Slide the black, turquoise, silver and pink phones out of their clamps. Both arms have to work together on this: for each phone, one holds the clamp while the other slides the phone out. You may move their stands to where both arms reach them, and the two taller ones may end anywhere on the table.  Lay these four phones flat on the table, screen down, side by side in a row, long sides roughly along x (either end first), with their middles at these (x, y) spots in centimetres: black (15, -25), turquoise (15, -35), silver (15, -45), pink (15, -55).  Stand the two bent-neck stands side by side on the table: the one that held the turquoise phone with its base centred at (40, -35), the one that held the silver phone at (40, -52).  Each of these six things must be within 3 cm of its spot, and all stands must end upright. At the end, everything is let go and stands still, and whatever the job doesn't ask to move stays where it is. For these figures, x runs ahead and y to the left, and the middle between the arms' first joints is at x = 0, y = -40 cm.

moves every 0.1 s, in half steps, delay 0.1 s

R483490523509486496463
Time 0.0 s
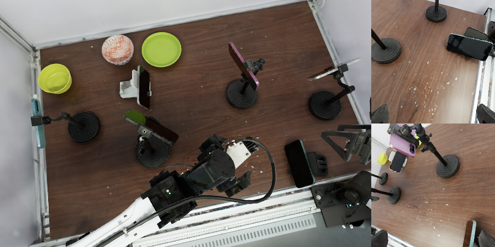C575 R590643284438558553577556530094 L533655270566564539554496416095

R464482544518474493463
R464480544518474493477
R452466555526466493500
R445448560533458497500
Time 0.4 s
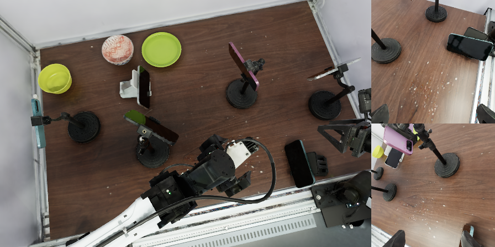C575 R586647289438562547578550537058 L533655270566564539554496416095

R452440553535464499500
R449436561539460500500
R447434561544454497500
R443432568546450495500
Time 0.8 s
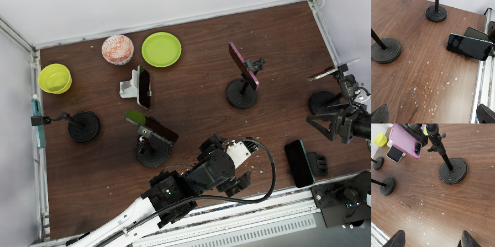C575 R580645297433562541573543554058 L533655270566564539554496416095

R440428571550446494500
R441440568549444492500
R444442562549444492500
R448440557549444492500
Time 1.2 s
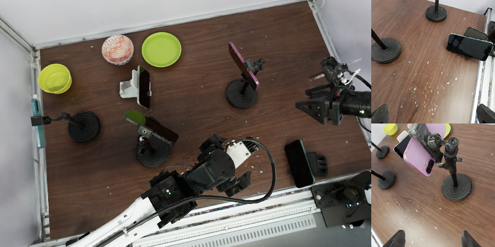C575 R572642308429563533560529575058 L533655270566564539554496416095

R450442555549444492500
R453452550545444491500
R458462545539446488500
R464468537535446487500
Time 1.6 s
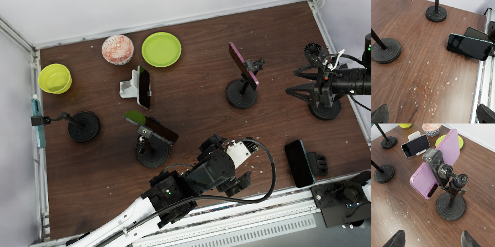C575 R563638318426562525538508592058 L533655270566564539554496416095

R465468534533446486500
R468472528531446486500
R471476523529446486500
R474480517528446483500
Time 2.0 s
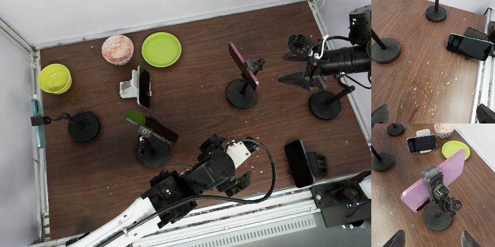C575 R558636326427566517516492598058 L533655270566564539554496416095

R475484511526444483500
R476488505522444482500
R480492500520444482500
R483496494518444483500
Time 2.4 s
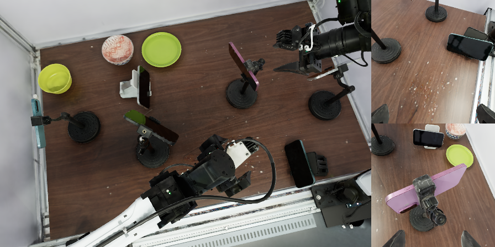C575 R555635332431571510492479597058 L533655270566564539554496416095

R484496491518446483500
R490496482511458488500
R492496480508464489500
R494496480508470491500
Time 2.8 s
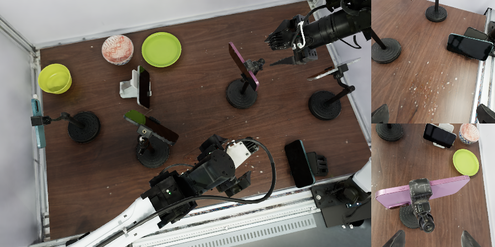C575 R552635333434575502472473592058 L533655270566564539554496416095

R490492490510472492500
R492496488506478493500
R494498491503482495500
R496500489503484495500
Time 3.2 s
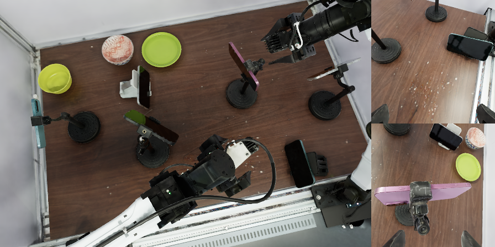C575 R551635334436577500463470588058 L533655270566564539554496416095

R493494493505484497500
R494494489503488496500
R497496485500492498500
R502500480496494497500
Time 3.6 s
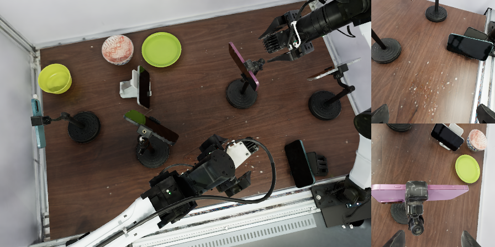C575 R550635336437578499459467585058 L533655270566564539554496416095

R502496482
R501494484
R501492484
R501492486
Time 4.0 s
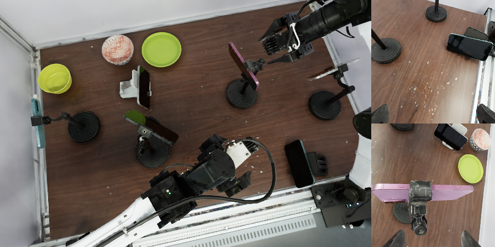C575 R550635334438578498457469585058 L533655270566564539554496416095

R498492491
R497494495
R498494498
R498496500
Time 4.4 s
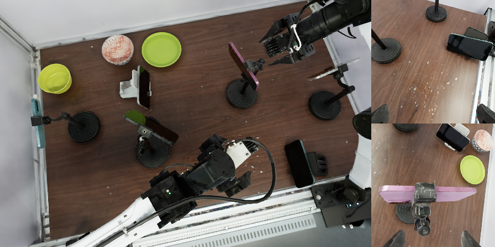C575 R550634333438578498457468584058 L533655270566564539554496416095

hold
R498504502
R498504502
R498504502
R498504502
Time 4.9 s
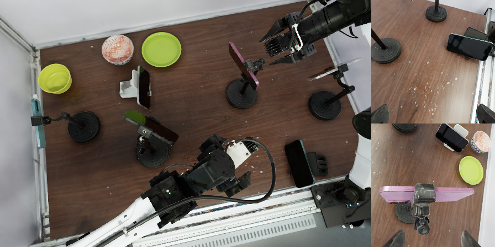C575 R550634333438578498457468584058 L533655270566564539554496416095

hold
hold
hold
hold
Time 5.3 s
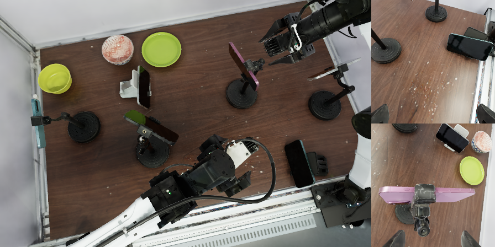C575 R550634333437578497457468584058 L533655270566564539554496416095

R493500503504500503500
R486502507505500505500
R480512500503500505500
R476506489503500505500
R479506471498500502500
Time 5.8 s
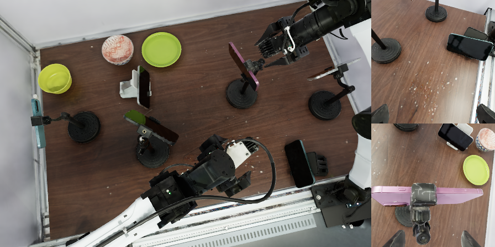C575 R548641334439579493455473585058 L533655270566564539554496416095

R483504462490502498500
R481504472489502496500
R479506483487504495500
R482506490487504495500
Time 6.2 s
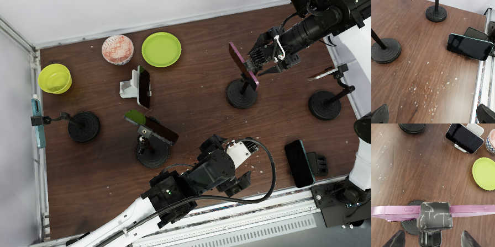C575 R544643330440579489454477586058 L533655270566564539554496416095

R487514493485502493500
R496514491487502493500
R502506488491502494500
R505498485493502496500
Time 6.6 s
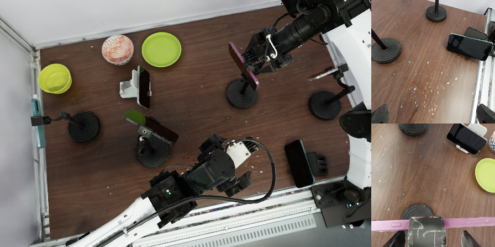C575 R542646330442580485453482586058 L533655270566564539554496416095

R505492487
R504492491
R502492492
R501492494
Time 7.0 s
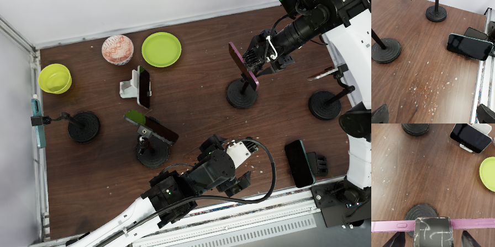C575 R543646329443580484453484587058 L533655270566564539554496416095

R499492496
R500492498502502500460
R500492498502502500460
R500492498502500500460
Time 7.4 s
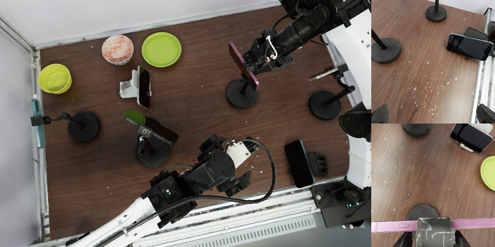C575 R543646329443580483454486588027 L533655270566564539554496416095

R500492500504500501474
R500492500504500501474
R500492500504500501474
R498492502506500501490
R497492504505498503490
R502474498511498508490
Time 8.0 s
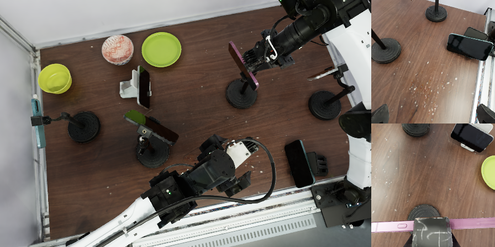C575 R543646329443581483454486588027 L533655270566564539554496416095

R508454491516496513490
R520432480519500516490
R531408470521504519490
R525406477520504520490
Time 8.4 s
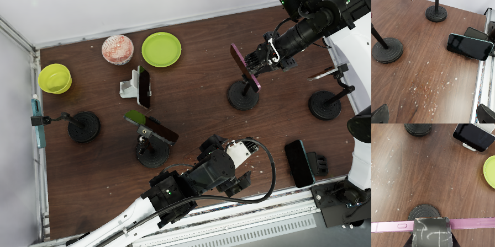C575 R546643324443581485455485588027 L533655270566564539554496416095

R522410484514518519490 L495504505503498505500
R514432491503530515490 L488506508507496507500
R509460498487540505490 L488496518519494518500
R505472505478544498490 L490486527531494529500
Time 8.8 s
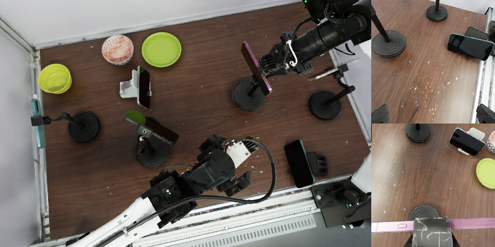C575 R549636320440580490464484592027 L532655270565564541555498417095

R499474516480550496490 L494474531542494535500
R498474520483554494490 L503458533547494538500
R495480515490558500490 L503452535550494537500
R496480507495560503490 L500450539551492539500
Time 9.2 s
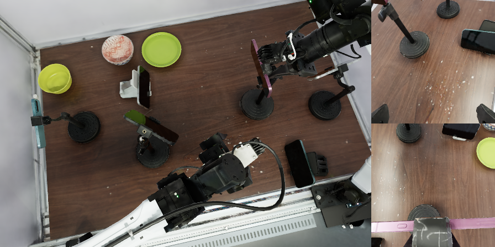C575 R550636320445583495486497599027 L533652274554565554555521419095

R500476500503562507490 L496452540551492539500
R505460497510564510490 L496452540551490539500
R502452498516566513490 L498448538550490537500
R502454502517568516490 L501444537550490537500
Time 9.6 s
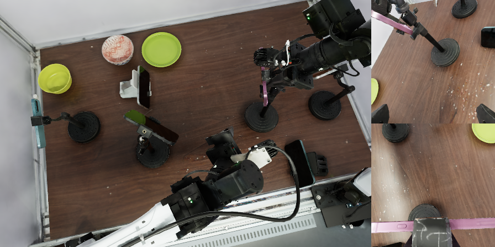C575 R552638314449586506512501599027 L534647278542560568551547428095

R501462504516568513490 L501438537550490537500
R503468507516570513490 L501436537552490537500
R502466509516572513490 L501434537552490537500
R504464509518572514490 L503432537552490535500
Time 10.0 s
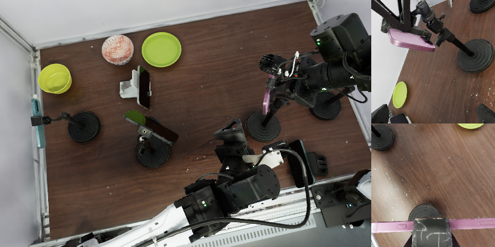C575 R554637308454587520539499592027 L535642282531550581541569441095

R505452513520574514490 L507426536553490531500
R505446515519574516490 L509420537553490529500
R509434518520568512490 L511422535552490527500
R515430517519560508490 L514424531550490525500
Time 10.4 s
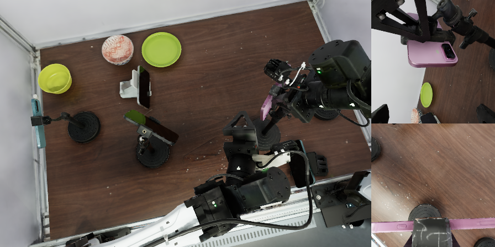C575 R555635302463586534564497577027 L537635287522535591527588460095

R514428519517538508490 L513436527545490521500
R507432526518520510490 L512448521538490516500
R496446530516506511490 L511458517530492512500
R490458529516500509490 L508468512523492509500
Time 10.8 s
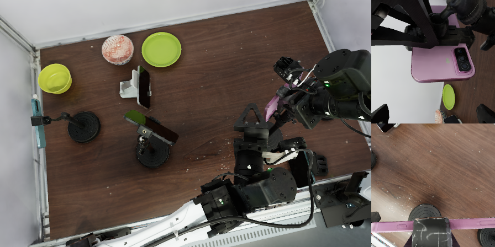C575 R557630300466586537570497572027 L539630291518521596520595475095

R490460529516500511490 L506484509518494510500
R486460530516502511490 L506494509518494512500
R485460532516502513490 L507500507514494511500
R487460534516504513490 L503504505511494508500
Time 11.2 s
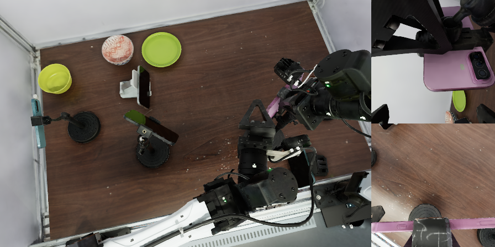C575 R557630299466587536569497572027 L540629292516516597516597481095

R487458534516504513490 L502504502507494506500
R487458534516504511490 L498500500505496503500
R487462534516504511490
R488474530514504509490 L498504498
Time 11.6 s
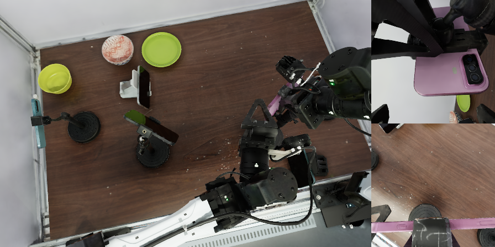C575 R557626300463584538569498572027 L540629293515514598514598484095

R491490525509504504490 L498504498
R492498517506502501490
R494502509
R495502505 L502504498
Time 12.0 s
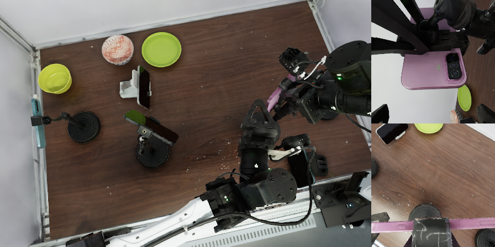C575 R556625303462582542570496571027 L540629292514513598514598485095

R496500501 L502504498
R498500500
hold
hold
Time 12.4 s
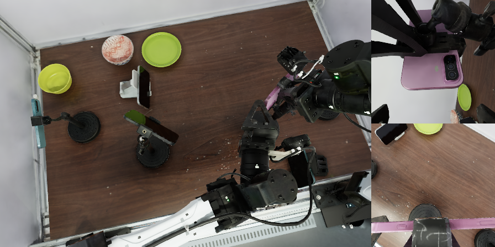C575 R555625303462582543570496571027 L540629292514513598514598485095

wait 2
L501498504500498498500
L502498509501496496500
L511498517503494495500
L516494524504494493500
L524484532504496491500
L523472535504496491500
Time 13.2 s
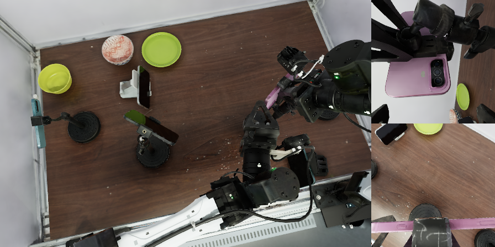C575 R555625303462582543570496571027 L543634294512514598512598485095

L523464535504498491500
R497502495 L523468537504500493500
R497502495 L516478534
R497502495 L512482529500500498500
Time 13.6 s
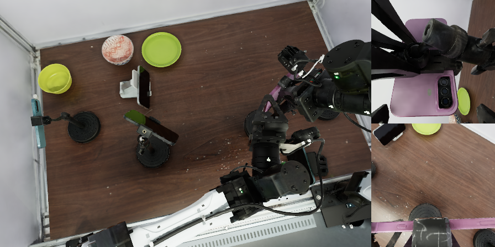C575 R556625304462582543570495571027 L547631297511511599516598487095

R499500496 L506482520
L503480515
L500480512
L500480512
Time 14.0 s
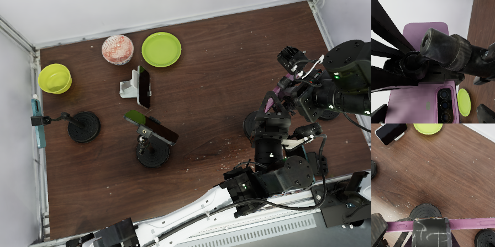C575 R555625303462582542570496571027 L548631299510511599515598487095

L500480512
L500480512
L500482510
L501492506
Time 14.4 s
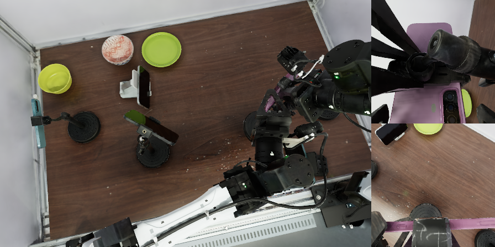C575 R555625303462582542570496571027 L547629300510511599517598488095

L502498502500502498460
L502502498500502500460
L502502498500502500460
L500500498500500498460
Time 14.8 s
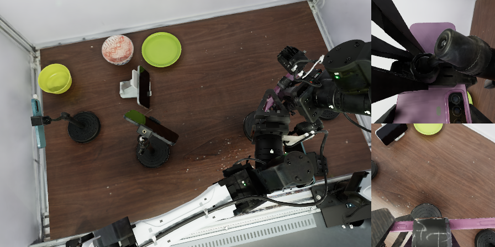C575 R555625303462582543570496571027 L547629300511511599516598487071

L500500498500500498460
L500500498500500498460
L500498498503500495490
L500496500506500493490
L487496485508498491490
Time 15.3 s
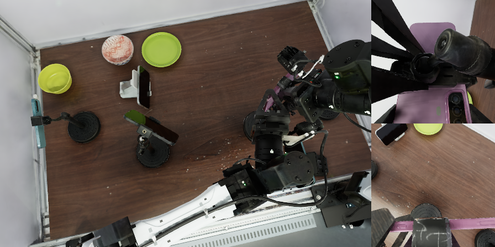C575 R555625304462582543570496571027 L547629300511510599517598488071

L473494472506498491490
L456496454501496494490
R500496502 L438488444496490501490
R506492509504506503490 L430480433491486504490
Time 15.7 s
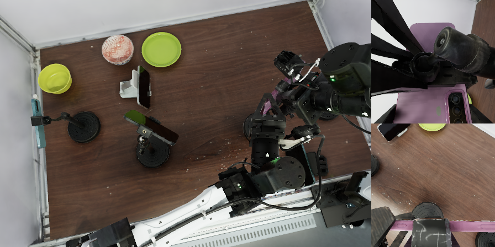C575 R553626300459584537566499575027 L545630297513510599516598488071

R514492521508510502490 L423480427488480508490
R522490531511514498490 L416480422486474507490
R530490543515518495490 L407482418490470510490
R538490555518524491490 L399482416494468511490
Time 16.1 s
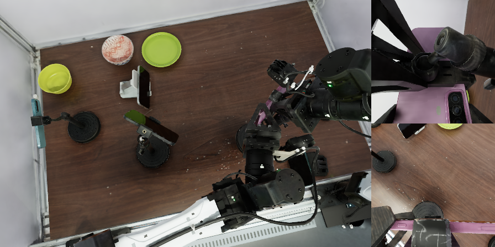C575 R549626293452584527559508580027 L541630289512517598513597481071

R547490569522528490490 L391482414499466514490
R555488581527534487490 L382482410502464519490
R563488592531538486490 L374480409505462526490
R570486604534544484490 L381476423506458532490
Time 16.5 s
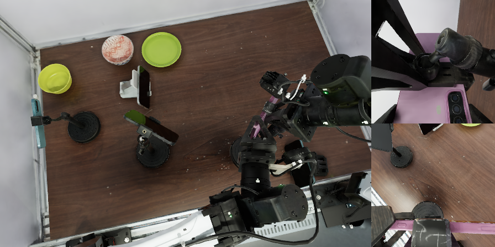C575 R545627287448584517552514584027 L538630282511522597513596477071

R578484618538550483490 L375468421507458536490
R588480630542556482490 L372452417510458543490
R596484638546560477490 L387450426517460546490
R607490646548564473490 L401442435522464551490
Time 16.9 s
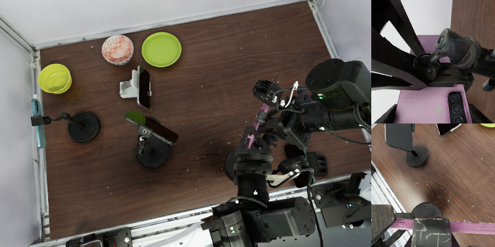C575 R541626282442581508544522587027 L534628276504529595512595470071

R611490655549566469490 L405422434529470557490
R614492660551570470490 L410406432532478562490
R616494661552570468490 L416392432534486564490
R626496673552576466490 L438392446532494562490
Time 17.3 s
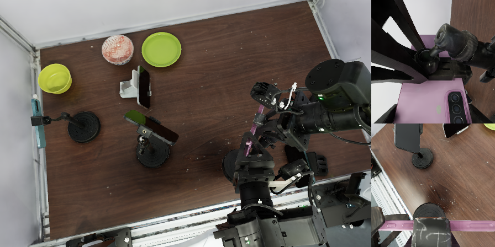C575 R539623281438578508540523588027 L530624271495528596502596472071

R637508679549580459490 L460396465530494545490
R626518654543572458490 L474404468523496535490
R610524629537562459490 L476410468522496531490
R603532625534562456490 L471412472523498527490
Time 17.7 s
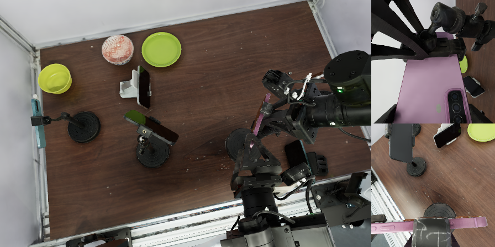C575 R543620287438576517547520586027 L532619272493526596497596474071

R595538624532560455490 L472412478524500523490
R593540623532558455490 L480408486524500521490
R591542623532558455490 L486408497523500515490
R586546616530554455490 L480412490521498515490
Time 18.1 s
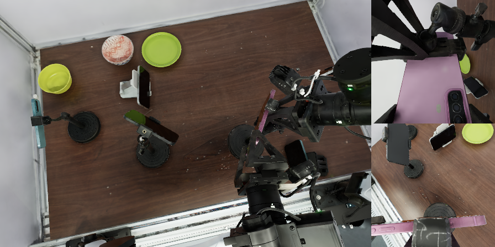C575 R545618289438575522551518584027 L533617275494524597495597475071

R581552611528552455490 L475418483522498513490
R577556604524548454490 L471424474520496512490
R576558599522548453490 L471426472520496510490
R572560596520546453490 L468426467518496512490
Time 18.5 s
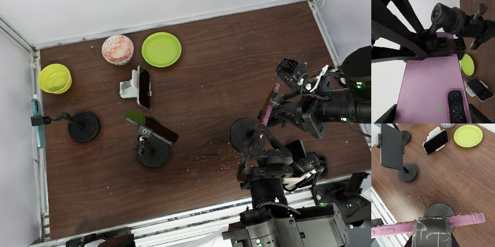C575 R546617291438575525553516583027 L534616276494524597494597476071

R572560596520544453490 L468426467518496510490
R572560595520544453490 L466426466518496510490
R572562595520544453490 L468428467518496510490
R572562595520544453490 L468428467518496510490
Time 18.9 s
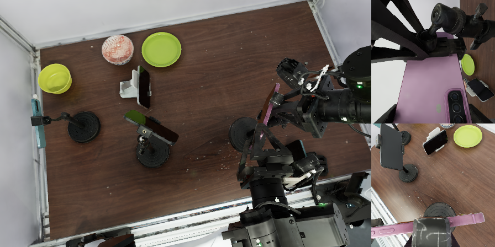C575 R546617291438575525553516583027 L534616276494523597493597476071

R572562595520544453490 L462426466522496502490
R572562595520544453490 L458426465524494495490
R571560594520544453490 L447430461526494493490
R567554593521542457490 L432424455526492493490
R565550593520542461490 L414424450524492493490
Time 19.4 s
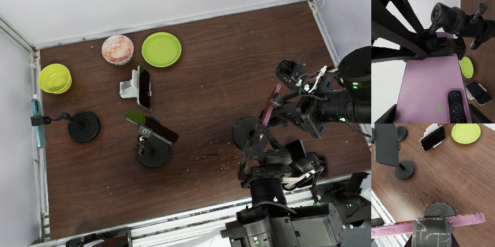C575 R546620291442577524553514584027 L534620276496522598497598478071

R567544593520544463490 L403422445524490493490
R572540596522546464490 L389428436522490494490
R574536597524546464490 L377434434521488496490
R576534597524546464490 L387434444520484500490
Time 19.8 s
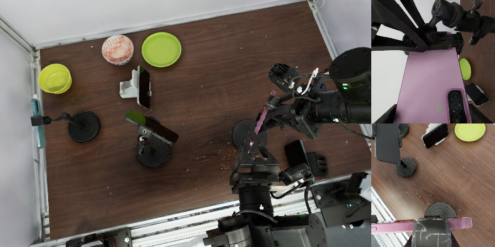C575 R545621290442578522552515584027 L528620271501521598501598479071

R578534596526546464490 L392440447517484506490
R583532601526548464490 L397442446516484509490
R587528604528548465490 L398438448516484509490
R592522611532552466490 L399432447518486512490
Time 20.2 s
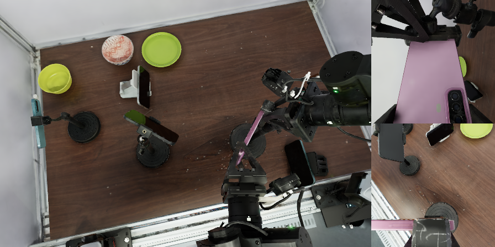C575 R543623287441579518549517585027 L526622267501524597503597476071

R598518618534554466490 L401428447518488514490
R605520624534558464490 L408432452520488512490
R612522631535560460490 L412434453520488514490
R619526637535564458490 L415438456520490514490
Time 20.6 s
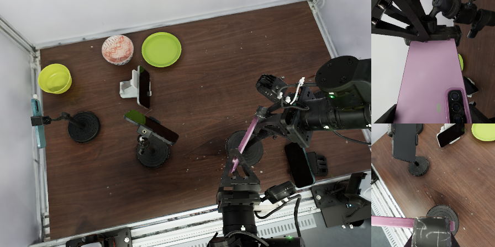C575 R539622284438577513544521587027 L523620264500527596504596474071

R624524642537566459490 L417436454520490514490
R626522644539568457490 L417434454520494514490
R629520647539568457490 L418432453520494514490
R630520651541570457490 L418432453520496514490
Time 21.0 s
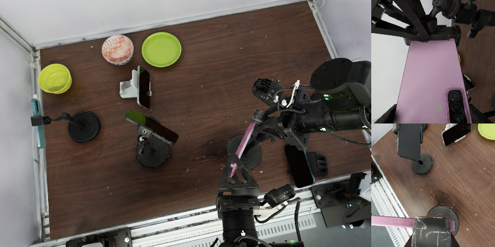C575 R538623282438578510542522588027 L522621261497528596506596472071

R634518654541572457490 L419432457521496515490
R635518658541572457490 L420430461521498515490
R636518661541574457490 L421430465521500517490
R640518662541576457490 L425430466519500516490
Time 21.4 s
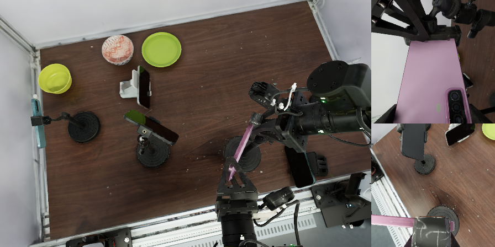C575 R537623282437577509540522589027 L521621261496528596506596472071

R642518662541576457490 L425430466519500516490
R643518660541576457490 L427430467519500516490
R643518660541576457490 L427430467520500514490
R643518660541576457490 L427430467520500514490
R643518660541576457490 L500500500500500500490
R645518660539576457490
R643518660539576457490 L500498500
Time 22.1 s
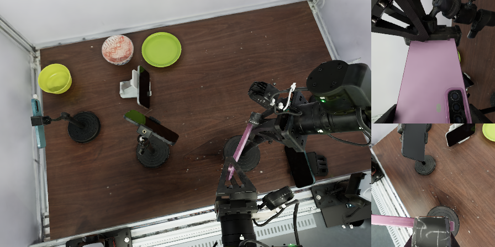C575 R538623283439578510542521588027 L523622262496528596508596473071

R633512650541572459490 L488490489
R620506641542568466490 L477482483500502508490
R614502640544566466490 L473478482502502511490
R612502639544566466490 L473478484504502511490
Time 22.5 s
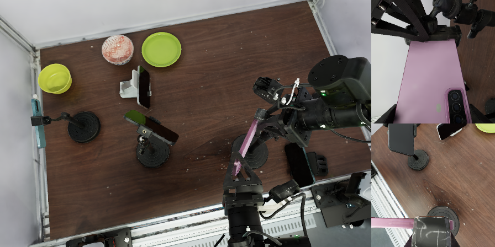C575 R541625285441580511545521587027 L525624263496529596511595472071

R612502639544566466490 L473478484504502511490
R612502639544566466490 L475478485504502511490
R611502637543564468490 L475478485504502511490
R609502635543562468490 L475478485504502511490
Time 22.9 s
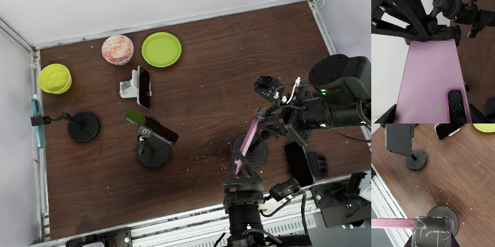C575 R541625285442581512546521586027 L525624264497529596511595471071

R610502633543562468490 L475478485504502511490
R608502632543562468490 L475478485504502511490
R606502630543560468490 L475478485504500511490
R606504630543560468490 L473480482504500511490
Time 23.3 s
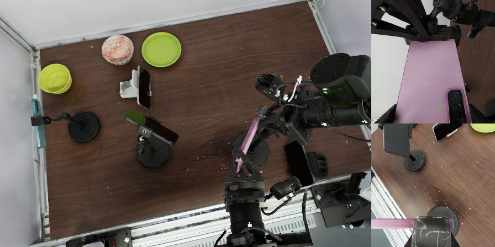C575 R542625286442580513547520586027 L526623265497529596511595471071

R604504628543560468490 L473480482504500511490
R604504628541560468490 L473478482504500511490
R604502628543560468490 L472474478507500516490
R604502628543560468490 L469468473512500521490
R604502628543558468490 L468464467514500523490
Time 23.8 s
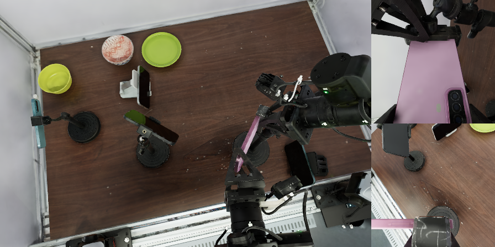C575 R542625286442581513548520586027 L526623265497529596511595471071

R603504627541558468490 L467460461516502524490
R603504627541558468490 L465458452514504521490
R603504627541560468490 L462458445514506519490
R603504627541560468490 L462458445512506519490
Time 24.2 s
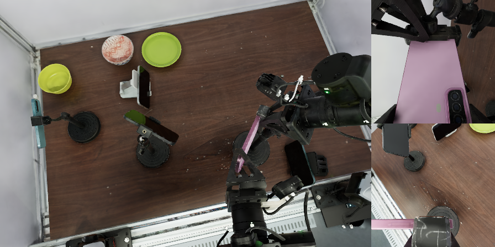C575 R542625286442581513547520586027 L526624265496529596512595472071

R602504629541560468490 L461456443512508519490
R604504632541562468490 L459454441514510519490
R605504634541562468490 L458452438514512519490
R605504634541562468490 L458452438514512519490
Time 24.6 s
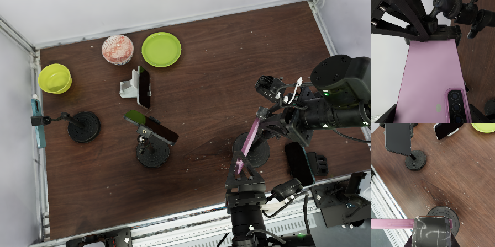C575 R543625286443581514548519586027 L526624263496527596512596473071

R605504636543562468490 L456450436512514519490
R595502626541556472490 L453450441509514518490
R574500595531544478490 L456456456509510516490
R539500537515520487490 L460460488511502506490
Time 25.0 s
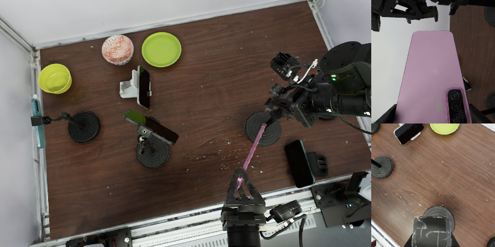C575 R554625304460581542570497571027 L525622253503527596502596473071

R516502503503506495490 L460464504511496504490
R506506491 L464464505512496502490
R502508490 L466458505513496498490
R502510492 L468458506513496498490
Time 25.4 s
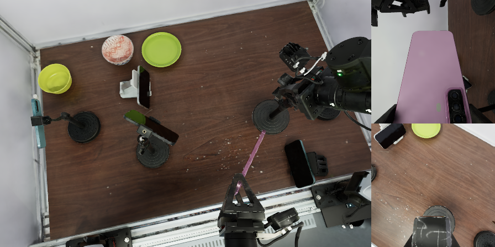C575 R556624305461581545571496570027 L524623253502528596500596472071

R499512494 L470460506511496498490
R499510494 L476466505511496498490
R499508496 L487476505510496500490
R498504498 L495488503510498500490
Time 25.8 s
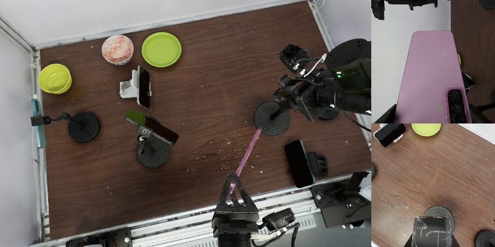C575 R556625304462582544571496570027 L520618253502525597501597475071

L502494502506498499490
L504498501
L506500501
L506502499
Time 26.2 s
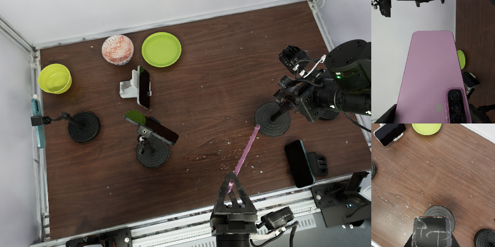C575 R556625304462582543571496570027 L520617254501522597501597478071

L506504499
L506504499
L506504499
L506504499
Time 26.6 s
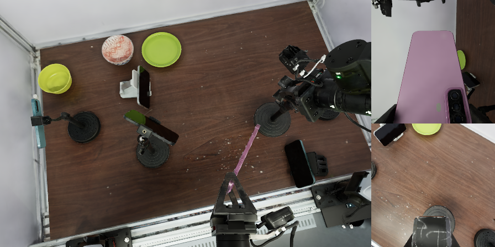C575 R556625304462582543571496571027 L520617254501522597502597478071

L506504499
L504504499
L504504499
L504506499
L504506499
L504506499
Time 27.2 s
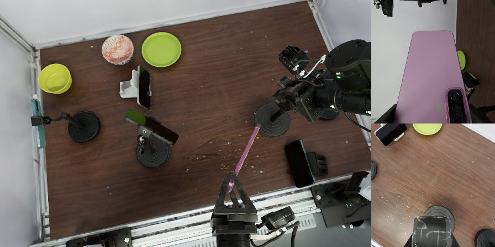C575 R556625304462582543571496571027 L520617254501522597502597478071

L502504500
hold
hold
hold
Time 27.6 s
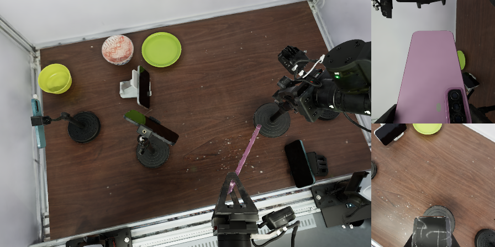C575 R556625304462582543571496571027 L520617254501522597502597478071

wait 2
R498500518501492504490 L510522502497496485490
R495500536500486508490 L520542504496490469490
R500508561500484510490 L527562506495484456490
R505516585502486511490 L533580507492482451490
R500516569504488509490 L525568505492484462490
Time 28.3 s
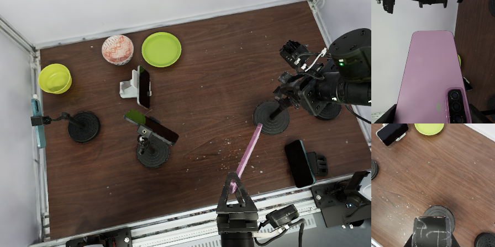C575 R558626310458582540569500573027 L524622254499523597518596478071

R502520568503488507490 L520562504490486459490
R505520566501486506490 L518558504491484455490
R506518562498488508490 L516554503490486459490
R513516574500490508490 L522564504490484459490
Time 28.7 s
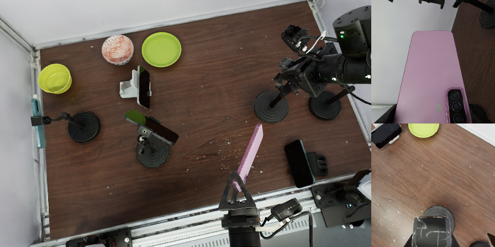C575 R561631322458583537568501574027 L527630255497524597539590479071

R515508579502492509490 L525570505488484457490
R511496568502490513490 L522562504488486459490
R511488576503492513490 L524564505489484455490
R511480578507492516490 L524564505487484452490
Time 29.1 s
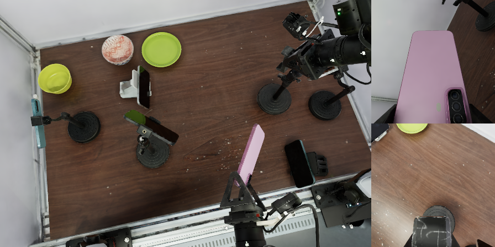C575 R565635334458584535568504573027 L531638256496527596556580480071

R507476565507492516490 L522560502490484459490
R509488555507494514490 L528572504488484457490
R506498548507496514490 L530576504488482451490
R499504533506496511490 L534584505487478444490
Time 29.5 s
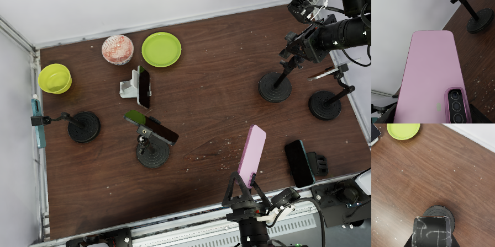C575 R568636342457583536569505573027 L534646256495530595569570482071

R495510524506498511490 L536590505485476442490
R493518513504496509490 L540594506486476440490
R493526505503496507490 L540594504486476440490
R496520501503496507490 L540592504486476438490
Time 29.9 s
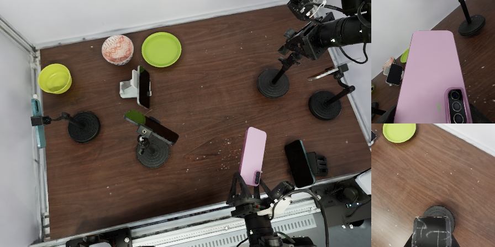C575 R569641344456582536569505572027 L540659257493535593586549488071

R495512503505496507490 L542592503486476438490
R498506502507496507490 L544594503486476438490
R498504500507498507490 L547594501486474440490
R498496498507498507490 L535570501487480454490
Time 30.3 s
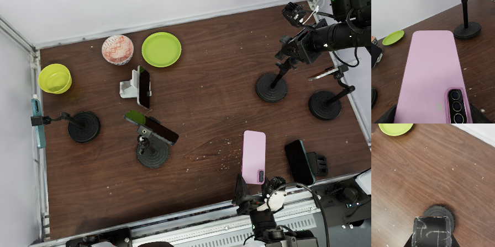C575 R568646345457583536569505572027 L546671258494540592597523497071

R501494494505498507490 L535570501486480458490
R502496490503498507490 L533574501488480461490
R502496490 L529560500488484469490
R504496491 L529570500489486475490
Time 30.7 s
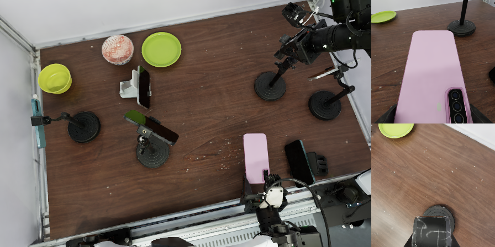C575 R568646345456582537569504572027 L553680258495543590600502505071

R502496490 L531572500490488480490
R502496490499498504532 L529564500491492484490
R504496491499498504532 L516562499491494492490
R505498487497496504529 L498552498492496500490
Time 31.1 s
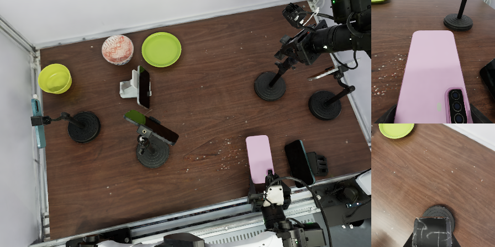C575 R568645345455580538569504573056 L558689258495545589599492509071

R508510479490496500500 L496542499492498500490
R524498470489500496500 L496536499494498501490
R540482463487502491500 L494536499494500501490
R563466460494512489500 L490544498493500505490
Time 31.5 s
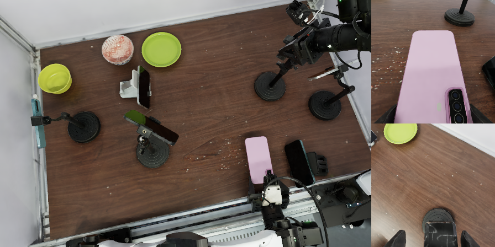C575 R569643344453580538568505573057 L559692259496545589599489510071

R581450462505522487500 L486550497493500507490
R567458471507522487500 L488538498493500507490
R575490471505522487500 L488538498493500507490
R584536470497522485500 L488542500492500509490
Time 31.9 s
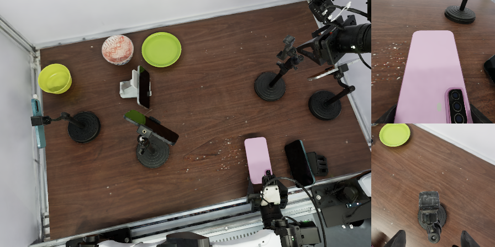C575 R578631340456575549573498568057 L559695258497545589599488510071

R593566474493524482500 L486546499494500509490
R595560477495522483500 L484544499494500511490
R590546480501520486500 L484540497494500511490
R590542478503518486500 L484536499494500511490
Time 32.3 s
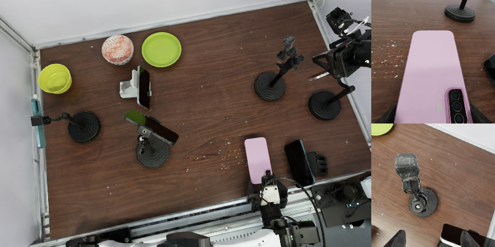C575 R593639334467578553581494559057 L559697259497545589599488510071

R568538485500514488500 L484530499494500511490
R566540487498514487500 L484530499494500511490
R570544488498516487500 L484528497494500511490
R585554483497520485500 L484528499494500511490
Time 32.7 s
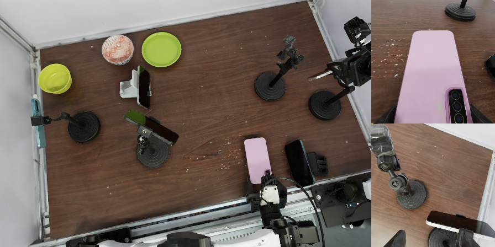C575 R602642332472577557584491553057 L559697259496546589599488510071

R594554480497526485500 L490522500494500509516
R593550484501530484500 L496514499494500507516
R567542491498524487500 L500504500497500504515
R548548496497522487500 L502498498
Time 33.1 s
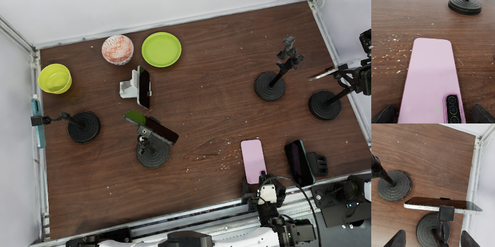C575 R615647328484577562590486541057 L558701259495547588599492510085

R535548501497522487500 L504494499
R523550497492516490500 L504484499
R514540493489510494500 L504474499
R507524495491506496500 L505458497
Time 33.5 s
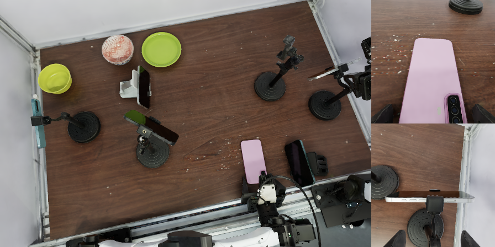C575 R618651328490577563592482536057 L557700259494547588599493510085

R503522495490504498500 L504446499
R503522495488504498500 L504452499
R503522495488504498500 L504448499
R503524495488504498500 L505446497
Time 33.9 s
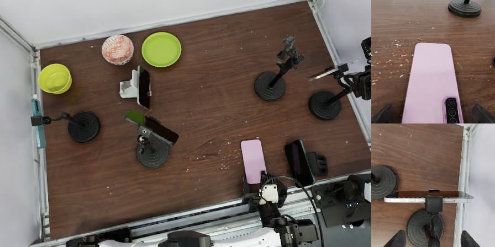C575 R618651328490576564592482536057 L557697259493547588599495510085

R503524495488504498500 L507438497
R503522495488504498500 L507440497
R503522495490504498500 L504446499
R503516495492504498500 L504448499
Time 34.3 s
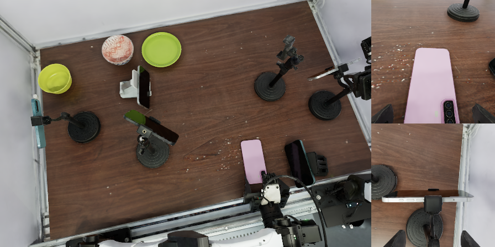C575 R619653328492578562592483535057 L558693259493547588599495510085

R501508494 L504446499
R499506496 L507444497499500494500
R498504498 L504452499499500494500
L504460499
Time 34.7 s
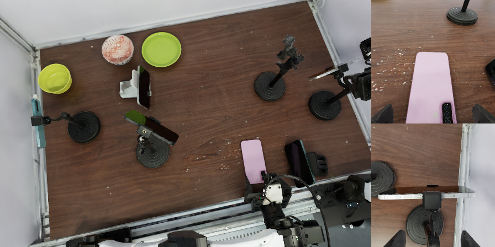C575 R619654328493579561593483534057 L558689259494547588599493510085

L500474498
L500476498
L500476498
L502476498
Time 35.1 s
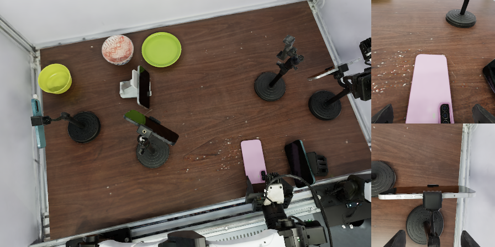C575 R619654328493579560593483534057 L558689259494547588599494510085

L502476498
L502478498
L504478499
L504480499
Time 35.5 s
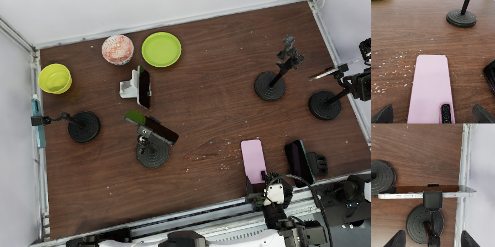C575 R619654328493579560593483534057 L558688259493547588599495510085

L504480499
L502484498
L502488498
L502494498
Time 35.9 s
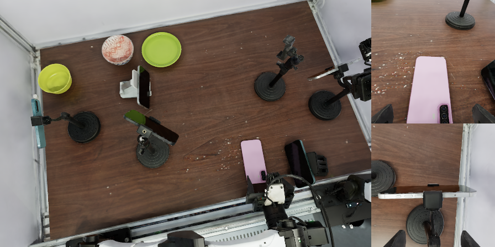C575 R619654328493579560593483534057 L558686259494547588599492510085

hold
L500508498
L500508498
L500508498
L500508498
L500506498
L500506498
L500506498
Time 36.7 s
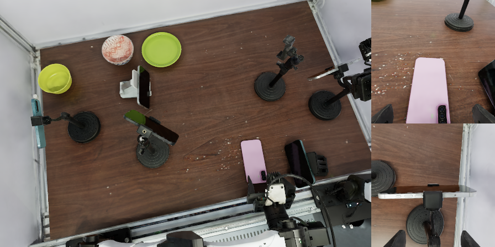C575 R619654328493579560593483534057 L558685259495548588599491511085

L500506500
L500506500
L500506500
L500506500
R498500510504500501500 L500506500
R496500518506500501500 L500504500
R494508527508502502500 L500504500
R495514536508502502500 L500506500
R494524540508502502500 L498506500
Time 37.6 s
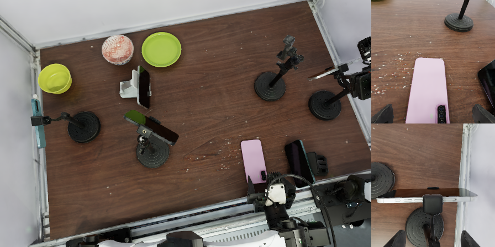C575 R618657331492578561592482534057 L558685259495548588599491511085

R495530542506502501500 L498506500
R496530538 L498506500
R497530536504502501500 L498506500
R499522526504504503500 L508504502500504502500
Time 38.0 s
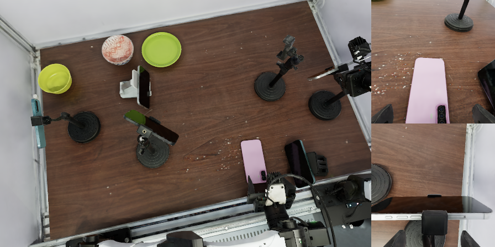C575 R618663335492579561592483535057 L558685259495548588599491511085

R500516520502504502500 L516504503502508502500
R502508513 L510484520503518517509
R501502506 L500468539506526530509
R501498504 L487440552510532539506
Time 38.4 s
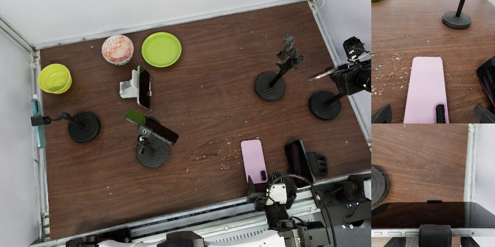C575 R617665337492579561592483535057 L558689259495547588600501504093

R502498502 L487398565516534534500
R502496502 L495374564521536529500
R502496502 L500374559527536528500
R502496502 L502388549530536531500
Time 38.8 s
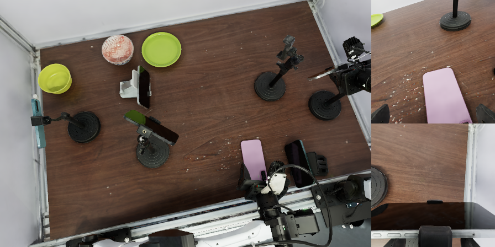C575 R618665337492579561592483534057 L554678269502544590596523486093

R502496502 L499400545534534534500
R502496502500500500460 L497404544536530534500
R502496502500500500460 L495396544539526530500
R502498500498500500460 L494390542541524529500
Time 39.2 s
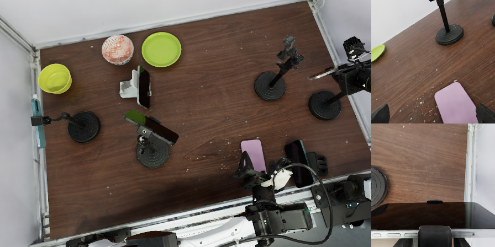C575 R618665337493579562593483533032 L552672274510535593585545474093

R501502494496500499470 L490386539541522527500
R501484494496498499470 L488386536543520527500
R501464494498498500470 L489388534543520527500
R500436492500500500490 L487392532543518527500
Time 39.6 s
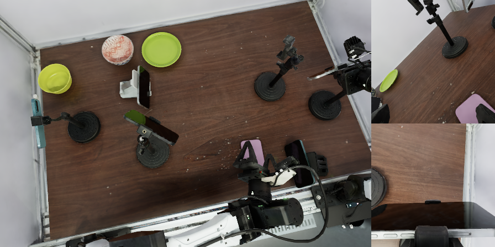C575 R618665336493579561593483533032 L551665278516524596573563473093

R499406494 L486396530543518527500
R497402504508500500490 L492408521535514517500
R482392496516502501490 L495412515532514513500
R465396483520502500490 L497414514532514513500
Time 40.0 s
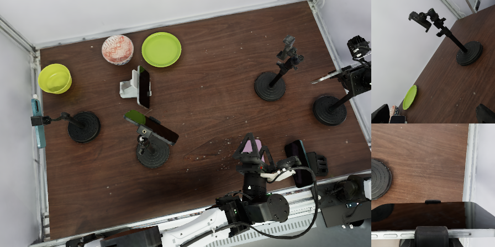C575 R617659333494583555593484534032 L549658282519511597558579480093

R459404469518502502490 L494420511530514512500
R455396458518504502490 L491420514532514515500
R457390459522508502490 L491418514532514515500
R459392461522510501490 L491418513532514513500
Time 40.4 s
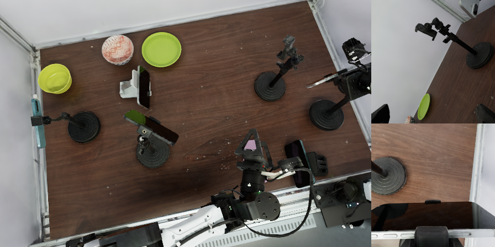C575 R610654326493584554592485536032 L548655284522504597547587486093

R451398459520510502490 L491416513532514513500
R454400458518512502490 L492418511534514513500
R457402463518512502490 L492418509534514513500
R456402464518512502490 L492418509536512514500
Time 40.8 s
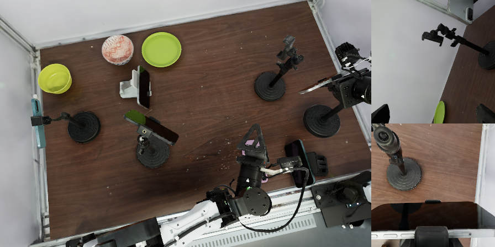C575 R597646317492583555591483538032 L547650287527496596533594495093

R456404466518512502490 L492420509536512515500
R455410468516512499490 L492420509536512515500
R453416472515510499490 L492424509536512515500
R454418474514510501490 L493426507537512518500
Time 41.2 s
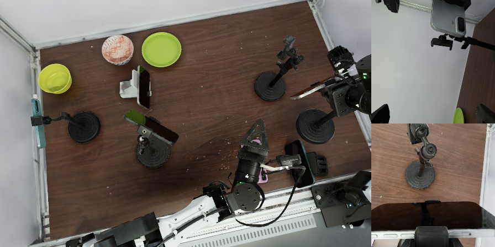C575 R587638310492583556590483539032 L547646290530489595522597504093

R458420477514510501490 L493426505538512516500
R461420480516508501490 L493428505538512516500
R466426485516506503490 L493432505536512515500
R474434488516506501490 L493436505532512513500
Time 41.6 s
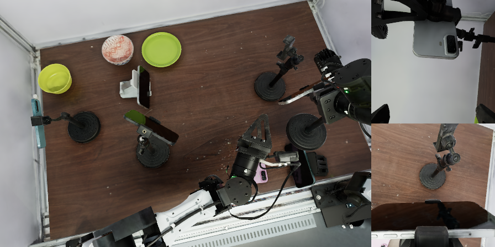C575 R577632305490583555589483541032 L547641293535482592510598516093

R489442496516506501490 L494442501527510508500
R494446499516506501490 L496444499525510505500
R495450503516504503490 L496444499525510505500
R495450503516504503490 L496444501524510503500
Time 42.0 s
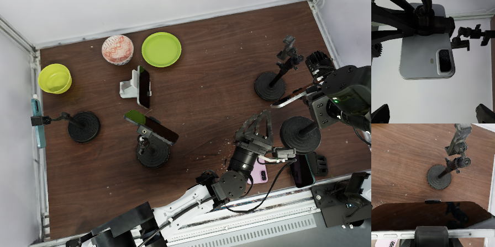C575 R572629302490583555589483542032 L547639295539478590502597523093

R495450505517502506490 L493446503522510501500
R497452505517502506490 L494446501523510499500
R502454509518504504490 L495446495519510496500
R506454511516504503490 L499446496519510496500
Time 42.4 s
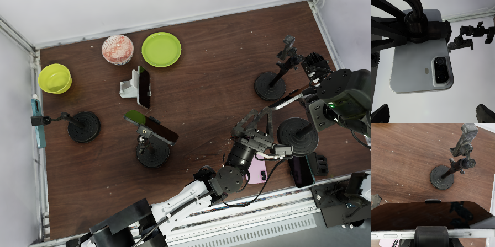C575 R570628301489583555588483544032 L547638297542476588496596528093

R505456515515504505490 L500446498519510496500
R507458516515504505490 L500446502521510496500
R509458514515504505490 L498446502518508493500
R509458514515504505490 L498446498516508491500
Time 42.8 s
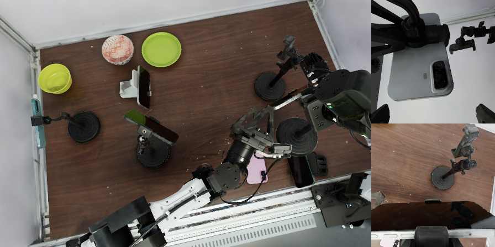C575 R569628301489583555588483544032 L547638298544476586493595530093

R509458514515504505490 L500448492515506489500
R509458514515504505490 L502448490515508489500
R509458514515504505490 L500448492513506488500
R509462514515504505490 L500448492513506486500
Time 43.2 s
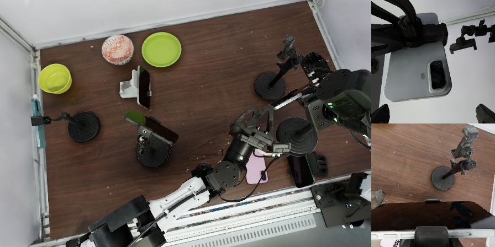C575 R569626301488582556589483543032 L547637298545475586493595532093

R508474510512502502490 L497452493511504488500
R507486506508502500490 L495462495508504489500
R504490503 L495476497506502493500
R502492500 L494484499
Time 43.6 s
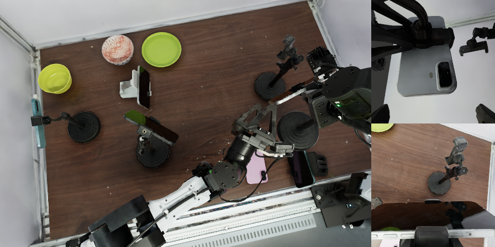C575 R570624303489579560589481541032 L547633297546469583498593536093

R500494498 L496490499
R500494498 L496494499
R498494498 L498496500
R498496498 L498496500
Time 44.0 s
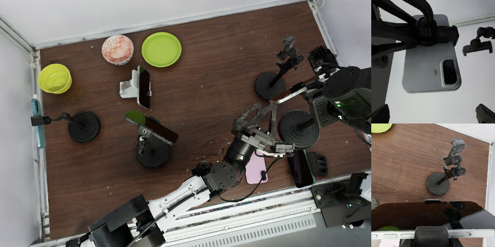C575 R570623303489579561590481540032 L547632297546468583499593537093

R498496498 L498496500
hold
hold
L500506500
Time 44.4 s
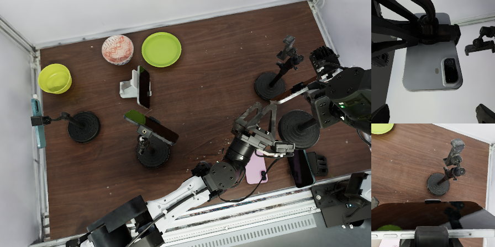C575 R570623302489579561590482541032 L547631297545467583500593537093

L502506500
L502506500
L505504505
L509502508502500500500
L519502516
L528504522502500498500
L539516528
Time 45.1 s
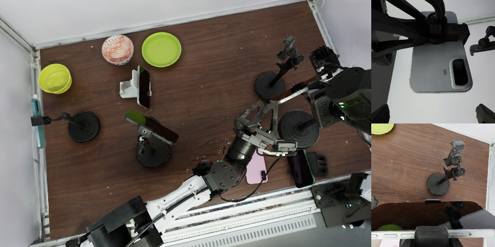C575 R570623303488578561590482541032 L547624298543462582505591540093

L550542533496500507500
L557562532493500513500
L559566530493502515500
R493504496 L555562521493504515500
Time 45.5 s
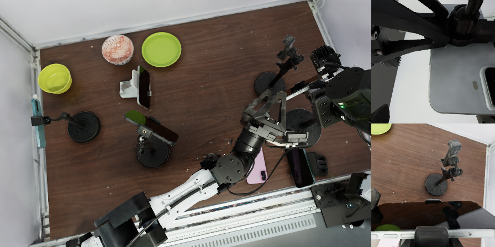C575 R571623303491578562589479539032 L550621303540460582505591542093

R491504496495498505490 L551558512493504513500
R489504496495496505490 L546560503493506513500
R487504495494496507490 L543560499494508511500
R486502497494496507490 L542560496494510511500
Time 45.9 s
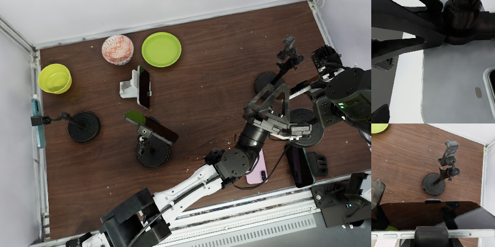C575 R572623303492578562589478539032 L551621305538460583504591542093

R486502497496498507490 L542560496494510511500
R486502497497498505490 L542560494494510511500
R488500498499498506490 L542560494494510511500
R488500500 L540558494494510511500
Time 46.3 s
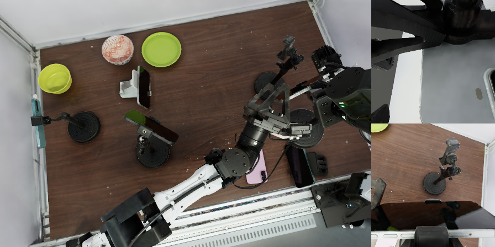C575 R572623303492579561589478540032 L552622305538460583503591542093

R485498501499498506490 L536552493494510509500
R487496503501500506490 L529536490496510507460
R505498505505504497490 L514516493498506502460
R522504504504506489490 L500506500498500500460
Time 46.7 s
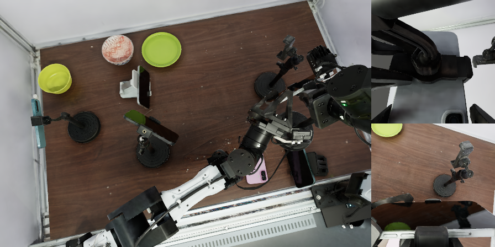C575 R568623302483579559589486543031 L556627304544463582502591540072

R522502504504506491490 L499512504498500502460
R520502504504504491490 L499512504498500502460
R520502504504504491490 L499510504498500502460
R517502506504504491490 L497512505498496502490
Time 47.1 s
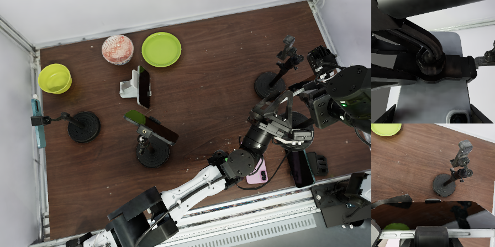C575 R568623302484579559589486543031 L557627304545463582503592540072

R517502506504504491490 L492512509498494502490
R515502505504504493490 L474522509491484506490
R515502507504504493490 L453532509486476509490
R513502507504504493490 L428544502479464514490
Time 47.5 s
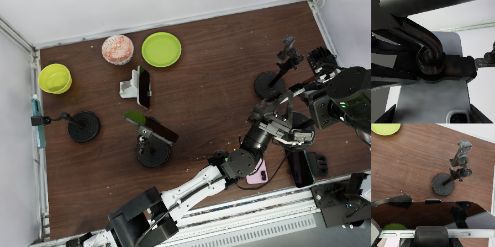C575 R568623301484579559588485544031 L556628303545464582503592539072

R511500506503504495490 L402554498471454521490
R516498511505506495490 L383558494466442526490
R529492520507510493490 L369562493461434529490
R541488529512516490490 L378560499466436528490
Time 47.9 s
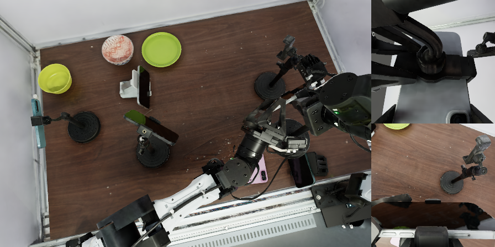C575 R562625297477582552585491551031 L551629298541471586497594533072

R554484538517520487490 L369558493466434526490
R563482543519524486490 L360554484468430526490
R570482549522526482490 L366554489470432525490
R579478553524528481490 L357548483475436523490
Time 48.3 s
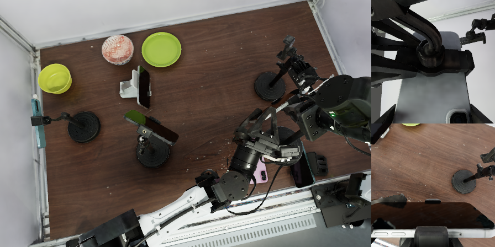C575 R559626294472584547583497556032 L544630292536480591490596525071

R584478558527532479490 L352542476480442520490
R590478561529534477490 L361544480480444520490
R589476563529534479490 L357540479482446519490
R586478558526532481490 L360540475484452519490
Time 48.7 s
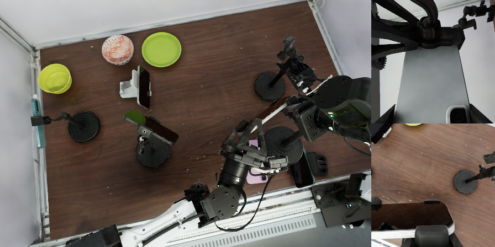C575 R558626294472583547583496556031 L536630286532483593487597522071

R586478557527532479490 L366542479486454520490
R585478554524532481490 L364542478487454522490
R566484536517522485490 L388526479492464517490
R523500499499504496490 L410488469499478504490
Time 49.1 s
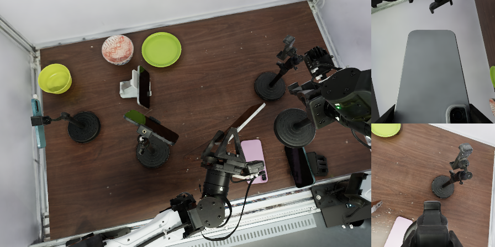C575 R570622304489576564590480539031 L521643283519495598469595511071

R498510487490496500490 L426452471506486491490
R490514488489494502490 L439438469507490485490
R488514489489496504490 L446448473507492485490
R486512491491496504490 L450460475506492489490
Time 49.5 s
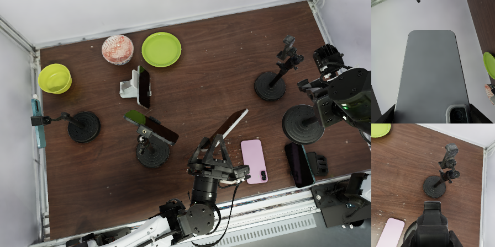C575 R571622303490577564589479540031 L515641279516496599468594510071

R487510493491496502490 L455464479506492489490
R491508496496498501490 L457462481506492489490
R494506499 L457458481507494487490
R496504501 L457454483507494485490
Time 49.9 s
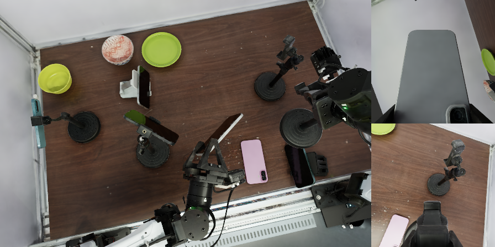C575 R570622302487578561589482542031 L512643277516496599465593509071

R495504503 L457454483507494485490
R495504503 L464456486507494485490
R495502503 L469460490507494485490
L473462492507494485490
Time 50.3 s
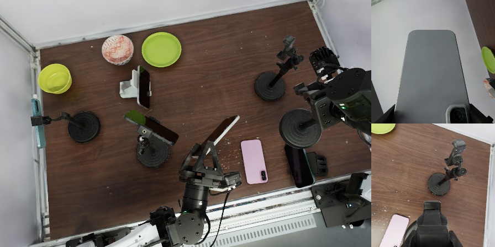C575 R570623302488579561589482542031 L510642276516496599465593509071

L473460492507494485490
L473460492507494485490
L473460492505494485490
L476462495505494485490
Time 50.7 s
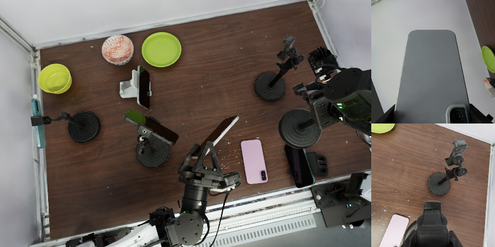C575 R570623302488579560589482542031 L508640275515495599467594510071

L482470496505494487490
L492486498504498493490
hold
L504506501
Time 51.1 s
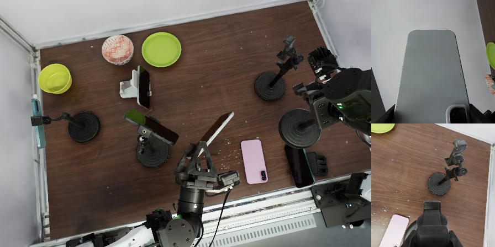C575 R570623302488579560589482542031 L506636275512492599473596511071

L504508501
L506508501
R480502518503498505490 L507516504492498488490
R457508538504496509490 L509526506487496473490
R441522557504496509490 L511532508482494460490
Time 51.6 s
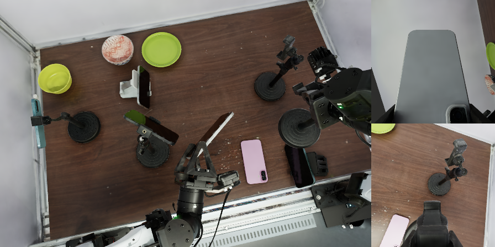C575 R567623304487578562590483541031 L506637275511493599478597509071

R433536570503496507490 L512536511481492455490
R439538559501496504490 L514528511482492460490
R440544555500494502490 L512526511482490460490
R442548553500494502490 L510528510482488458490
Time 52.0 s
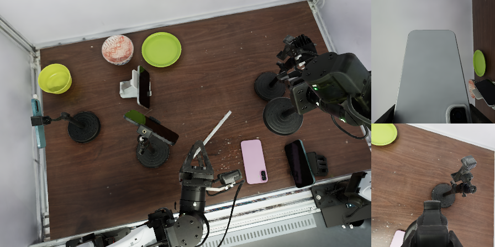C575 R559628314486576563590483540031 L506641276508499600497600501071

R449546549498494502490 L508528510483488462490
R448550555 L508532510483486462490
R446552556496494499490 L506536509482486460490
R449544551 L504530509483486464490
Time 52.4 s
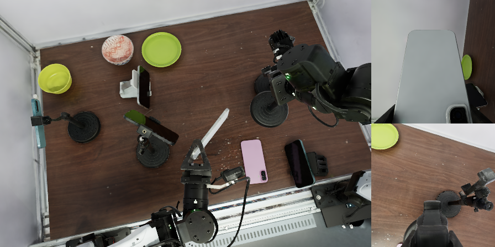C575 R552636321488577562590482540031 L507645276505506600515599494071

R446540554 L502532509483484462490
R442530555499496504490 L498534510481480461490
R449516551501496506490 L498532510484480466490
R446520556501496506490 L494536509483478466490
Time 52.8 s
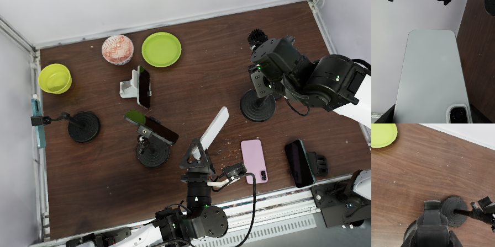C575 R544643329489578561590481540031 L509648277503514599533593486071

R446526556 L489540506483476464490
R453524552500496502490 L489536506484476468490
R448526555 L489534506486474467490
R446528556 L491532504487474465490
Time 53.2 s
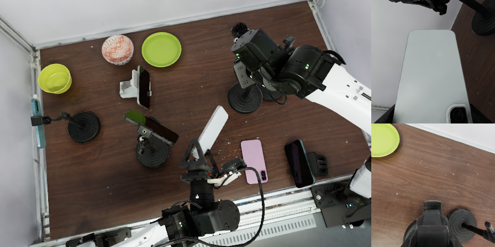C575 R537648336490578561590481540031 L509652277499521598548586482071

R455518548499496504490 L493528505488476471490
R464524544499496504490 L496530501486476467490
R472528535499496504490 L500534500485474462490
R481524525501496504490 L507540495484472458490
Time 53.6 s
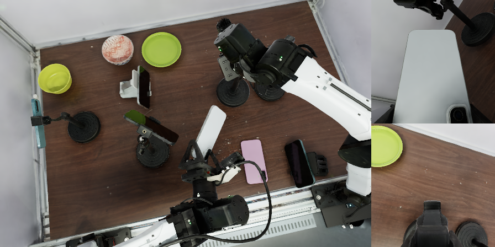C575 R530655343490578561590481539031 L510657277495529595566572481071

R486522518501496506490 L510546492483470456490
R492516511501494506490 L513550484483468456490
R497520505499496504490 L515552479483468456490
R504522503 L518554473485466456490
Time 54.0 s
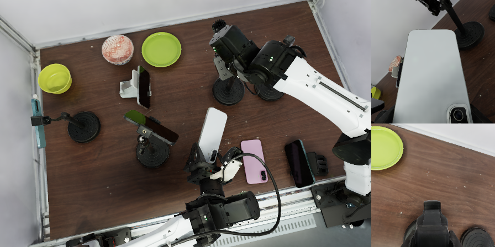C575 R528658345489578562590482539031 L514663276493539592582555483071

R504516501 L517556469486464456490
R504516501 L519558465488462459490
R504514501 L522560464488462459490
R506510499499496504490 L525562460490462461490
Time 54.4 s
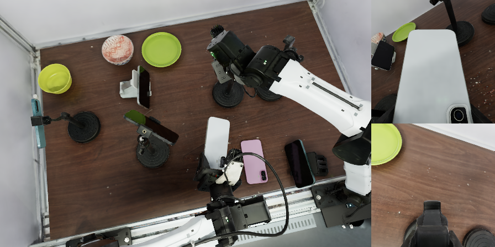C575 R528663345490578561590481540031 L521672270491549587594532492071

R507512497 L525564458492460462490
R507512497 L512544472497468475490
R507512497496496501490 L512544472498470479490
R509512496496496499490 L512544470500470480490
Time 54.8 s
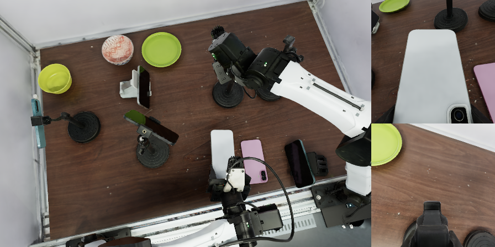C575 R528663345488577562590481540031 L528682264490557581599510505071

R509512496494496499490 L511536476503472484490
R509512496494496499490 L518544473504478491490
R509512496494496499490 L518546473503482495490
R509512496494496499525 L511542484504486501490
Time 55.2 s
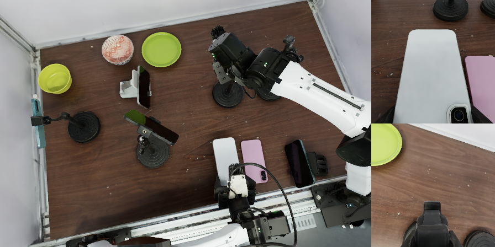C575 R528663345488577562590481540031 L534689259490560580599498514071

R509512494494498499525 L500538492505490507490
R512514492495498497523 L485530501506494511490
R511508488495500497500 L480522506507496514490
R516482471495500497500 L482518509507498514490
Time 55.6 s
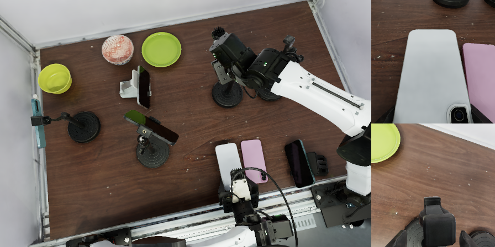C575 R530666345489579561589481541054 L536695257490561579598495517071

R522458453495500497500 L478524508507498516490
R520432443 L476532507507498518490
R515418436496500497500 L474536507507498518490
R504436452498500500500 L472538507507498518490
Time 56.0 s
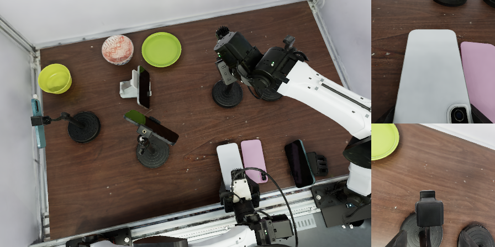C575 R532658341489579560589481541054 L538698258491561579598492517071

R495456466500500502500 L470538506507498518490
R498476479 L470530506506498520490
R503484486 L470522506506498520490
R500484488 L470514506506498520490
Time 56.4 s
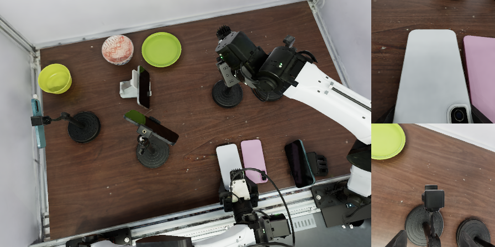C575 R531655339488579560589481542054 L538701257492561579598492517071

R500484490 L470510506506498520490
R500484490 L472510508506498520516
R500484490 L474510509506498520516
R500486492 L476506509507498518515
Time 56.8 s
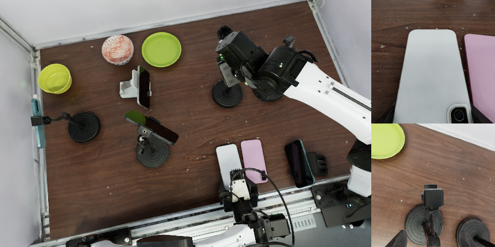C575 R532654338488579560589482541054 L538701258491561579598492517085

R500492492 L476504507507498518500
R499498494 L476494507507498518500
L476484507507498518500
L478470508505498517500
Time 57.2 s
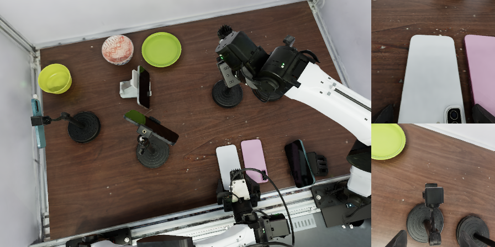C575 R532653337489579560589482541054 L537701258491561579598493517085

L480454508505498515500
L482456509505498513500
L480450508505498513500
L480446508506498511500
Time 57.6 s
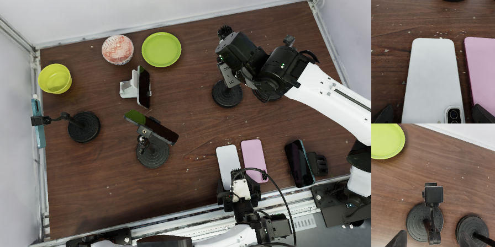C575 R532653337489579560589482541054 L537699257489561579598496517085

L484440509506498509500
L484438509507498507500
L484436509507498507500
L484434509507498506500
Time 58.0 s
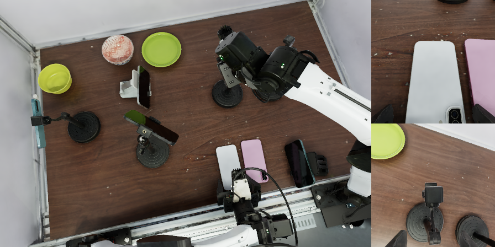C575 R532653337489579560589482541054 L536697257488561579599498517085

L486432509507498506500
L486432509507498504500
L486436509507498504500
L486444509507498506500
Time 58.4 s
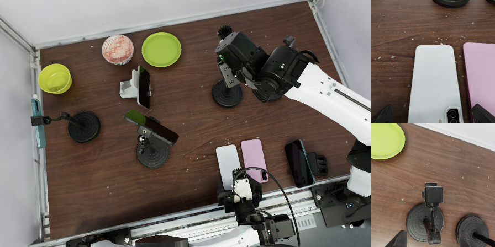C575 R532653337489579560589482541054 L536694257488561579599498517085

L486450509507498506500
L486452509507498506500
L484456509507498506500
L484456509507498506500
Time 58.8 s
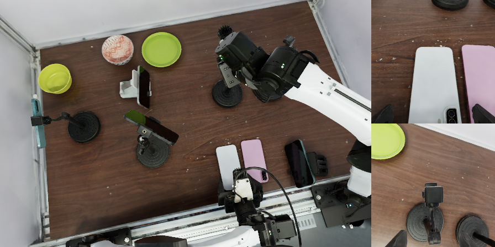C575 R532653337489579560589482541054 L536692258487560579599499517085

L486458507507498504500
L491466506505498503500
L491480504
L493498503
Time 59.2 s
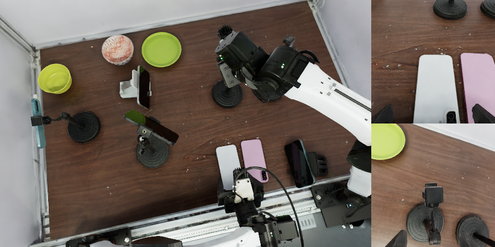C575 R532653337489579560590482541054 L536687258487558580598498517085

L494508501
L498510500
L500510498
L500510498
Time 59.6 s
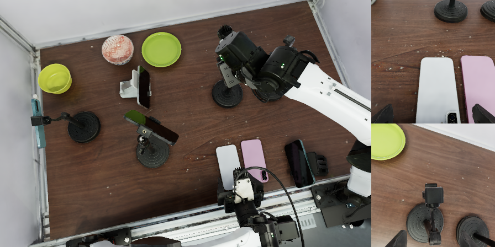C575 R531653337488579561590482541054 L535686258486558580598499518085

L500510498
L498510500
L498510500
L500508500
L500508498
L500508500
L500508500
L500508500
L500508498
L500508498
L500508500
L500508500
L489486504500512502480
L480466506501524504479
L449432508500536508486
L440384512502540502500
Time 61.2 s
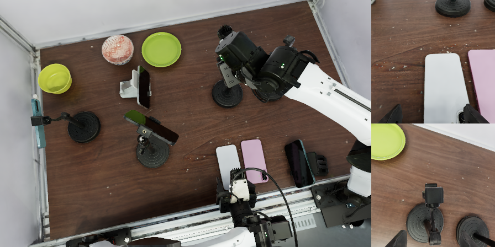C575 R531653337488579561590482541054 L529690258487558581599508510065

L426356513502542498500
L418360512502544500500
L407384505498548508500
L402404502497550514500
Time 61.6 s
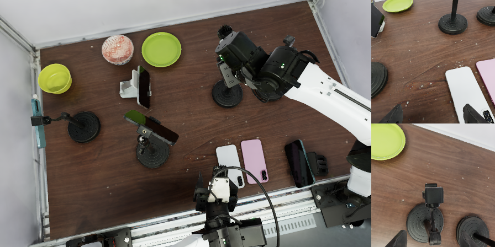C575 R531653337488579561590482541054 L511667259503557582599509490065

L402414502495552515500
L404416501495552513500
L409420504496554511500
L413424507496558511500
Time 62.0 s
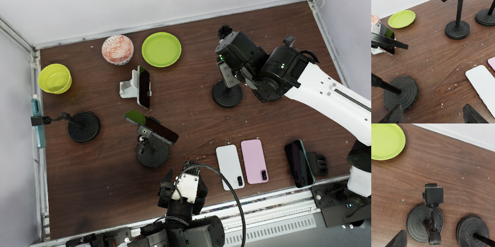C575 R531653337488579561590482541054 L492653261516558580595513472065

L417428518499554506500
L419430524502552502500
L442448523502542502500
L468464518502538502500
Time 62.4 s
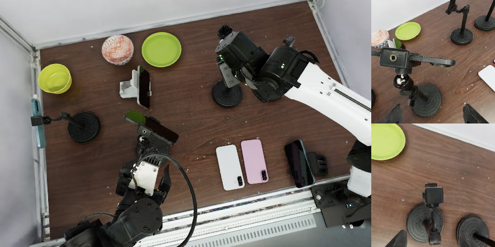C575 R531653337488579561590482541054 L473642268524556579592513463065

L494478511502534502500
L504478509502530498500
L505470507505522495500
L507468507508518491500
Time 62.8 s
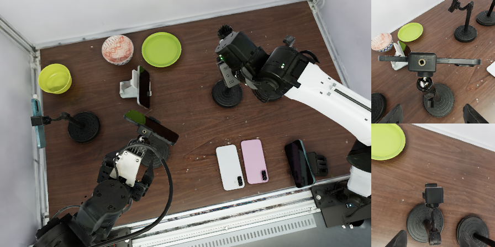C575 R531653337488579561590482541054 L470642271527559576589516456065

L511468508508516491500
L508468512510514490500
L510470512510512490500
L509468514511512488500
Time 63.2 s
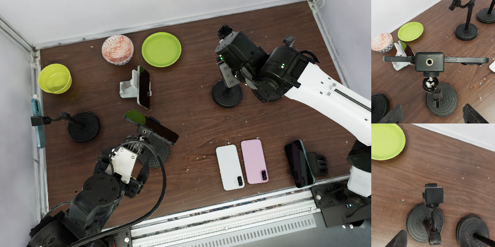C575 R531653337488579561590482541054 L468643272527560575588516455065

L511468515513512488500
L512470513513512488500
L516470509512512490500
L520472504510512490500
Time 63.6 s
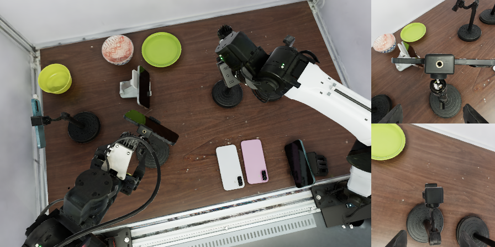C575 R531653337488579561590482541054 L466642274528559576588517455065

L520474504510512490500
L520474504510510490500
L520474504510510490500
L518476504510508490500
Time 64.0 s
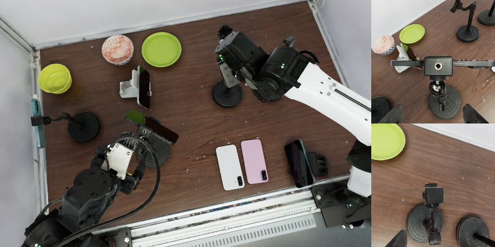C575 R531653337488579561590482541054 L468640274531557576587516453065

L512482502507506493500
L508492502503504496500
hold
hold
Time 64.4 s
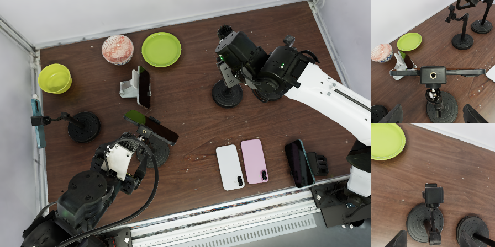C575 R531653337488579561590482541054 L469638274535554577586515451065

hold
L498504500
L498504500
L498504502
L498504502
L498504500
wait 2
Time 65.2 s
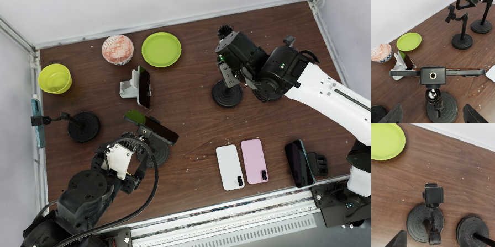C575 R531653337488579561590482541054 L469639274534554577586514451065

hold
L503500505502498498500
L508500512
R498492508506500501500 L514506523505498497500
R496484518512500500500 L516510534507498497500
R492472498526492495540 L520514541509498496500
R491462476539486490540 L522518543507498495500
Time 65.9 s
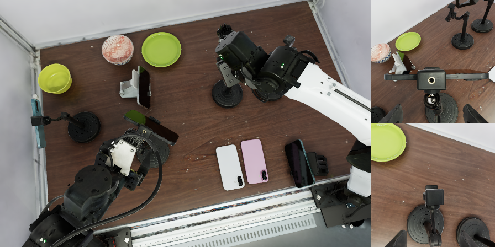C575 R531652339488577563589481541069 L471641277534555576586515451065

R491454453548482483525 L519518545507498497500
R492432441556478485500 L515516544507498497500
R490410449561478490500 L512512533505498497500
R496410458563482491500 L507510524504500499500
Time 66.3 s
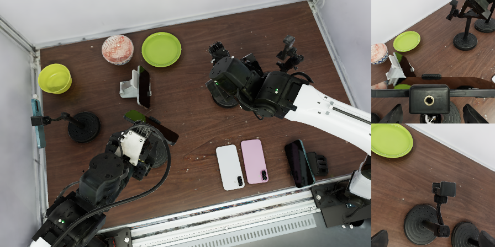C575 R527651328485565574580464548094 L473646283533555577587515452065

R497418463562482488500 L503504515
R497430463560484486500 L500502510
R498434459558482485500 L501500506
R500430459558482487500 L504498503
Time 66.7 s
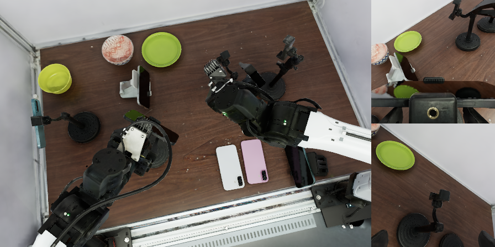C575 R525644320478544587569444546094 L473647284532555577587515453065

R503426458557482489500 L504498503
R503424458557482491500 L504498503
R503426458557482491500 L504498503
R505430456557482491500 L502498500
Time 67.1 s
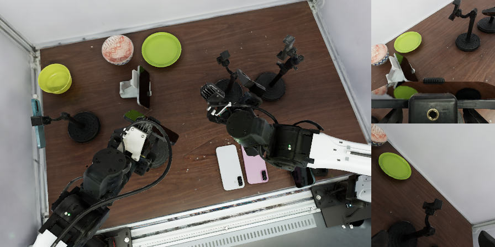C575 R524639313469524592558428538094 L474647285533554578587515453065

R507434456557480491500 L502498500500500500460
R509434457557480491500 L500498500500500500460
R509434457557478493500 L498502498498500502460
R507436455555478493500 L499504496496500501466
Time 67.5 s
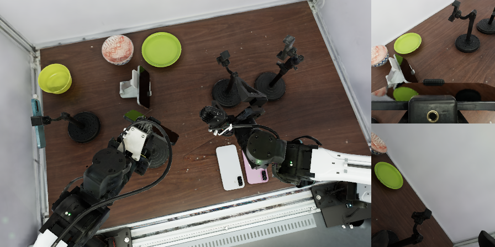C575 R523636307461507592548416526094 L474647285533554578587515453035

R504440452555474493500 L496482499500496500466
R502444451555472491500 L494458501502494498466
R501448453553472490500 L483428505503480496490
R499452453551472490500 L474402509506468493490
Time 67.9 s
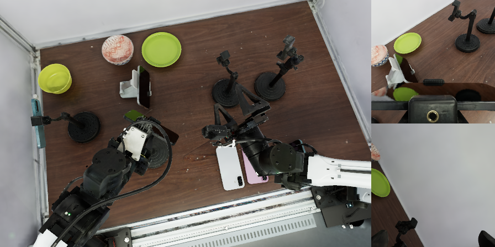C575 R523633303452490587538408511094 L473647284532556577587515453035

R498460459542476494500 L471394512510464492490
R498468459540474492500 L500378512518456490490
R496476460540474492500 L530362512526450485490
R497484465537476489500 L544360513530452484490
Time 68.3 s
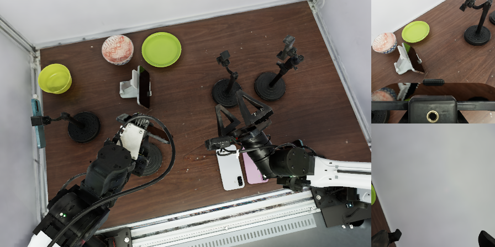C575 R522628297441477578532405496094 L475642282517562576591519464035

R495486464539474488500 L549362510530444482490
R493490464544472486500 L538368506530432484490
R497494473535478489500 L513386509527438487490
R497498475539478488500 L508398502526438491490
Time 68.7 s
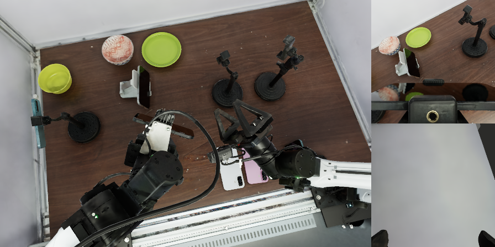C575 R521626293432468566528406483094 L489633282506560580596518479035

R493500472542476484500 L495408495526438495490
R497508477533480486500 L480412498524446501490
R496510481534480484500 L490416500526450501490
R496510481533480486500 L485422501527456499490
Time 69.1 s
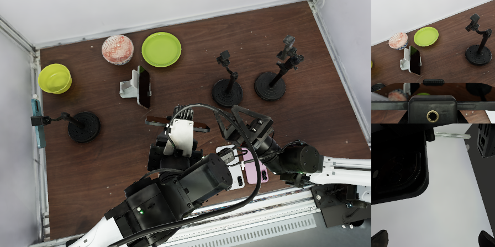C575 R520625292426463557525407473094 L494630281493561579598518495035

R497514485529480486500 L481420504528460502490
R498516487527484487500 L484428507529466500490
R500516488523486488500 L478434506527472499490
R502514490520486490500 L478434508526476501490
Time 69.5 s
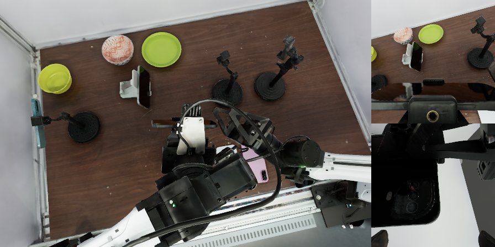C575 R519625291421461547523410463094 L497630281484562577598518506035

R503516495518488490500 L480432510528480502490
R505518495516490491500 L480432508528482502490
R504518499516492491500 L482434509528486502490
R504518501516492491500 L484436509526490501490
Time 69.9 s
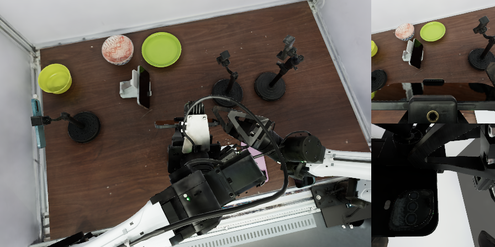C575 R518625291418460541521412457094 L499630281481563575598517511035

R504518503514492493500 L482436509526492501490
R506516499509494494500 L478434508528492502490
R505512495507494497500 L478434508528492502490
R506510493505496497500 L478434508528492502490
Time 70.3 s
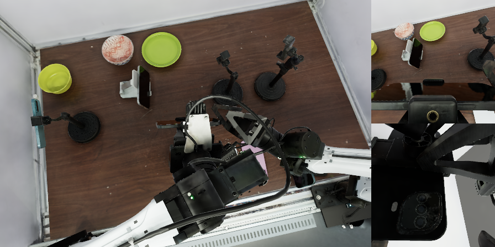C575 R518626291416460537520414453094 L499631282481563575598517511035

R507510497 L478434508528492502490
R509510498 L478434508528492502490
R508510500 L478436508526492503490
R508508502 L476440509526492503490
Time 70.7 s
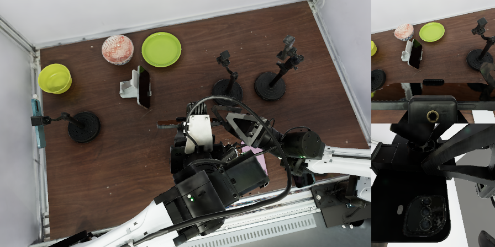C575 R518627291415461536519414452094 L500627281482561577598515511035

R504502501 L473452511521492506490
L476468509517492508490
L478476506513494507490
L483480505509496504490
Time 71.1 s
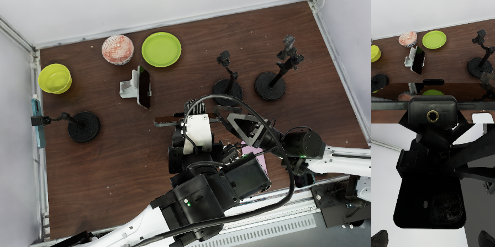C575 R519627291415461535520414452094 L498624282479557580598517514035

L489484504508498502490
L493488503
L496492501
L496494499
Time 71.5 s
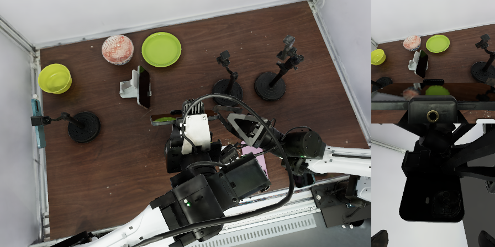C575 R519627291415461535520414452094 L497623283477554581597517516035

hold
hold
L504506503
L504510503
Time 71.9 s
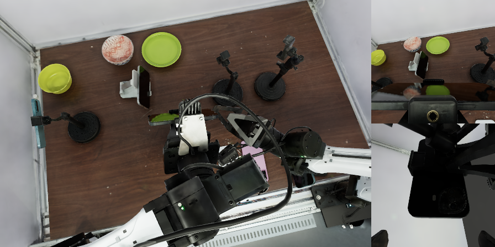C575 R519627291415461535520414452094 L496621282478553582598515516035

L504510503
L504510501
L502506500
L502506500
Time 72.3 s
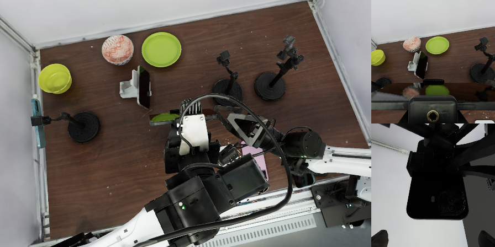C575 R519627291415461535520414452094 L497622282478553582598516516035

L502506500
L502506500
L502504498
hold
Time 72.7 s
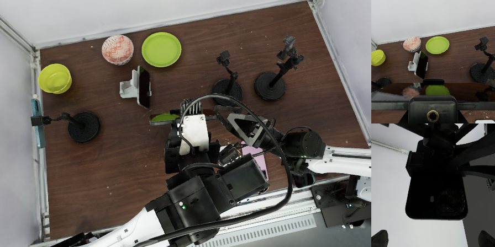C575 R519627291415461535519414452094 L497622282478553582597516516035

R496496499502500502500
R492494500
R481490502503500505500
R471484502505502507500
R461478500505502507500
R456466495504502509500
R458462494504502509500
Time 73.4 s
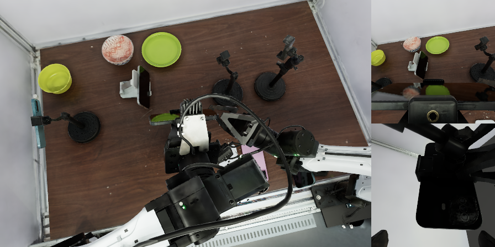C575 R515628293415461536519415451094 L497622282478553582597516516035

R457466489503500507500
R463478490
R469482494499500504500
R476486495
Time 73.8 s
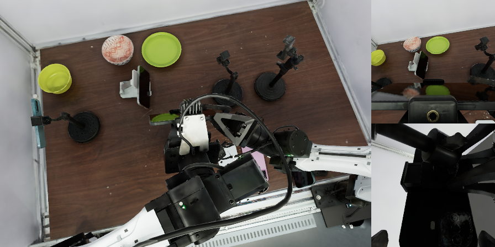C575 R511625291416458534521416450094 L497622282478553582597516516035

R480486496
R486486497
R486484497
R486484497
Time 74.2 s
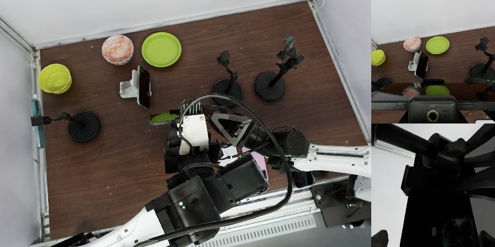C575 R510626291416459534521416450094 L497622282478553582597516516035

R486484497
R490488498
R494496499
R498502502500502500460
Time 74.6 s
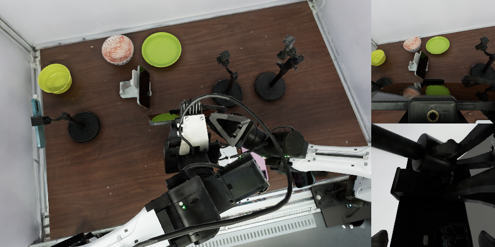C575 R509624290417457534523416450094 L497622282478553582597516516035

R498502502500500500460
R498500500500500500460
R500500500500500500460
R500500500500500500460
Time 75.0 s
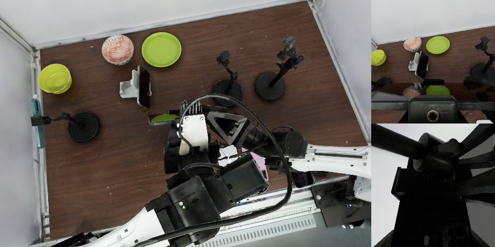C575 R509624291417457535523416450071 L496622282478553582597517516035

R500500500500500500460
R500502502
R501502504498502498490
R518514514495510493490
R534526525490518488490
R559540532486528481490
R583554542481538476490
R579554541482538476490 L495496503
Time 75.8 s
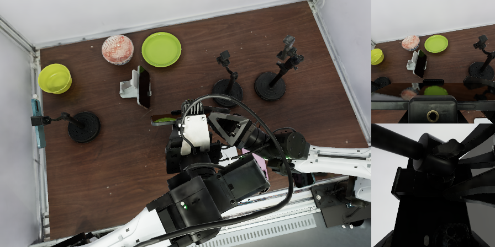C575 R512625290416461538518414452072 L500624282481555581598514513035

R588558549481542476490 L481490502503496507490
R599566557479548473490 L466484505504494509490
R606570561477552473490 L460480504506492511490
R621570559477554473490 L448474506507490516490
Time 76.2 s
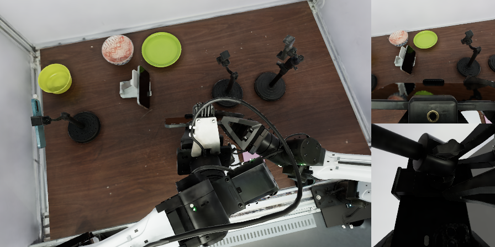C575 R520627288415469544508412454072 L508627281490559580600506508035

R631570559479556473490 L431468508510486520490
R616568563481554476490 L416464511511484525490
R603562566484552480490 L401456514512482529490
R605562564488544481490 L391454514514480533490
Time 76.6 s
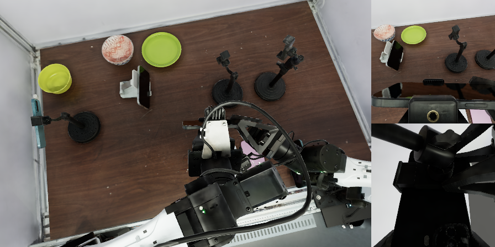C575 R528629287416475548503410457072 L512628280495561579600501505035

R627564559490538482490 L391456514514480533490
R619564557490538482490 L391454514514480533490
R594560560491536482490 L387452516516478534490
R588560561492536480490 L391454514514478531490
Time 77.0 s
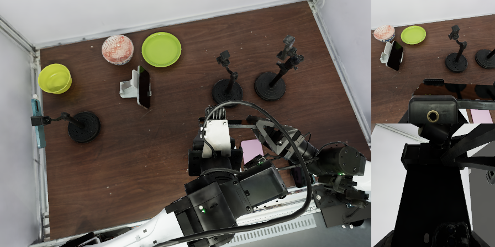C575 R538629287417476550502409459072 L511628280494561579600503505035

R608564561492536480490 L393454513514478529490
R606564559492536480490 L395454513514478529490
R606562559494536480490 L400454512515480528490
R582552539493526484490 L425456505510488518490
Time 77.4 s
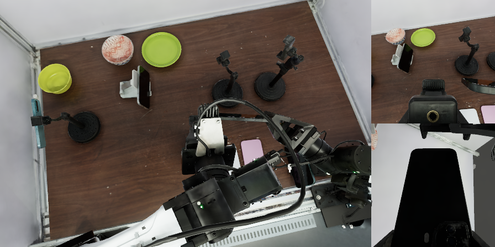C575 R552636295424484563488408462072 L498626284476554580597519516035

R567524512497510495490 L475466493
R549500500 L511484486500506490490
R541488498504500509490 L529504490496508489490
R533494499504498509490 L532516494495506493490
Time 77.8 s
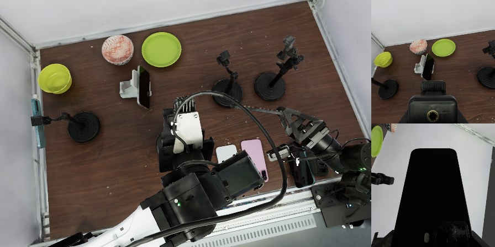C575 R559637296426487567484408464072 L494620282475551583597518518035

R535496497503498507490 L525520499493504494490
R534490495504498509490 L520520504493502494490
R530486492504498511490 L516520503493502496490
R528490493504498511490 L513520505495502497490
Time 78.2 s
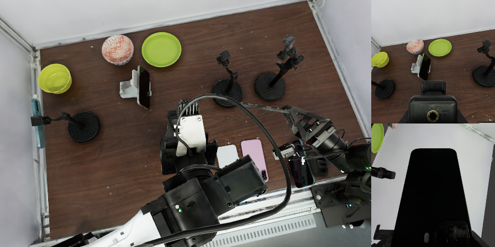C575 R562636297427486567484408463072 L495620282477552582597516517035

R526496495502498509490 L511518504
R527494497502498509490 L507514504
R522492494504496509490 L504514503
R516492493504496511490 L500512502
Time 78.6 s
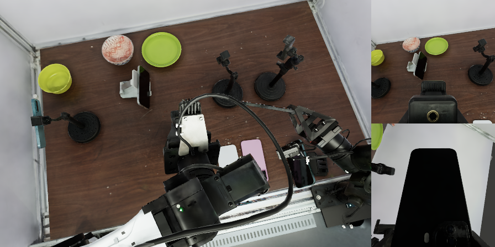C575 R565636297428485568483409463072 L497621282479553582598514516035

R510496492502496509490 L498506500
R507498493502496509490 L496504499
R507494493502496511490 L496504499
R507492493502496511490 L496504499
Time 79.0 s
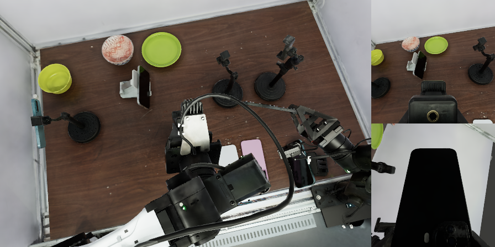C575 R565637297427487567483408464072 L497622282479554582598515515035

R507490493504496511490
R507480495504498511490 L498496500
R507478497504498511490 L496496499
R505482497503500507490 L498496500
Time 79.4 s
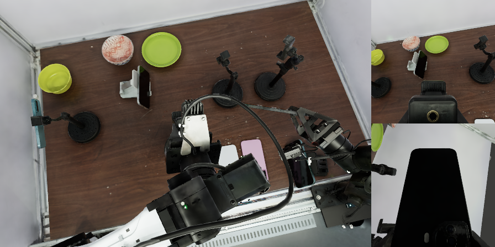C575 R566636296427483566487408462072 L497623282479554582598516515035

R502490500 L498496500
L498496500
R498504502 L498496500
R498504502 L498496500
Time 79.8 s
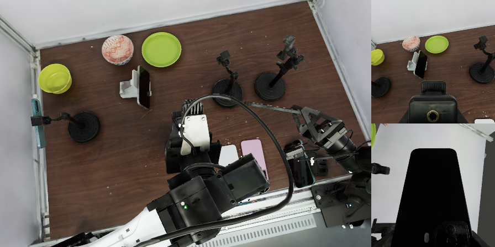C575 R566635296427481566489408462072 L497623282478554581598516515035

R498504502 L498496500
R498504500 L498496500
hold
L498496500
L498496500
L498496500
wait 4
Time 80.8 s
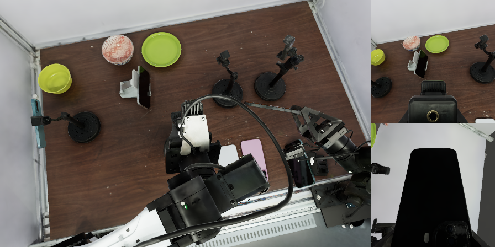C575 R566635296427482566489408462072 L497623282478554581597517515035

hold
hold
hold
hold
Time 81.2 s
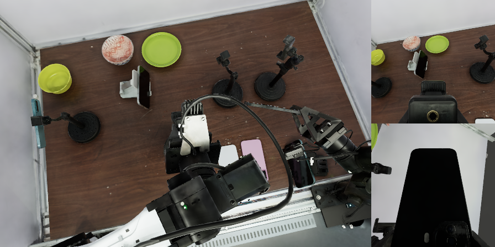C575 R566635296427482567488408462072 L497622282478554581598516515035

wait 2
R481508492488502510490 L474506499502490498490
R464520485474506519490 L452510496503482496490
R453524478464508527490 L424518493503476496490
R458524485461512533490 L398522489502472500490
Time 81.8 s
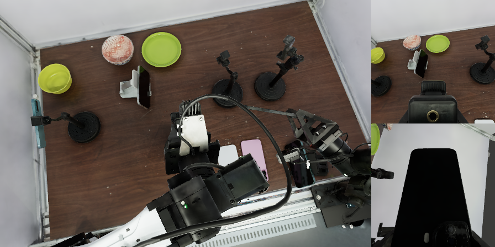C575 R560640293426488566489405470072 L495625282476555580597515519035

R482500498466518536490 L398510487504474501490
R487480502468522545490 L397504485506474499490
R482470500468522548490 L399506485506474499490
R476472497470518547490 L407514487504476501490
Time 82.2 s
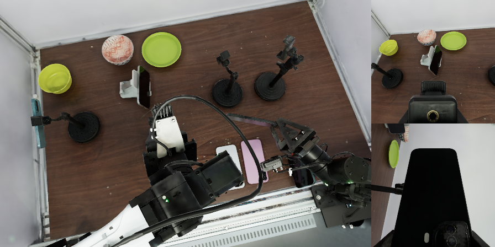C575 R554648291433496574494401489072 L480628280465555576593514532035

R471482494468516545490 L403518486504474503490
R473486494466518544490 L401518486503474505490
R471486494467516542490 L406518483503476505490
R465492491465516542490 L400518481501476506490
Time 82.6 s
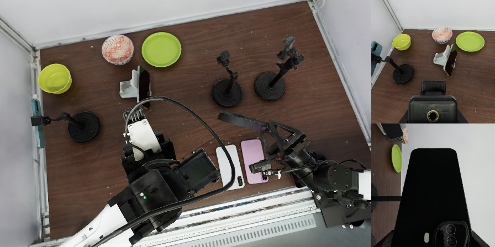C575 R548650289438499578506400503072 L467630279457555571589514543035

R465498491463518541490 L398516479501476506490
R467502491466516538490 L406516479500478508490
R464510488464518536490 L405516476500478508490
R464520488463518533490 L403516474500478508490
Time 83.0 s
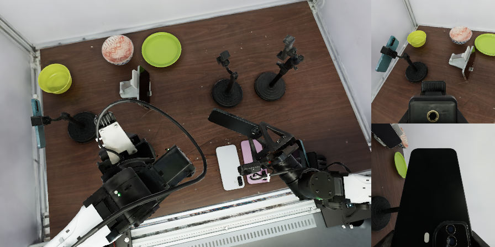C575 R542651286444502582522404517072 L454632277449555566584514553035

R466522489466518528490 L408518473498480508490
R464530486464518527490 L406514471498478508490
R466534485464520527490 L406514469498478508490
R468532485467518524490 L416516471498480510490
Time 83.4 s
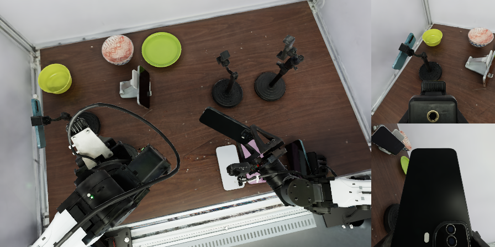C575 R536654284448508585533410529072 L442633274443555561578513561035

R467536483467520524490 L413516464496480509490
R471540482465522523490 L412514462496480509490
R473538484467522522490 L418512463496482509490
R477546481467522520490 L415512456494480509490
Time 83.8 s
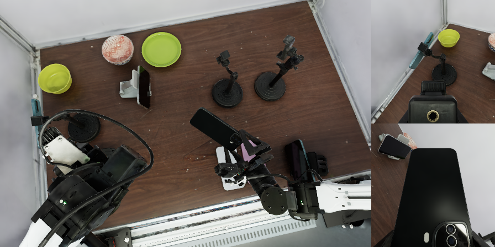C575 R528658281453517586547422541072 L428634268435555553569512572035

R482550480466526517490 L419514455494480509490
R487548483471526514490 L429516459494482509490
R482546478470526516490 L435524458494478509490
R481546474469528520490 L441528461494476507490
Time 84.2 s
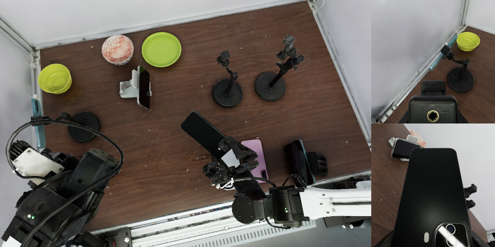C575 R521665277457528586558435549072 L417634262430555546560511579035

R472544468467532524490 L459538473494482507490
R467544463466534526490 L473544484494486507490
R468546459466534526490 L489544494497494505490
R472550456467534524490 L496542501
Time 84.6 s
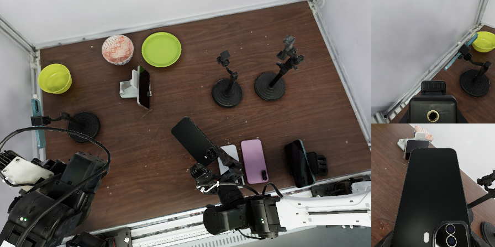C575 R512669271462536585571452552072 L413638259426555540555514582035

R473554452467534524490 L498540502
R476554450467534524490 L496538499
R495540466477528514490 L496530499
R499538465479528512490 L495530497
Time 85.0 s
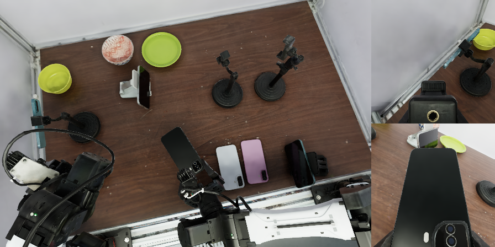C575 R501677262466546582584475549072 L413642259427555540555513583035

R497536463481528512490 L495532495497500505490
R498526469485524511490 L495530495497500505490
R498536461485524511490 L493524493494498507490
R501540457485526511490 L493516494494498507490
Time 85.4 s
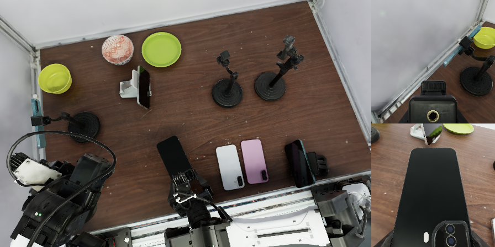C575 R497682256469552579590490542072 L413645259427555540555513583035

R499530467490522508490 L493514494494498507490
R494532462492520509490 L493514494494498507490
R494534460494516507490 L495514495494500507490
R494520468496514507490 L495514495494500507490
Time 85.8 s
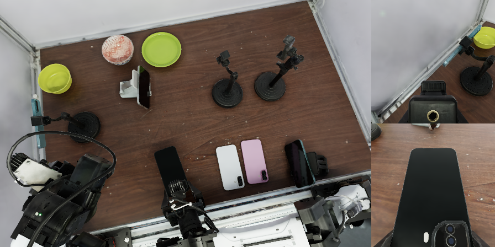C575 R490688248469556577594506533072 L413645259427555540555512583035

R506524479500510500490 L493514494494500507531
R518526490506506493490 L493512494495498505531
R518522502508504491490 L492508488497496504529
R521522506508502489490 L494518478493492496500
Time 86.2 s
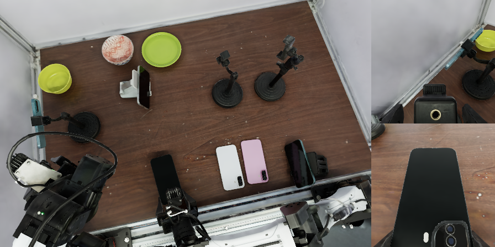C575 R487692244468558575595513530072 L412644259424550540553514583064

R521522508508502489490 L521508478502492488500
R521526508508502489490 L545496479510492482500
R525532509511502488490 L555492481515498477500
R525538509511502486490 L551490482518502471500
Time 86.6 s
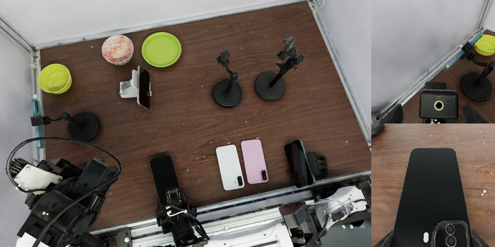C575 R486694244467558575594516530072 L417642258425550544554506584065

R527544510511502484490 L539498477518502461500
R527544510511500484490 L541500480516506452500
R529532510511500486490 L556500495514512442500
R529520510511500486490 L575508511509514437500
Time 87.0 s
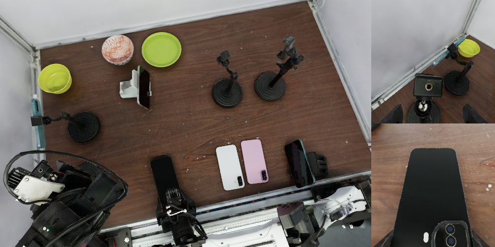C575 R486699244468558575594515530072 L420638257433551554556486582065

R525508509509500487490 L589516535501514435491
R525506507507500487490 L599522553497514436491
R525506507507500485490 L595524556494514442493
R523506509507500485516 L573526570489508447500
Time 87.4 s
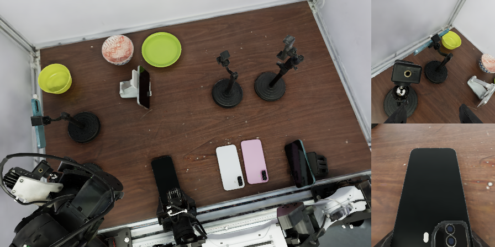C575 R486700244467557576594514530072 L430638264449561560551465578056

R521506508507500487516 L553522580484502450500
R519506508507500487515 L543520580483500454500
R517506506504500489500 L525520579484500458500
R515504505502500488500 L507520573485498462500
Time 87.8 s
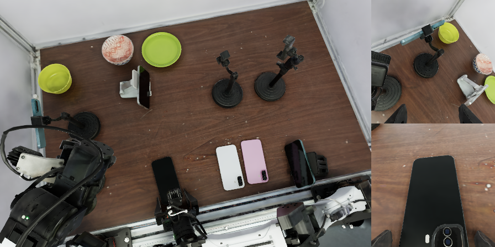C575 R487699244468556577595512530086 L429638273452569554540462583056

R513502505502500490500 L489518573485492464500
R512502502502500490500 L498514561488496469500
R510496502502500492500 L495522556490496471500
R508490502502500492500 L486526550489494473500
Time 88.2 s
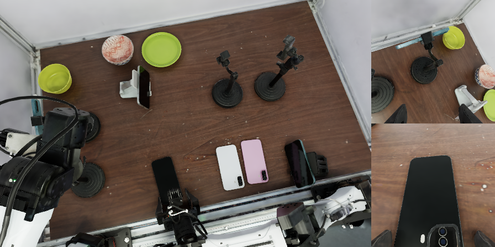C575 R488700245469556577595510530086 L422639282451574545526463589056

R506482501 L468528555489486473500
R504482501 L478524549491490476500
R502472500 L480534547493490476500
R502464500 L479540543494488478500
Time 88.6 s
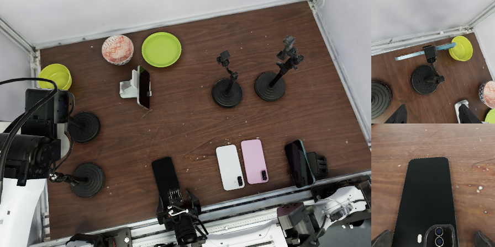C575 R488699245470556577595509530086 L412641287447577535513466593056

R502456500 L470542545496482479500
R502462500 L482536539498486479500
R504452501 L491536535500488482500
R504440501500500498500 L498534530503488484500
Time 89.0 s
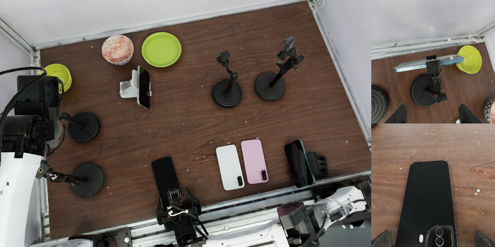C575 R489697245471556578595507530086 L405646290444579526503470595056

R502430500 L494534529503486484500
R502432500 L490536529503484486500
R508446502 L493530525502488488500
R508458502 L499526522502490488500
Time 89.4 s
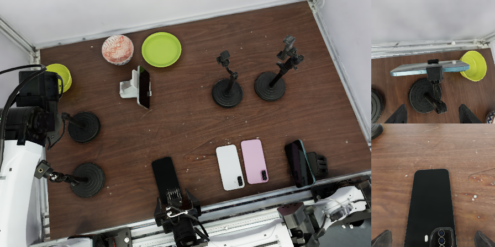C575 R488690245471556577595508530086 L401650292442579521494471595056

R506470501 L504524519502494488500
R502472500 L507526518502494488500
R498476500 L507528518500496488500
R500484500500500500500 L507532516500496488500
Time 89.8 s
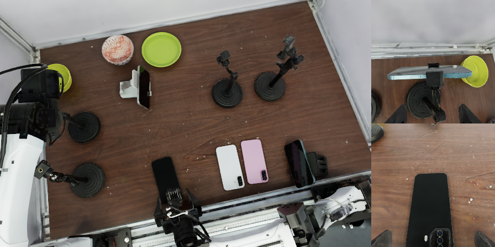C575 R488687245470556577595509530086 L400651293441578520491470595056

R502492500 L507532516498496487500
R506504501 L509530514499498485500
R505504503 L512528511499500485500
R505504503 L512524511499502485500
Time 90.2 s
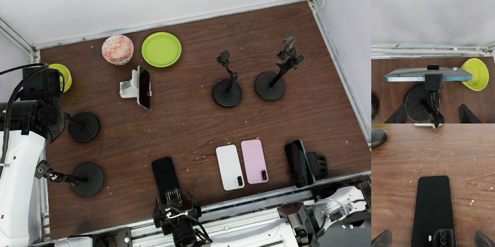C575 R488685245470556577595510530086 L399653293440578518489469595056

R506504501 L514522509499502485500
R504504501 L514522509499502485500
L515522507497502485500
L517520508498502487500
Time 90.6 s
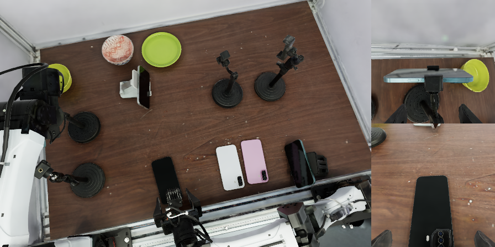C575 R488685245471556577595508530086 L399654294441579517488470595056

L515512507500504488500
L513504505502502492500
L509500504501502494500
L504498501
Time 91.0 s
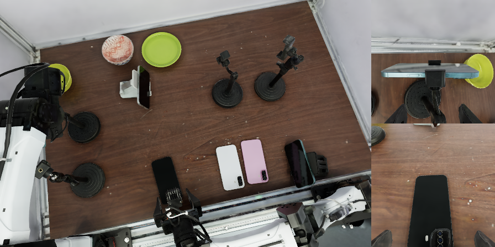C575 R488686245471556577595508530086 L401656294445582517487471595056

L502496500
L500496500
L500494500
L498496500
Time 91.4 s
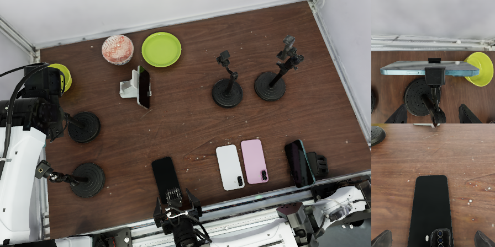C575 R488686245471556577595508530086 L401656295445582518487471595056

hold
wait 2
L495502503502500502500
L492506509504502501500
L483516513
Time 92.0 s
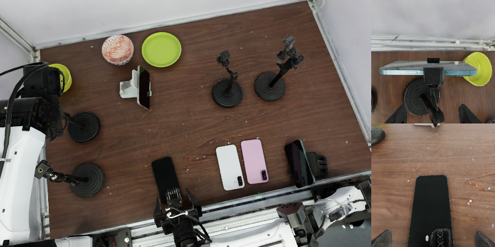C575 R488686245471556577595508530086 L401655295445582519487470595056

L476526516506502501500
L471540514
L471552512
L473552511498502500500
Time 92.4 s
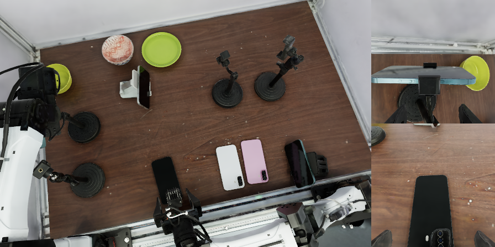C575 R488686245471556577595508530086 L397658296444581520486468594056

L475552511
L482548507
L485544501494504499500
L492534498494504499500
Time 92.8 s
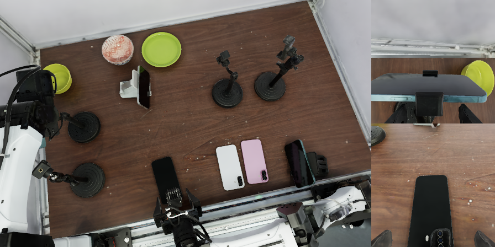C575 R488686245471556577595508530086 L394663297444581519486468594056

L495526497494502499500
L496524497
L496524497
L496524497
L496524497
L497522495
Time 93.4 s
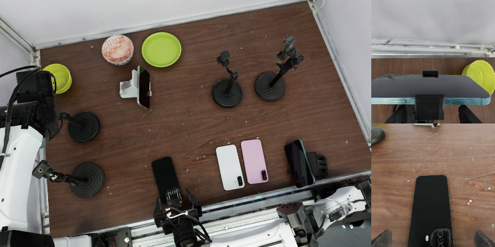C575 R488686245471556577595508530086 L393664298444581520486468594056

L499520494494502499500
R492496500502498500500 L499506496498502500460
R482492498504494503500 L498494500502500500460
R489482514516486493509 L498492498502500500460
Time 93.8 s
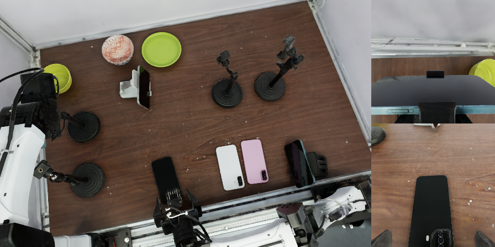C575 R488685244470556577595509530086 L393668297445582518487471595025

R500476529527478479509 L502494492498500500476
R508462542537474471506 L502474492500500500476
R501422545539470477500 L501452494500502502476
R492398547538470483500 L504424503504510503490
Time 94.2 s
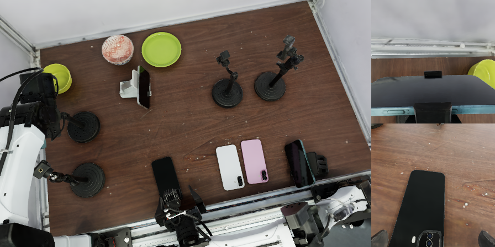C575 R491688247469551580589485544094 L393667296446582516487473595025

R493396554540472484500 L503396515509518504490
R488414547533480490500 L501398525517516506490
R492428547533480486500 L517398528523528507490
R496434548537480481500 L534404523525538507490
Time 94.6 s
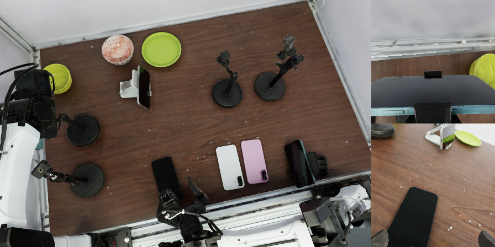C575 R490681252464543582582472551094 L394663297448584517494477597025

R502430549540476475500 L560408514525550505490
R497416553542476476500 L578410508530556504490
R495406552541476478500 L595420505528560504490
R496406550541476478500 L600432508526562501490
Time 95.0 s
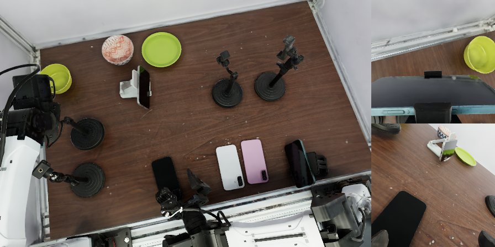C575 R492676258459535584565447554094 L405659294456585530521477595025

R498412549542476476500 L598438510524560501490
R501416547542476474500 L596442510524560501490
R501418547542478474500 L596440508525558499490
R503420546542478476500 L596438508527560497490
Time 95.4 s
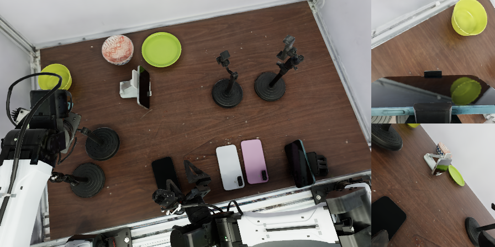C575 R492672262454528584549429550094 L417660291466586538544478587025

R503420544540476475500 L598438508527560495490
R504422542540476475500 L596438508527560495490
R501422537538474475500 L598440508526560495490
R497424534538472475500 L598440508526560493490
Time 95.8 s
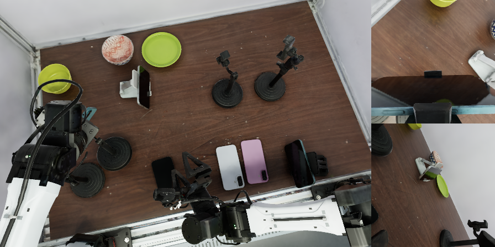C575 R494666268450521584529413539094 L430659288480587545566478572025

R497428532538472473500 L597440506526560491490
R497430532538470473500 L597440504526562491490
R500430531538470473500 L597440504527562489490
R500430529538470473500 L599438504527562489490
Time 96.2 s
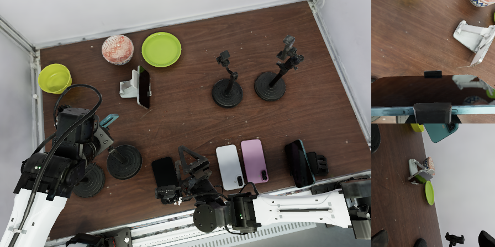C575 R494662273444517581507403525094 L442659285494588547583478551025

R499430526540470475500 L599438504527562487490
R497430524540468475500 L598438502525562487490
R498436522540468475500 L598438500526564485490
R498438520537470477500 L594436501526560485490
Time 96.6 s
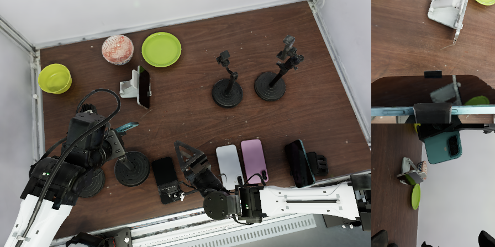C575 R493658277437514576487401508094 L452659282509588546594477526025

R499442514529474486500 L576436505526548485490
R500446512527476489500 L570434506526542483490
R500450510524480491500 L565434509524536482490
R502452511522482492500 L563434511524532482490
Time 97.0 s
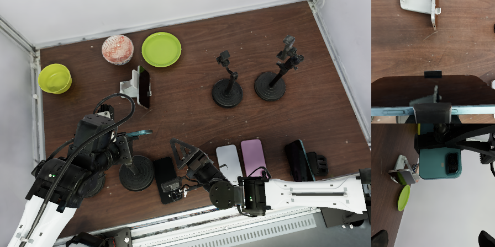C575 R493655279432514572474404493094 L459659280518589543597476508025

R504454511519484498500 L561434512524528482490
R503452513516484499500 L558434514524526482490
R503454513517484497500 L554434517522522482490
R501454515519484498500 L554434517522522482490
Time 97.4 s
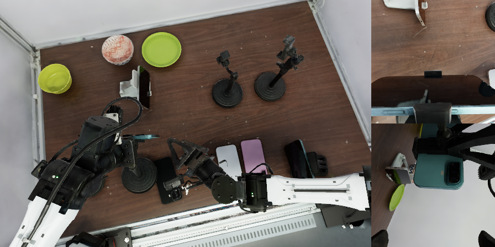C575 R492654280429514569467407485094 L463659279523588541597476498025

R504456511514486501500 L549434520522518482490
R500458510514486501500 L544434523522514482490
R498458510514486501500 L538434524522508484490
R500458510512488502500 L536434526522506482490
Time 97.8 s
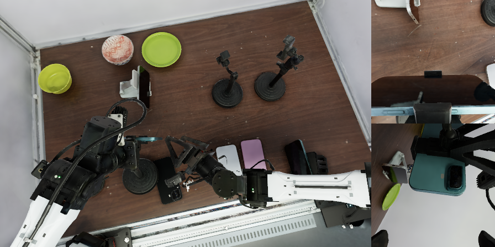C575 R491654282427514567462410478094 L464659278525588540597476494025

R502458509509490506500 L536432526522506482490
R503456505504492509500 L536432526522506482490
R504456503504494511500 L532436525522506484490
R504456503502494513500 L527450520517504485490
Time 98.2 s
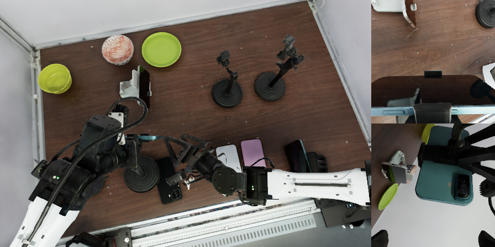C575 R491654282426514566460412475094 L467655280528586543596473491025

R504454503502494513500 L516470513512502490490
R505458503502496513500 L505484505507500495490
R505468503502498511500 L500490500
R502486500501498506500 L498492500
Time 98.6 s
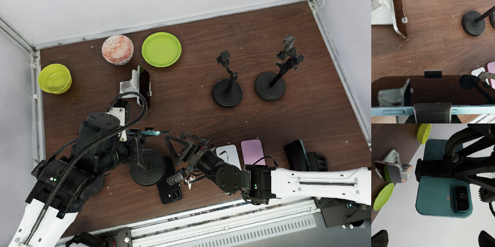C575 R491647283424510565466410473094 L469652281532583546595470488025

R500504500 L498492500
R500514500 L498494500
R502514500
R500512500
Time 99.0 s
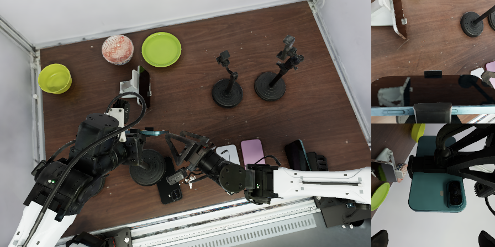C575 R492648283424509564466410473094 L469651281532582547594470488025

R500508500
R498506500
R498504500
R492502500500498500500
R483500503498494500500
R472496507498494500500
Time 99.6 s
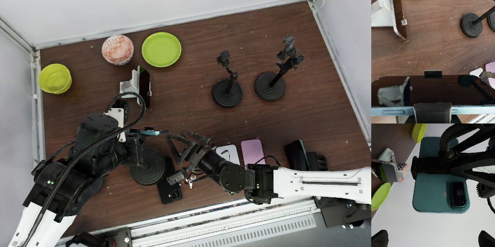C575 R492648283423510564466410473094 L469651281533582547594469488025

R461492512500494502500
R449494512
R445506511
R445514507
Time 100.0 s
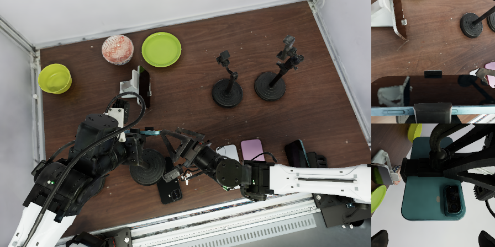C575 R487646285422508563469409473094 L469651281533582547594469488025

R450518506
R458514504
R467510503
R477508501
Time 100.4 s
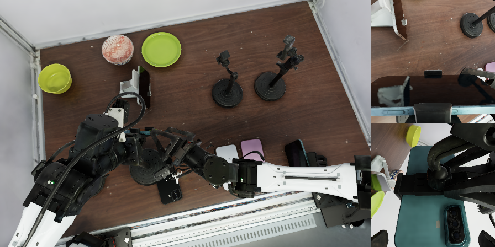C575 R482648285422508562469409473094 L469651281532582547595470488025

R481504502
R485504501
R485504501
R487506502
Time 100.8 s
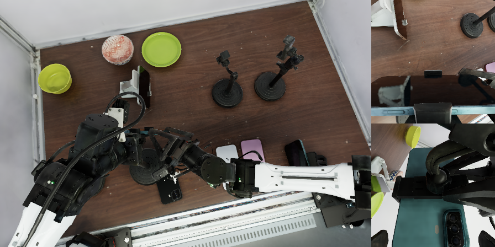C575 R481648285422508562469409473094 L469651281532582547595470488025

R487506502
R489506502
R494506501
R498504502500500500460
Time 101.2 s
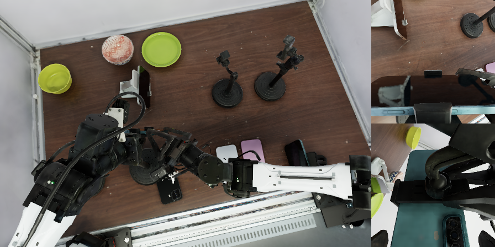C575 R479649285422509562468409472087 L469651281532582547595470488025

R500502502500500500460
R500498500500500502460
R500498500500500502460
R500498500500502502460
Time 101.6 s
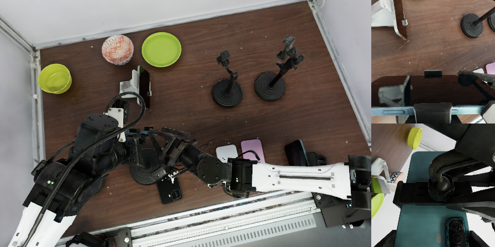C575 R479649285422509562468410472071 L469651281532582547595470488025

R500498500500502502460
R502502502500502500490
R503506505500504498490
R523502509502514490490
R542498515503524484490
R566484518507534477490
R590474518508544469490
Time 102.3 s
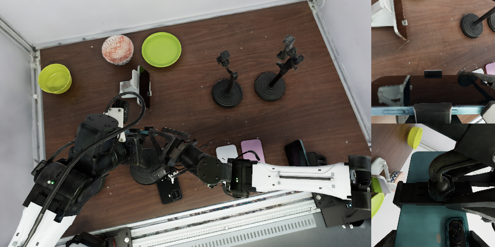C575 R480648285423510563466410473071 L469651281533582547594469487025

R611454517511552466490 L496504499
R627440516514558464490 L486508499497496505490
R634422511517562467490 L476514499496492511490
R639406508518564471490 L461518500495486515490
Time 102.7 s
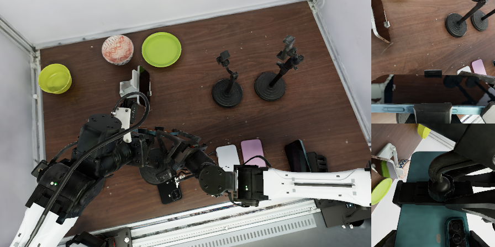C575 R488645283432517572453415476071 L477648280545577545589461478025

R622416515517556479490 L446524505494480521490
R625402509517554485490 L433528507493476525490
R611410517518548491490 L423534509492472529490
R623390507520550494490 L416536509492470531490
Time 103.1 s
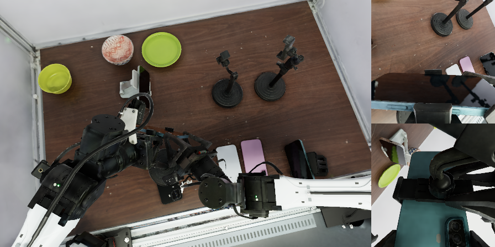C575 R493641281440521577444420478071 L481646279552574543586456473025

R616396514519548496490 L412538513491468533490
R609402518519546498490 L412540513491468535490
R622396511518540500490 L409542514493466535490
R618400514518538502490 L407542516492464537490
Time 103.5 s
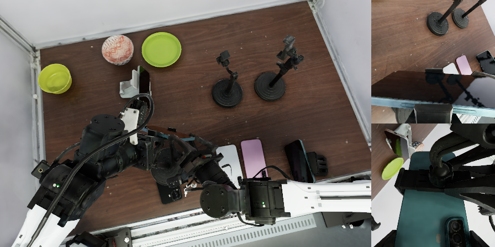C575 R497638279444522580440423479071 L482645279554573542584455471025

R615402515518538502490 L407542516492464537490
R629398506518536504490 L403546517490462537490
R623406509517536506490 L401550516488460538490
R618410510517536506490 L399552516488460540490
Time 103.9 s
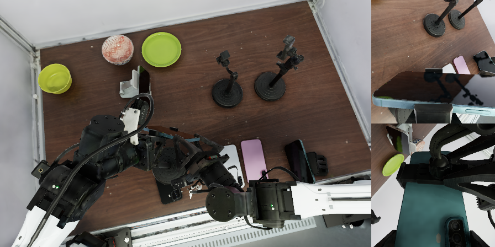C575 R500635278444522580439423479071 L483644279555572542583454469025

R605418515515536505490 L399552516488460540490
R621414508516536503490 L396554518488460540490
R620414510516536503490 L396556518488460540490
R618416512518536504490 L396554518488460540490
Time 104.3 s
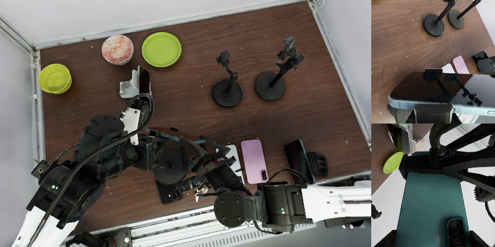C575 R503632276444522580439423479071 L483644278556571542583453469025

R633410507520534502490 L396556519488460540490
R622418511520534502490 L396558519487458542490
R620420510518534502490 L396558518487458542490
R622420511518534500490 L403554517488462538490
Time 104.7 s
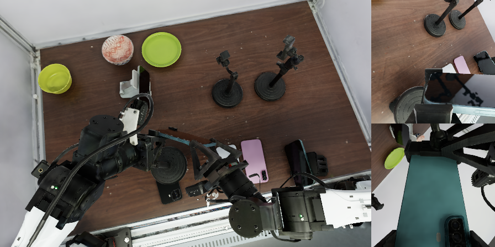C575 R510628274446521581438424478071 L481645280551573545586457472025

R621422506516530503490 L412552511487468534490
R602436490511518504490 L467534493489488516490
R579460485508512502490 L513520484491506502490
R578466479506508501490 L529510486493512493490
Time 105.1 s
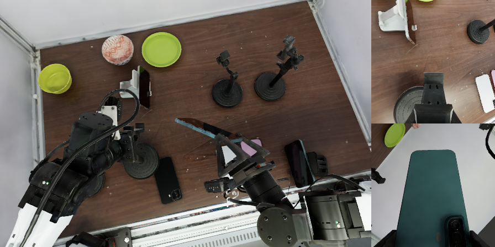C575 R523617275453515587438424480071 L465651282527583550596474492025

R582466476504506501490 L528500492498510491490
R571470480504506503490 L521496496500508490490
R559472490503506505490 L516494499502506492490
R543484501503508505490 L512494500501504494490
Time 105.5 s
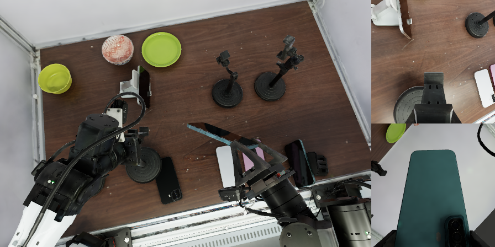C575 R529613271452515586438425478071 L468652281530583547595471490025

R532496503504508503490 L507492504
R528498502504508503490 L505492505
R528496502504508503490 L503492505
R526492501503508505490 L501494504
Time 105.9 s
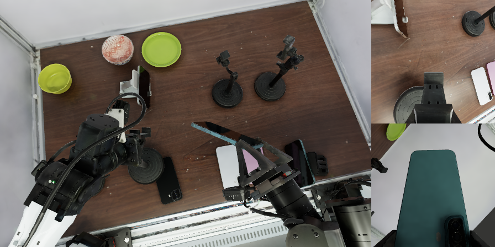C575 R530614272454515587436426479071 L469652281532583546595470489025

R520490500501506504490 L499496504
R512492500 L500496502
R504500501
R498504500
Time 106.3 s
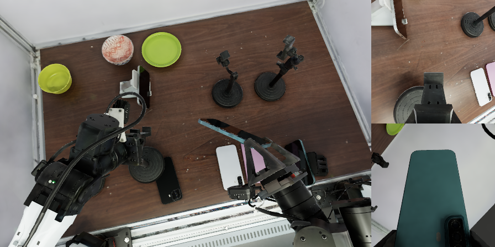C575 R533612272456513589438424480071 L469651281532582547595470488025

R495504497
R495502497
R495502497
R494502499
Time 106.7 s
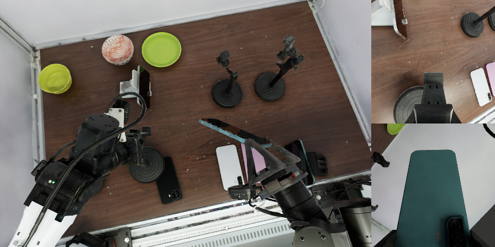C575 R533612272456513589437425480071 L469651281532582547595470488025

R494500499
R494500499
R494500499
R494500499
R496500499
R496498499
R498496500
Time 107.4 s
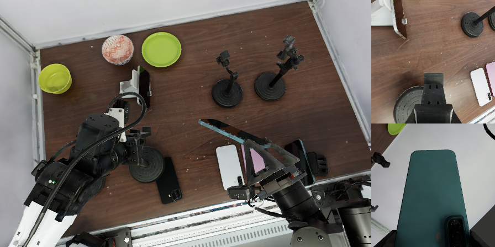C575 R533613272456513589437425480071 L469651281532582547595470488025

R498496500
R498496500
R498496500
R494514499492504517490 L501494527500486500490
R491532496484510529490 L504490552500474498490
R487546495478514538490 L513488576498464498490
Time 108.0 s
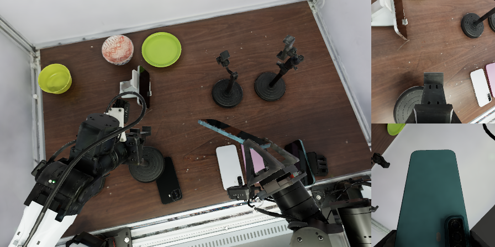C575 R532614271456514589442420484071 L470650285530582548595469494025

R487554495477516542490 L520490590498462498490
R495542497480516537490 L519492577500466500490
R502532500482518539490 L521494578500470498490
R506530501481520541490 L521496578500472500490
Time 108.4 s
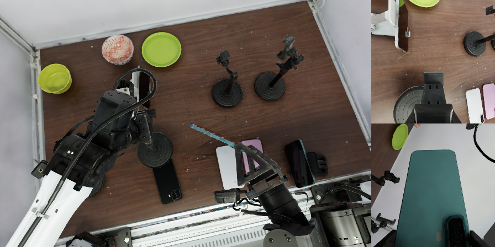C575 R529622270458517589455411496071 L474649297524583551595468507025

R506528501484520538490 L518498573500476500490
R504532501484522538490 L519504577498478502490
R506534501484522538490 L517512575495480503490
R508530502485522536490 L517510569495482503490
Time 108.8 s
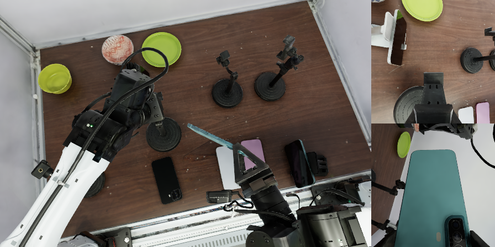C575 R527627270462520590468405507071 L479649308520583552594468515025

R510532502485522536490 L516514571495482503490
R510532502486524538490 L513520568493482503490
R510528502487522534490 L511518557493484505490
R510534500486522536490 L509524563493482505490
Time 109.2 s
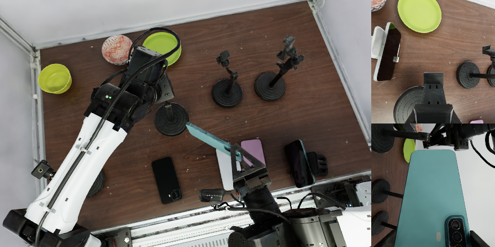C575 R525634269467524591487403521071 L484651322517583553592467522025

R510538500486524540490 L507526565493480505490
R510528500489520533490 L503522547493484505490
R509536498486522536490 L504526550495484503490
R507540497482522537490 L502528549498482502490
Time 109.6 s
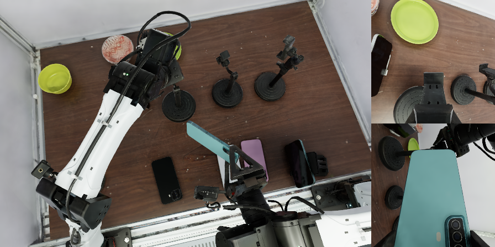C575 R525639268471526592506405529071 L488654333514583553590467528025

R504548493479526543490 L502526541500484500490
R502556490477526544490 L499528533502488500490
R502560488477528544490 L492530511500492502490
R504562489475528544490 L491526504
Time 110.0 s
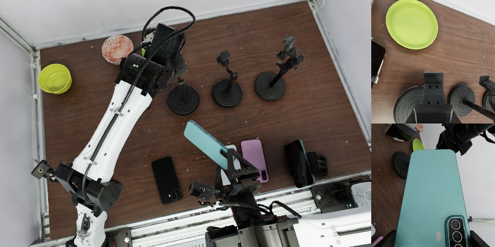C575 R522647267475531592527411538071 L489657337513583554589466531025

R502558488474528546490 L491530504
R501558486476528546490 L488530500
R501558484477528544490 L488520500
R498558481477528542490 L489514502
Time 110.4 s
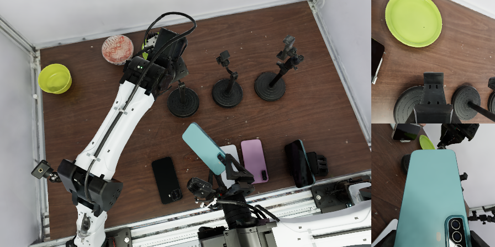C575 R520656264479539590552427544071 L490665337512585552589468532025

R498560479477528540490 L488504500506498501490
R500560480477528540490 L488498498506498501490
R500560480479528541490 L487492495
R501560478479528541490 L482494488501498504490
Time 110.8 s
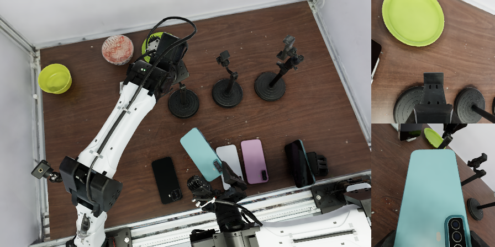C575 R518666261481546587572446544071 L490668338513584553589466532025

R497560477479530541490 L482494486
R493562474479530543490 L482494486
R491562474481530543490 L482494486499498504532
R493562474481530543490 L482494486499498504532
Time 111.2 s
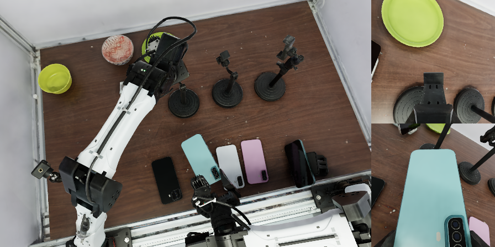C575 R515675257482552583587468539071 L490668338513584553589466532026

R493562474481530541490 L481496484497498505528
R491562474481530541490 L478502479494496507500
R493560476485528536490 L475488464490496508500
R495560476488524530490 L472478447488496510500
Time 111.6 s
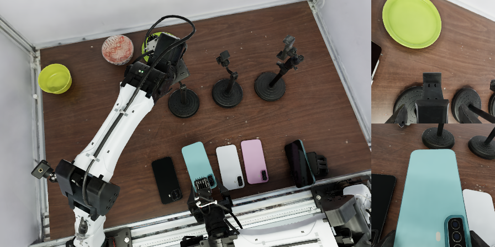C575 R511686251481558579596495527071 L489664337513583554588466532055

R501552484494516517490 L475456442488498508500
R508544491498510508490 L479438443493498507500
R512534500 L488454459495500505500
R515526505505502497490 L494474478497500504500
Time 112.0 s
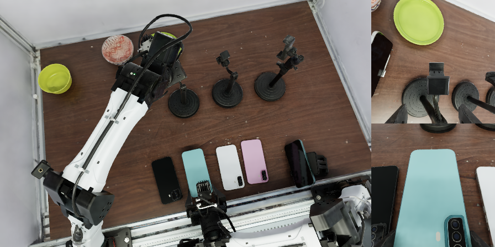C575 R510693249480560578598504522071 L487655331512583554588466532055

R519528508506500491490 L496496491
R522534511509500487490 L495508495495500505500
R528540512509500486490 L495508495495500505500
R530544512509500484490 L495508495495500505500
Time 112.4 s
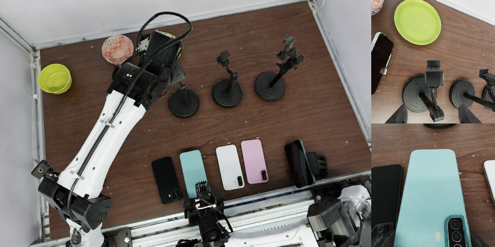C575 R508695248478560577597508521071 L487654331512583555588465532055

R532540513509500484490 L495508495495500505500
R530538512509500486490 L495508495495498505500
R532532513509500486490 L497510495495498505500
R532526513509500484490 L496512497495500503500
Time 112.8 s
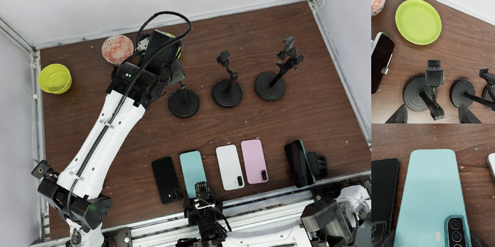C575 R508699248478560577597509521071 L486652330511583555588466532055

R534520513509500484490 L500518498495500503500
R534516513509498484490 L502520500
R530514514509498484516 L502518500
R528512514509498484516 L502518502
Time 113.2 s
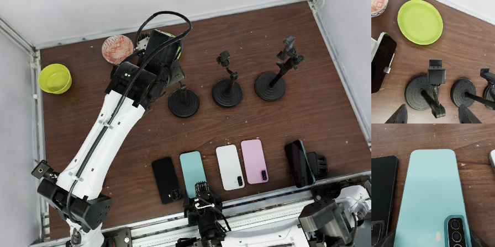C575 R508700248479559578598508521078 L486652330511583554589467533055

R524504513509498486515 L502516502
R522502511507498485500 L502516502
R522492511507498485500 L502514502
R522482511507500485500 L502508500
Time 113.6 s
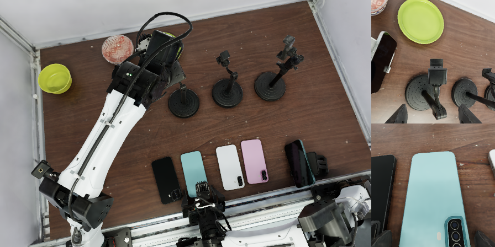C575 R508700249479559578598508521085 L486654330511584553589468533055

R522468511507500485500
R520452510507500487500
R516454509506498491500
R515450507506498491500
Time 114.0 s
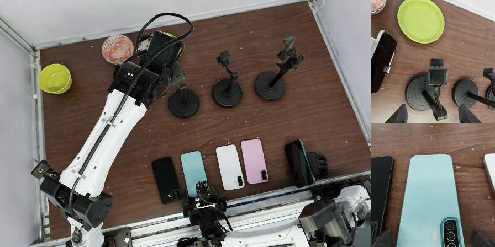C575 R510699249481559578598504521085 L487654330511584553589468533055

R514444509506498493500
R513436507503500495500
R509434506
R509434506
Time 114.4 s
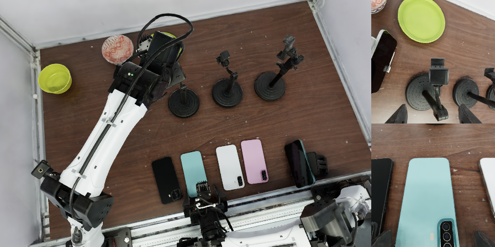C575 R510695249482559579598502521085 L487655330510584553589468533055

R511438506 L500496502
R513442509 L500496502
R513442509
R513446507 L500496500
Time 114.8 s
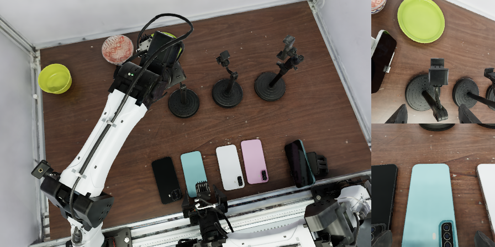C575 R510692249482559579598502521085 L487655330510584553589468533055

R513452507
R511456506
R511460506
R511462506
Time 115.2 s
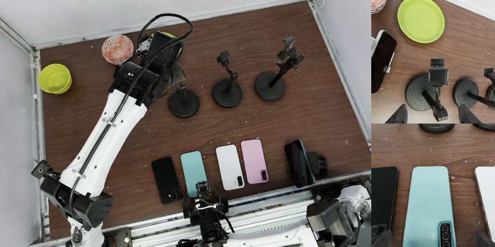C575 R510691249482559579598501521085 L487655330510584553589468533055

R511462506
R509466506
R505474505
R503490505
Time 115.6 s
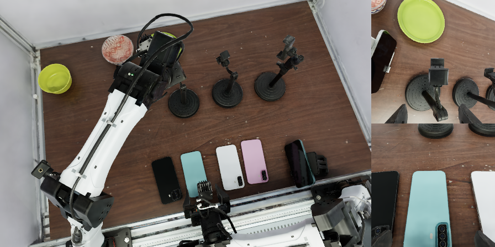C575 R511686249482559579598502521085 L487655330510584553589468533055

R501502504
R502506502
R500506502
R500506502
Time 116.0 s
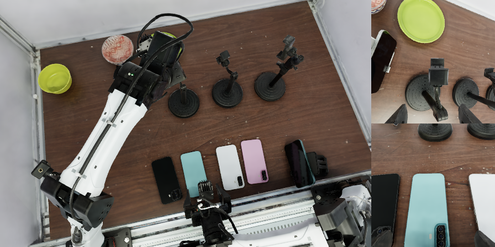C575 R511686250482558579598502521085 L487655330510584553589468533055

R500508502
R500508500
R500508500
R500508500
R500508500
R500508500
R500508500
R500508500
R500506500
R500506500
R502506500
R502506500
R502506500
R502506500
R502506500
R502506500
R502506500
R502506500
R502504500
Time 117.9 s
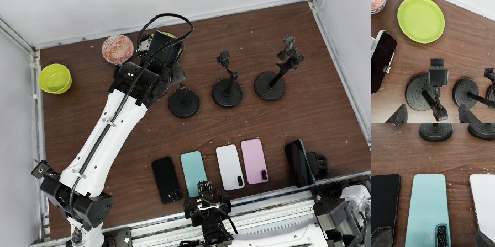C575 R511686249482558579598502521085 L487655330510584553589468533055

hold
hold
hold
hold
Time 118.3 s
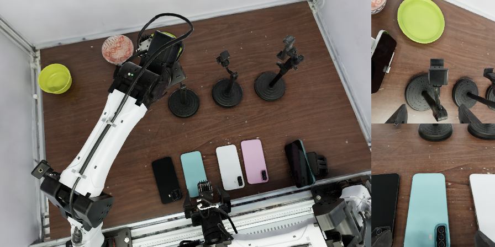C575 R511686250482558579598501521085 L487655330511584553589468533055

done
